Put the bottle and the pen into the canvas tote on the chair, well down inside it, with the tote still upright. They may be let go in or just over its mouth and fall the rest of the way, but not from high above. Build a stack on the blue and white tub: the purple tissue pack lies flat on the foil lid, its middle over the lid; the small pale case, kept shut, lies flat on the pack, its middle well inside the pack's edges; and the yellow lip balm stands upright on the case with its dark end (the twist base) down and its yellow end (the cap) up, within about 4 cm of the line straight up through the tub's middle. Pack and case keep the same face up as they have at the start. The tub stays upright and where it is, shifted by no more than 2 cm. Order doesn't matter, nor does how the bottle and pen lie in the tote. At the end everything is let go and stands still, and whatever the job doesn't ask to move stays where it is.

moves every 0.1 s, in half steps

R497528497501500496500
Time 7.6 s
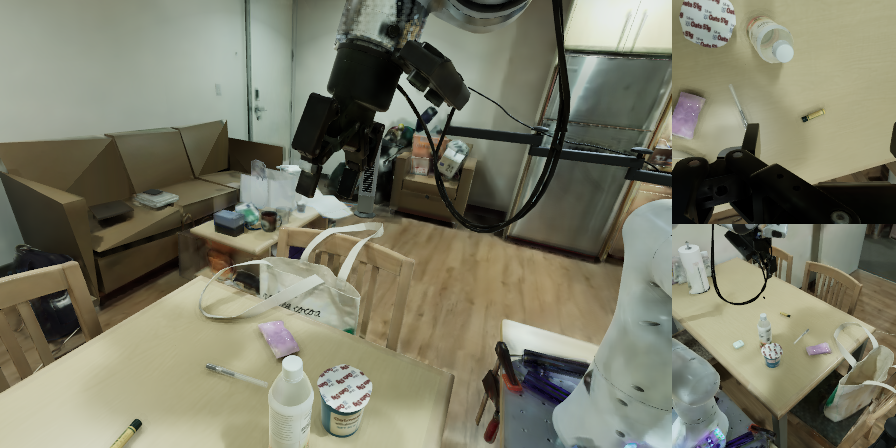C524 R500537348476596486450475417088e634464334

R494556493505500491500
R491584490507500488493
R486600491509502486493
R486604493511504487490
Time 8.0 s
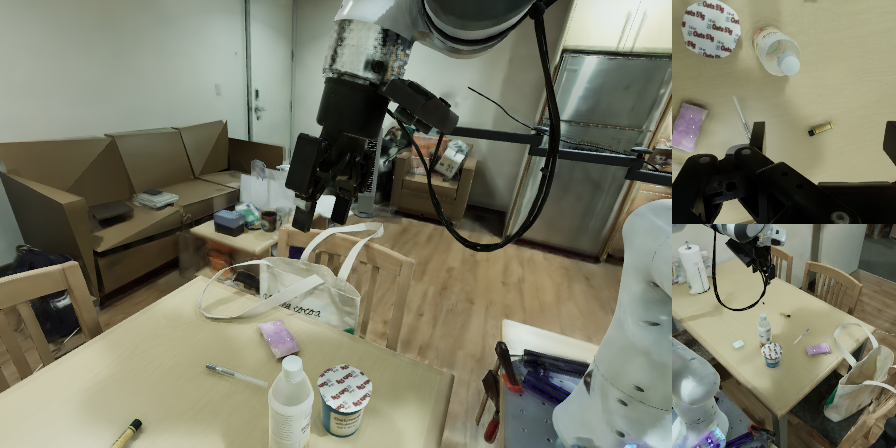C524 R499547346482597487449479416081e629463335

R485602494511504487500
R487598495511504487492
R489596496511504487500
R489596496511504487493
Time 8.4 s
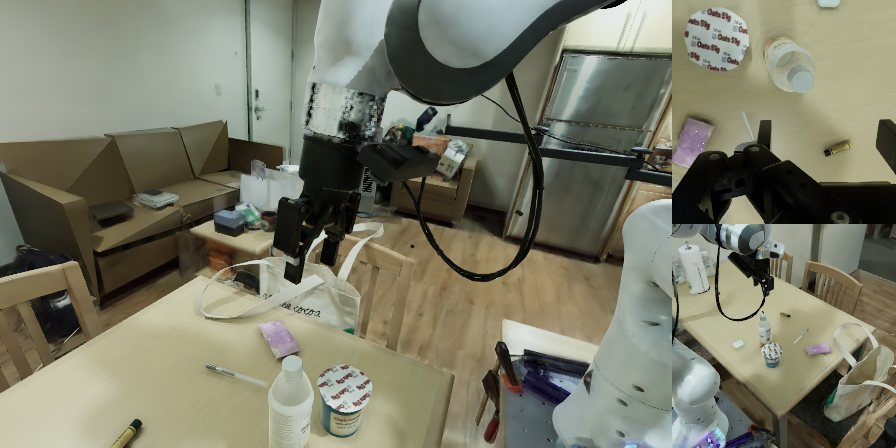C524 R498562344489599491448487416072e620462337

R487598495511504487500
R489570500510504491500
R489564500509504493500
R490556503509504493500
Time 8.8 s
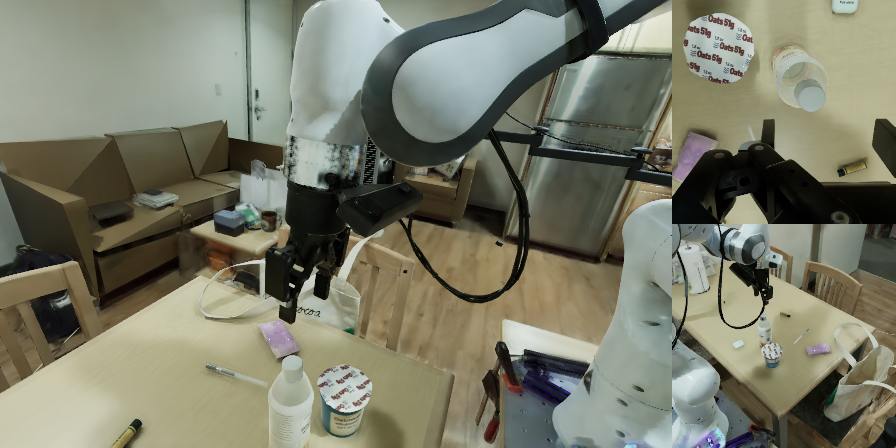C524 R497574342494600495447492415069e611462338

R490552503509504493500
R490536503506504496500
R490532503506504496493
R490526505505504498493
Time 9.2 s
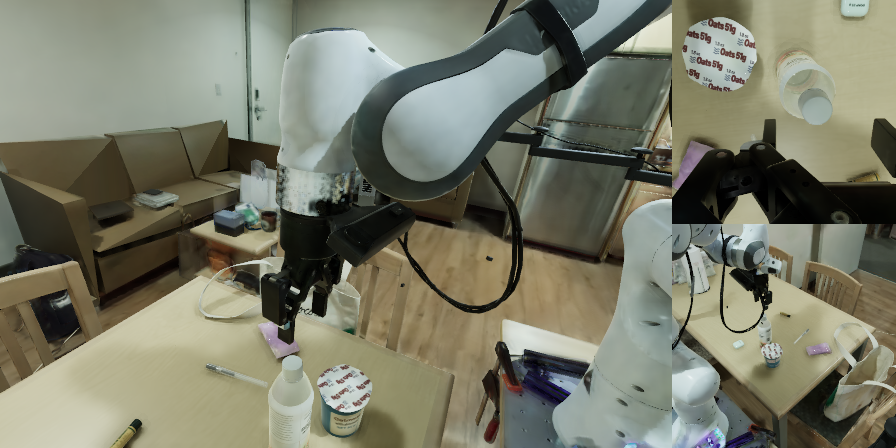C524 R496580342497600497447496416064e606463339

R490524505505504498495
R488522504505504498500
R488520504505502498500
R488520504
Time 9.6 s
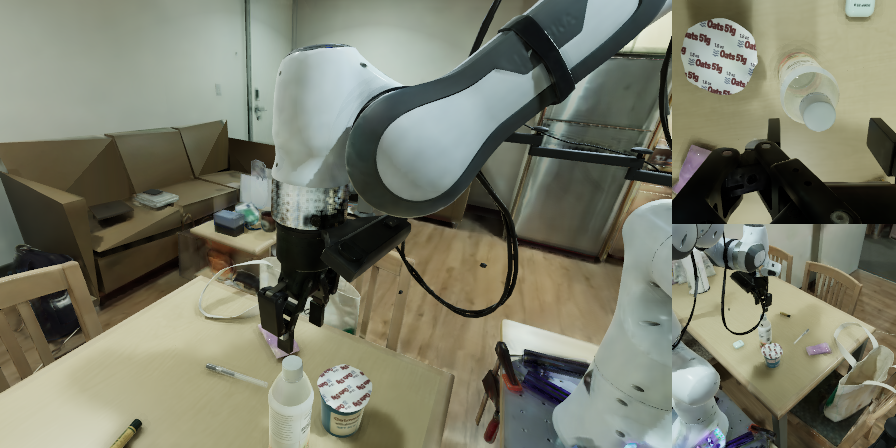C524 R496584341499600498446498416062e603464340

R490520505505502498500
R490518505505504498500
R490512505
R490506505
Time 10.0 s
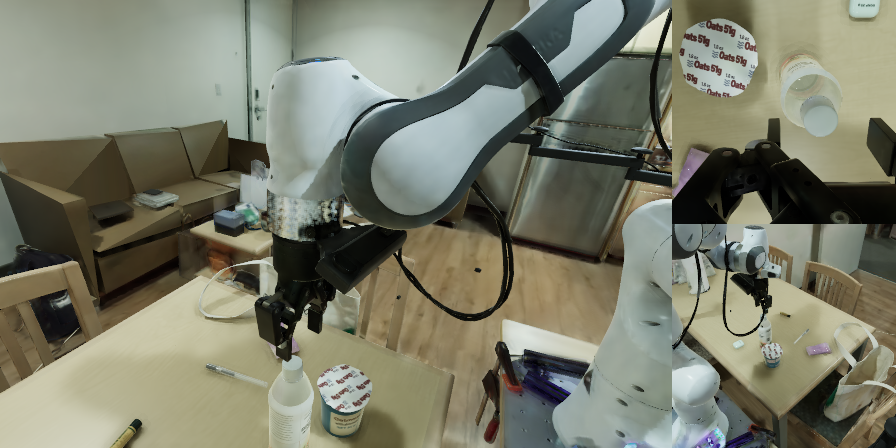C524 R496587341500600499446499416062e601464341

R492502505
R493500506
R494498504
R496500505
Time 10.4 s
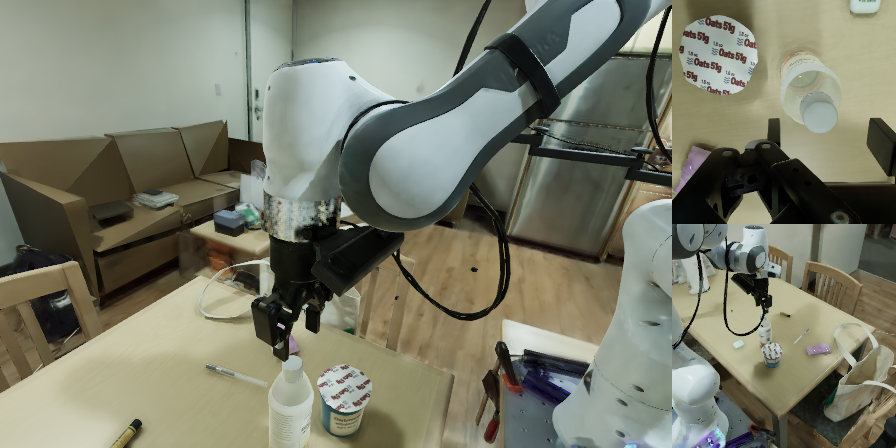C524 R495587341500600500445500416062e600464341

hold
hold
hold
hold
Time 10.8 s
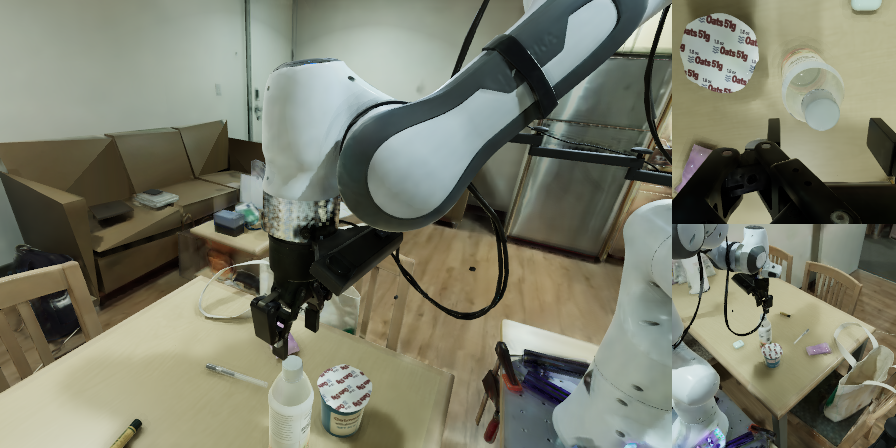C524 R495587342500600500445500417062e599464341

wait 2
R497526497
R496554494
R496574494
R501586496
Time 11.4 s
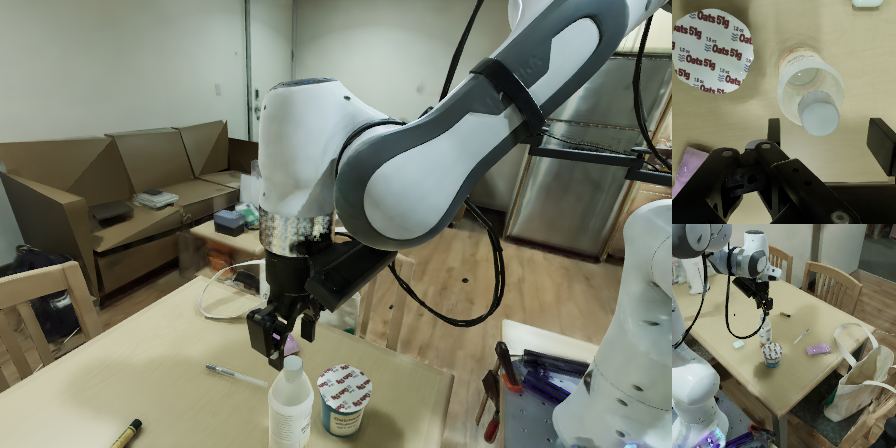C524 R493593341500600501445500416062e596465342

R505570498
R507550498
R506526500
R508510501
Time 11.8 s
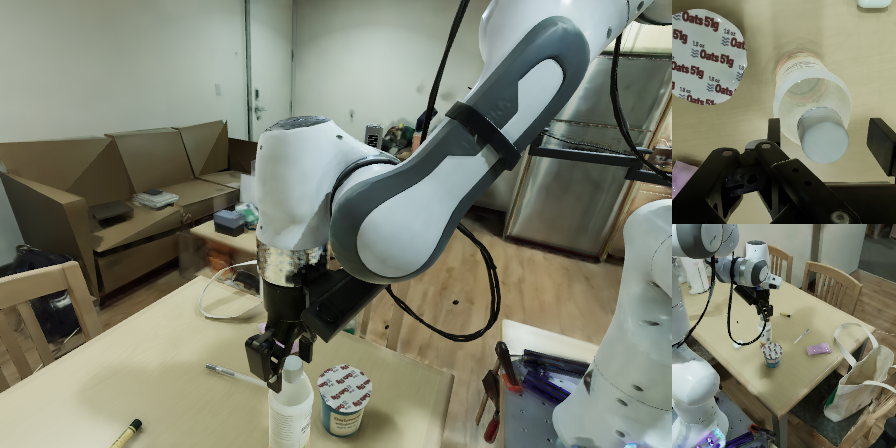C524 R493601341500600500445500416062e590467344

R508500503500500500460
R509498503500500500460
R509498503500500500460
R509498503500500500460
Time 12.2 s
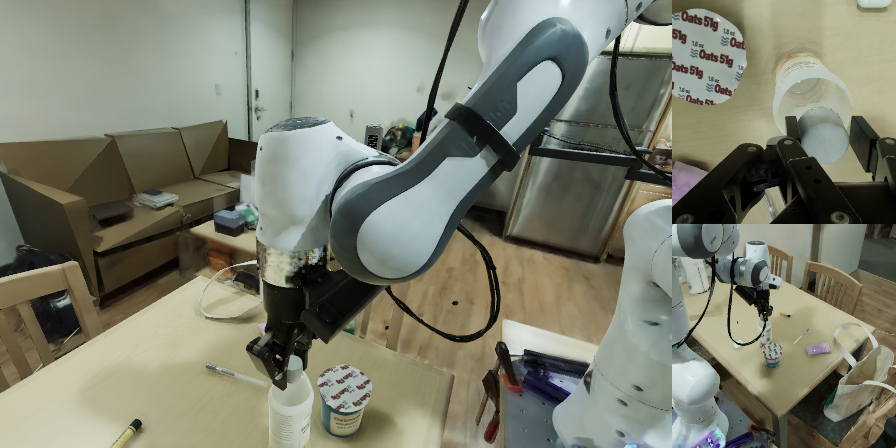C524 R493601341500600500445500416035e590467344

R509498503500500500460
R509498503500500500469
R509498503500500500469
R508498501500500500469
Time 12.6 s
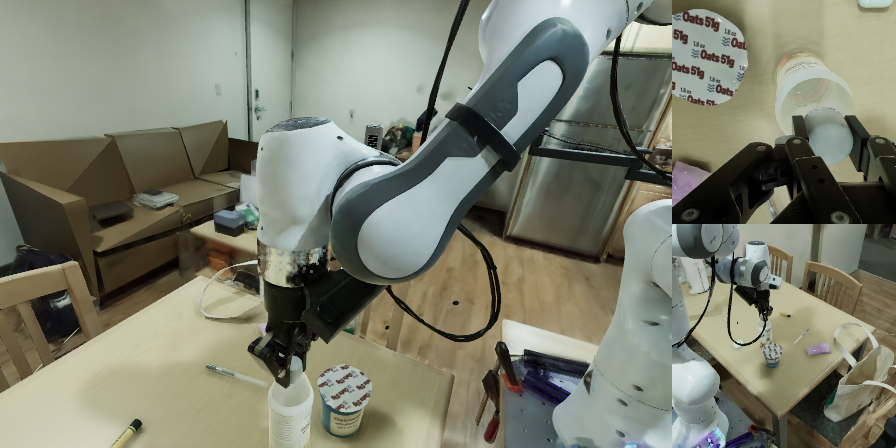C524 R493601341500600500445500416031e590467344

R508498501
R504498500
hold
hold
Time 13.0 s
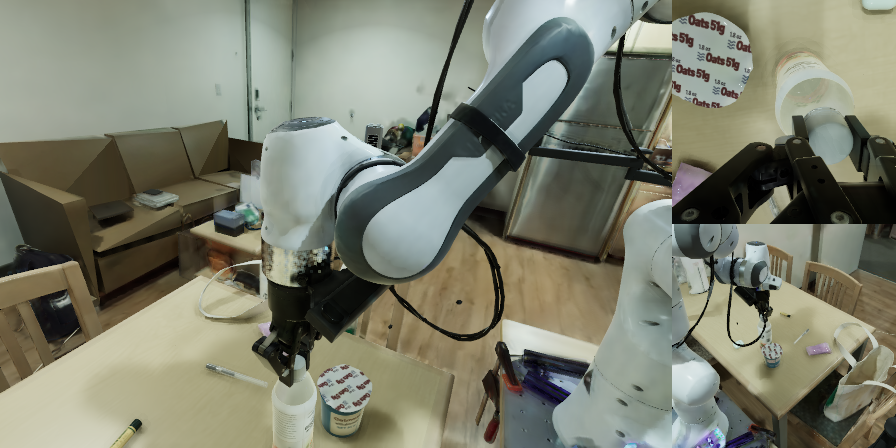C524 R494601342500600500445500417031e591467344

R497470497
R497442497
R497416497
R503398497
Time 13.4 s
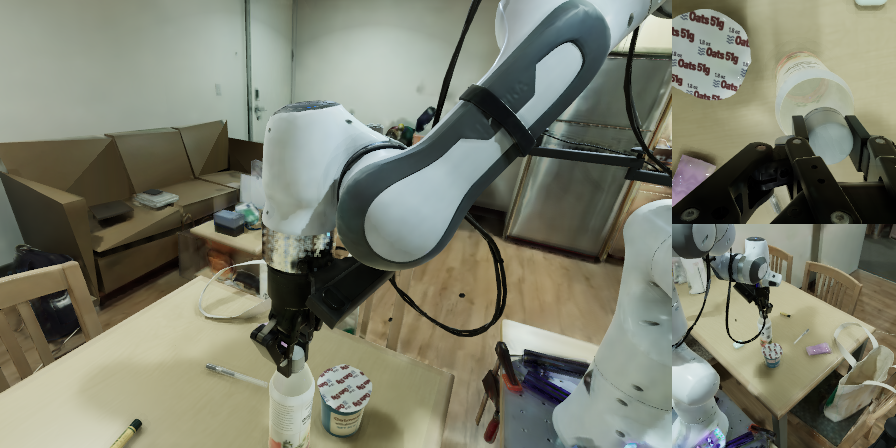C524 R493595342498600500444499417031e595466342

R503390497
R504390495
R502422494
R502452494500498496490
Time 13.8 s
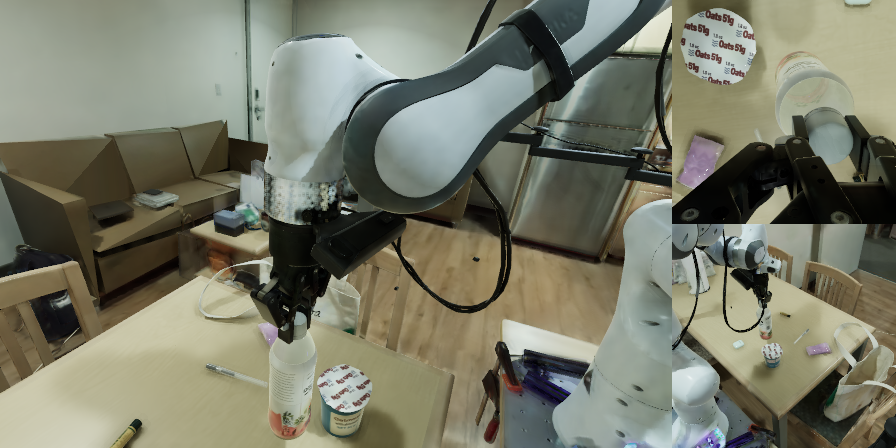C524 R494581342497600501444499417031e603464340

R502480494498498493490
R502494494498498493490
R500498496498498493490
R500498496498498493490
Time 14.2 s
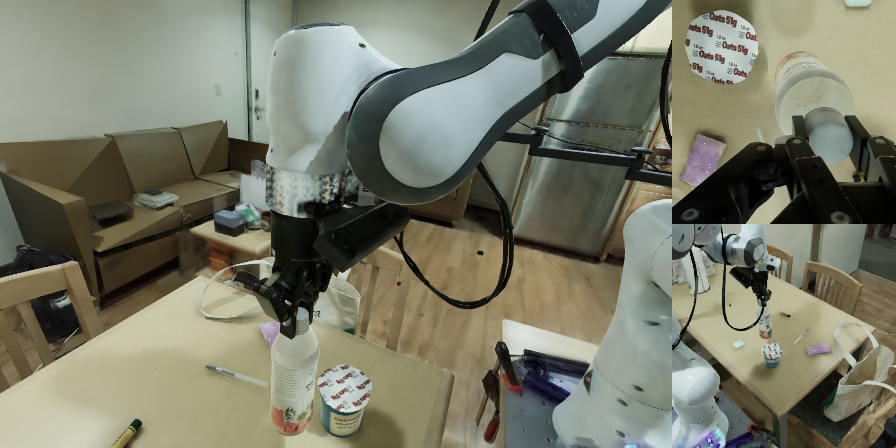C524 R495579342498600501445500417031e604463339

R498498495498498495490
R493498495
R492500497
R494504500
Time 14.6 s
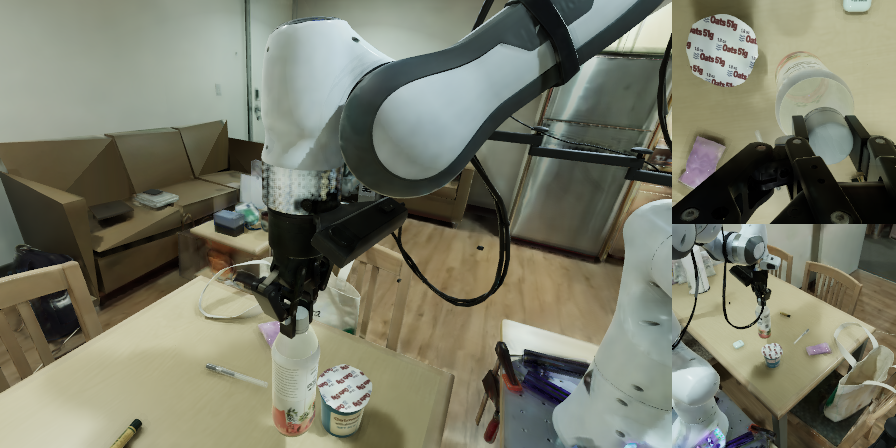C524 R494579341500600500445500416031e604463340

R496504500
hold
hold
hold
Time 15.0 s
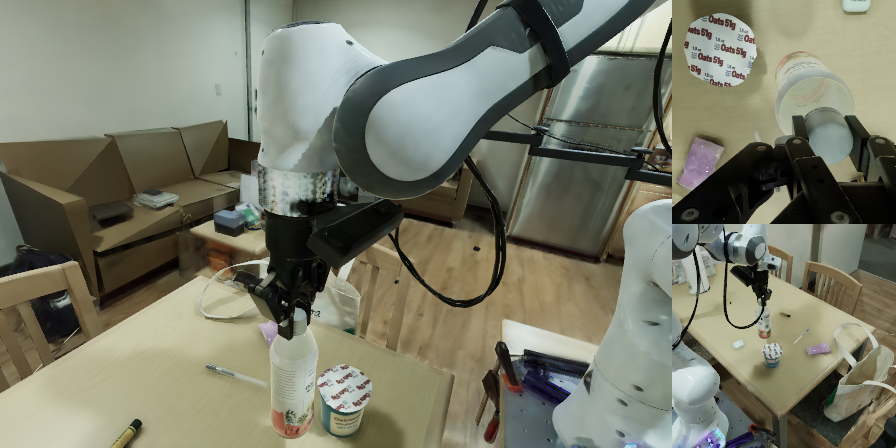C524 R494579341500600500445500416031e603464340

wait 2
R501476515
R499454532
R498446557
R498448576
R499462589
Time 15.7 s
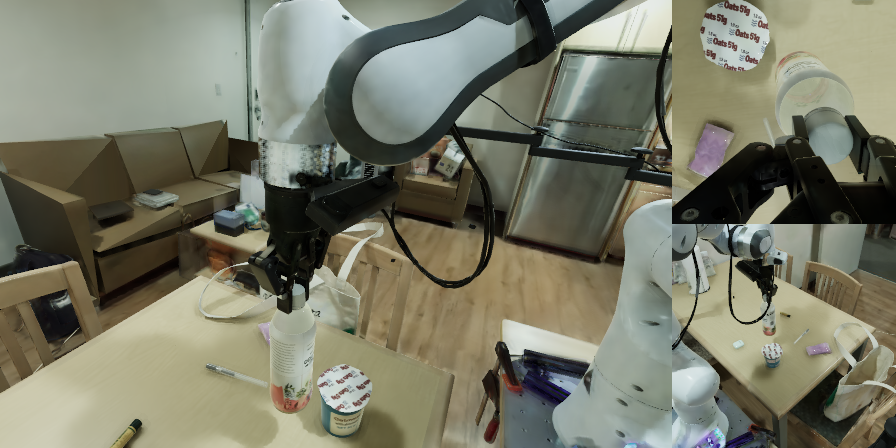C524 R492573349500600500445500416031e604463341

R499476596
R499488596
R499494596
R495500594
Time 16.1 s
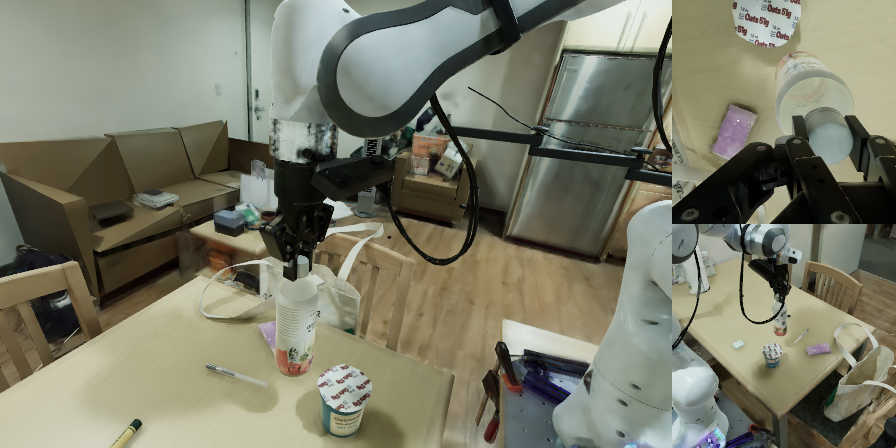C524 R492570363499600499445499416031e604463343

R493504595
R489508598
R489508600
R489508600
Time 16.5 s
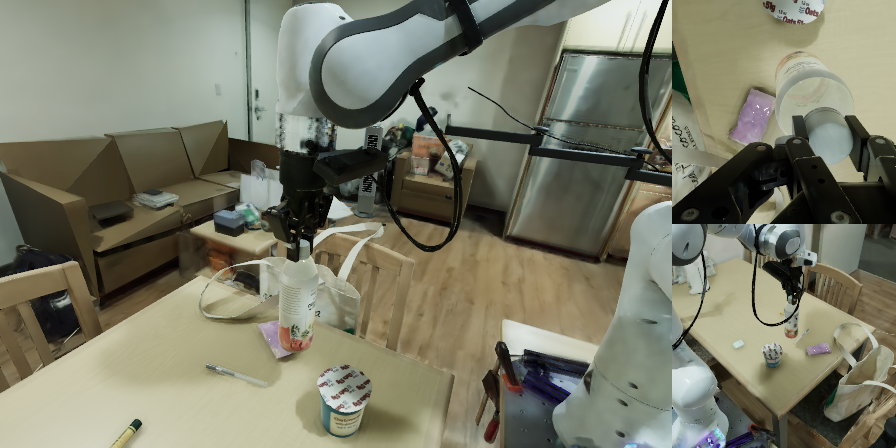C524 R491570377499600499445498417031e601464346

R488508602
R488508602
R488508602
R488508602
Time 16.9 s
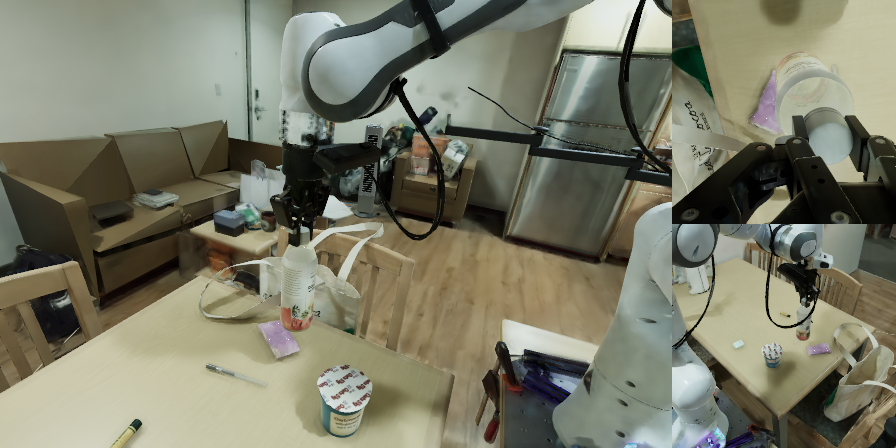C524 R490571390499600498445498417031e597465350

R487508604
R489508605
R489508605
R489508605
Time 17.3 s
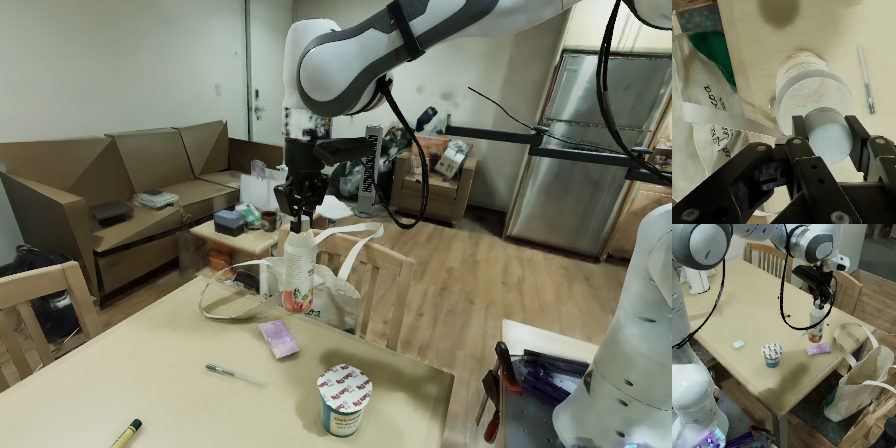C524 R489571405498600498445498417031e592468355

R487510604
R486510606
R486510606
R486510606
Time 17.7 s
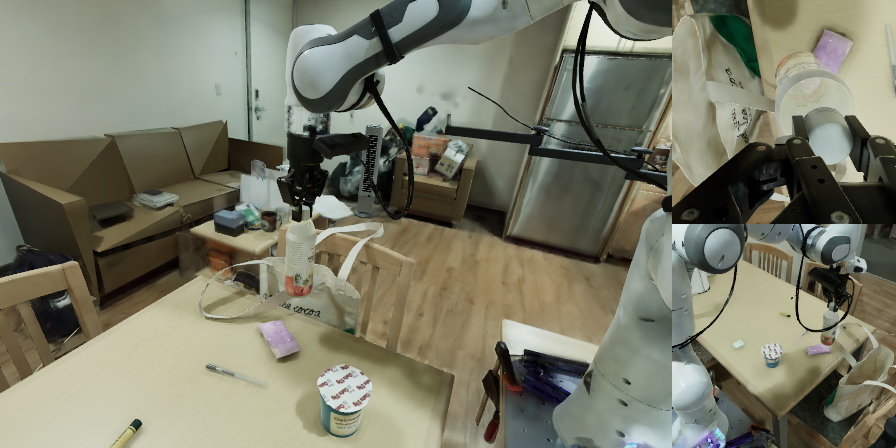C524 R488571419498600499445498417031e588471360

R486510606
R486510606
R486510606
R485512605
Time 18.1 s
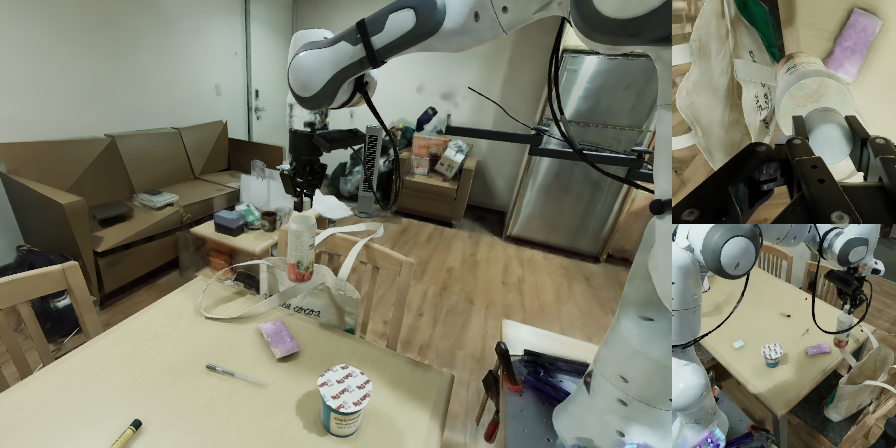C524 R487571433499600499445499416031e583475366

R485512605
R483512604
R483512604
R483514604
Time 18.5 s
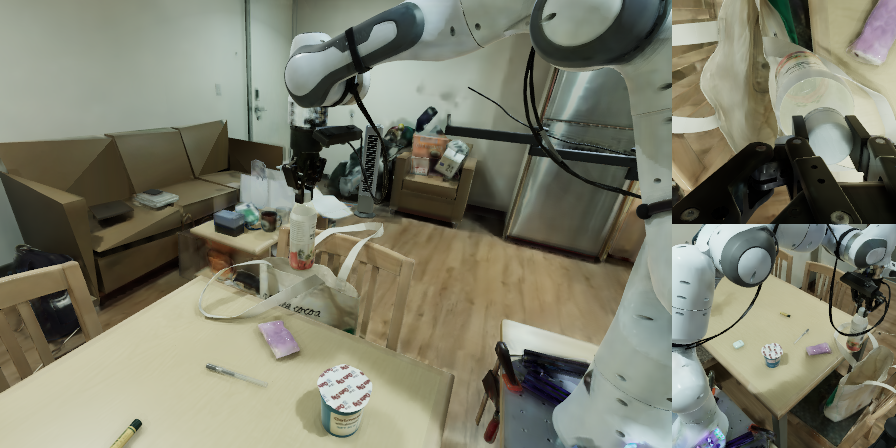C524 R486572447500600500445500416031e578480373

R482516606
R480522606
R480526606
R479536603
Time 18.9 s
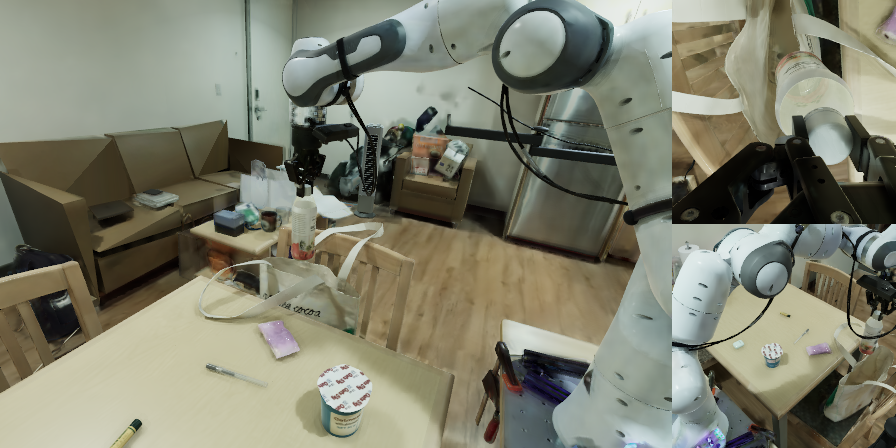C524 R485573461500600500445501416031e573489381

R480546601
R481564585
R482580572
R485594548
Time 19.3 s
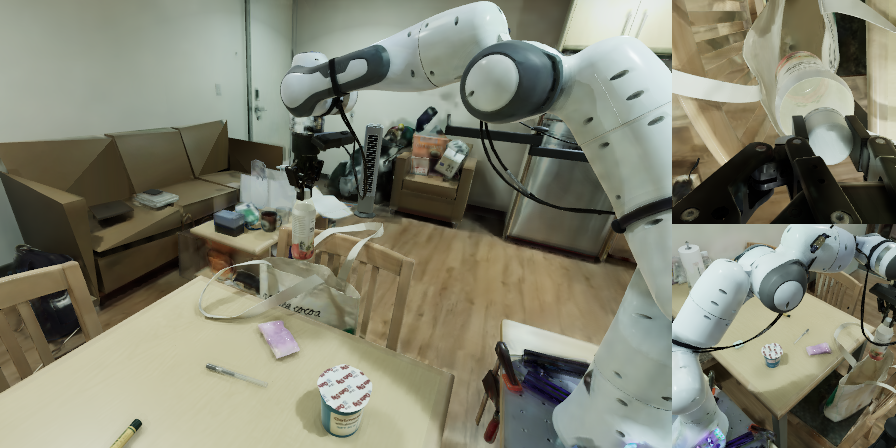C524 R484581472501600500446500416031e569499388

R487600529
R489604519
R489602519
R489604517
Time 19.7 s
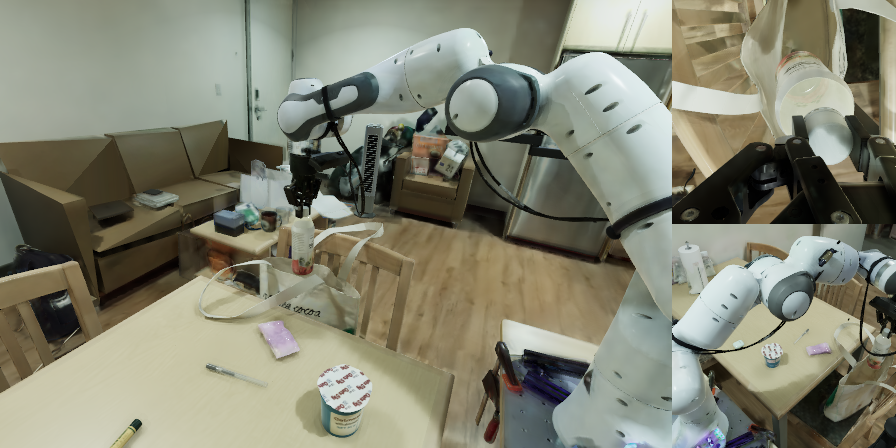C524 R484595474502600499446500416031e566506391

R493604514
R494606511
R497608509
R497602508
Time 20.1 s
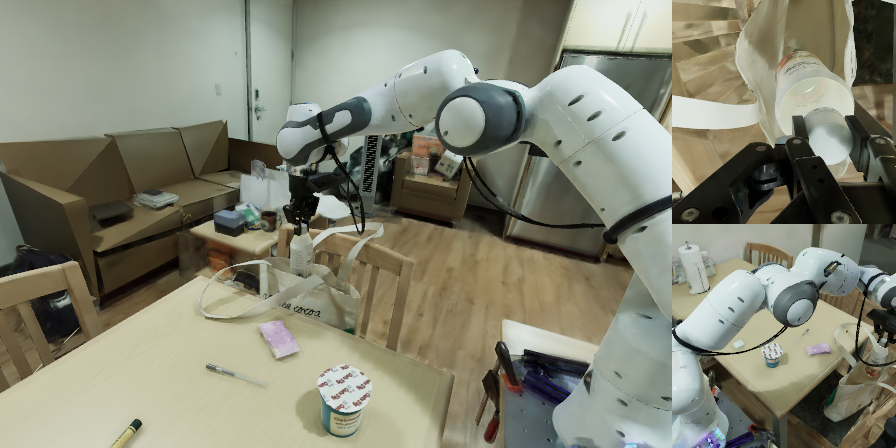C524 R483609474502600499446500416031e564511393

R498592506
R498578506
R498554506
R496544505
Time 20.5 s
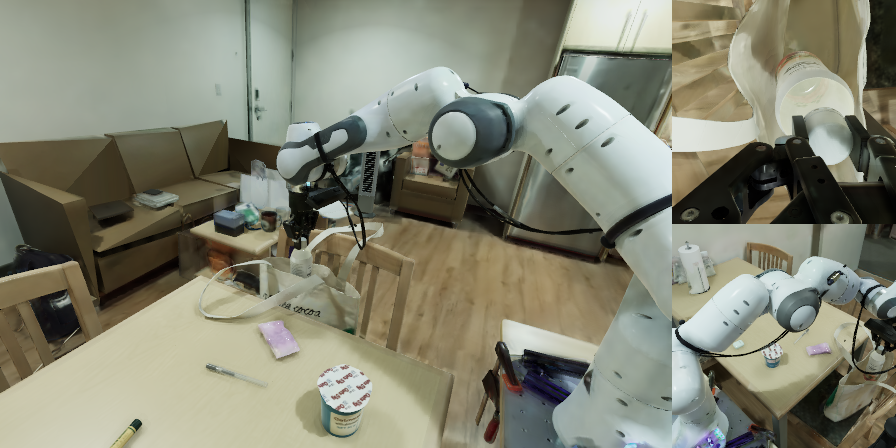C524 R483619475502600499446500416031e563516394

R496538505
R496536505
R496538505
R496538505
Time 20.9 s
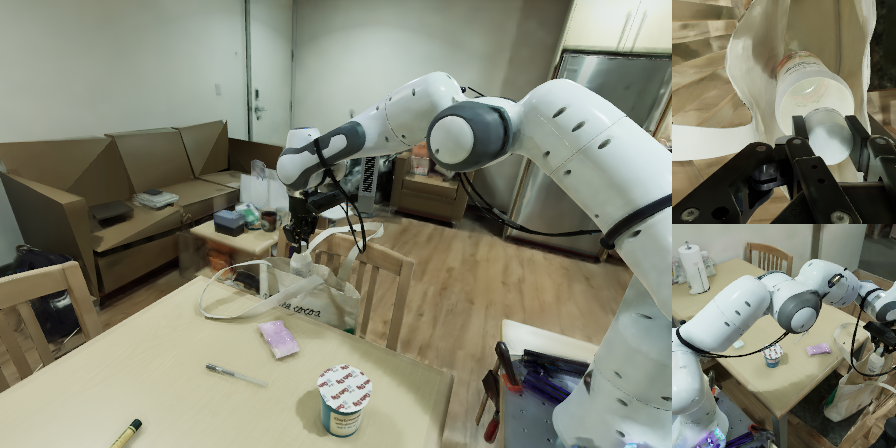C524 R483622475502600499446500416031e562518395

R496536505
R495536507
R495534507
R495528507
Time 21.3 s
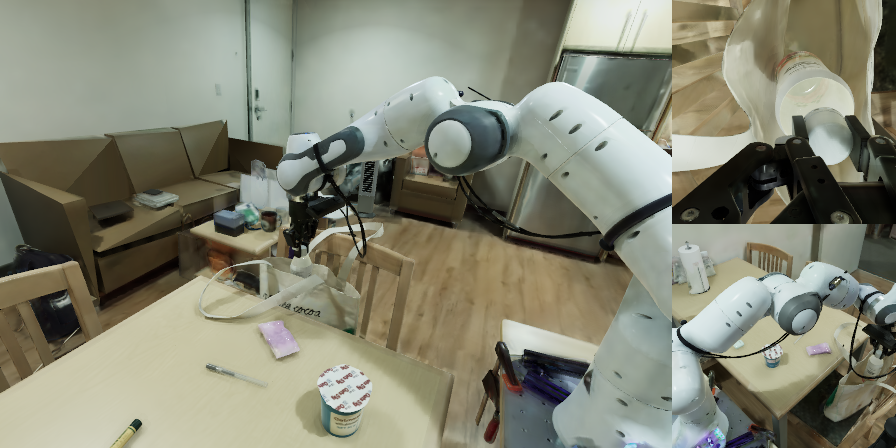C524 R484625474502600499446500416031e562519395

R493522506
R493516506
R493514506
R493514506
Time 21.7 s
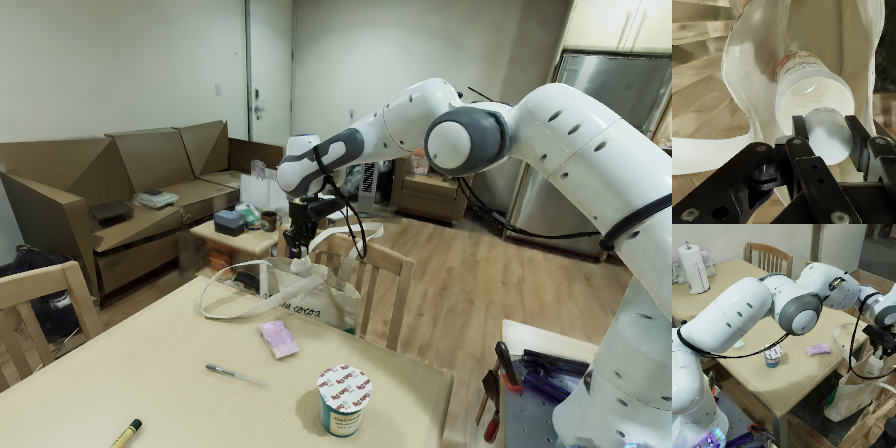C524 R483626474502600499446500416031e562519395

R493514506
R496514505
R499510504
R502506501
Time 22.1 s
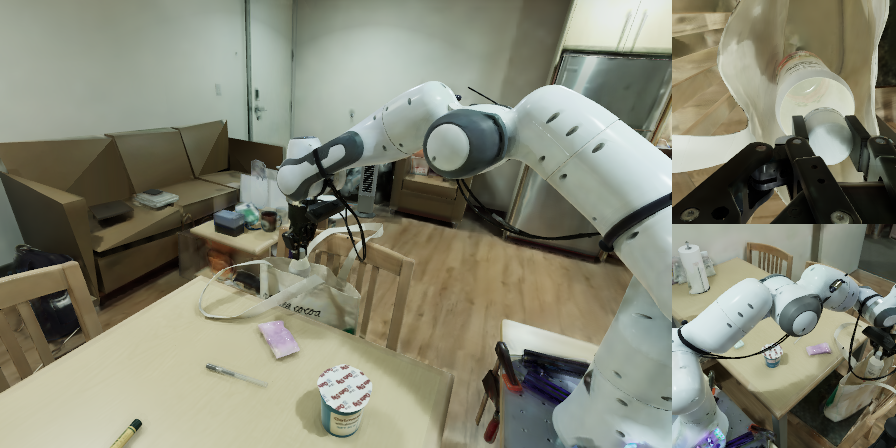C524 R482628475500600500446500416031e562520395

hold
R504498500
R503496499
R503496499
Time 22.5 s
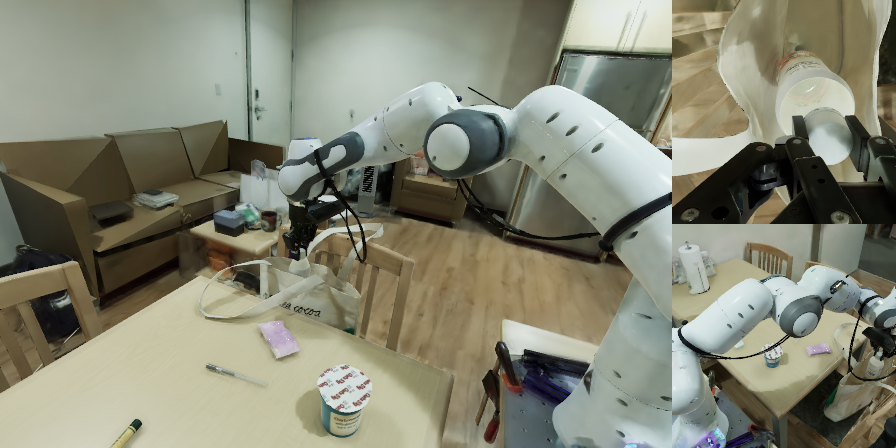C524 R482628475500600500445500416031e562520396

R503496497
R503496497
R503496497
R503496499
R503496499
R503494499501500498520
R503494499501500498520
R498478482501498498519
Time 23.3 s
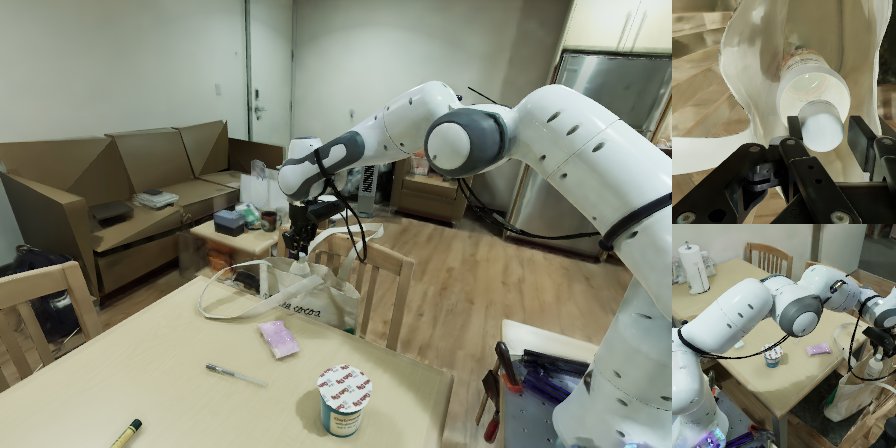C524 R483627475500600500445500416042e562519395

R495462466501496498513
R490462441
R486468422501492498500
R486480410501492498500
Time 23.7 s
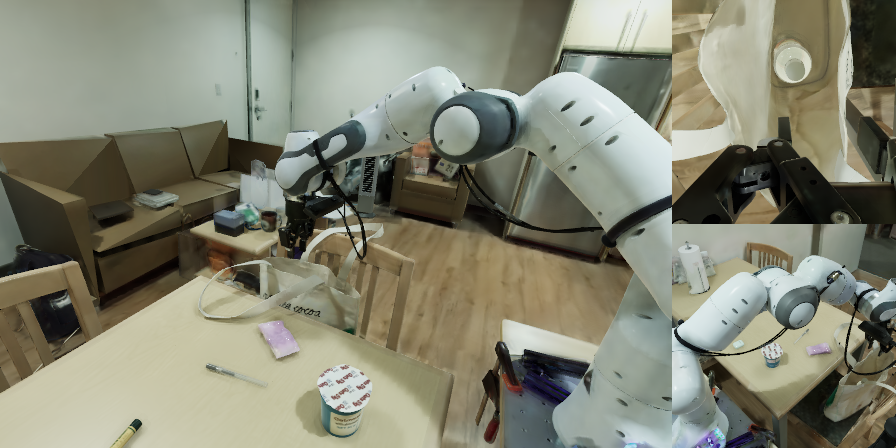C524 R480622468499600499448499415050e562513392

R488492406501494498500
R490498407501494496500
R491502409503496497500
R490502411503496497500
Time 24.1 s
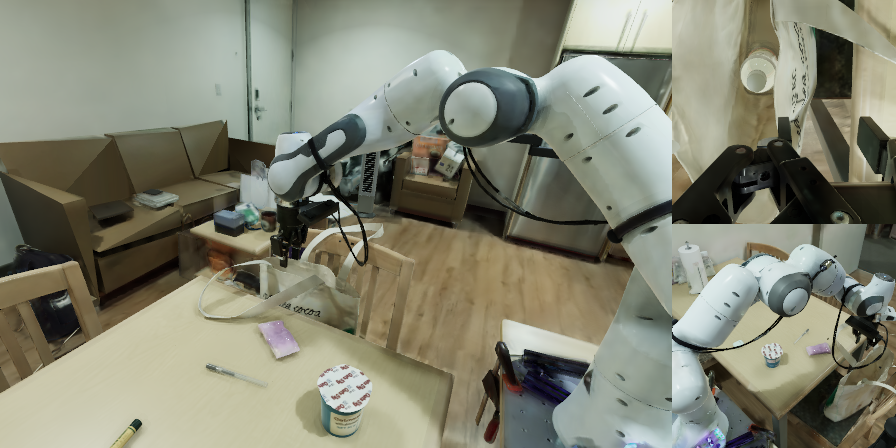C524 R477622454500600498452498412050e562506386

R490500413503496499500
R489500415503496499496
R488498417
R488498417505498498500
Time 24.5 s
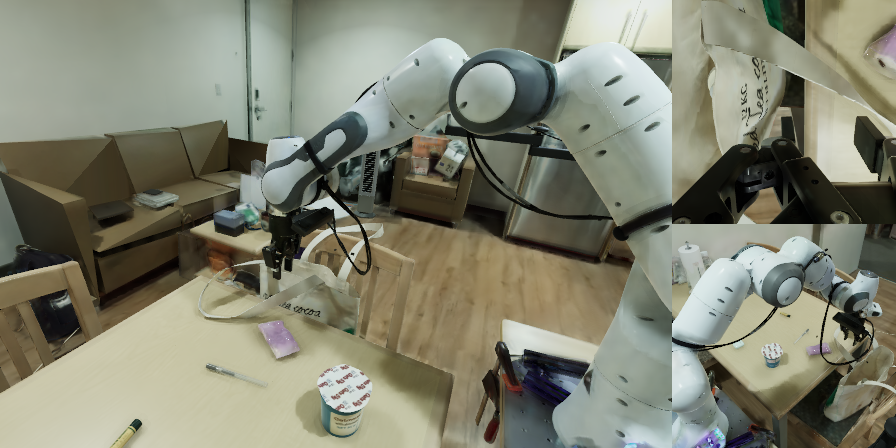C524 R474623440500600498456498410046e561501381

R487498419505496498500
R486498418
R483498419504496500500
R482498421
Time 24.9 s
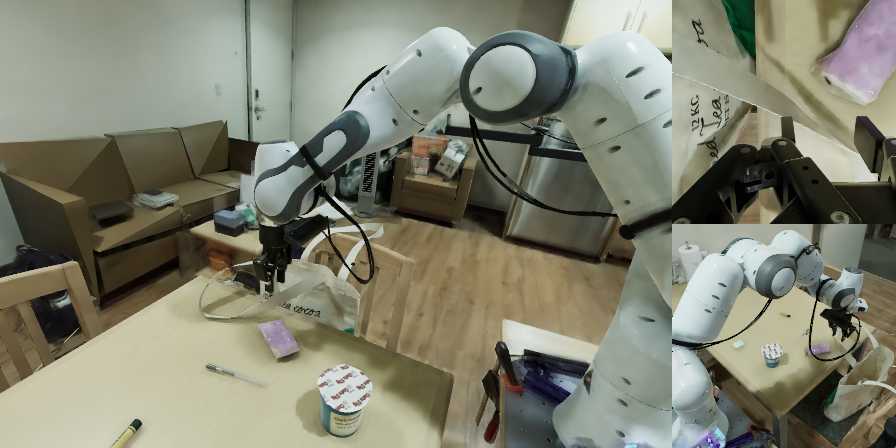C524 R472623427500600498459499409046e561498376

R482498421504498500500
R482500423504498500500
R482500423504496501500
R479502424504496501495
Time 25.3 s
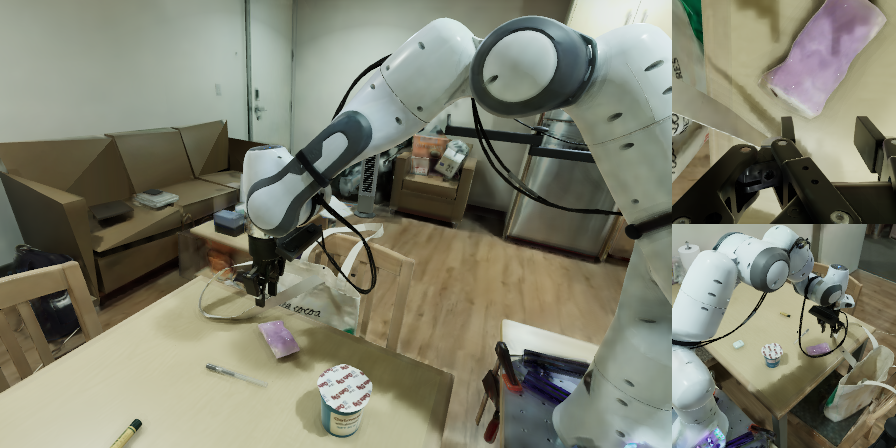C524 R469623412500600498463498407045e560495370

R481504425504498501495
R478508426504498500495
R478510426504498500500
R476514427504498500500
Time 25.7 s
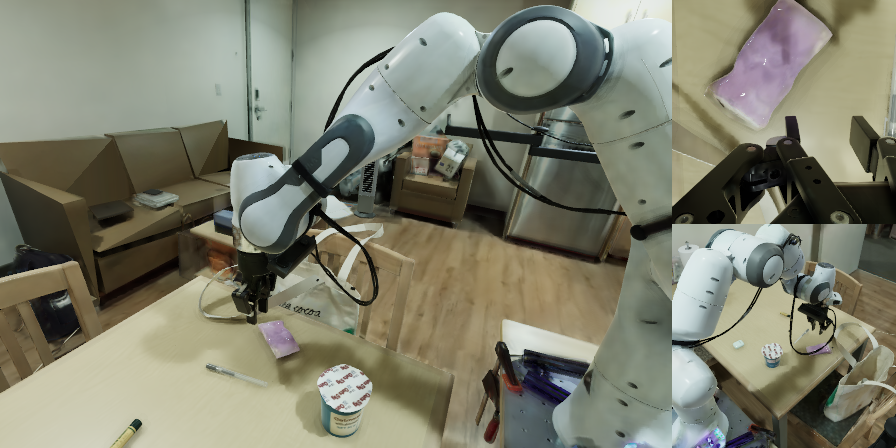C524 R467625399501600498467499406040e559493366

R474516426504498501500
R476520433504498501500
R478520445
R479520458504500501500
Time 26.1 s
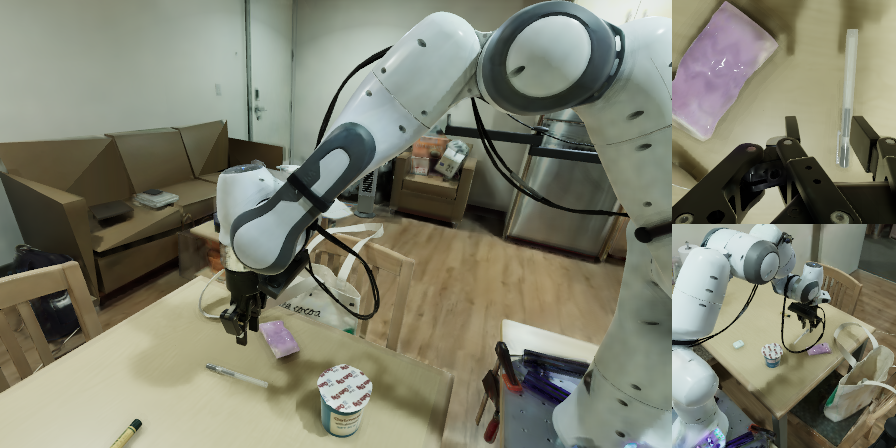C524 R465627386501600498470498405040e558493362

R480516480
R480516486
R480518491504502501500
R478520490
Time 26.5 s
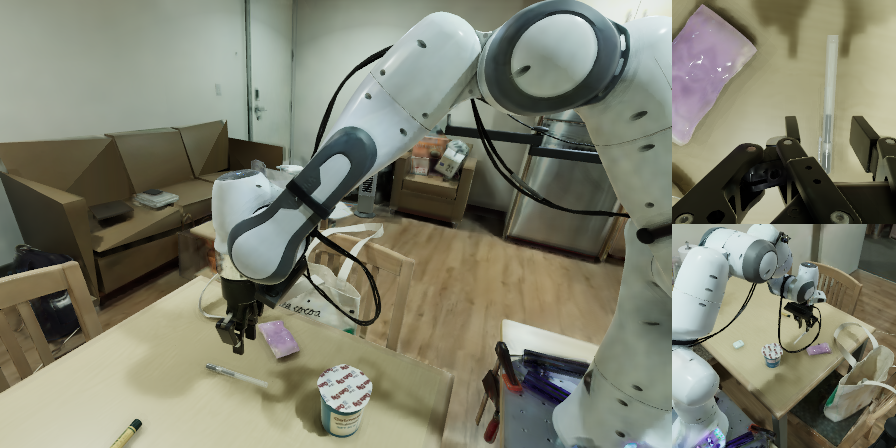C524 R465629382501600498471499404040e557493360

R478522490
R477522492
R477522494504502501500
R477522494
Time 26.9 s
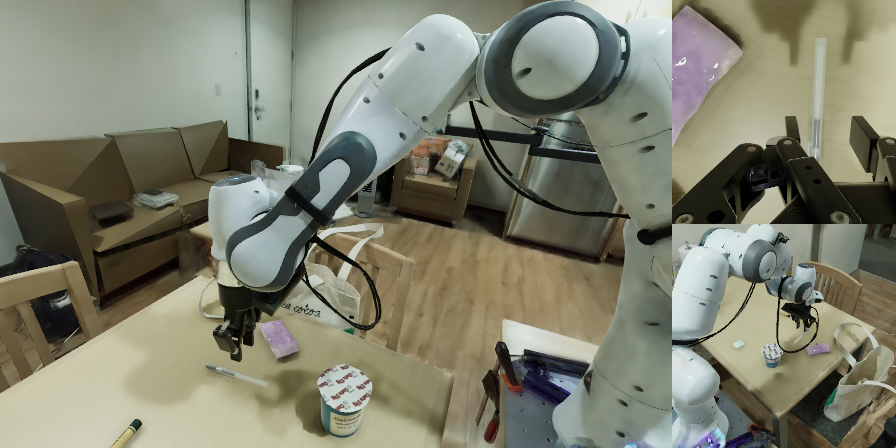C524 R464630379501600498472499404040e557494359

R476520495
R477518500
R477516504
R478514509
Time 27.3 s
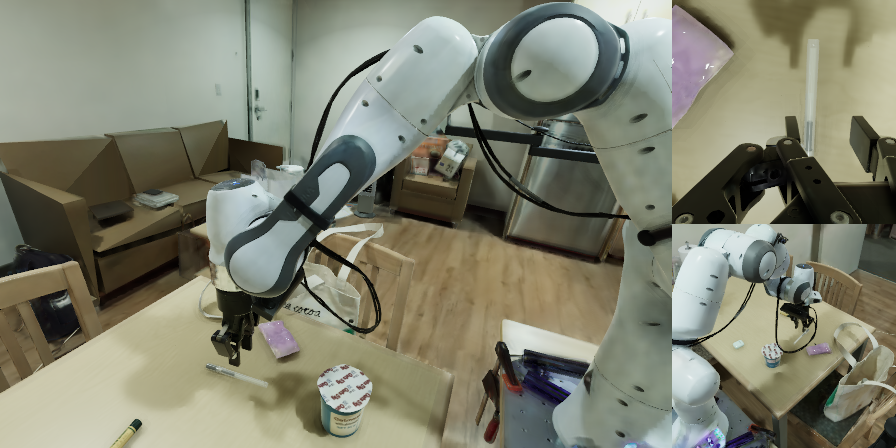C524 R464631378501600499473499404040e556495359

R479512509
R479512509
R479510509
R482508508
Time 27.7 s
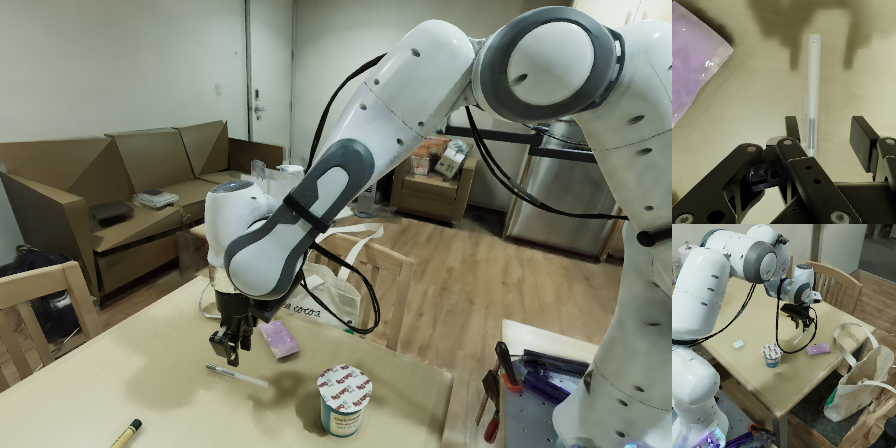C524 R463632378500600500471500404040e555495359

R485506505
R492502504
hold
hold
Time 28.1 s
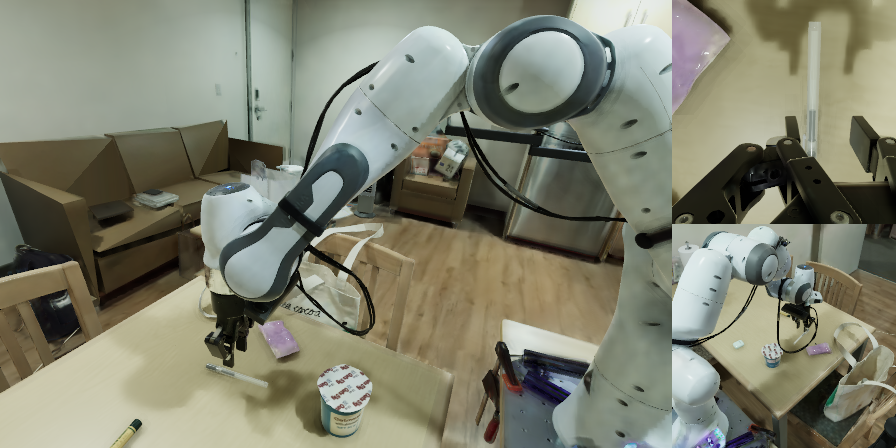C524 R461633379499600500471500404040e554497359

R504496501
R506496502
R506498500
R506498500
R504498500
R505498498
R505498498
R505498498
R505526498499496497500
R503554499
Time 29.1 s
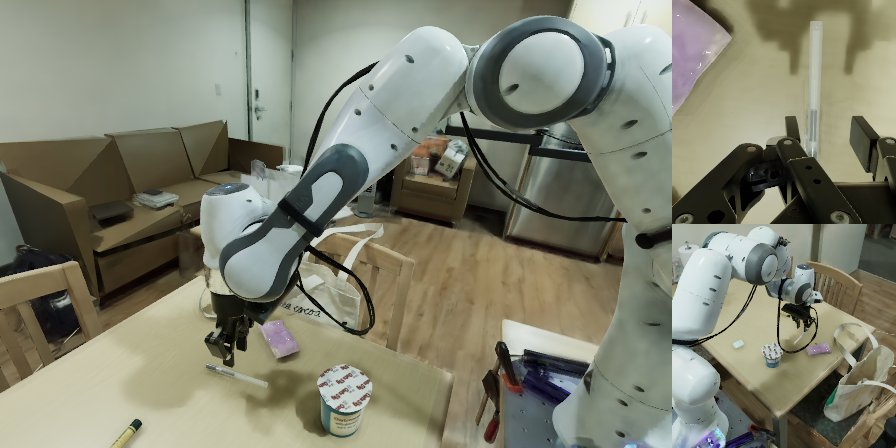C524 R461633379500600500471500404040e554498359

R503568499
R497574501
R488562504
R482548504500496504500
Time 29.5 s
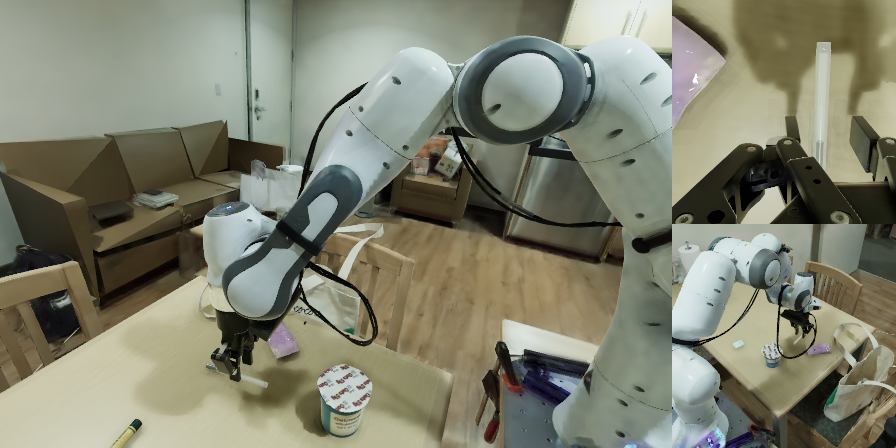C524 R464642378503600499471500404040e551502360

R479532505502496507500
R477524504502496507500
R479518505502496507500
R482516504500496506500
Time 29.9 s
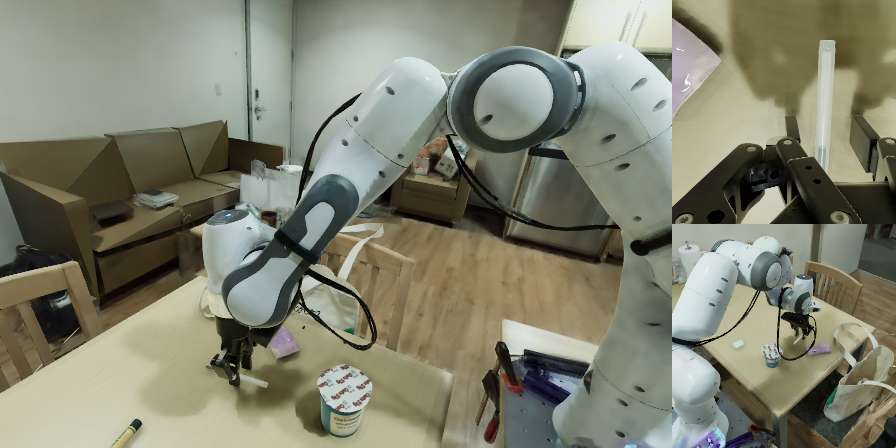C524 R463645378503600500472501404040e550504360

R482514504500496506500
R483512505500498506500
R483510505500498506460
R483510505500498506460
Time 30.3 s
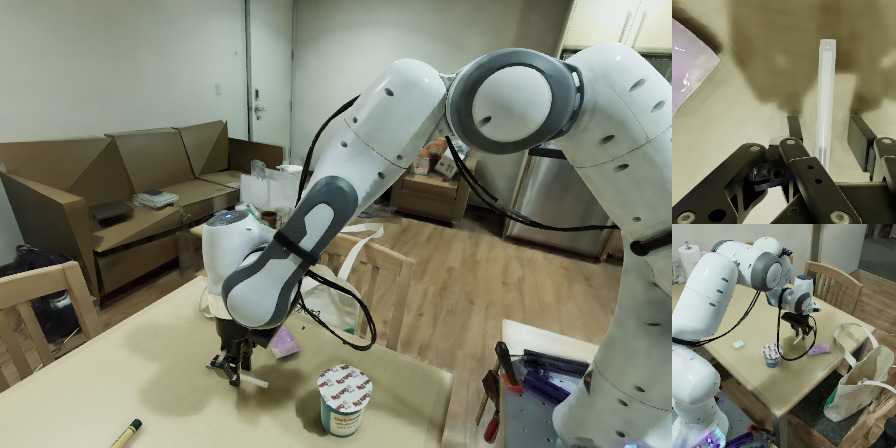C524 R463645378503600500472501404032e550504360

R483510505500498506463
R486510503500498504472
R490508503499498502482
R495504502499498502491
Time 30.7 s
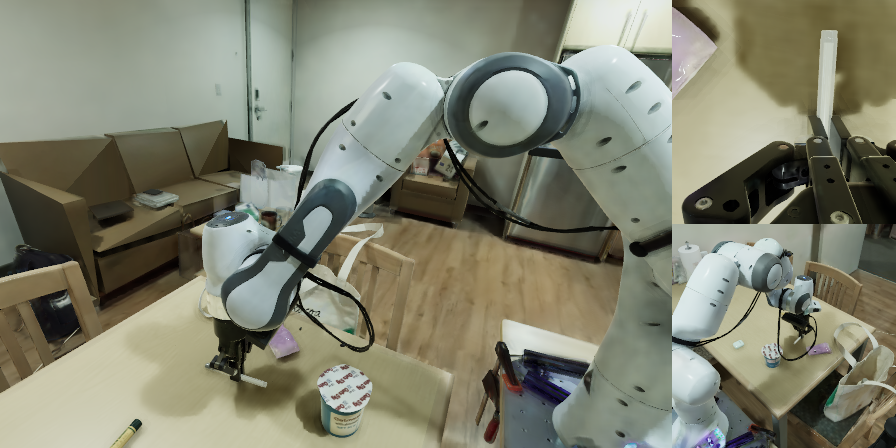C524 R461646379501600500472500404009e549505360

R497504501500498500491
R502504501500498500491
R503504499
R503504499
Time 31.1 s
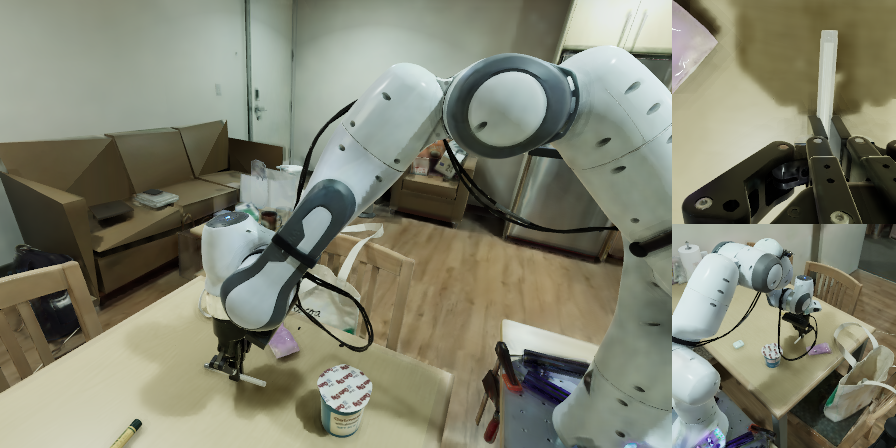C524 R461646379500600500473500404009e549505360

R503504499
R503504499
R503476499
R503446499
R503418499
R504392500
R511402498
R521424495
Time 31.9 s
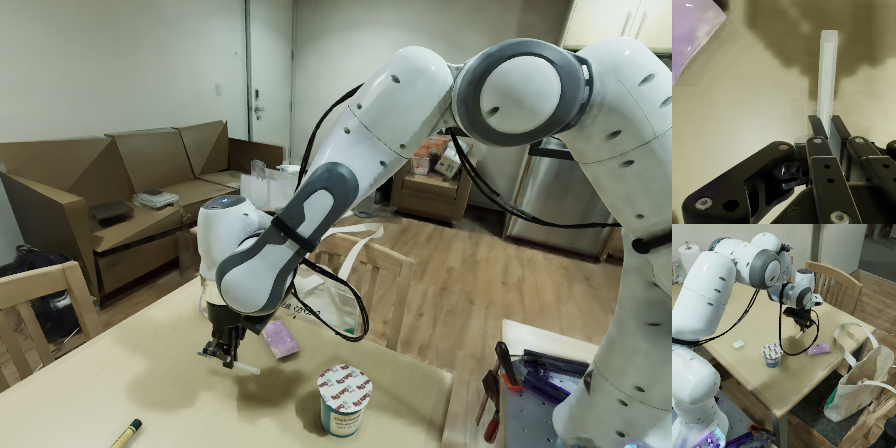C524 R458637380498600501473501404009e551502360

R529450491498502495491
R531468490496502492491
R529474490496502492491
R522474491
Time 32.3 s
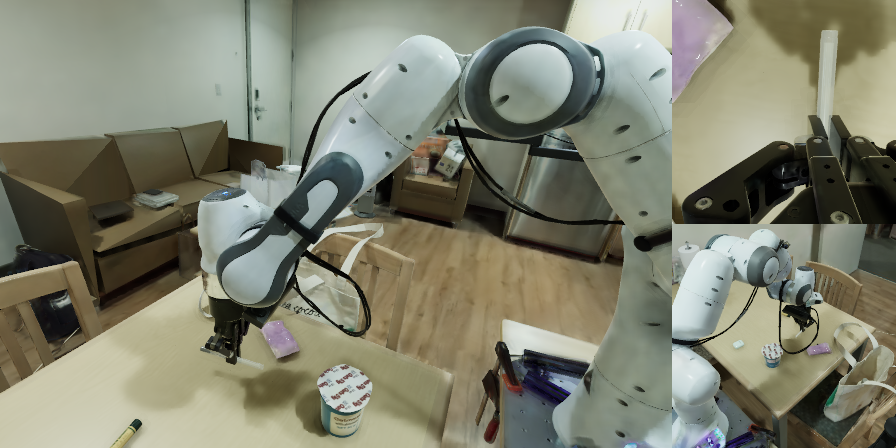C524 R460635380500600501473501404009e553499359

R514476492
R507482494
R502492494
hold
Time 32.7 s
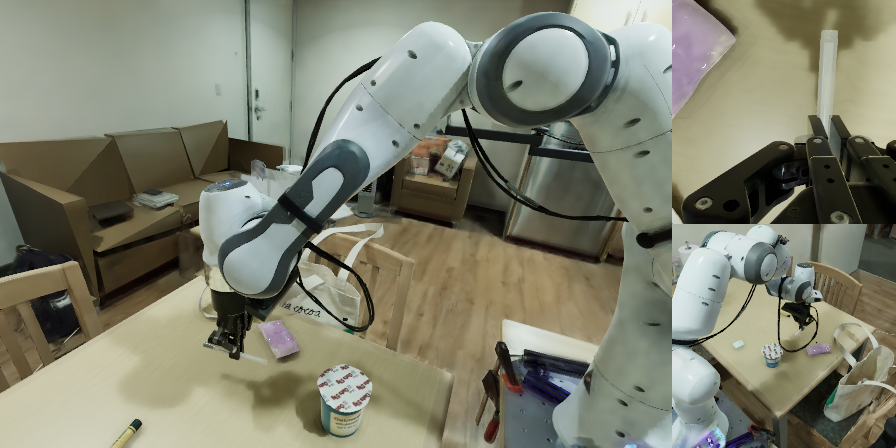C524 R462631379501600500473500404009e555496359

R496506499
R496506500
R495506502
R495506502
R493506502
R493506502
R494506500
R493504502
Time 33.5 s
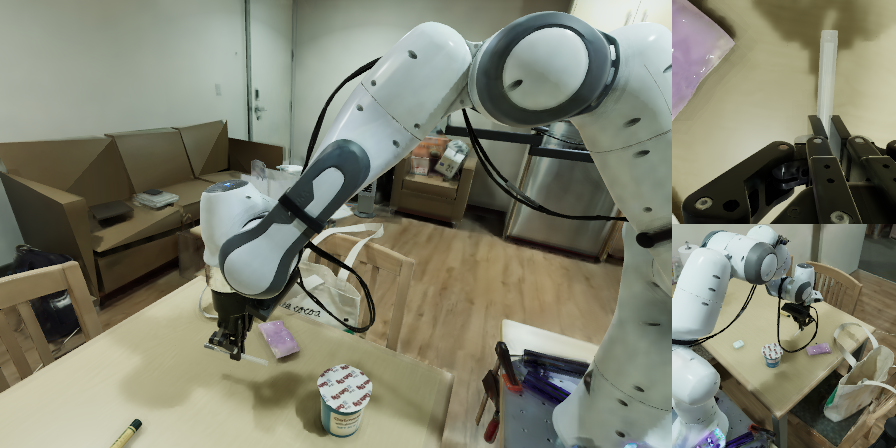C524 R462632379501600500473500404009e555496359

R493504502
R493502502
R493500502
R493500502
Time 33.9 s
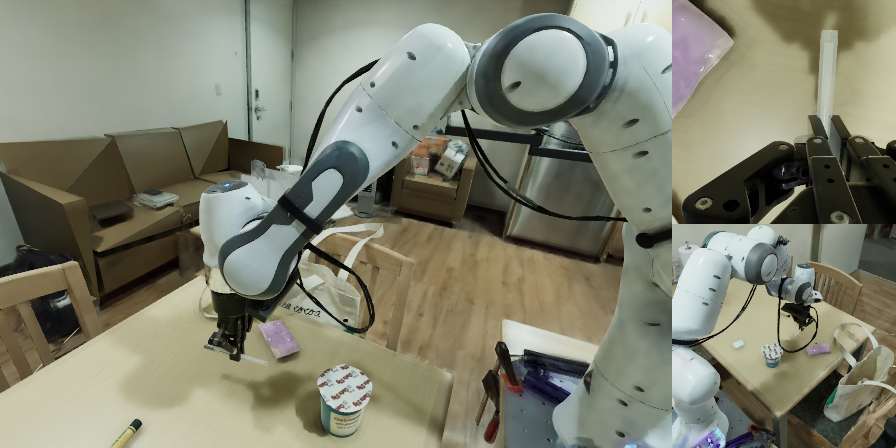C524 R462632379501600500473500404009e554497359

R495500502
hold
hold
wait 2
R508490524
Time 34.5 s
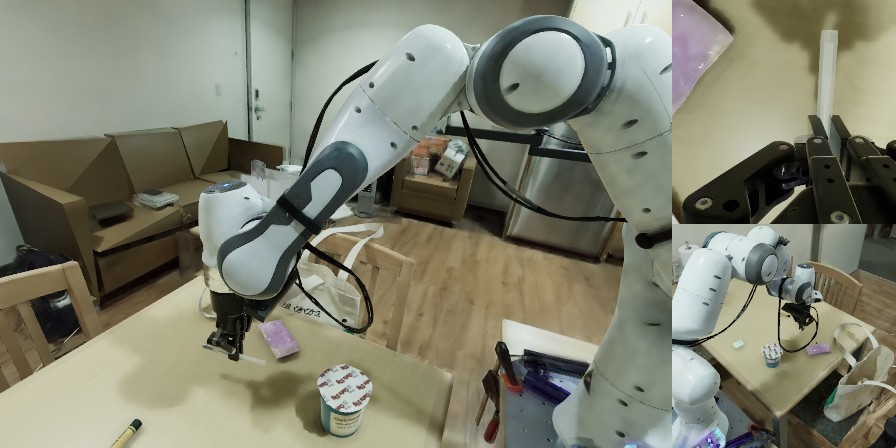C524 R461632379501600500473500404009e554497360

R515480550
R524470573499502502491
R531460584
R537454584
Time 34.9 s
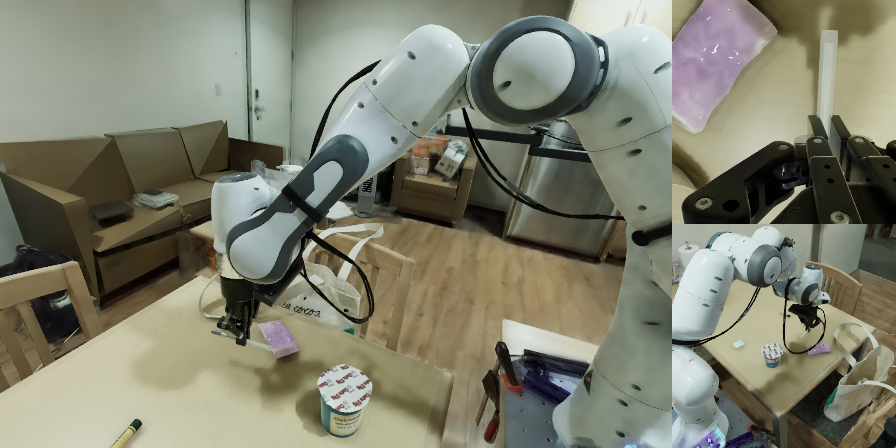C524 R463630390499600500472499404009e556496363

R539452578501502498491
R543454574
R548456571500502496491
R550460572
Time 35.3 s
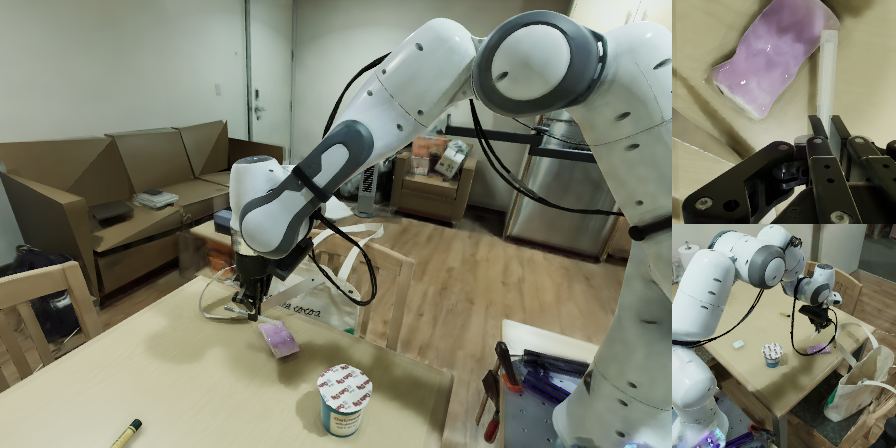C524 R466626403498600500470500404009e559494368

R550462574500502496491
R551466576
R549468576500502496491
R546470577
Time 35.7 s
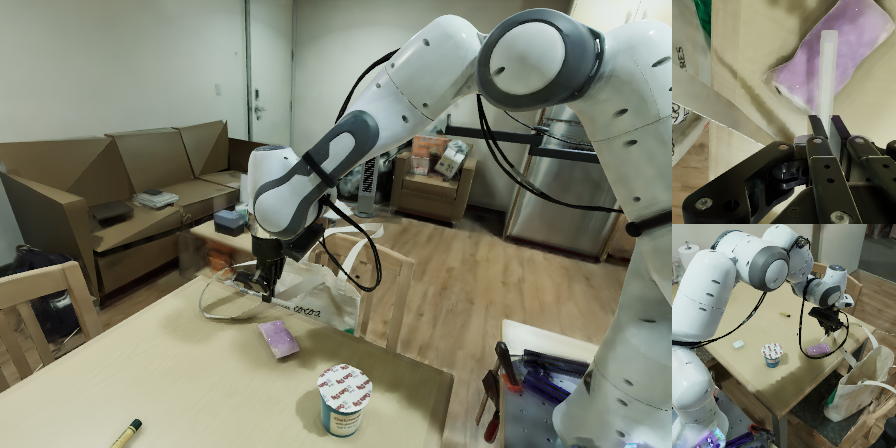C524 R471623416498600500469500405009e562493372

R544472576500504496491
R542476577
R542478577
R539484578
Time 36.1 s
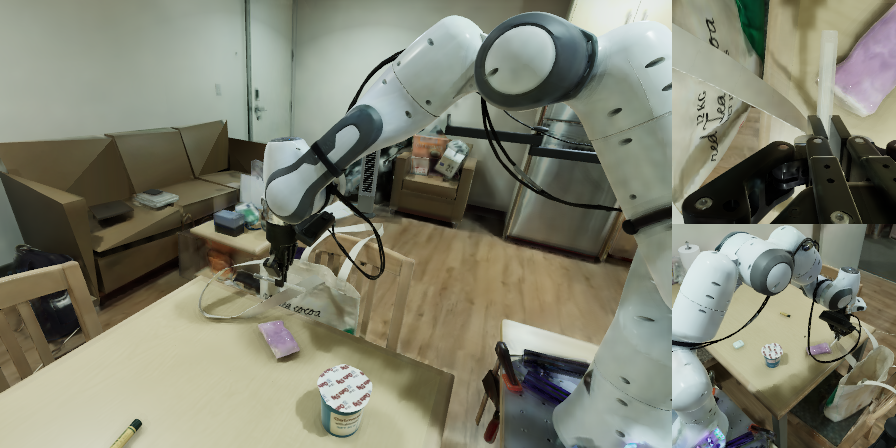C524 R476620429498600501468500405009e564493376

R539488580498502495491
R536494582
R533498583
R532502582497502497491
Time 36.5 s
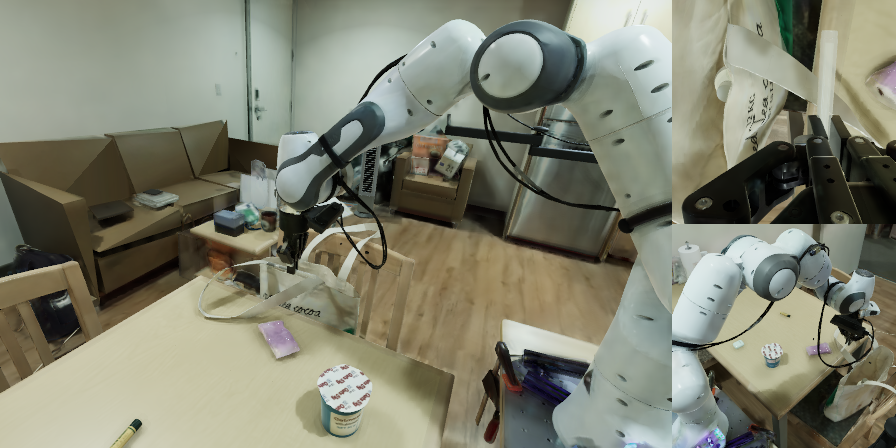C524 R482619442499600501467500406009e566495380

R529502583
R529504583499502497491
R528506585500502496491
R527510582
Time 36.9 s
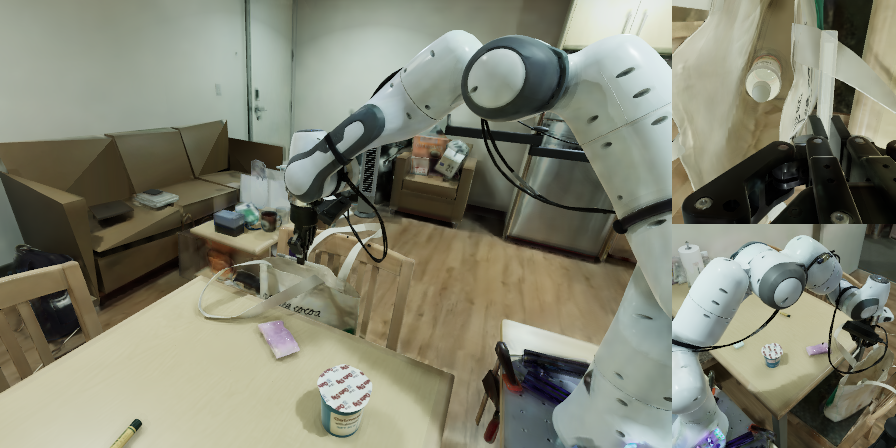C524 R486619455499600501465500406009e567498386

R527514582498502495491
R524526579
R524534579497504497491
R514530554
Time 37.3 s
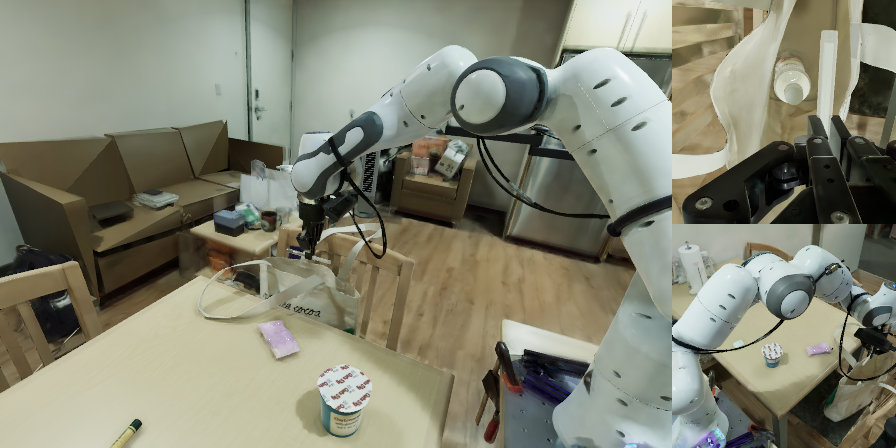C524 R491623467499600501464500407009e567504391

R510540538
R504544525
R502546518
R501534513
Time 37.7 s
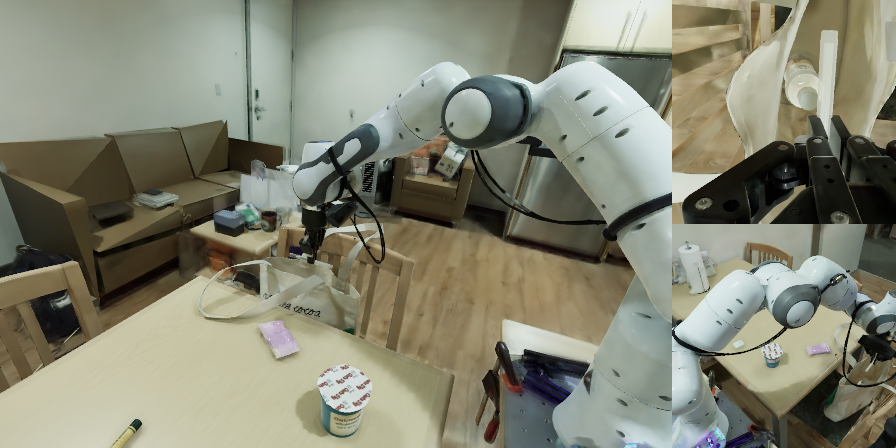C524 R492629471499600500463500407009e567509394

R501530509
R500526506
R499524504
R499522504
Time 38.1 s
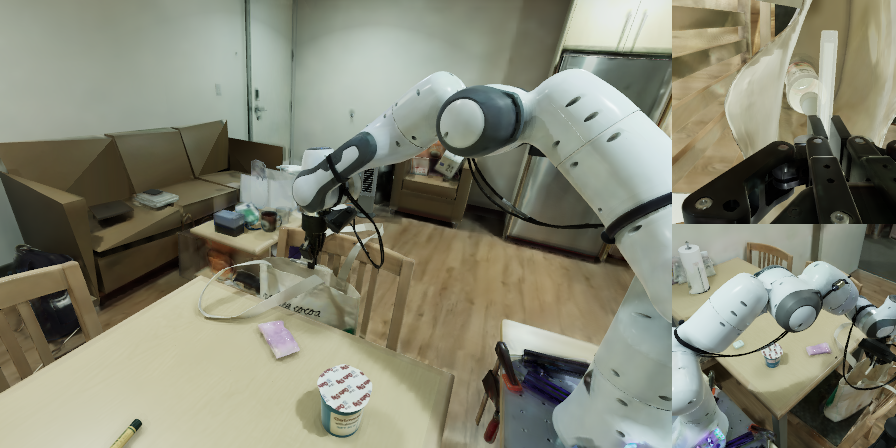C524 R492634471500600499463499407009e566513395

R499522504
R498520506
R496520505
R495518507
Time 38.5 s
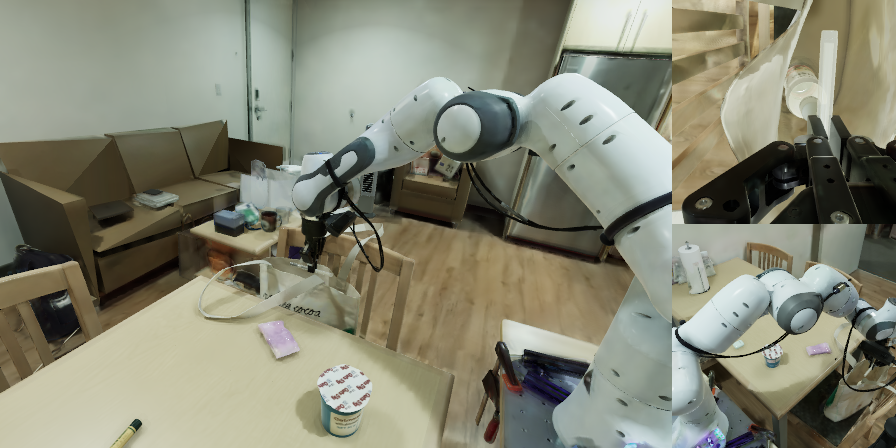C524 R492636471501600498463499407009e565515396

R495514507
R495508507
R495504507
R495500507
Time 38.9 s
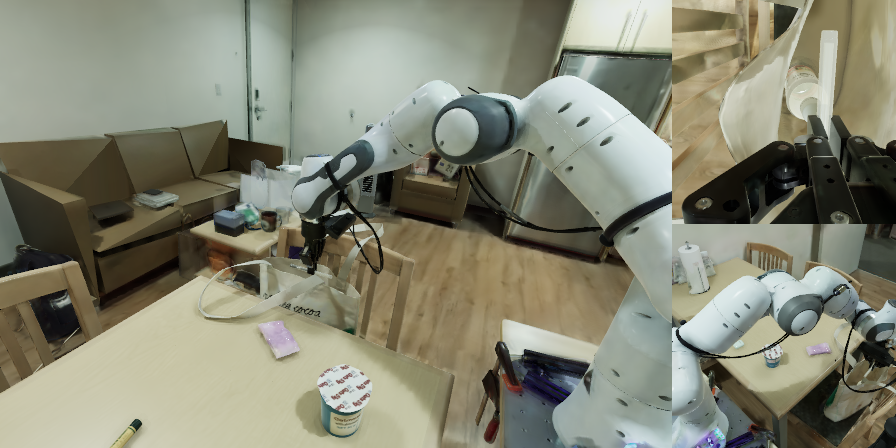C524 R492638471501600498463499407009e565516396

R496500505
R499500504
hold
hold
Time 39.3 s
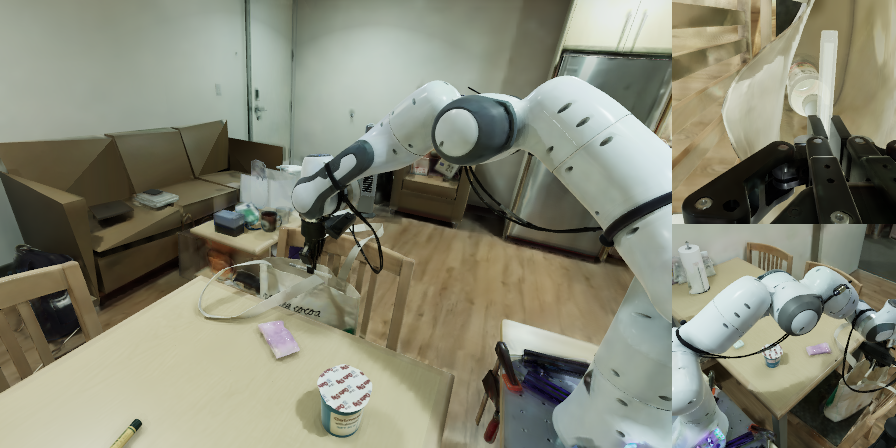C524 R492638472500600499463499407009e565516396

hold
hold
hold
hold
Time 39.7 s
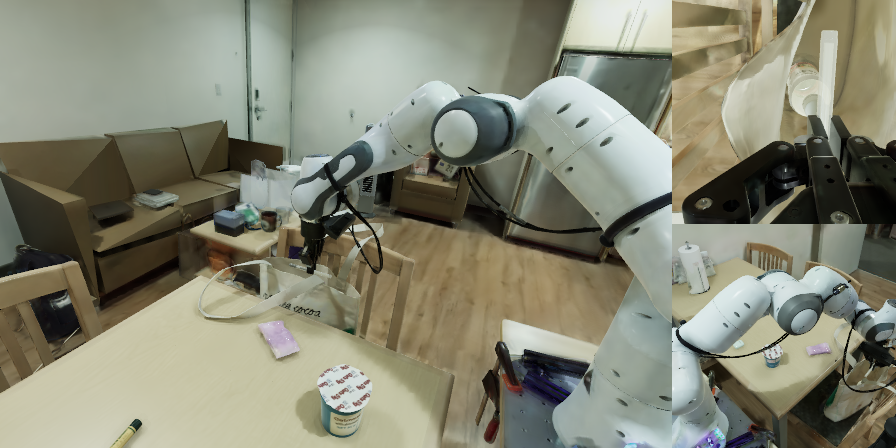C524 R492638472500600500463500407009e564516396

hold
hold
R502498501500502500520
R501498498500502500520
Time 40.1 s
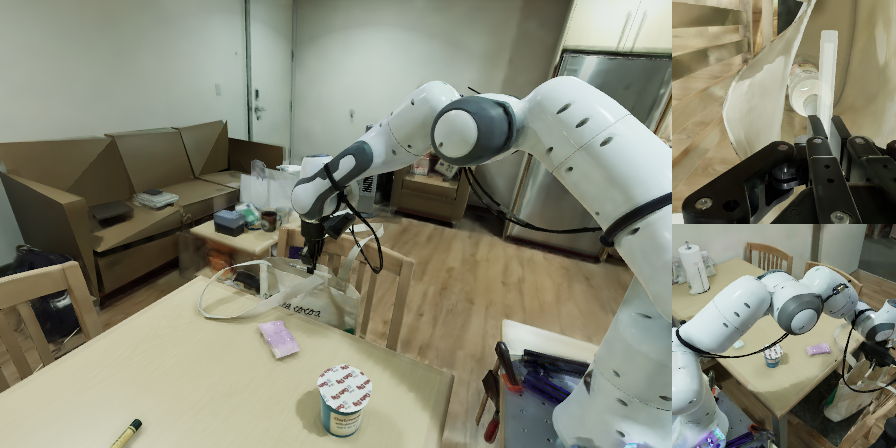C524 R492638472500600500463500407014e564516396

R501468498500502500521
R501440498500504500512
R497420480500510500508
R496408458498516499505
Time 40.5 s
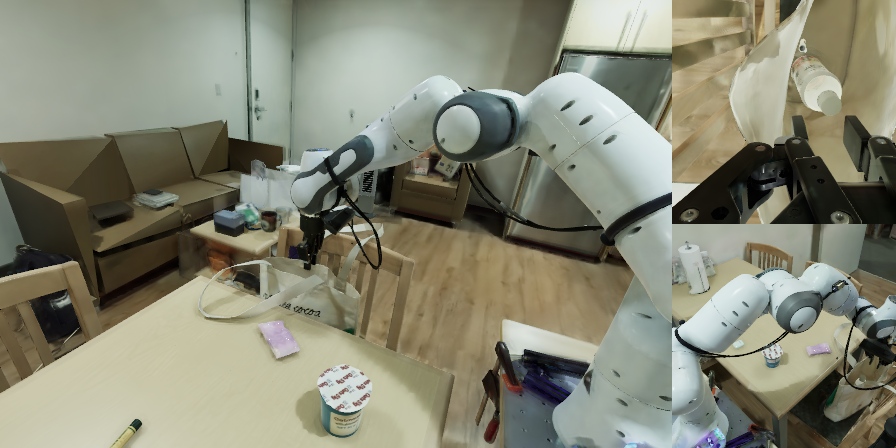C524 R490632473498600501462501408033e565513395

R498418425497522497510
R503432401496526494506
R506450385494526493510
R509462382496526494505
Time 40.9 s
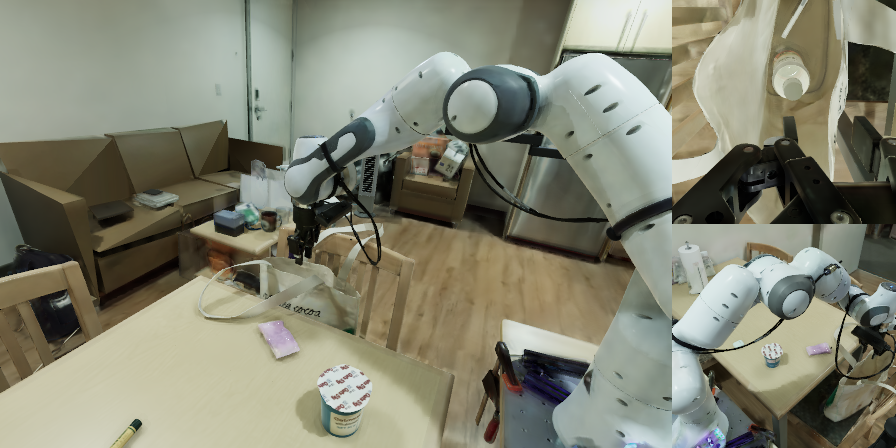C524 R486624462498600501453500412045e565505389

R511472385496528494509
R509476388498528495505
R508482392499528497509
R505484393501528498505
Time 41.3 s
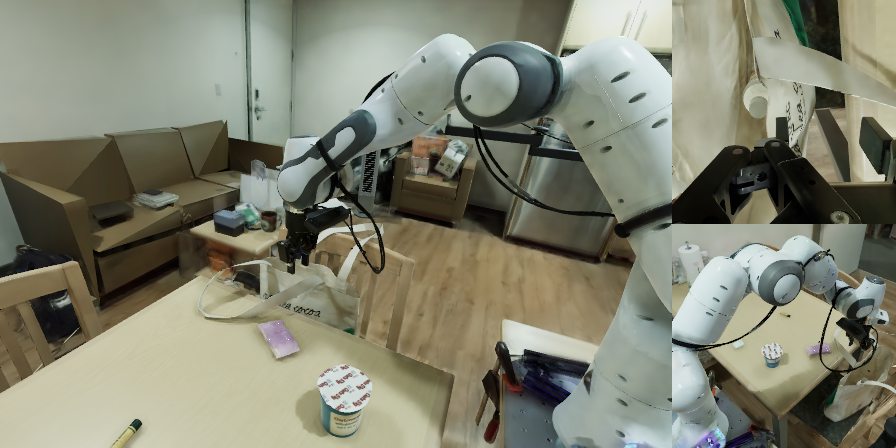C524 R484623447500600500443499418055e564498382

R505490395501528498509
R503494394501526498505
R502500396501526498509
R501504398500526500506
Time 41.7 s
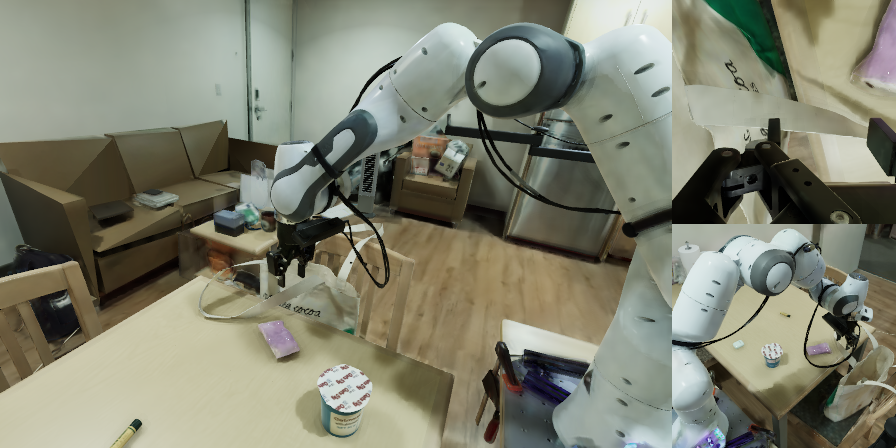C524 R481624433500600500434500425064e563495375

R503510401500528500511
R502512403500528500506
R504514410501526498511
R504514420501524498506
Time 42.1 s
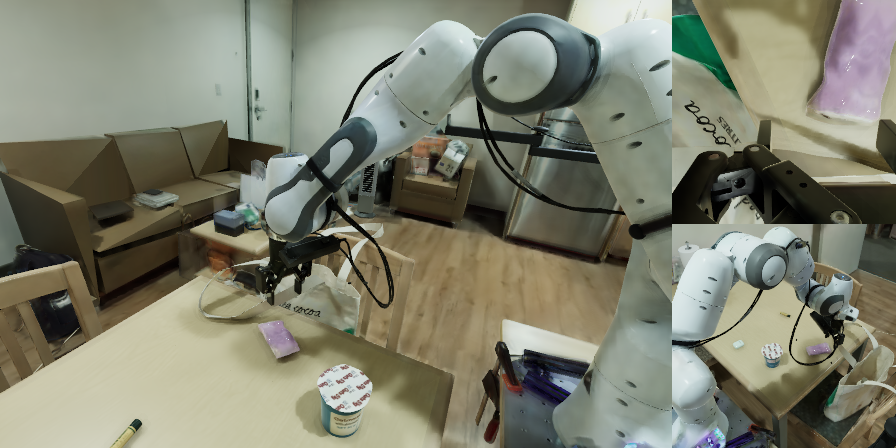C524 R479628419500600500425500433076e561493370

R503510433501520498506
R508502456500514500500
R508500467500512500505
R509500471500512500505
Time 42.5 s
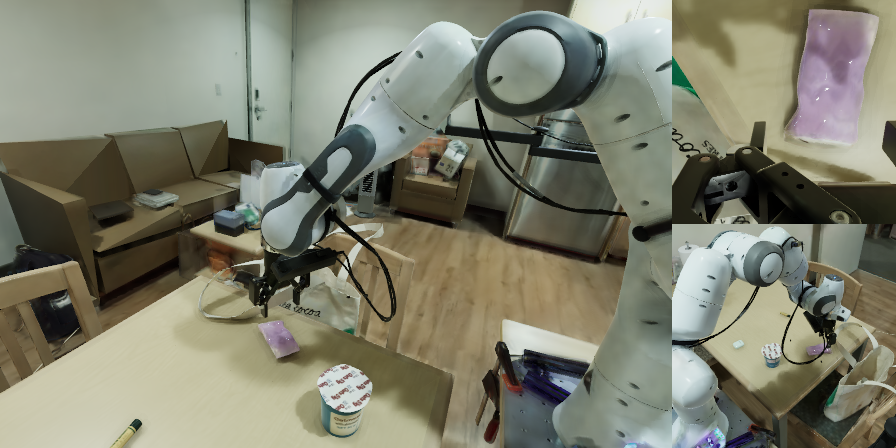C524 R478631412500600500422500438082e560493367

R509502471500512500500
R507502470500510500500
R505502470501510498500
R503500474501508498500
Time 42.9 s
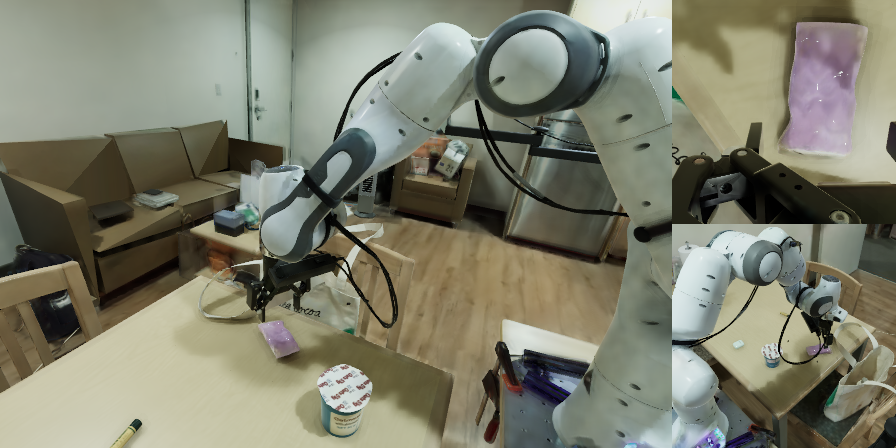C524 R478632409500600500420500441084e559493366

R503502475501508498500
R505502476500508500500
R504502482500508500500
R507500488500506500500
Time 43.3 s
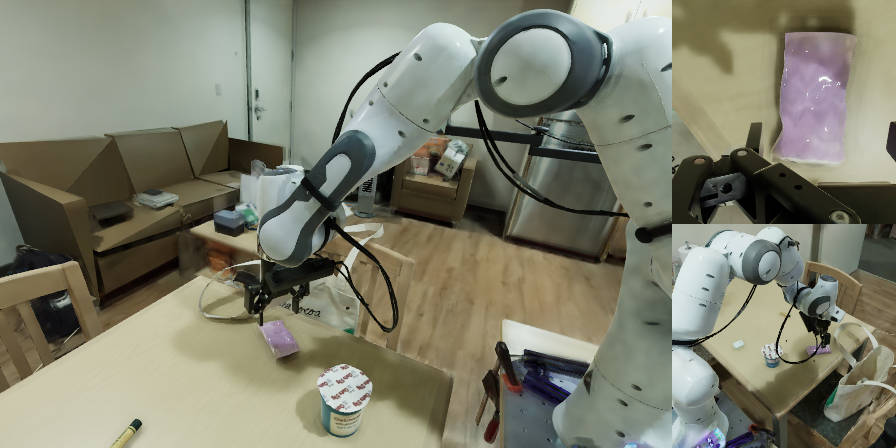C524 R477632407500600500418500442084e559493365

R508498490
R507498492
R505498491
R505496491
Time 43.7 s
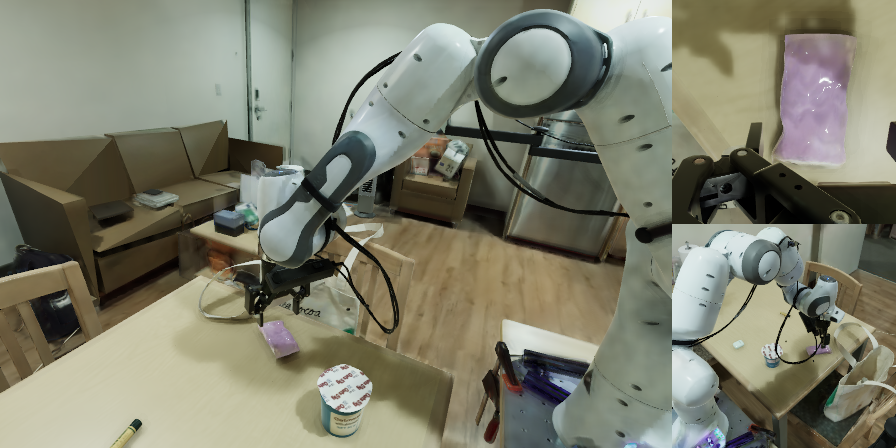C524 R478633407500600500418500443084e559493365

R505496491
R505496493
R504494495
R503494499
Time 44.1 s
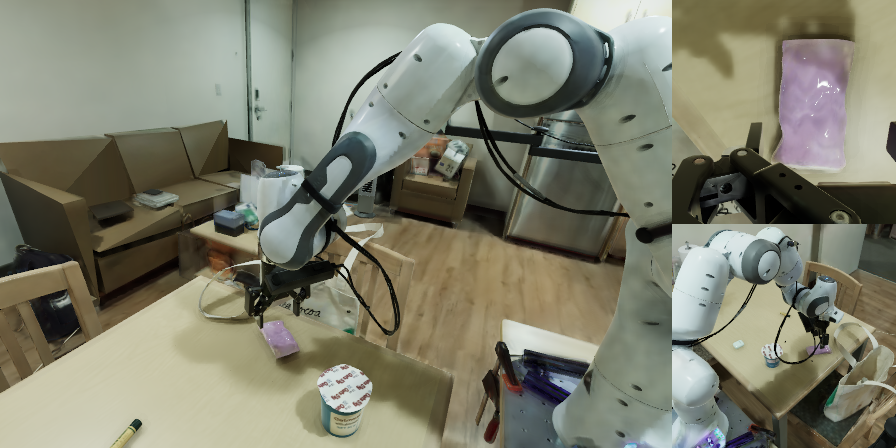C524 R478633406500600500417500444084e559493364

R503494499
R502494501
hold
hold
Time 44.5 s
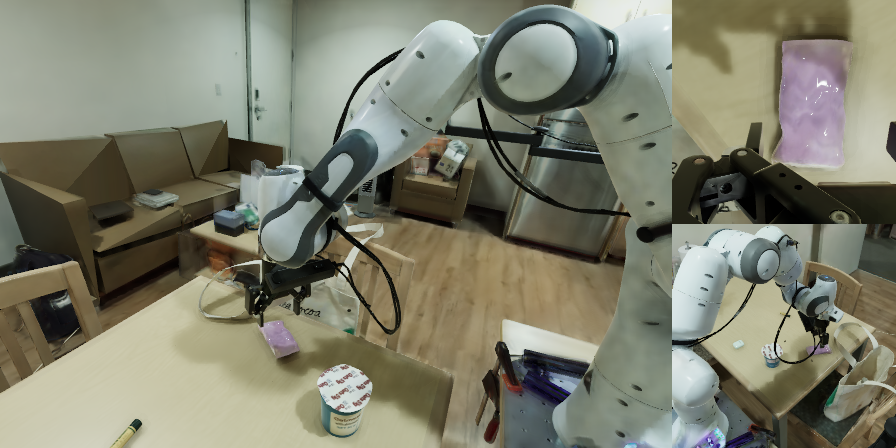C524 R478632406500600500417500444084e559493364

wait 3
R501530503
R501558503501502498500
R499578502
R494592504
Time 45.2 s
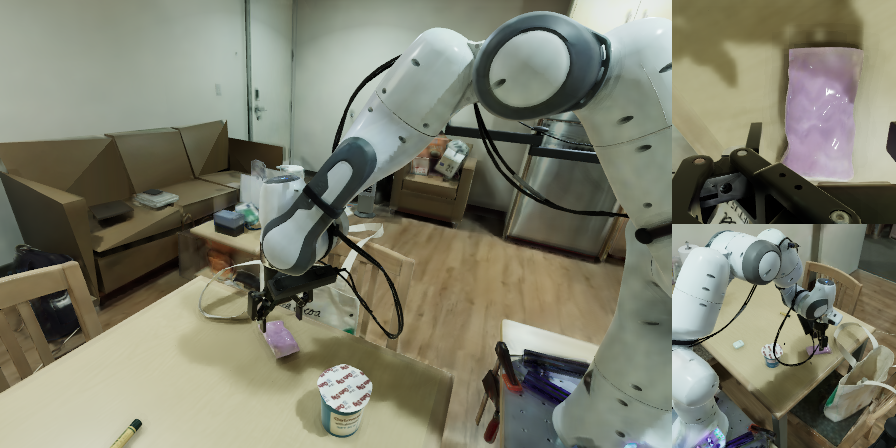C524 R480637405501600500417501444084e558494364

R490580505
R483562505
R478538507
R476522506
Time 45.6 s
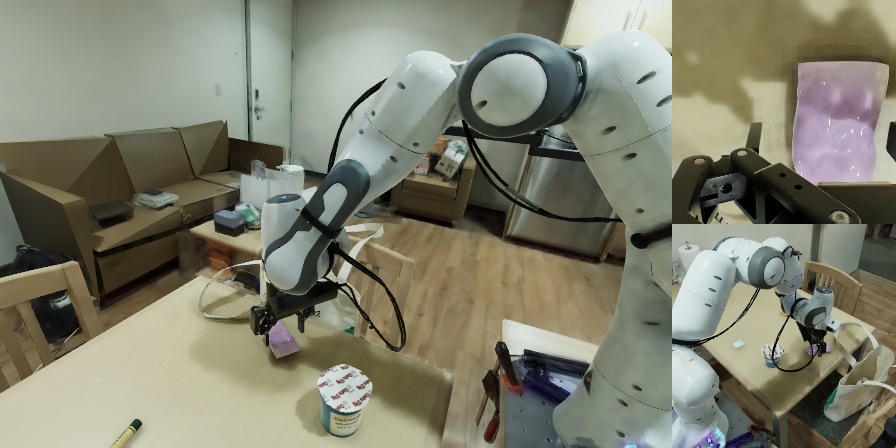C524 R481645405502600500417502444084e555499365

R476514506499502504460
R479512505499502504460
R481512506499502504460
R482514504499502502460
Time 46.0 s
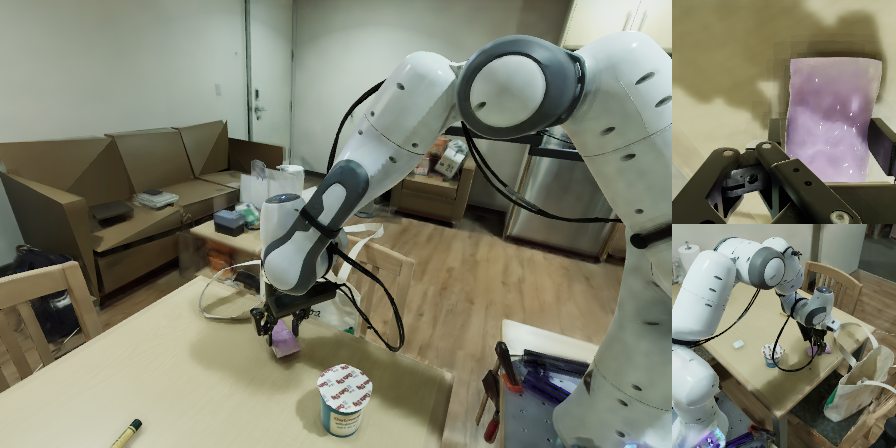C524 R480645405501600500417501444057e555499366

R483514505499502502460
R488512504499502502460
R493510502499500502460
R497506501497500501460
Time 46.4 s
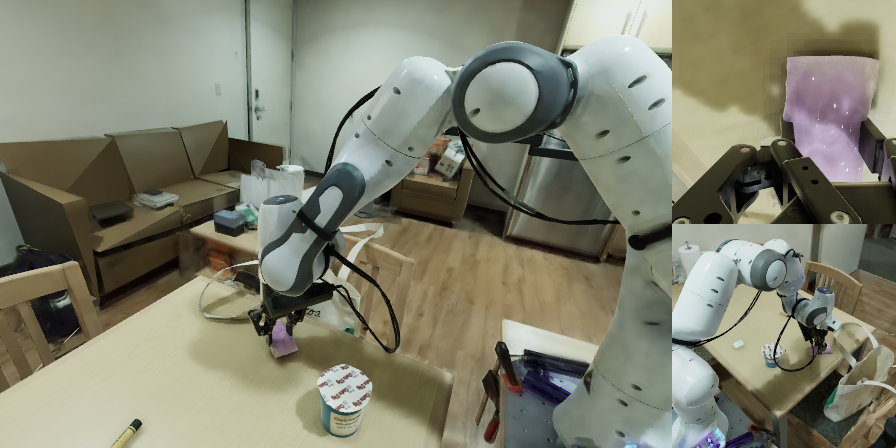C524 R478646406500600500416500445046e554501366

R500504500498500499460
R501504498
R503504499
R503504497
R503504497
R503476497
R503446497
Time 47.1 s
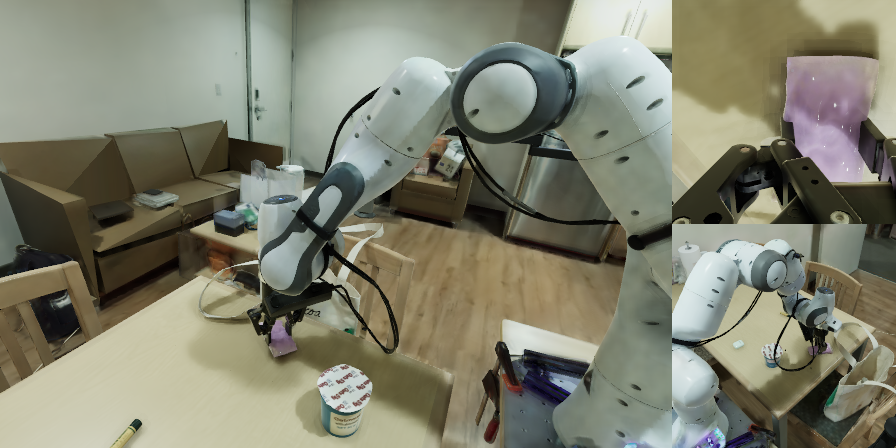C524 R478646406500600500416500446046e554501367

R505418498
R508392496
R512402496
R517422495
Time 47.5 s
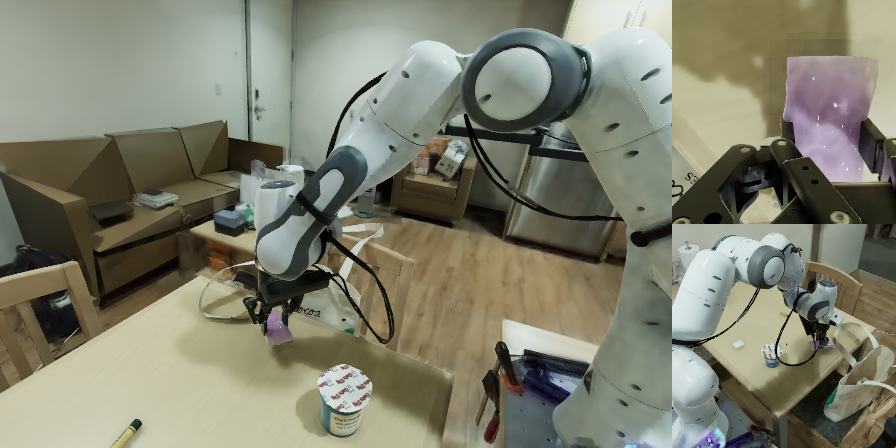C524 R475637407499600499416499446046e556497366

R524448494
R528466493
R530472494
R527472495
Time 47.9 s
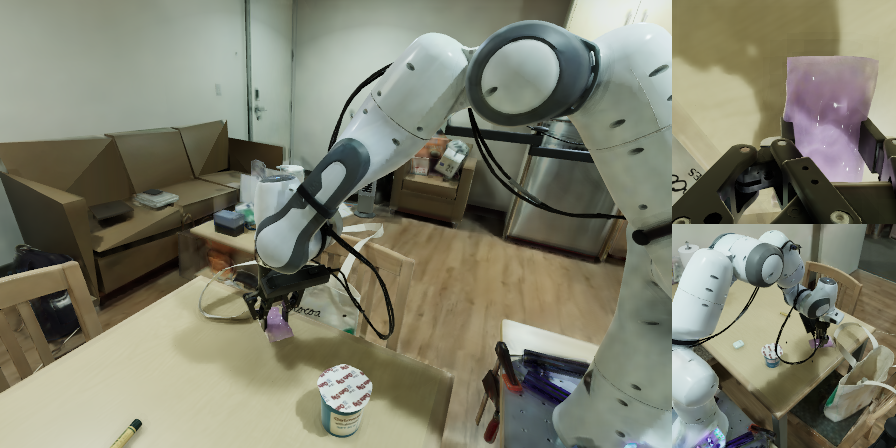C524 R476636406499600499416499446046e557496365

R523470496
R516474497
R510482497
R504492500
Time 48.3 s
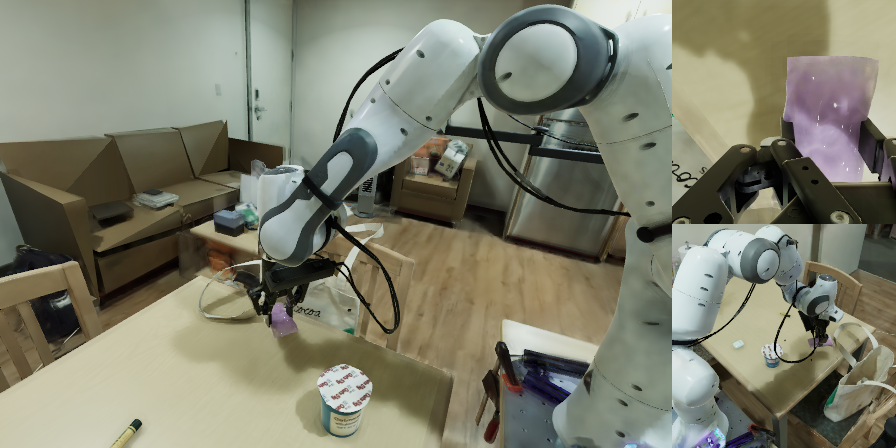C524 R478631406500600499416500445046e559492364

hold
R499508504
R496508505
R494508504
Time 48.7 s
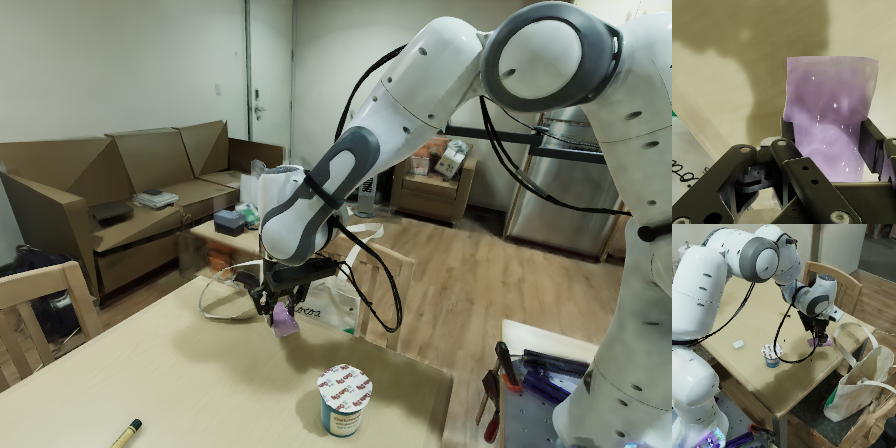C524 R479631406501600499417500445046e560492364

R492506504
R492506504
R492506504
R492506504
R492506504
R492504504
R492502504
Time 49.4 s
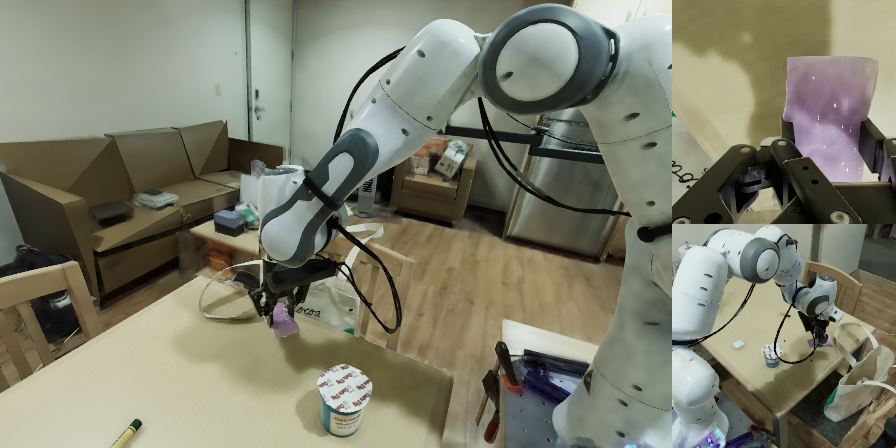C524 R479632406501600499417501445046e559492364

R495500502
R495500502
hold
hold
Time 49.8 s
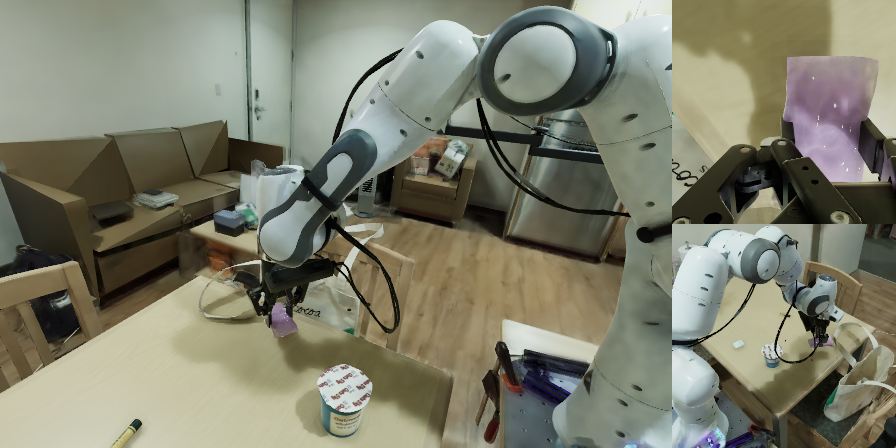C524 R478632406501600500417500445046e559493364

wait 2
R515486482500496500490
R530472464500492500490
R546460445499488502490
R559448428499486502490
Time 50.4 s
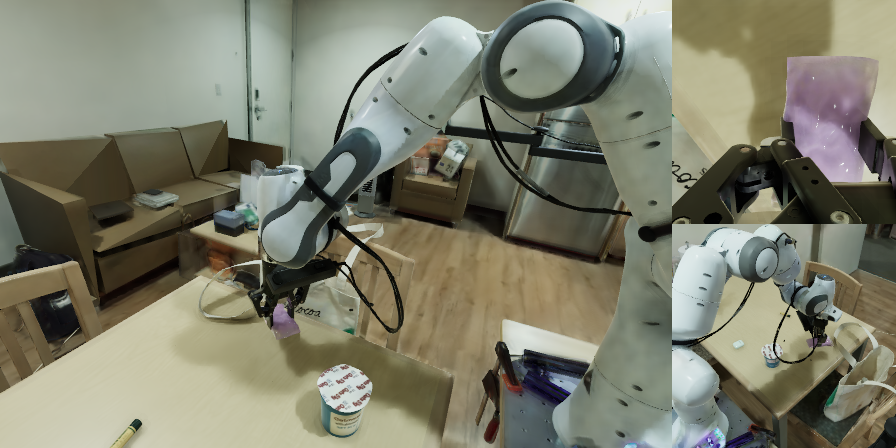C524 R480631403501600500418501443046e561491363

R566440420499484502490
R571438417501484503490
R575442419501482503490
R577448418499482504490
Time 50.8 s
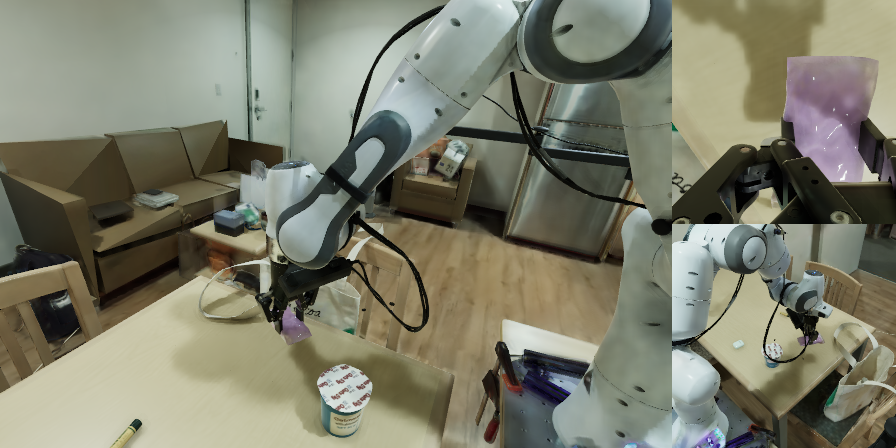C524 R486625393502600500422501437046e567483358

R579454418499482504490
R578458420499482504490
R580462421501482503490
R578464420501482503490
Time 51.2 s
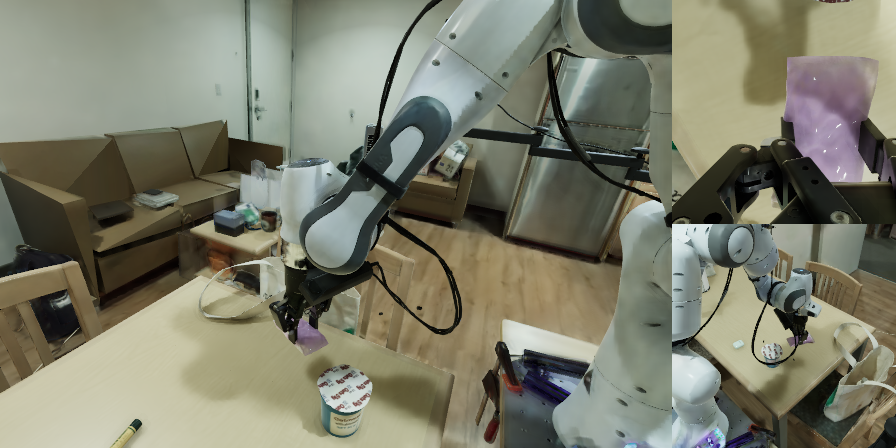C524 R495621383502600500427501432046e575476354

R579470418500482504490
R577474418500484504490
R578478420500484504490
R576482421500484504490
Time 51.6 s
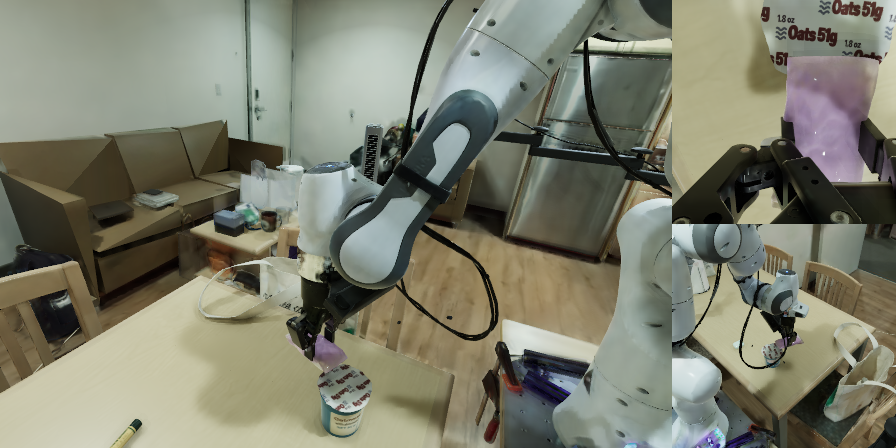C524 R504620372502600500433501426046e581472350

R559482443500490504490
R555486450500492504490
R548490456500492504490
R546494457500492504490
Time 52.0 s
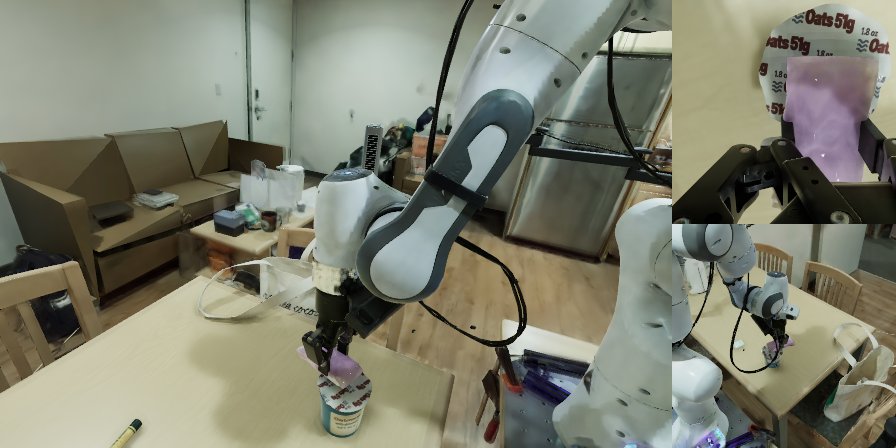C524 R510620365502600500437501422046e585470348

R539492463500494504490
R531498473
R524502481500496504490
R520506486
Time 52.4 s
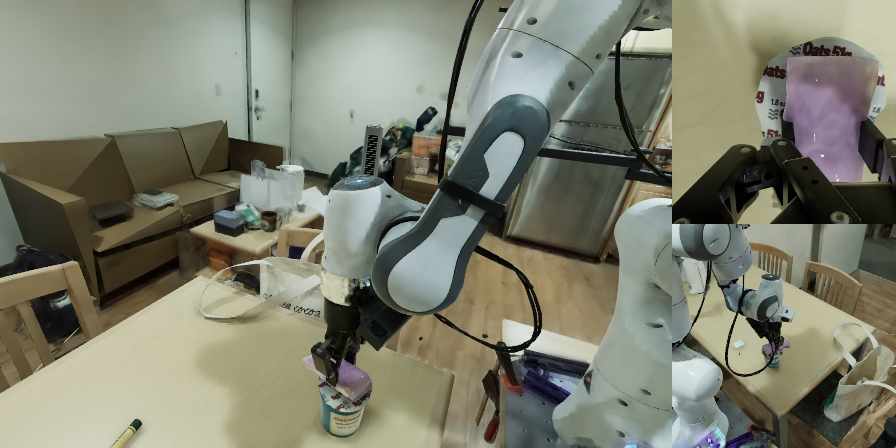C524 R513622361502600500439501421046e586469347

R517508487
R516510487
R514514486
R511516487501496503490
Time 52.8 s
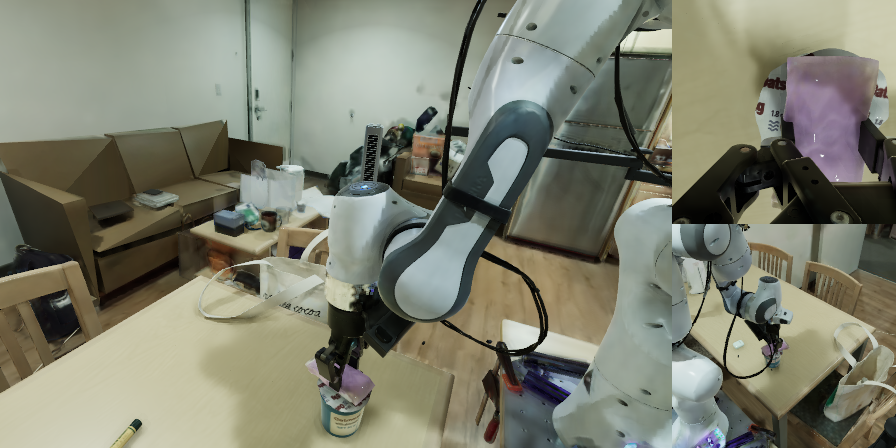C524 R514623360501600500439500421046e586469347

R510512489
R510508491
R509504493
R509500493
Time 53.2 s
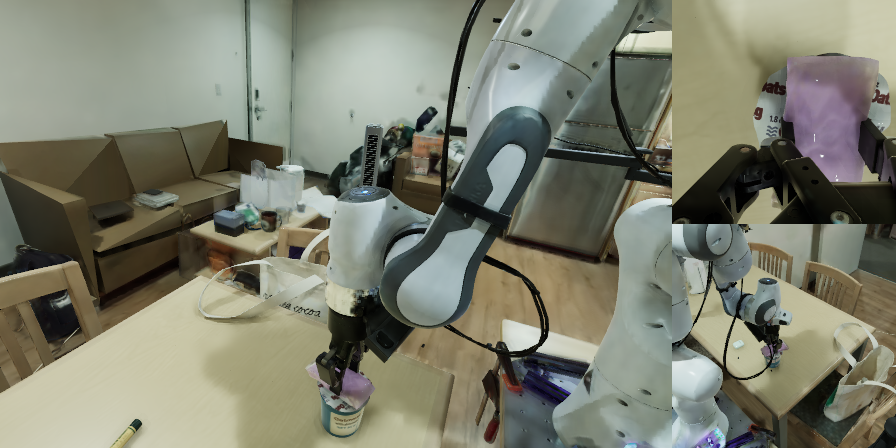C524 R515625360501600500440501420046e585470347

R509500493
R509500493
R509500493
R509500493
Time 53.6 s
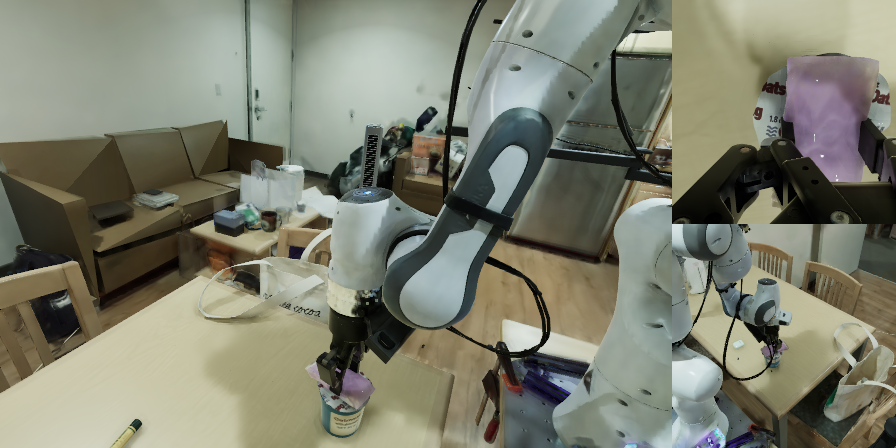C524 R515625360500600500440500420046e585470347

R509500493
R508500495
R508500495
R505500498
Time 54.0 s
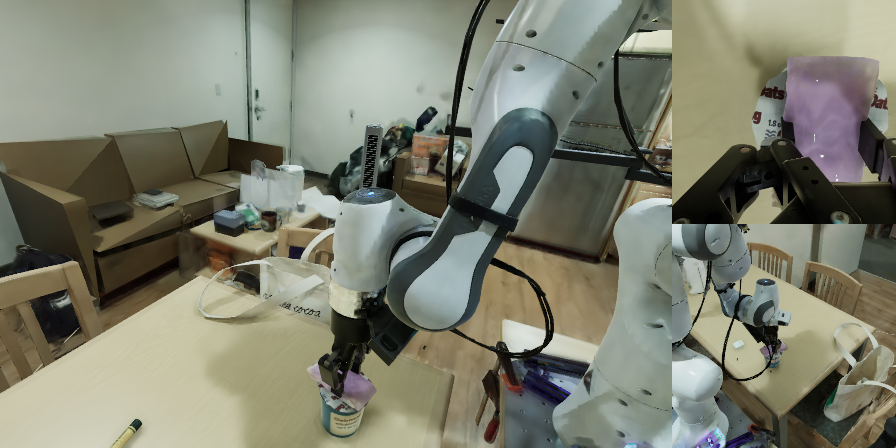C524 R515625359499600500441500419046e585469347

R504500500
hold
hold
hold
R502500501499500497526
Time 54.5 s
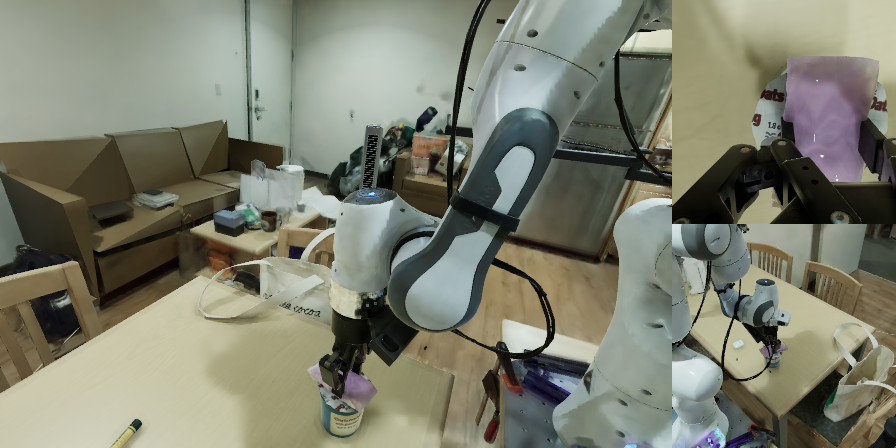C524 R515625359500600500440500420046e585469347

R502498501499500497526
R502498501499500497526
R497496501500500500519
R490466503500500500510
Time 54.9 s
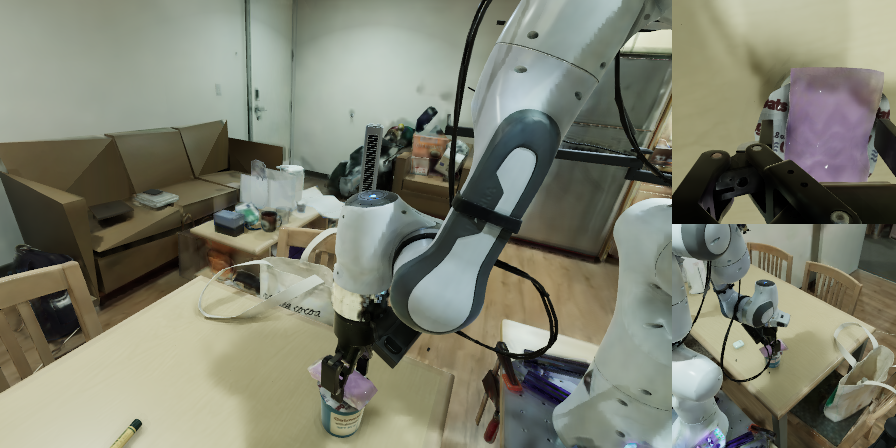C524 R517625359501600500441501420071e586469347

R489440500
R484424481
R478418460
R476434438
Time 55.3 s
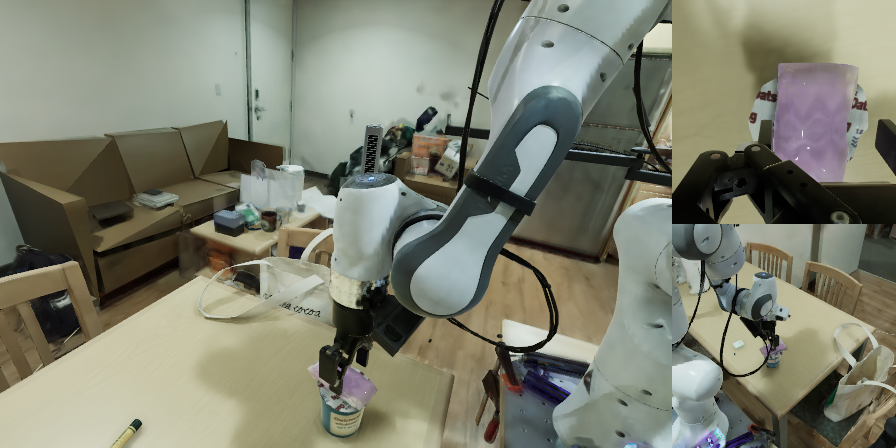C524 R516618356501600500441501420072e592467345

R475452423501498503500
R475472416
R475486416500496500500
R473498418
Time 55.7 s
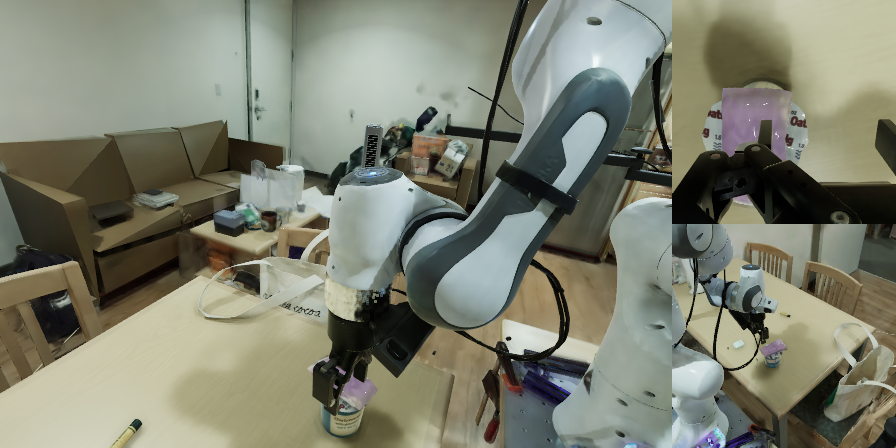C524 R514614343501600500442500419072e595466342

R470504419
R468514420
R465526421500498500500
R465536423
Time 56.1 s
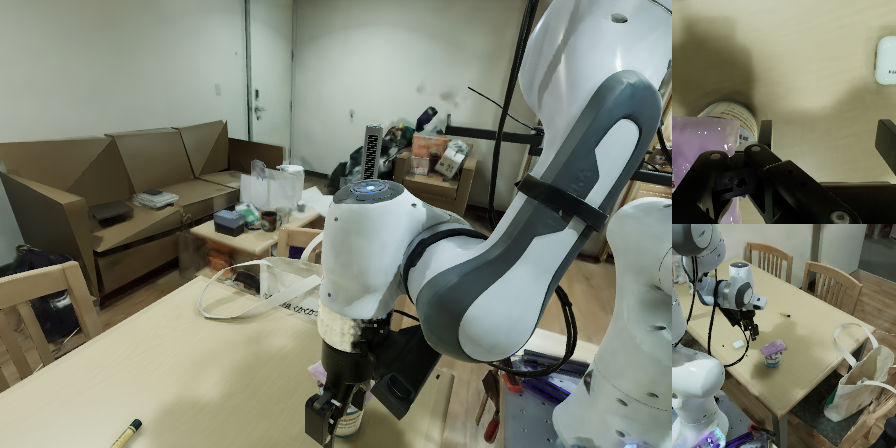C524 R513615330501600500443500418072e593466339

R460544423
R457550425501498503500
R456556424
R456558428499496504500
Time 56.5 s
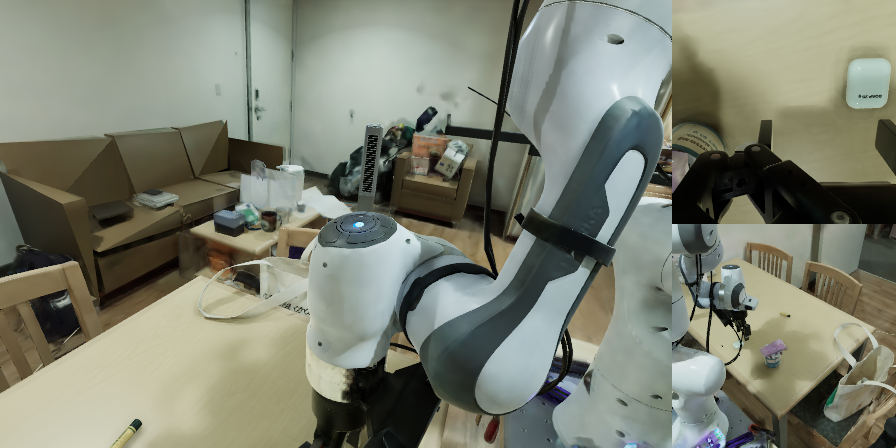C524 R511621320502600501444502417072e586469337

R458556435
R460550447
R464536465
R466530470
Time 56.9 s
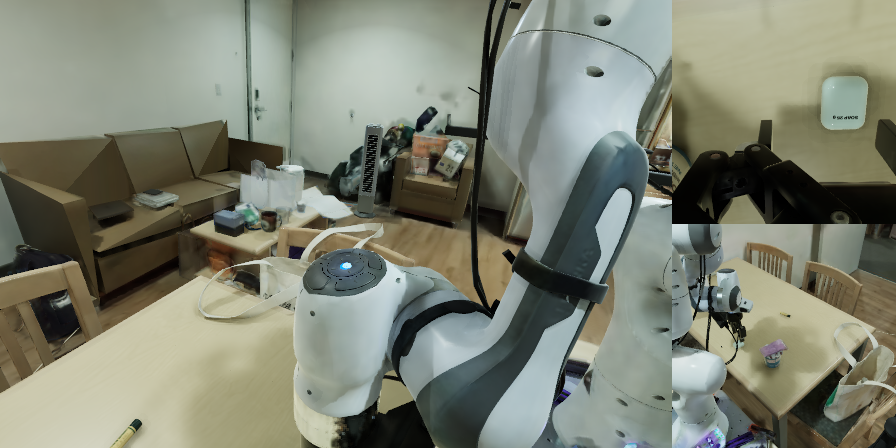C524 R509626313503600500444502417072e579473335

R467526475500500506500
R469524476500500506500
R470524476500500506500
R472524479
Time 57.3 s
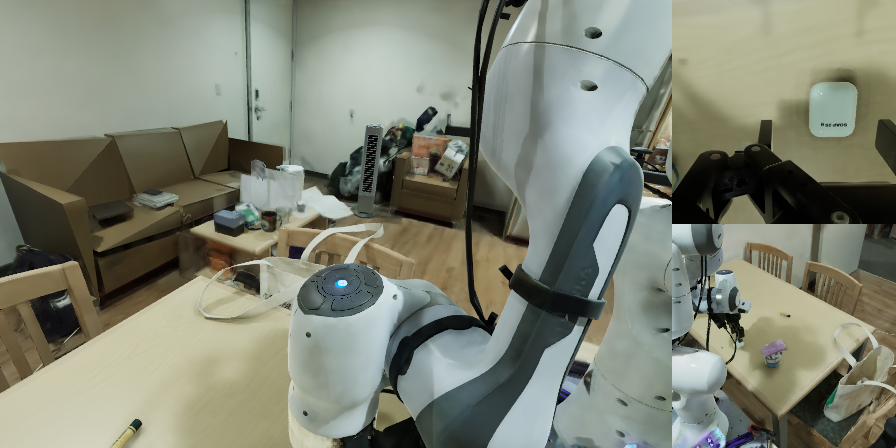C524 R508629310503600501444502417072e576475333

R471524481
R472524483
R471522485
R472518490
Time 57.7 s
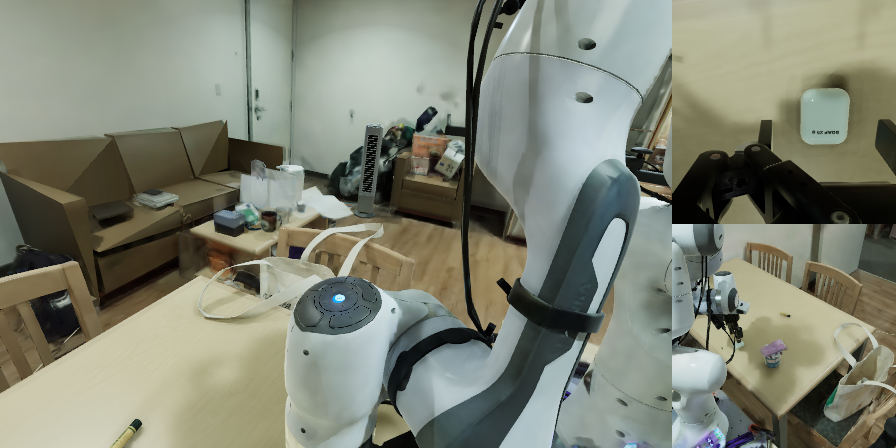C524 R508631307503600500444502417072e574476332

R473514492
R474512497
R475510497
R475510497
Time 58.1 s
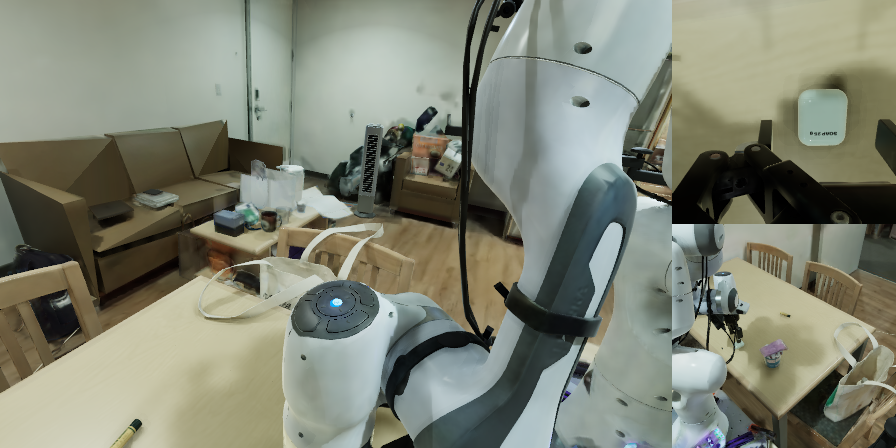C524 R507631307502600500444502417072e574476332

R477508498
R482508498
R488508498
R492504499
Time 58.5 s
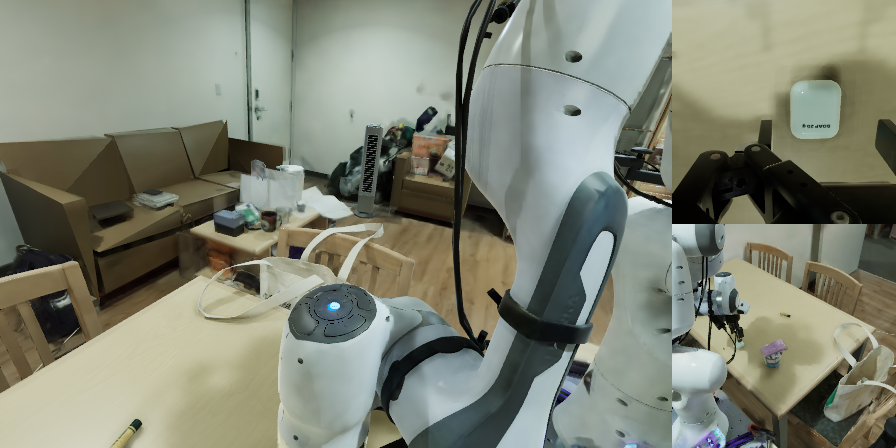C524 R505632307500600500444500417072e572477332

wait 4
R504498501
R504498501
R504498501
R504498501
R504498501
R504498501
R502526501500498500500
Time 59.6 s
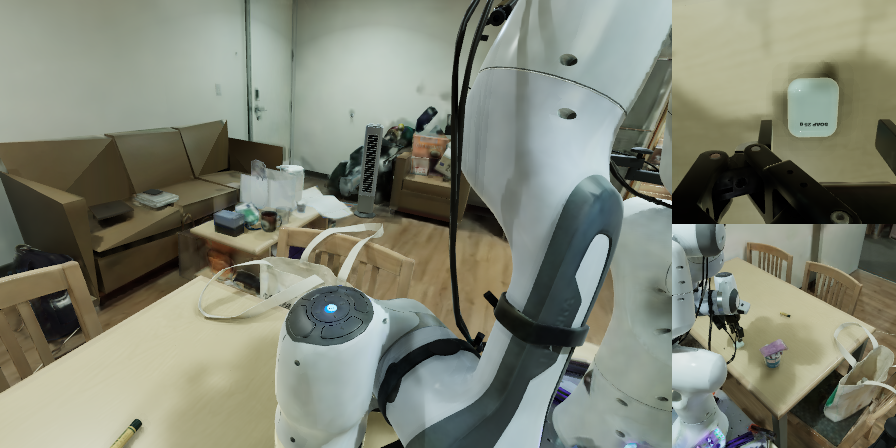C524 R504633307500600500445500417072e571478331

R501554503500496500500
R501570503
R500578500
R497568497
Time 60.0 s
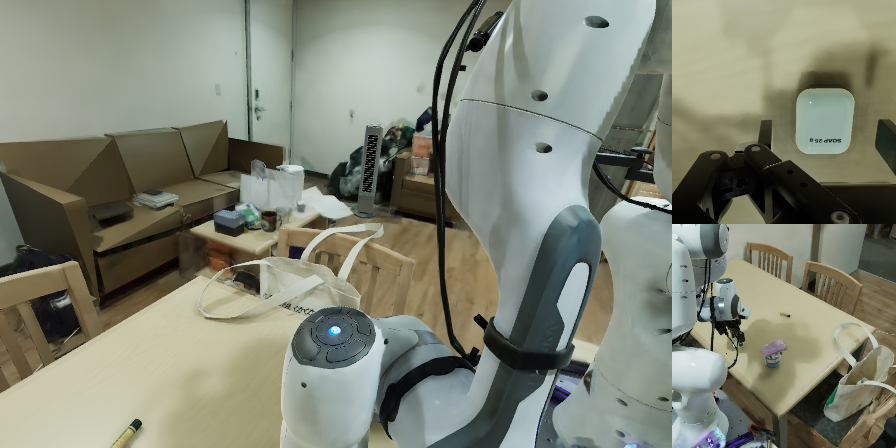C524 R506639308500600500446500416072e568481331

R491552495
R487536495
R487526495
R488516498
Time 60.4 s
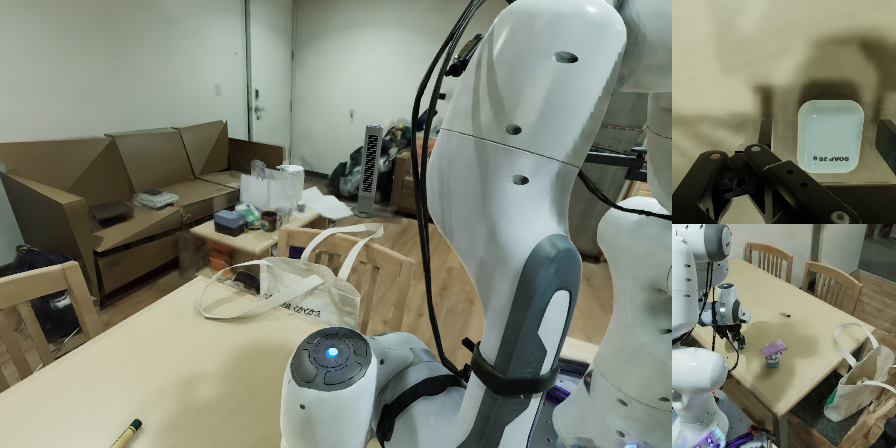C524 R506645307500600500446500416072e564485329

R491512497
R491510497500500500460
R491508497500500500460
R492508497500500500460
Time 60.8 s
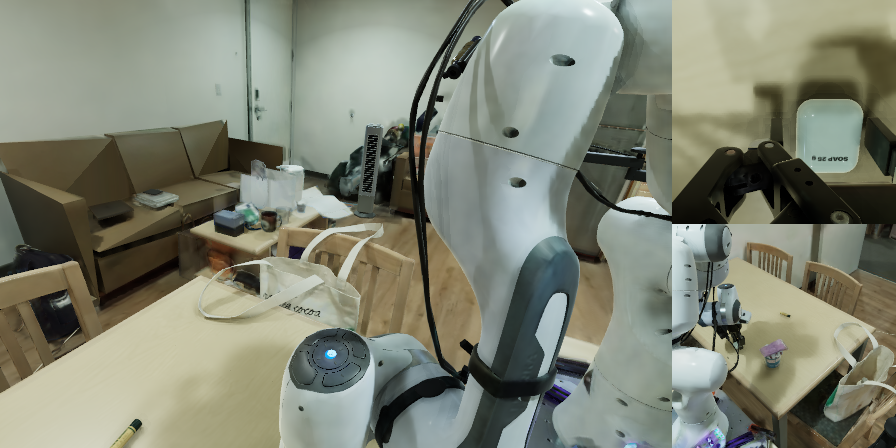C524 R505645307500600500446500416054e563485329

R492508497500500500460
R494508498500500500460
R498502499500500500460
R498502499500500500460
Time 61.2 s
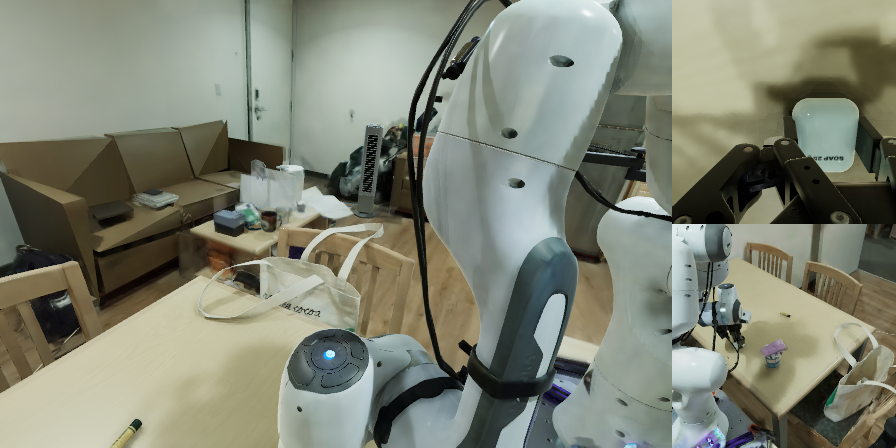C524 R505645307500600500446500416043e563485329

R498502499500500500460
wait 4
R498474499
R498444499
R500418500
R506394502
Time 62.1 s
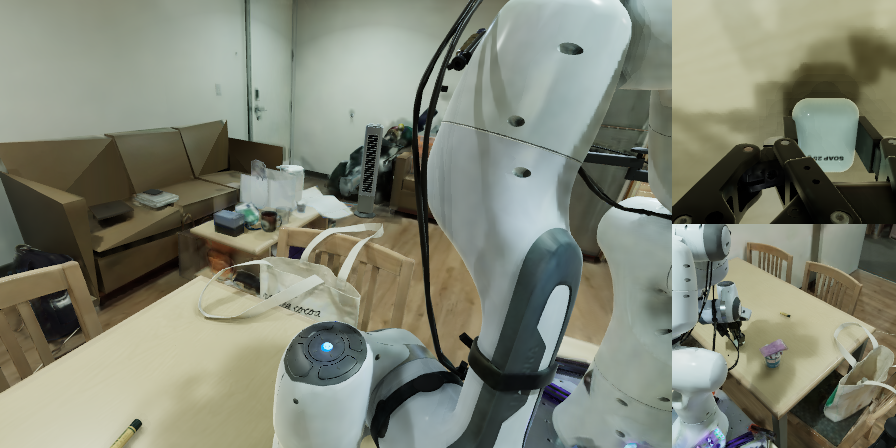C524 R502641306498600500446499416043e565484329

R514408503
R523432506
R529460509
R533478510498500493490
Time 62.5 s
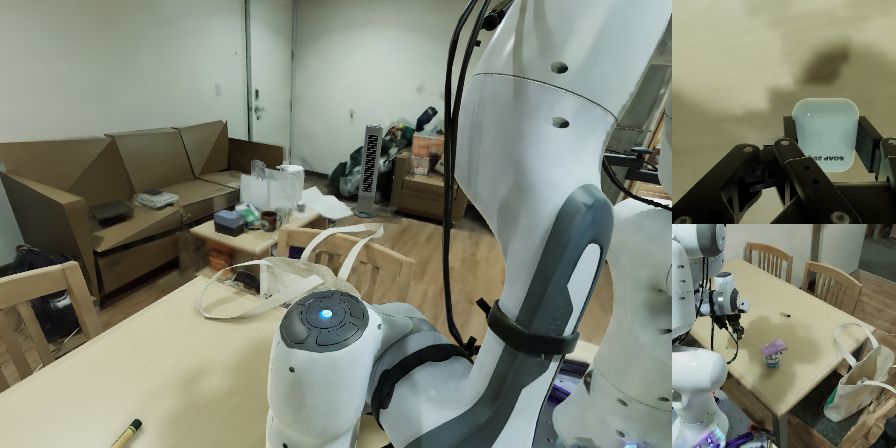C524 R501633306497600501446499416043e570479331

R530484507498500493490
R528484506498500493490
R521484506
R513484505
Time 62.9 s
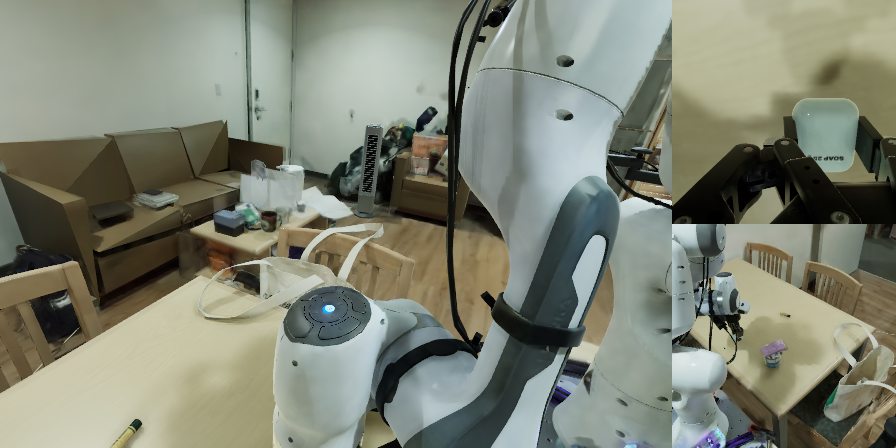C524 R504632307500600500445500416043e572478332

R508488503
R502494501
hold
R498504499
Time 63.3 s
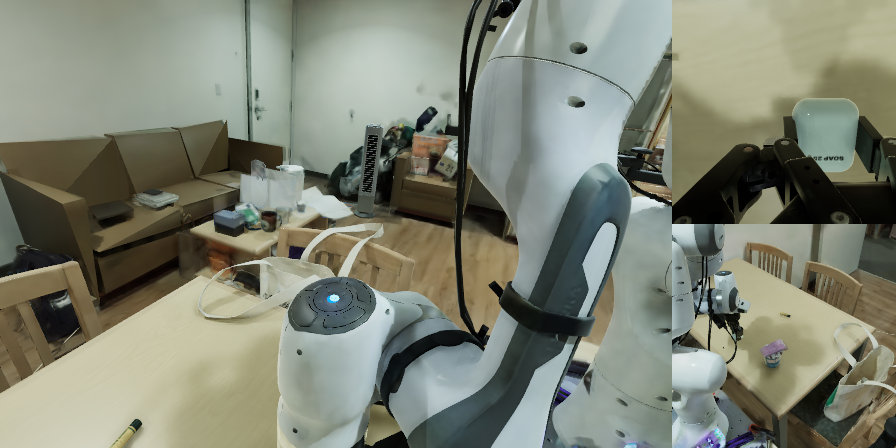C524 R505631307501600500446500416043e573477332

R496506499
R496506499
R496506499
R496506499
R496506499
R496506499
R496504499
R496504499
R494502498
R494502498
R494500498
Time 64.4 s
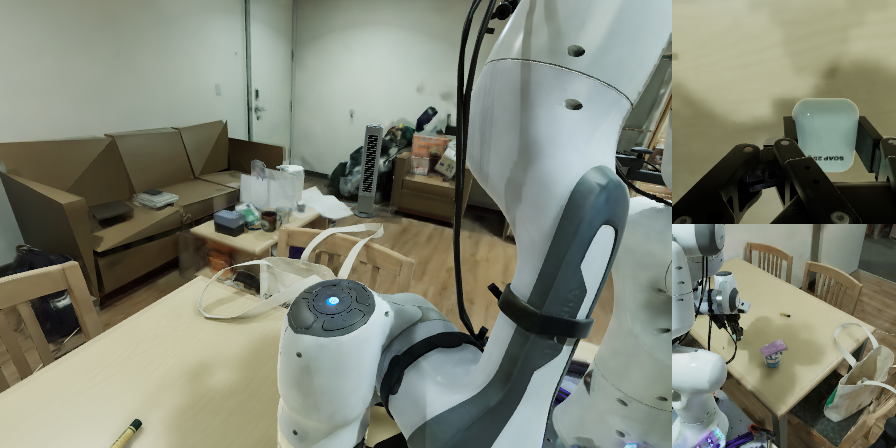C524 R505631307501600500446501416043e573477332

R494500498
R496500499
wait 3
R504484523
R511468547
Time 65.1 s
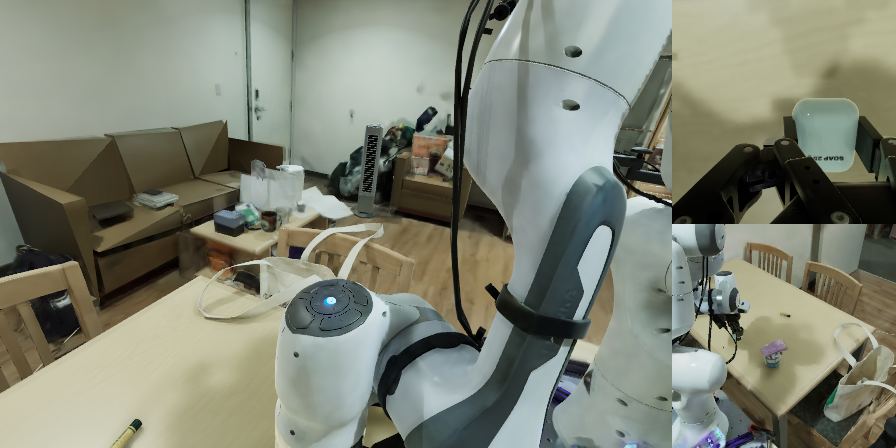C524 R504631308501600500446500416043e573477332

R515452569
R524440586
R534432593
R541430592
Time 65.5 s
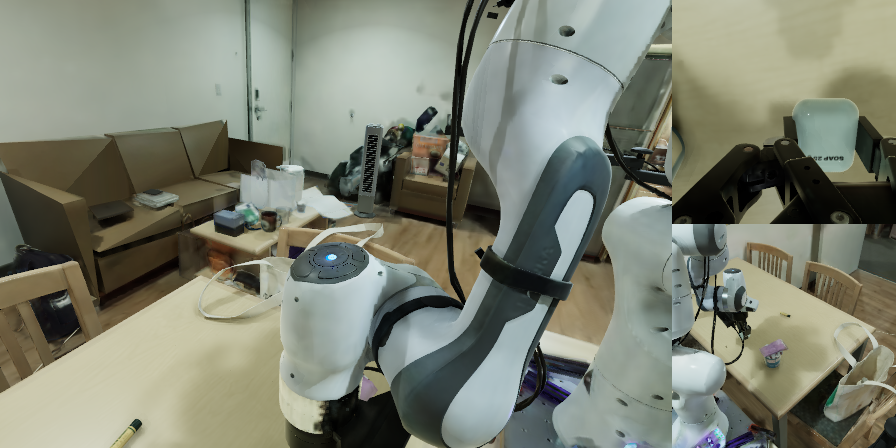C524 R504626318500600499445499416043e577474336

R543432591
R546436589
R545440591
R545444591
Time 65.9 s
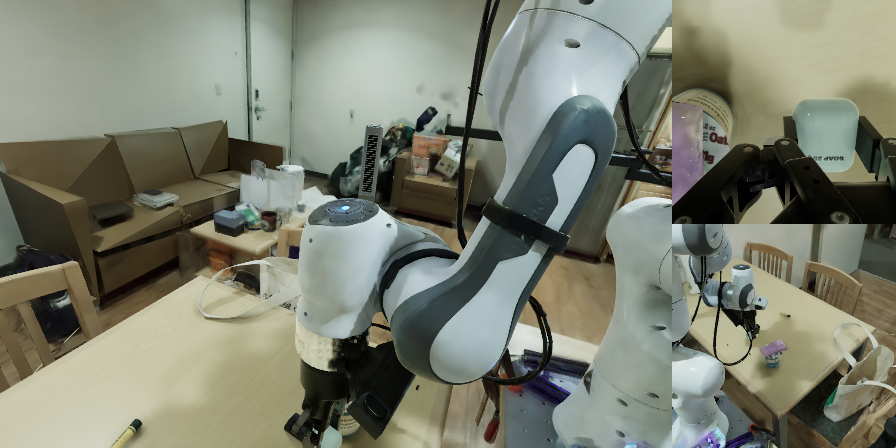C524 R506619331500600500445500416043e586469340

R544450593
R544454593
R544460593
R543466592
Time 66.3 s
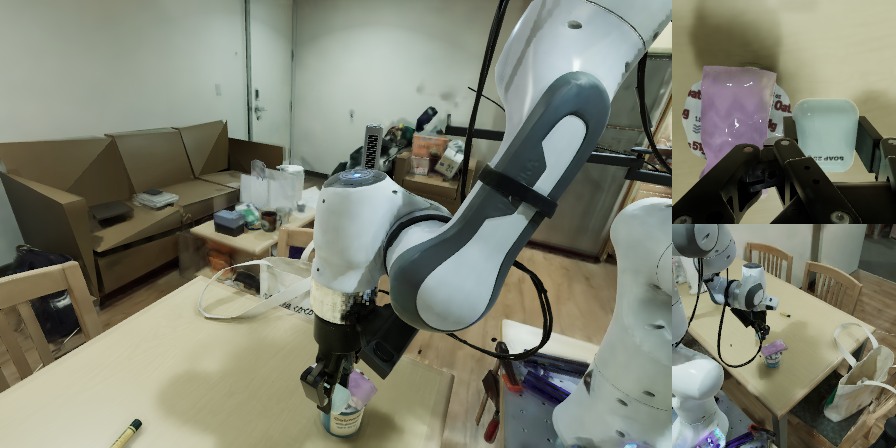C524 R510614345500600500446500416043e592467343

R538474565
R534488557
R533498550
R531504550
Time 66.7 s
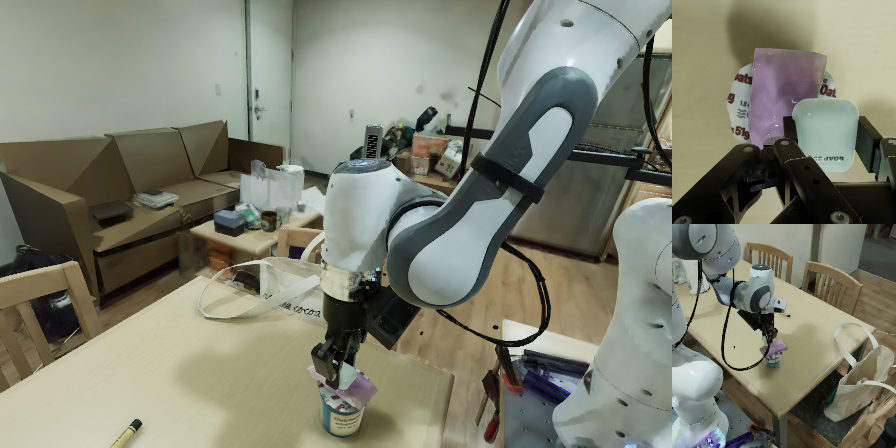C524 R512613354500600500446500416043e594466344

R525502537
R519510524
R514516514
R512522509
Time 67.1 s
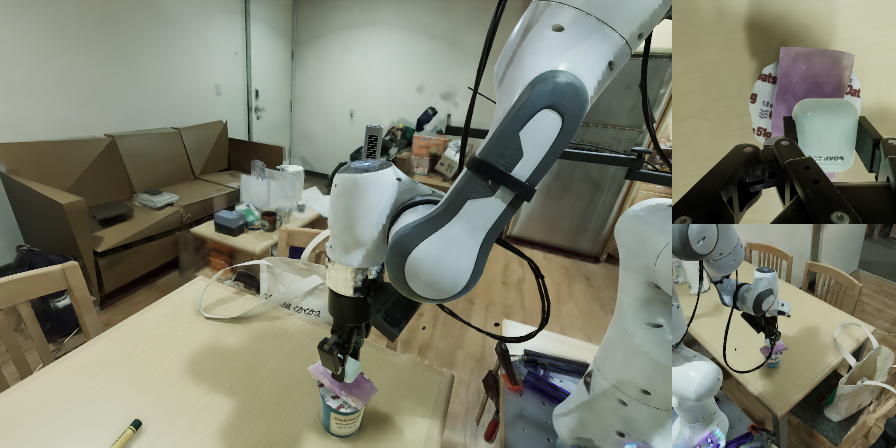C524 R514615358502600500446501416043e593466345

R507526509
R505526510
R505524510
R505522510
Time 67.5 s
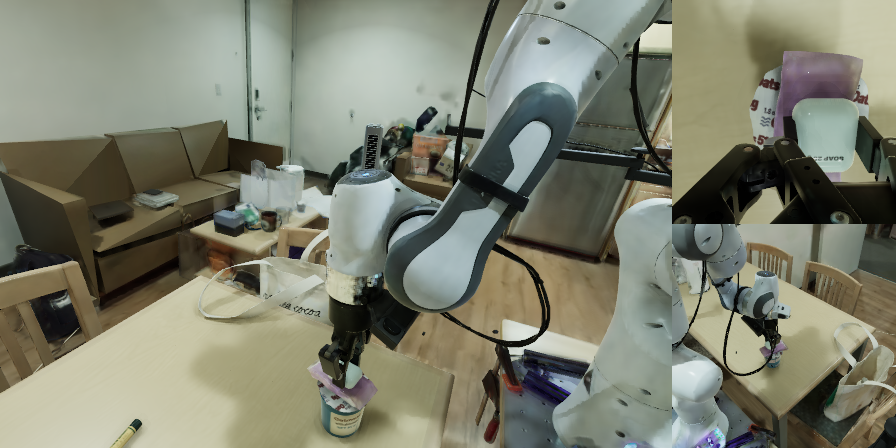C524 R515618358502600500446501416043e591467346

R505520510
R503512510
R503508510
R503504510
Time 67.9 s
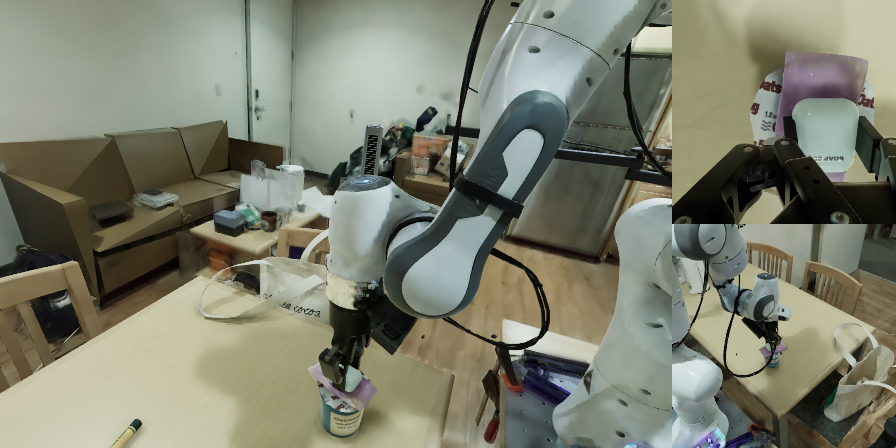C524 R515620358502600500446501416043e589468346

R504502508
R504500508
R504500508
R504500506
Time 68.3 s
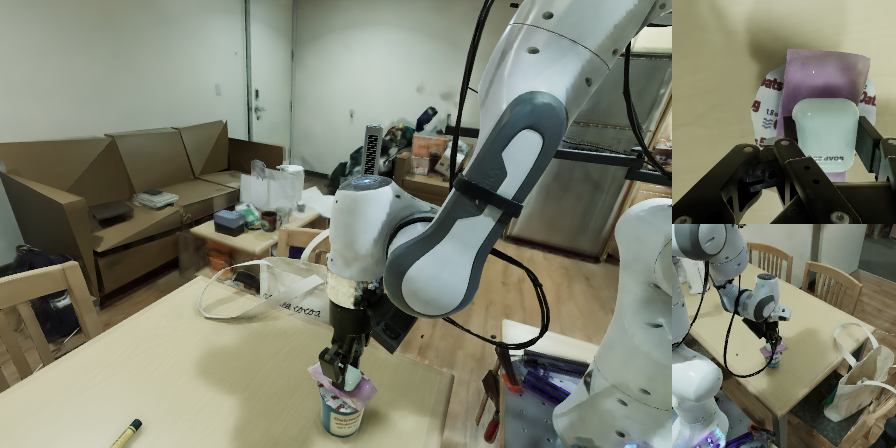C524 R515620359501600500446501416043e589468346

R505500504
R504500501
hold
hold
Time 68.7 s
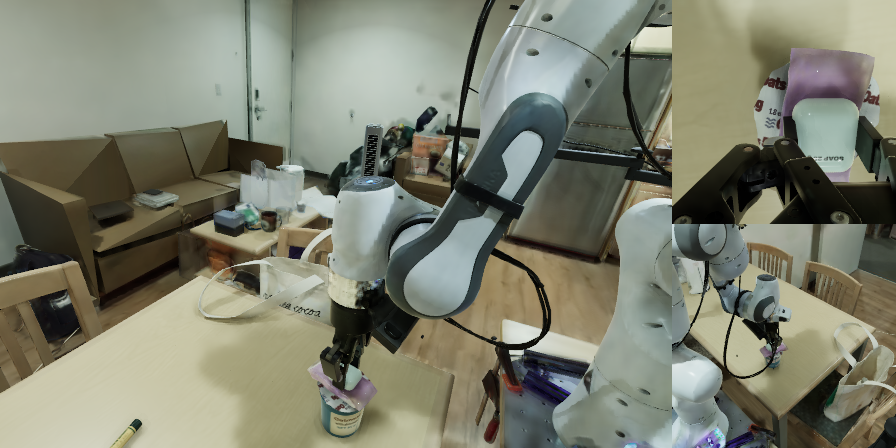C524 R515621359500600500446500416043e589468347

hold
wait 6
R503498499500500500520
R502498501500500500520
R500496500500500500520
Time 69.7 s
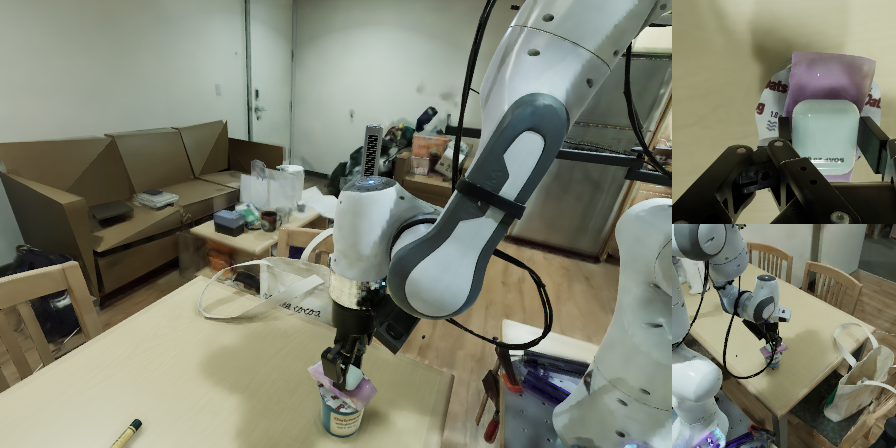C524 R516621359501600500446500416054e589468347

R498496499500500500514
R492468499501506503500
R487442500503510503500
R466434494504520506500
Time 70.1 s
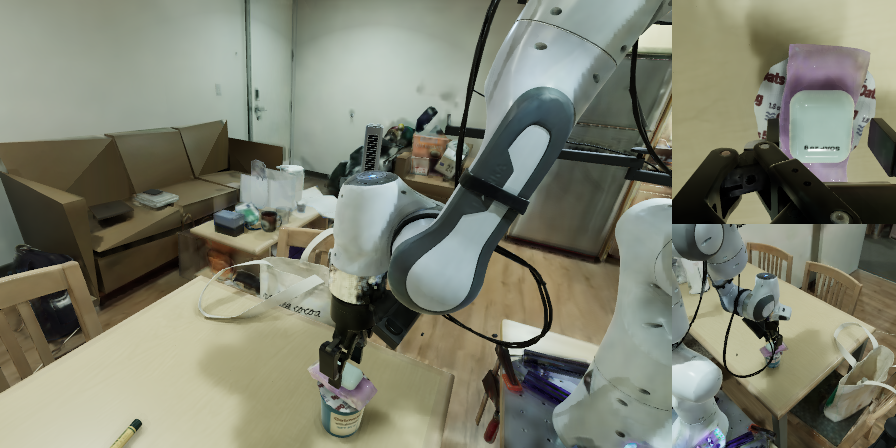C524 R514617360498600500444499417063e591467346

R449434488507530505500
R430450481509534505494
R417468476509536503494
R409488475509536503494
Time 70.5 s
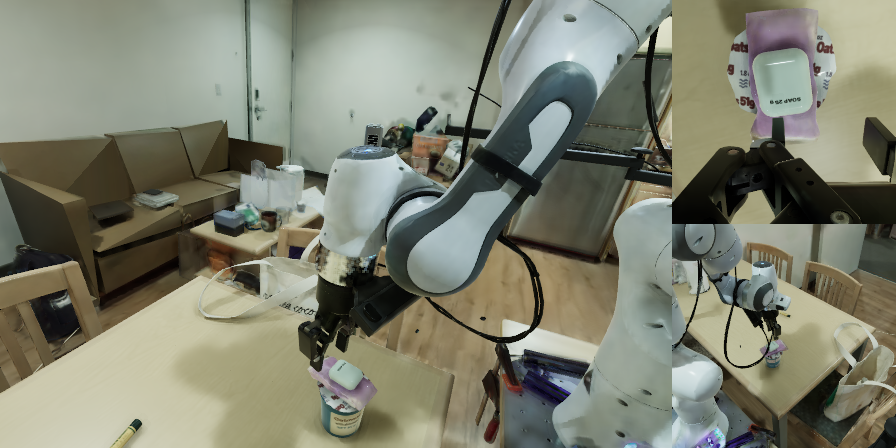C524 R505609358493600504432498426057e595466345

R404502477510536502500
R399514480510538502500
R396524481510538502500
R396528483510538502500
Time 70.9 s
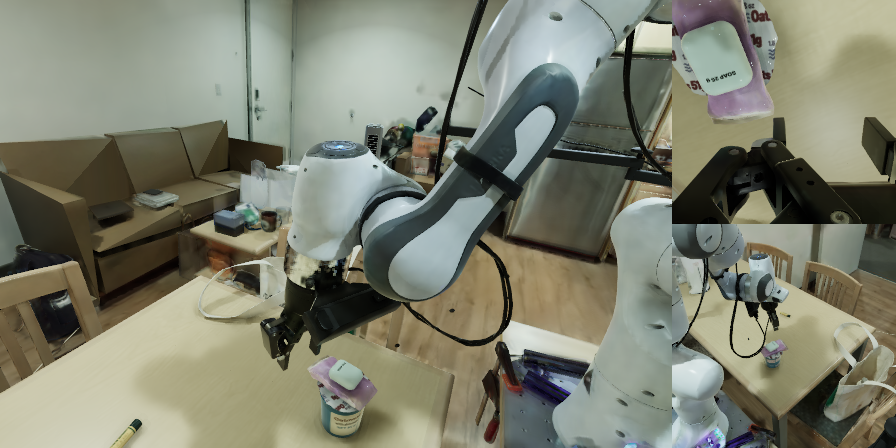C524 R493607354489599508421496439056e589468344

R395530485510538502500
R395530485512538502495
R393530484512538502495
R393532484512538502495
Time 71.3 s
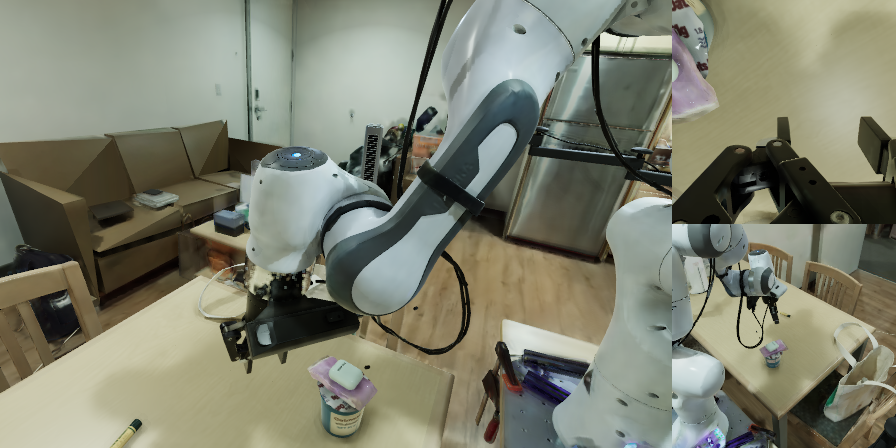C524 R479608352487598513412495454051e579472342

R393534484514538503500
R394538486514538503500
R394542486514538503500
R394546486514538503500
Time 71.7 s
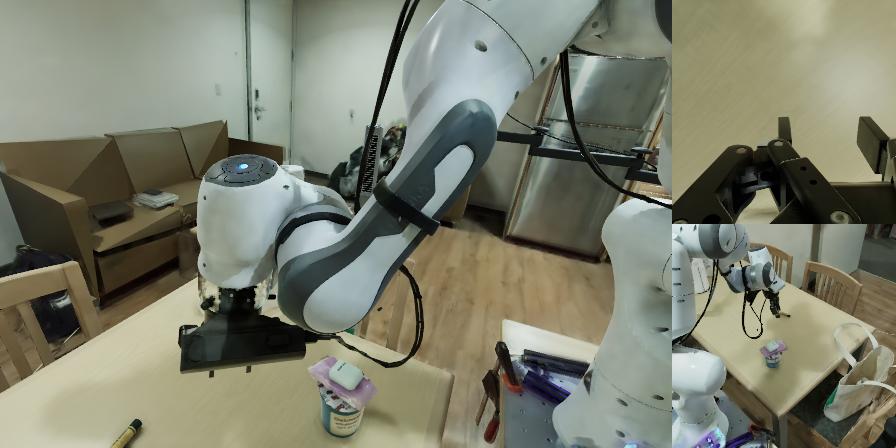C524 R466610349486597518405492470050e570478339

R394550486516538504500
R395554485516538504494
R395556485516538504494
R396560483518536504494
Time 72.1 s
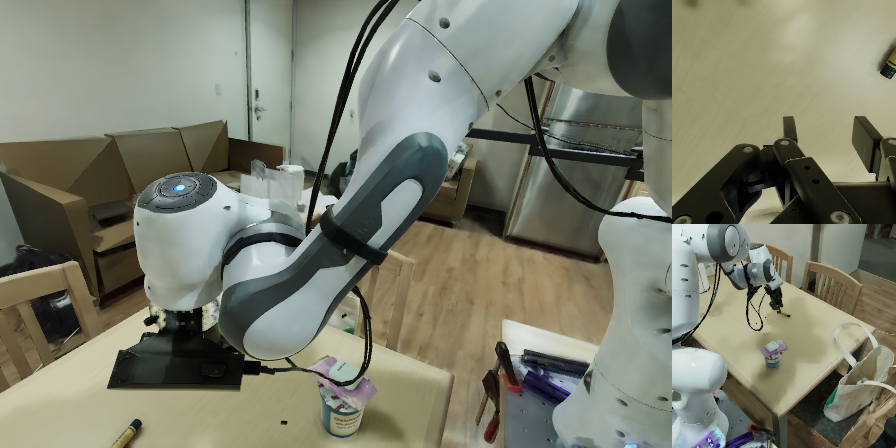C524 R453614347487596524401490487043e561487335

R397562483518536504500
R397566483517538506500
R400570482515538506500
R425560485513528505500
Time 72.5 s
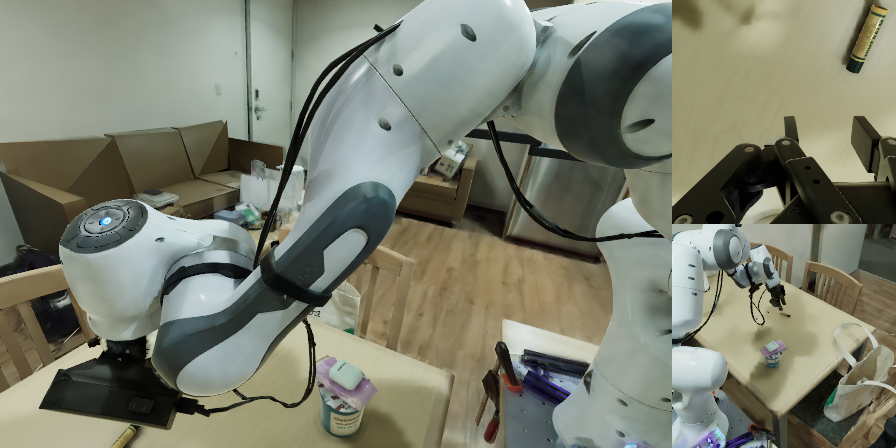C524 R441619346488594531401487503042e552498330

R430560483511526504500
R438558483512526502500
R440554482510526502500
R453548483508520501500
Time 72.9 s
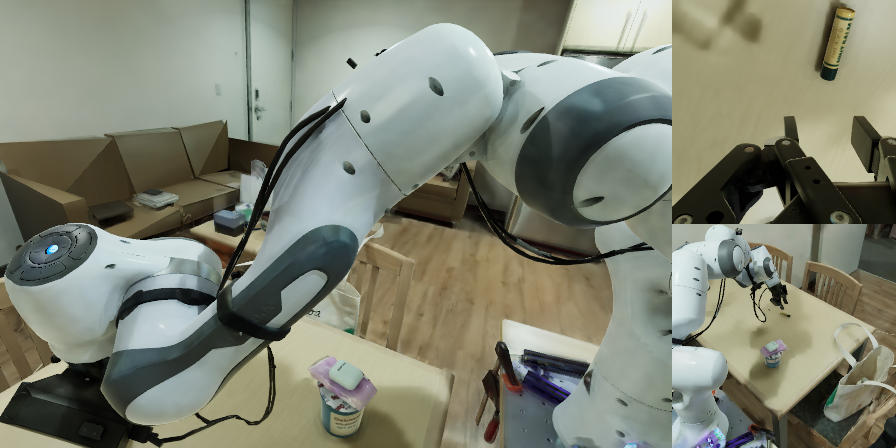C524 R433623345490593535402484513042e547508328

R459548483508516503495
R466546483508516501495
R469544484508516501500
R475542482506514500500
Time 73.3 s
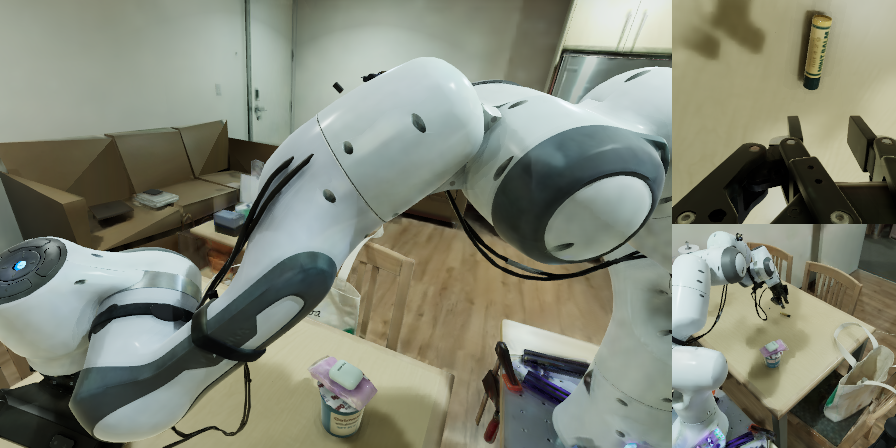C524 R429625345490592537403483518037e544515327

R477542483506512500500
R478542483506512500500
R480542484506512500500
R483540483506512500500
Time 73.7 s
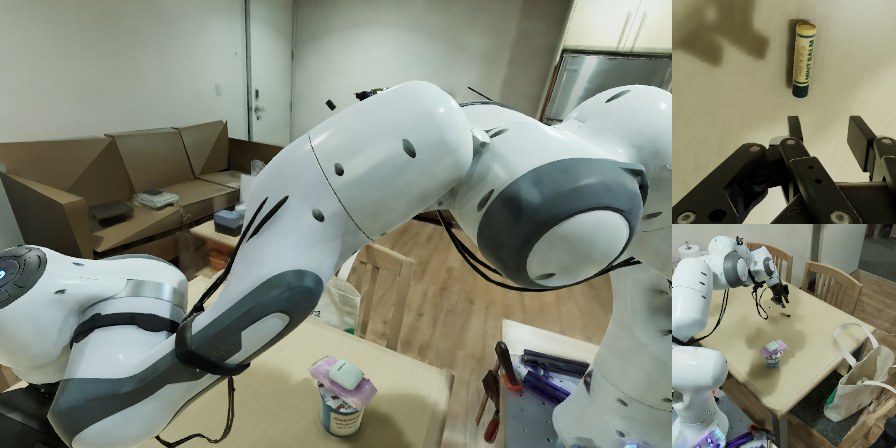C524 R426626344491592538404481522037e542520327

R489538483506510500500
R493536485504508500500
R497534484505506498500
R501532485505506498500
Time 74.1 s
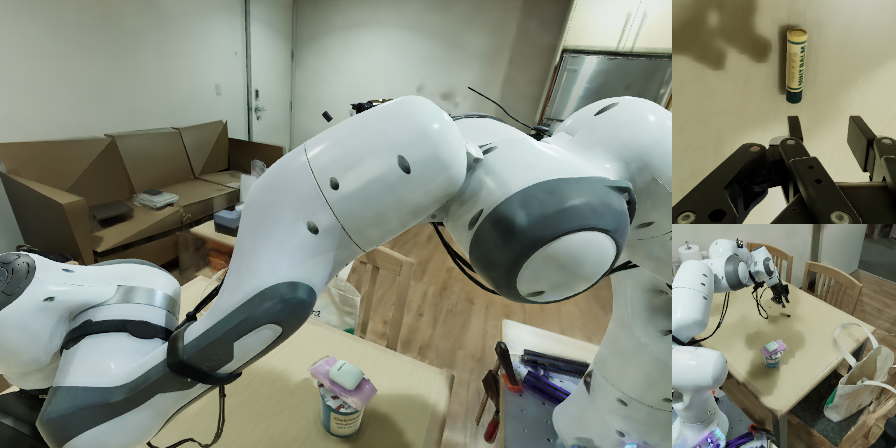C524 R424627344491592539405481523037e541523327

R503530486505504498500
R505530487503504497500
R503528486
R501520492
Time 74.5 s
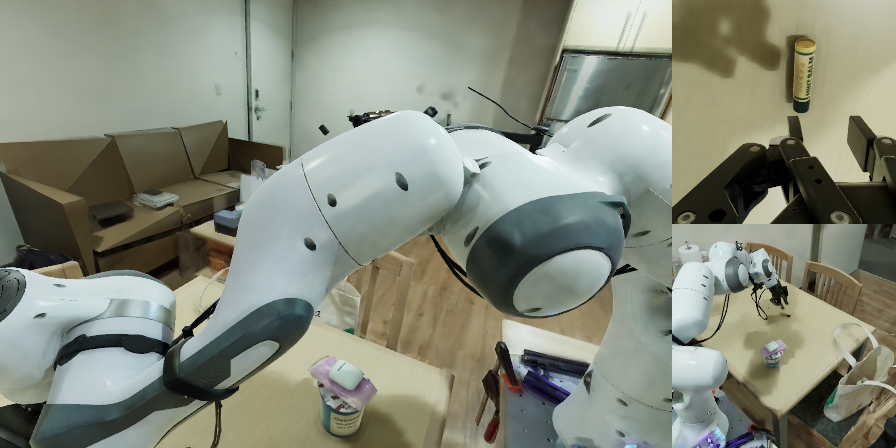C524 R425630342493591540405482524037e541526326

R499508497
hold
R499494502
R501494503
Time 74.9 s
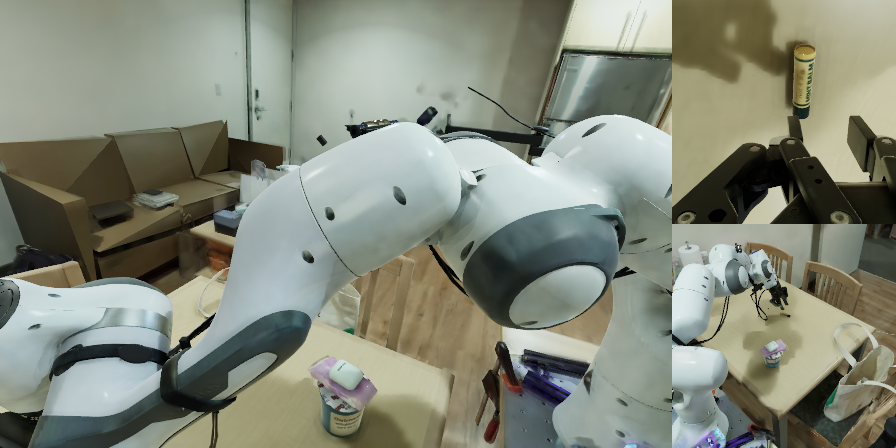C524 R424631342493591541405481525037e541528325

R502496501
R504498500
R504498500
R504498500
R504498500
R504498500
R504498500
R504526501
R503554503
R503570503
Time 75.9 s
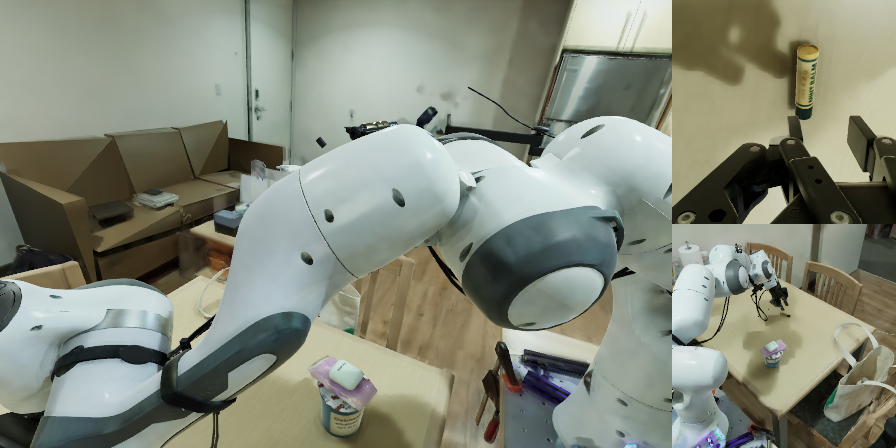C524 R425633343494591541405482525037e540529325

R497576501
R490566498
R481550495499496508500
R475536493499496508500
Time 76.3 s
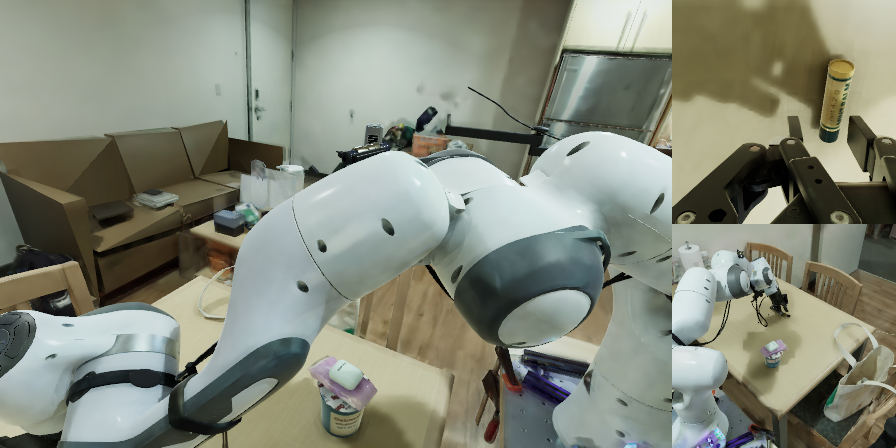C524 R428641343496591541404485525037e540533325

R474526495499498508500
R474520495499498508500
R476520495499498508500
R478518496497500508500
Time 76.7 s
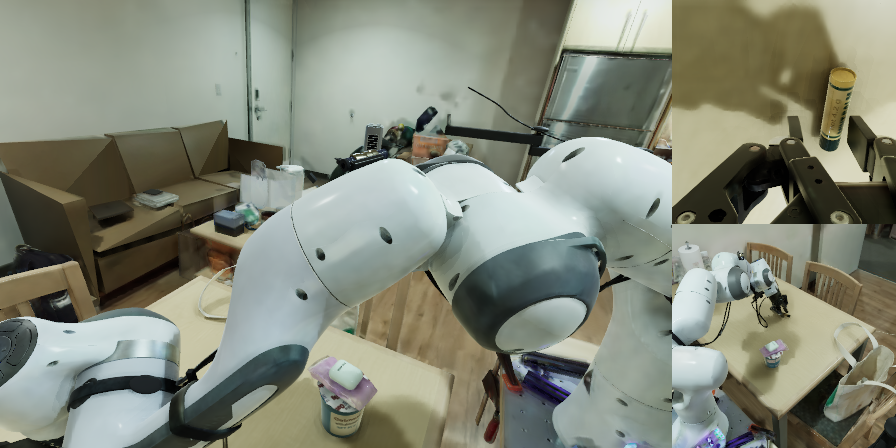C524 R427643343496591541404484524037e540534325

R478516496497500508500
R478514496497500508463
R478514496499498508463
R481514495499498508466
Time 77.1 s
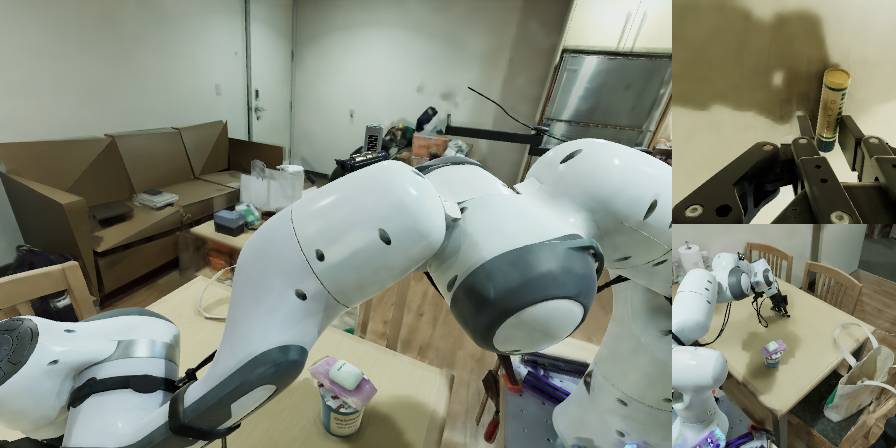C524 R426643343494591541404483524020e539535326

R484516496500498506476
R490514498499500504485
R492514499499498502486
R496514499499498502486
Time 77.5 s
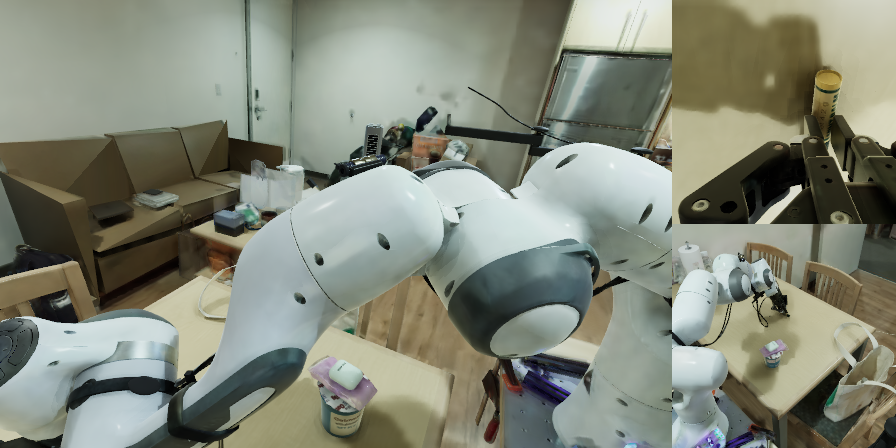C524 R424643343493591541405481524014e539536326

R498514499
R503514499
R504514500
R504514500
R504484500
R504456500
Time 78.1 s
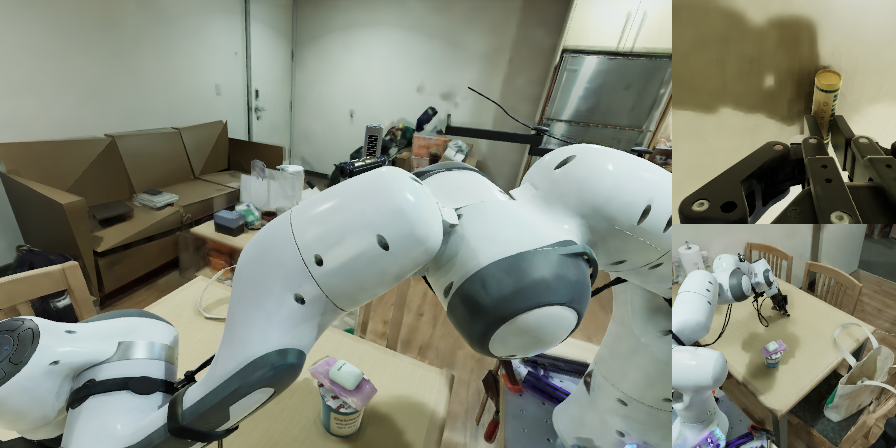C524 R423643343492591540405481524014e539536326

R506428500
R508400501
R512406502
R522426504502500494490
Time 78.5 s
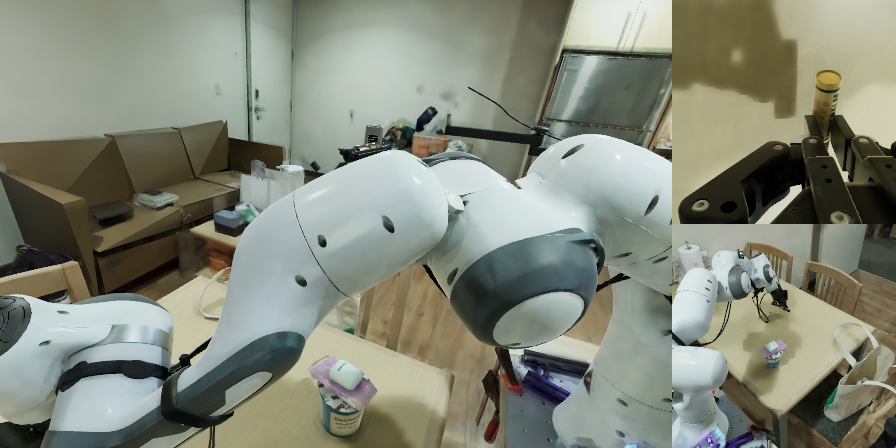C524 R420636342488591539406477524014e540533326

R532450505503500491490
R536468507504500489490
R537472505504500489490
R535472504504500489490
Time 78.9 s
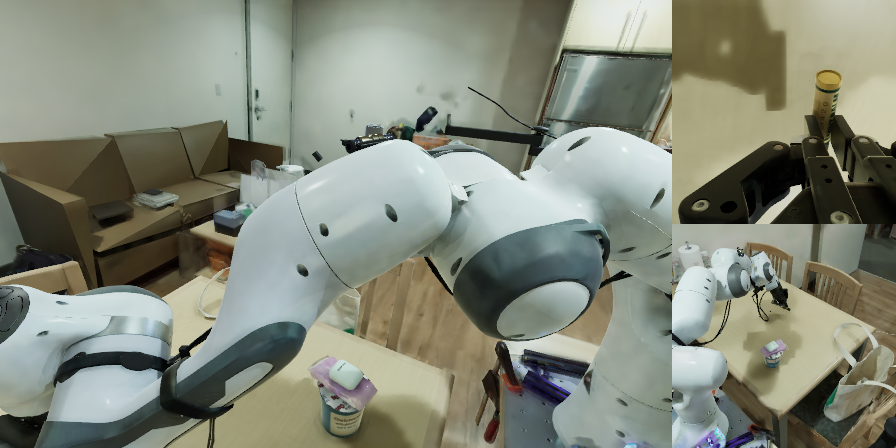C524 R421634342489591539406478525014e540531326

R530470505503498491490
R524474505503498492490
R519482507
R512494509
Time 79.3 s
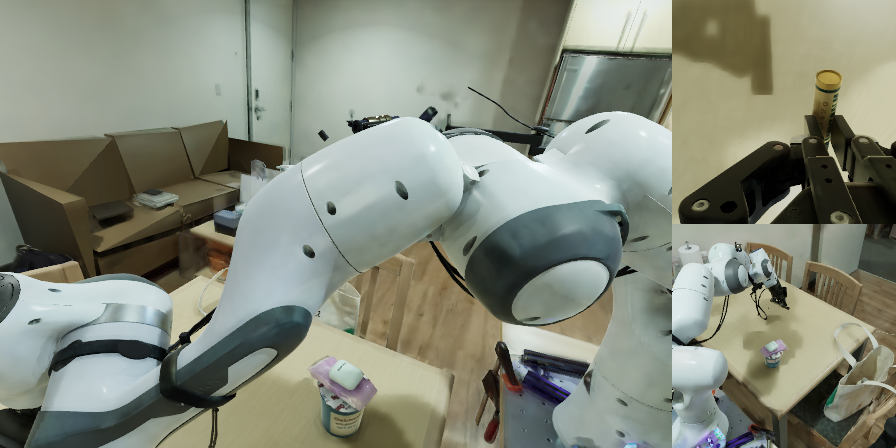C524 R424630342492591540405481524014e541527325

R505504508
R500508506
R495508502
R491504501
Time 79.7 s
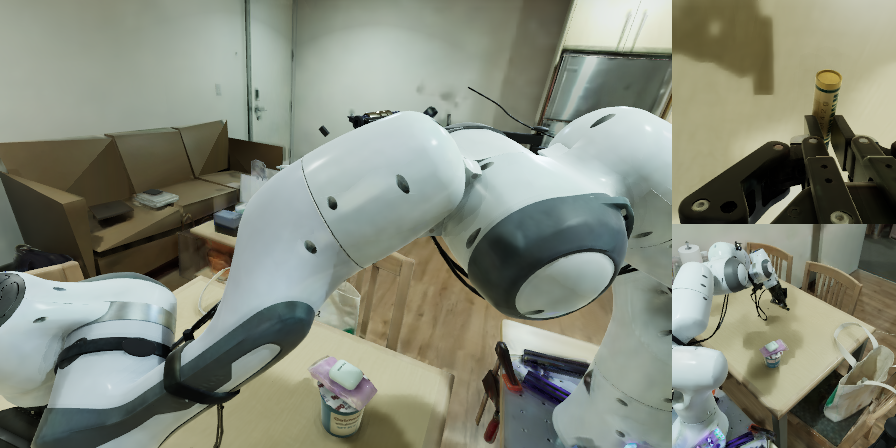C524 R426630343493591540405482524014e541525325

R489502500
R489502500
R490502498
R490502498
R490502498
R490502498
R490502498
R492504499
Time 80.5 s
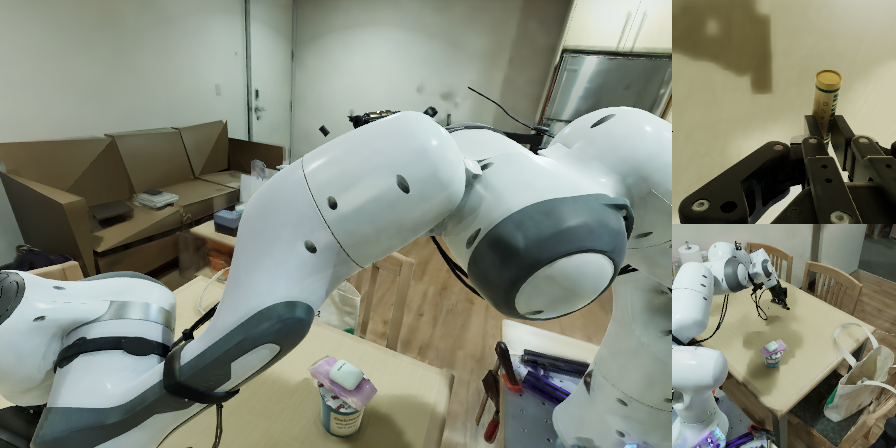C524 R425630343493591541405482524014e541526325

R494504498
R496504499
hold
hold
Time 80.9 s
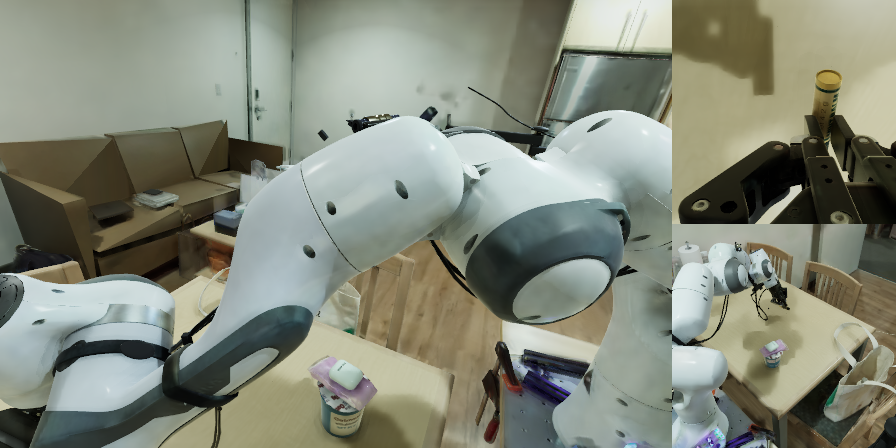C524 R424630343492591541405481523014e541527325

hold
hold
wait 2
R518482502488492493490
R536464507478482485490
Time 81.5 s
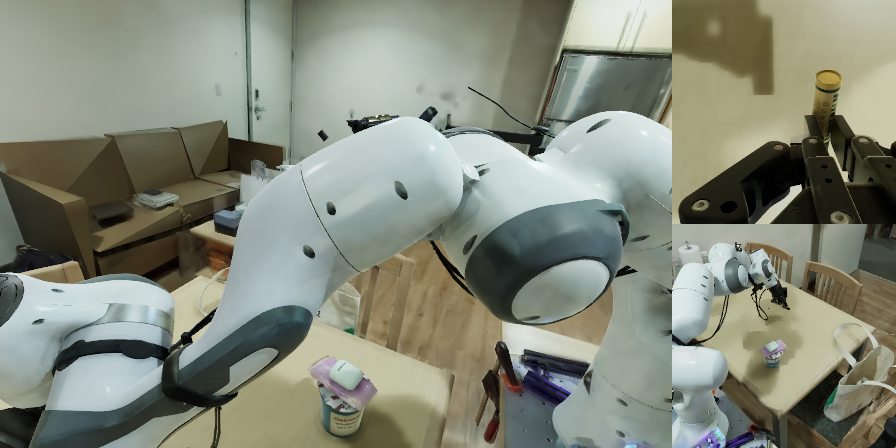C524 R424630343492591540404482522014e541526326

R559452509467474479490
R582444509458470474490
R599444504455468473490
R611448499455466471490
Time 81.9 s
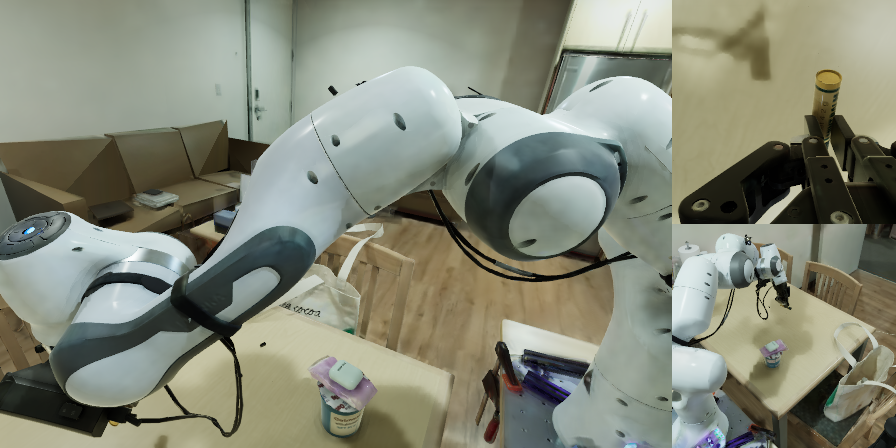C524 R430625347498597524401495510014e543516334

R617452494457466471490
R622456492457464471490
R627458491458464470490
R628458494458464470490
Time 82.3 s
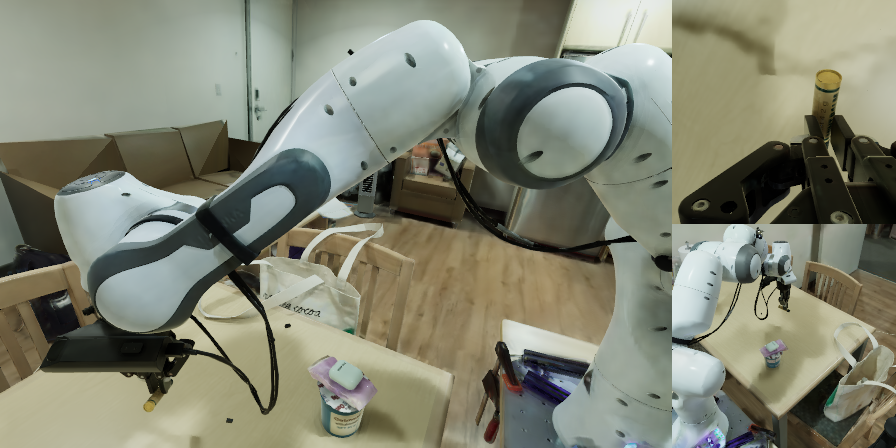C524 R442620349507600505400507493014e547506343

R627456496458466470490
R624454494458466470490
R621454496458466470490
R619452495457464471490
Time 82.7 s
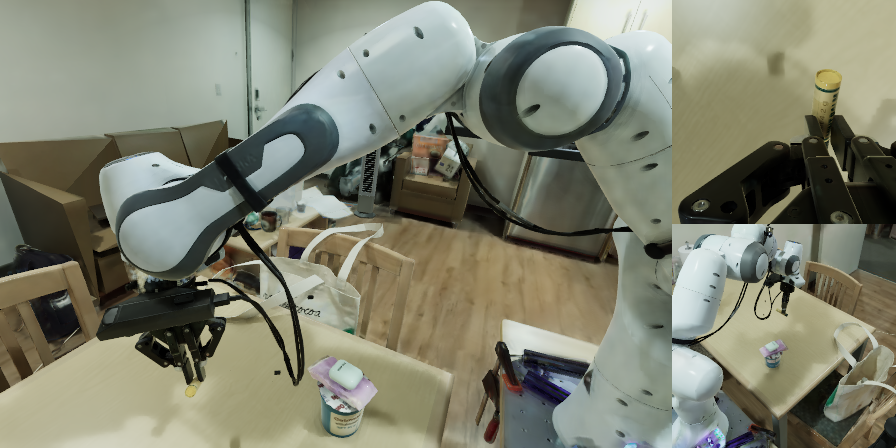C524 R455616351521597489405518475014e550501350

R615454495457464471490
R615452495457466473490
R612452497457466473490
R610452498457466473490
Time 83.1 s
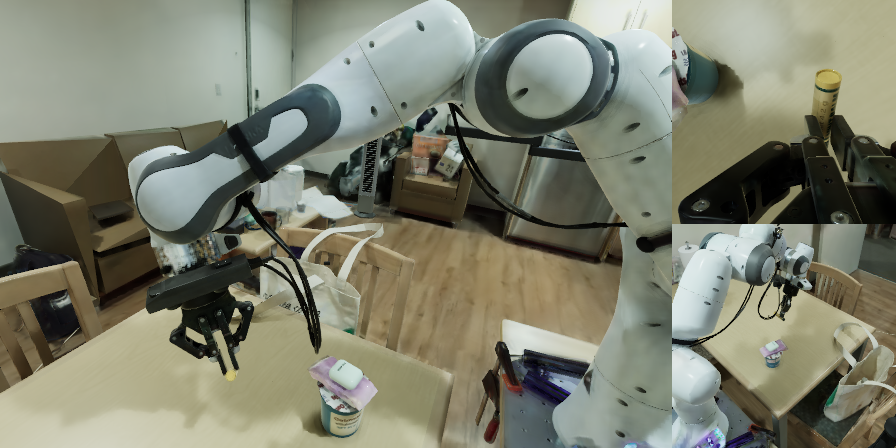C524 R469612353536590476414523455014e552499356

R607450499459466472490
R603450499458466474490
R596448499458466474490
R592450500457468473490
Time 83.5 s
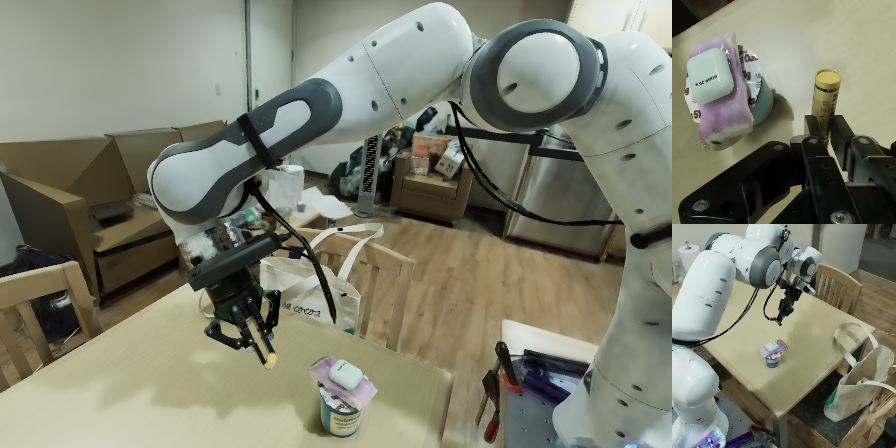C524 R484607355552579468426523437014e553499361

R589452501457468473490
R586458504457468473490
R585462506458468474490
R585464508458468474490
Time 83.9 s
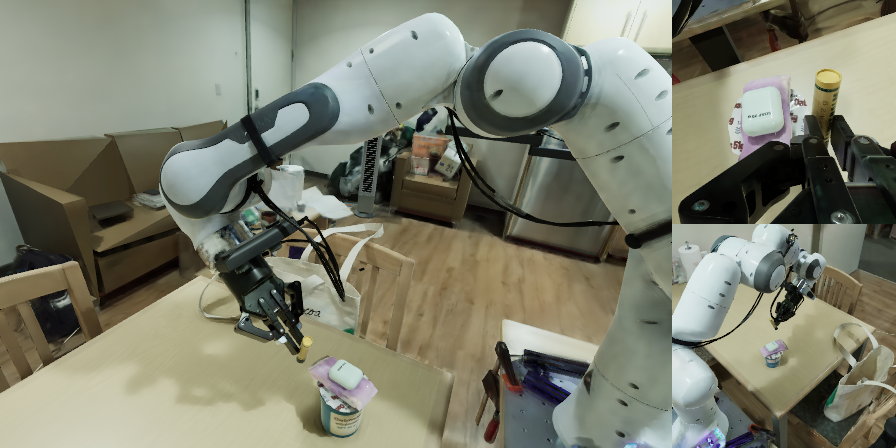C524 R497602356567564462440517422013e553501364

R585468512460466475490
R587470517460464475490
R583484518462466475490
R573496516464468476490
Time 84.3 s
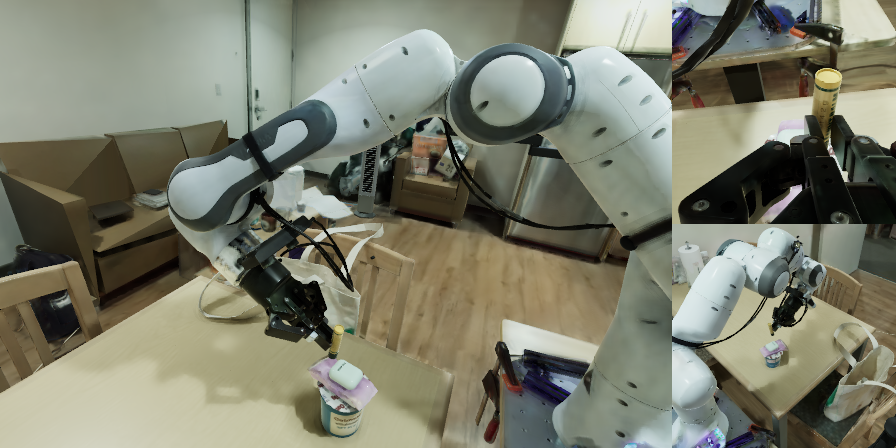C524 R509601358579549464455508411013e552505367

R557502513472474479490
R536510507480482484490
R519514505487488489490
R509512505492492493490
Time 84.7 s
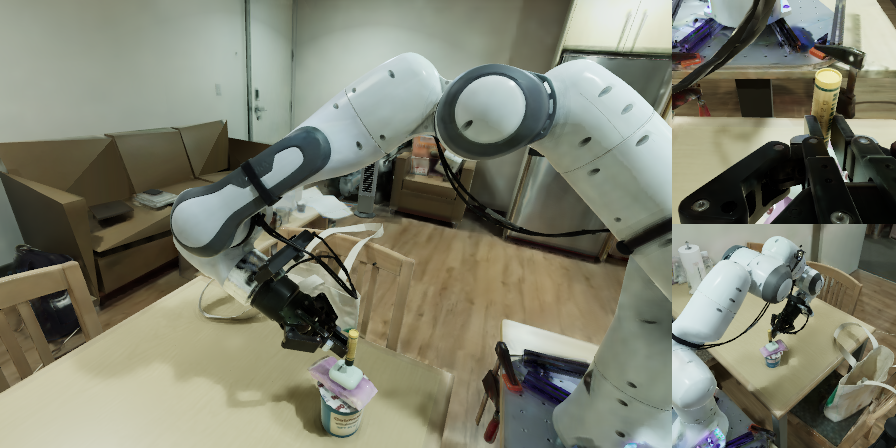C524 R514605359585540466462502407013e549510368

R504506506494492493490
R502500505495494496490
R503498503495494496490
R503498503497496497490
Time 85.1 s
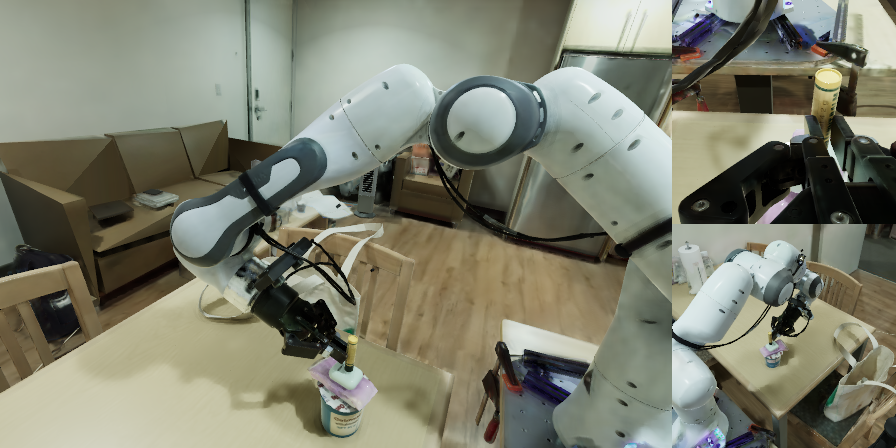C524 R514608359586539466463500407013e548513369

R505498504498496495490
R505498504
R503498503
R503496503
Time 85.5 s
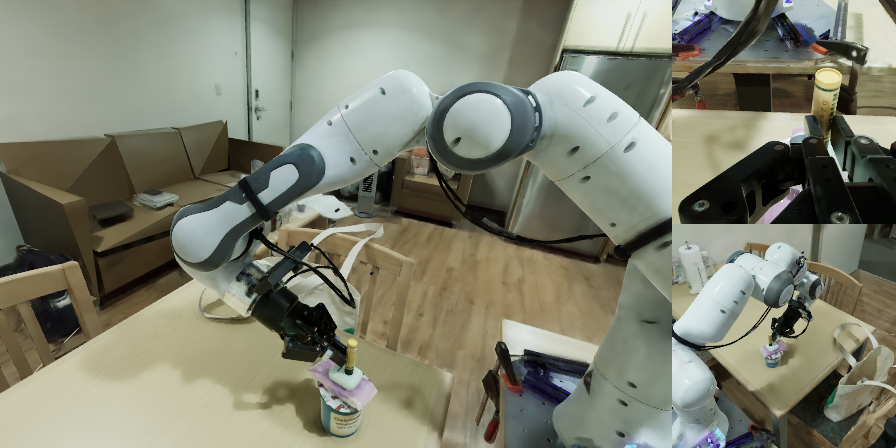C524 R514609359586538466463500407013e548514369

R503492503
R503490503
R503490503
R503490503
R503490503
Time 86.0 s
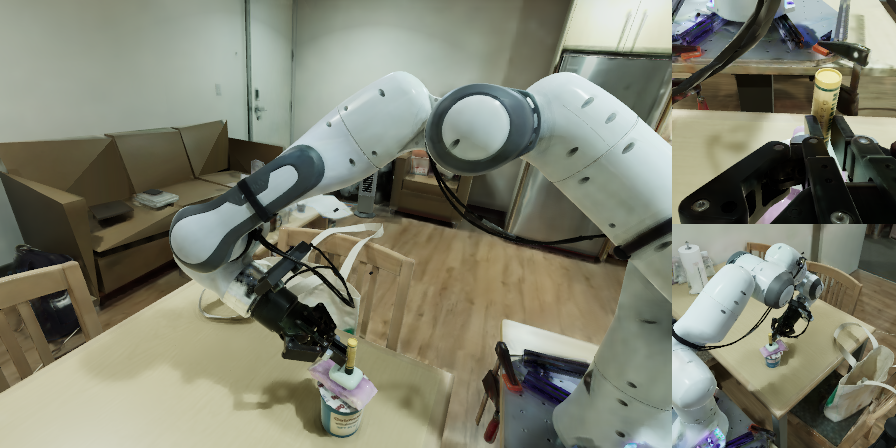C524 R514609360586537467464500407013e547515369

R503492503
R502494501
R502494501
hold
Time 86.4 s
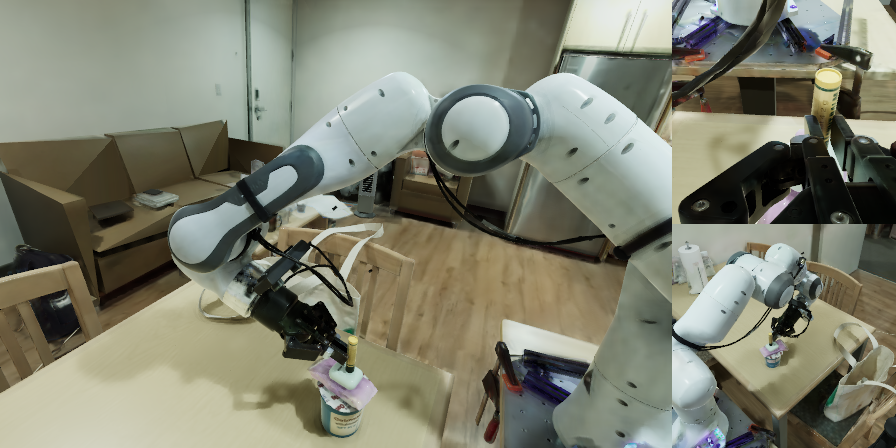C524 R515608360587537467465500406013e547515369

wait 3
R499502502
R497504501
R497506503
R495508502
R495506502
R497506501
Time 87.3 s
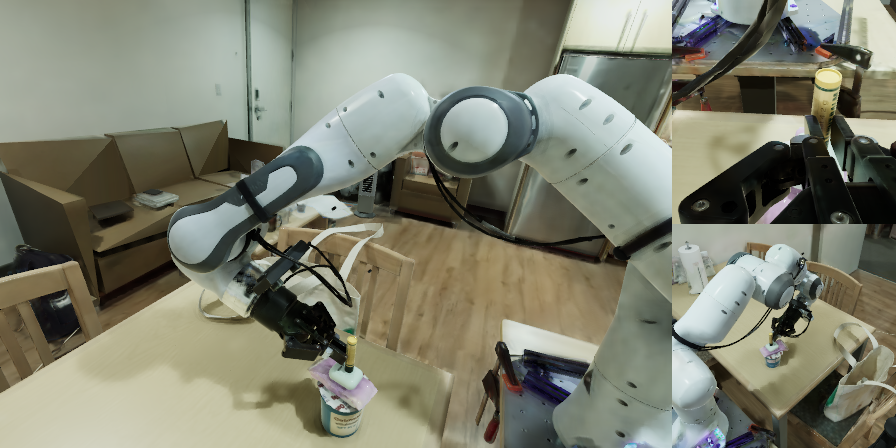C524 R514609360587537467465500406013e547516369

R497504501
hold
hold
hold
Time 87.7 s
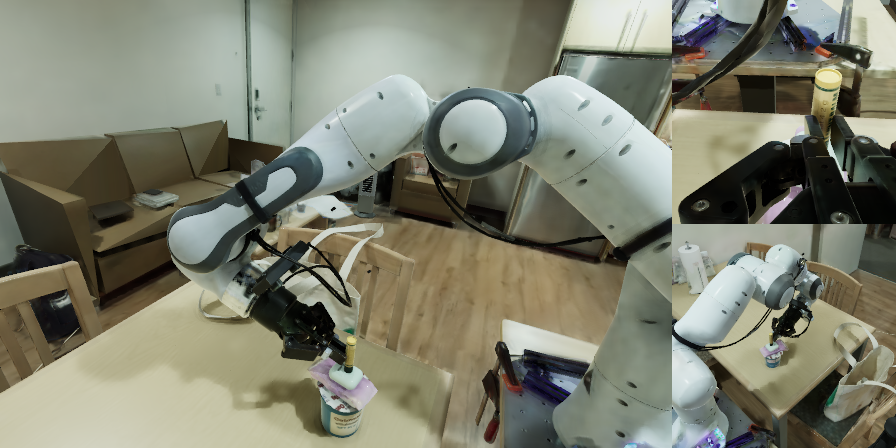C524 R514609360587537467465500406013e547516369

hold
hold
hold
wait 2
R500500500502500501532
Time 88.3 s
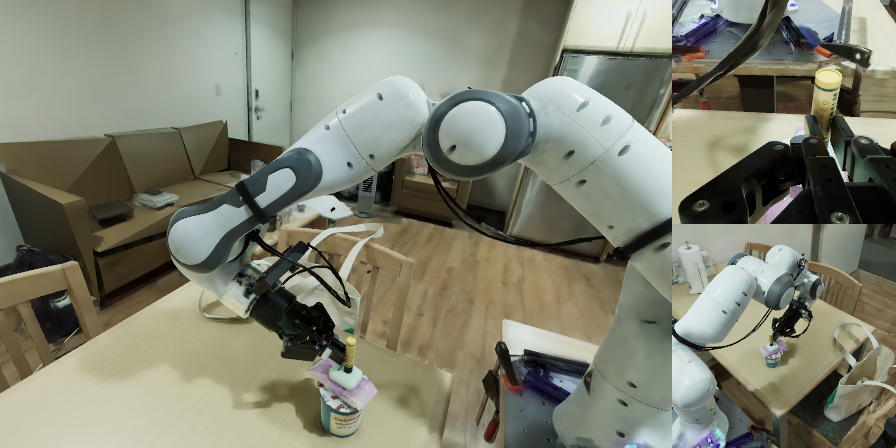C524 R514609360587537467465500406013e547517369

R500500500502500501532
R500500500502500501532
R500500500502500501523
R500500500500500500514
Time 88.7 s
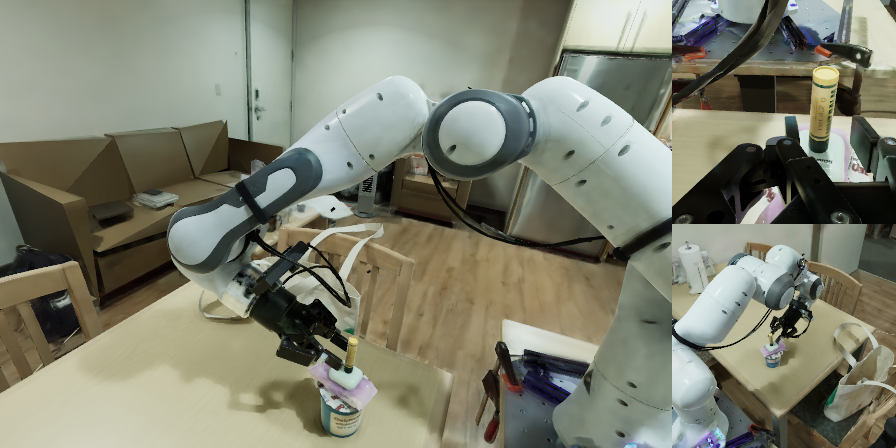C524 R514609360587537467465500406043e547517369

R500500500499500502505
hold
hold
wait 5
R483478506502500501514
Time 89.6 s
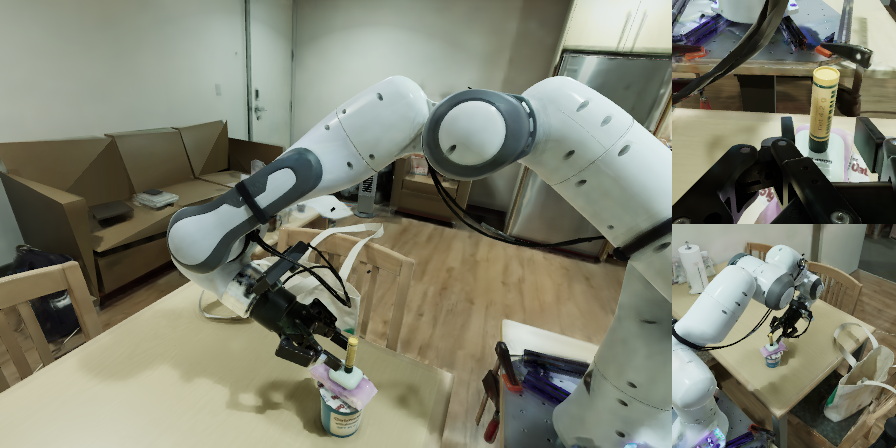C524 R514609360587537467465500406047e547517369

R465456513502500501514
R451434518502500501525
R442420519501500498516
R437420520501500498528
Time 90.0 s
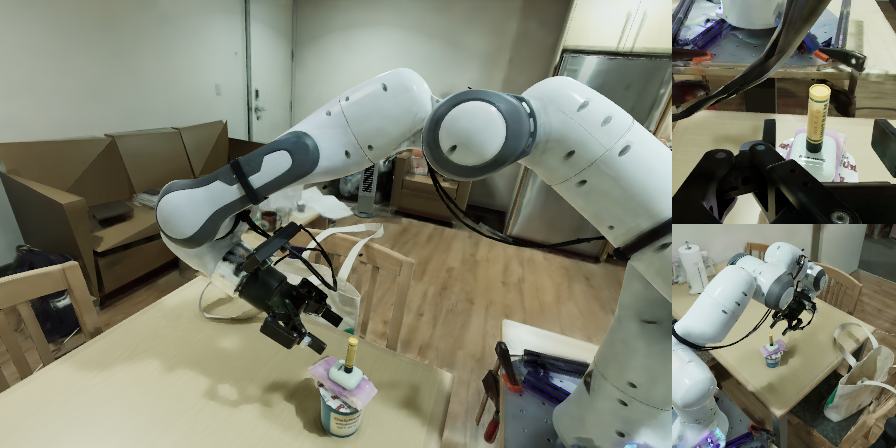C524 R508600363586539468465499406072e546517368

R435428519500500496520
R453458512500500496511
R470488506500502494500
R485510501500502494500
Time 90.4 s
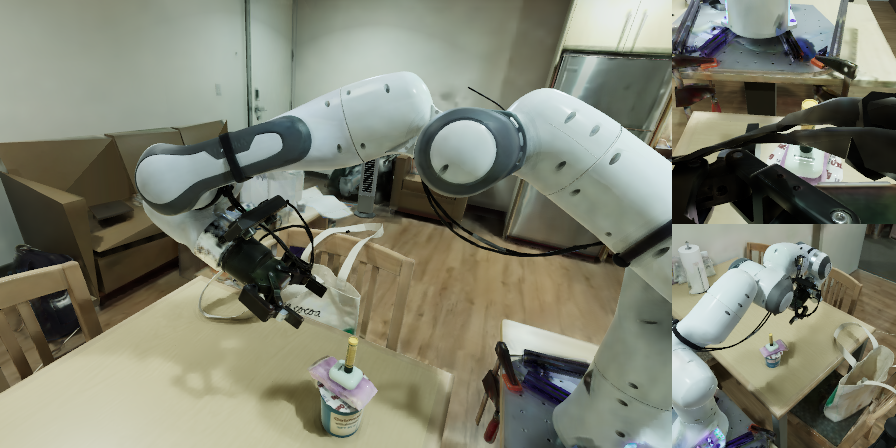C524 R501591365586540468466498406087e544522367

R494514498501502492500
R497512497501502492500
R499506497502500494500
R496504499
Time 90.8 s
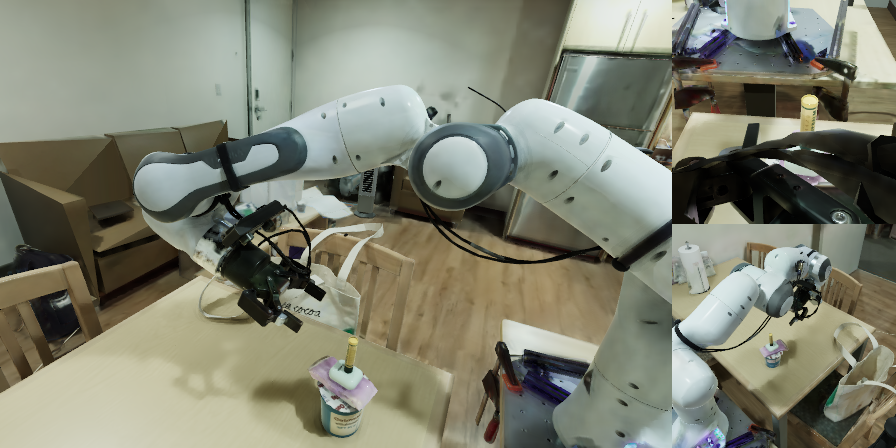C524 R501593365587537468466499406087e543527367

hold
R497496501
R499496502
hold
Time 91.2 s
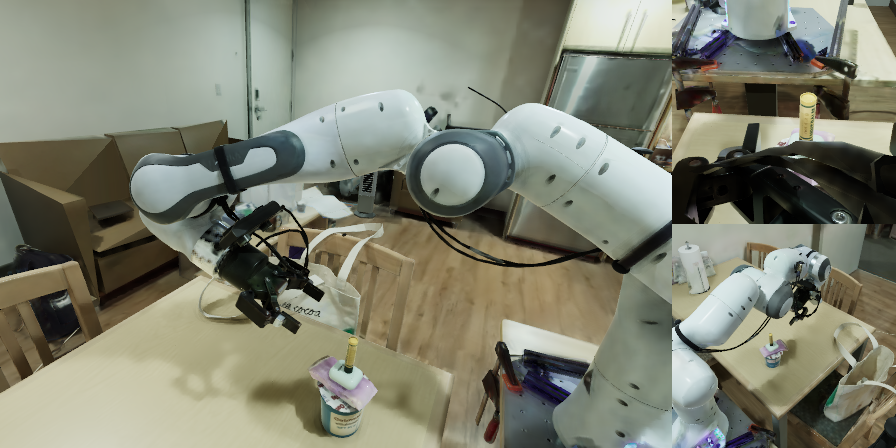C524 R501593365587538468465500406087e543528367

hold
hold
hold
hold
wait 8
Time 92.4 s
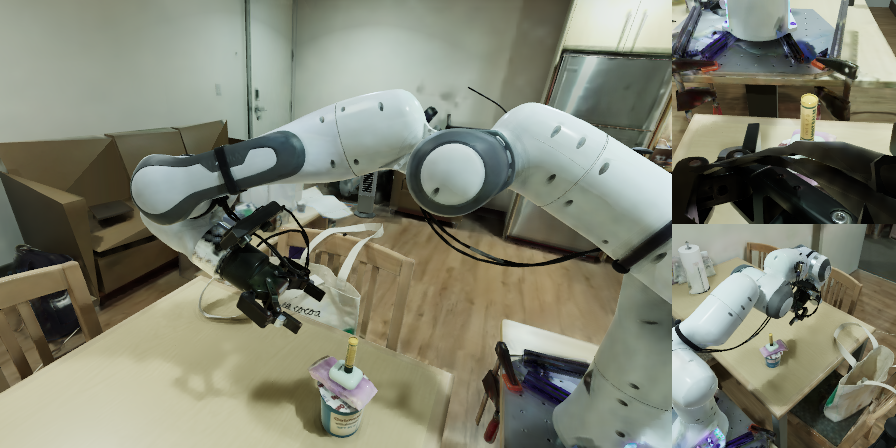C524 R501593365587537468465500406087e543528367

hold
hold
hold
hold
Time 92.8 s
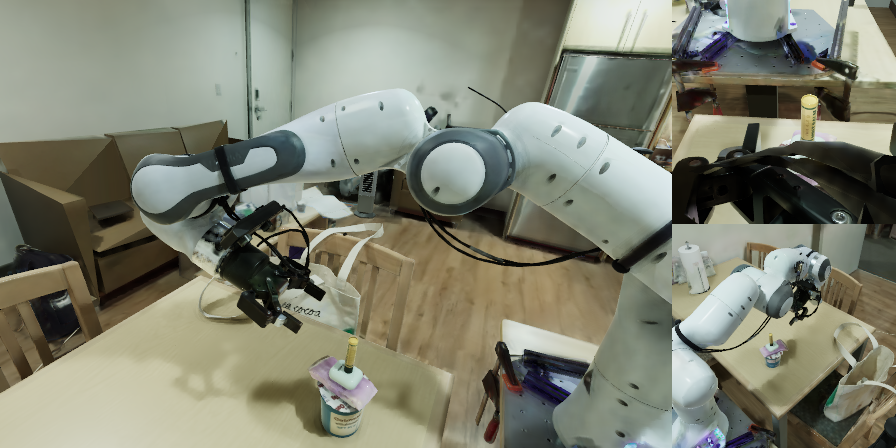C524 R501593365587537468465500406087e543528367

done
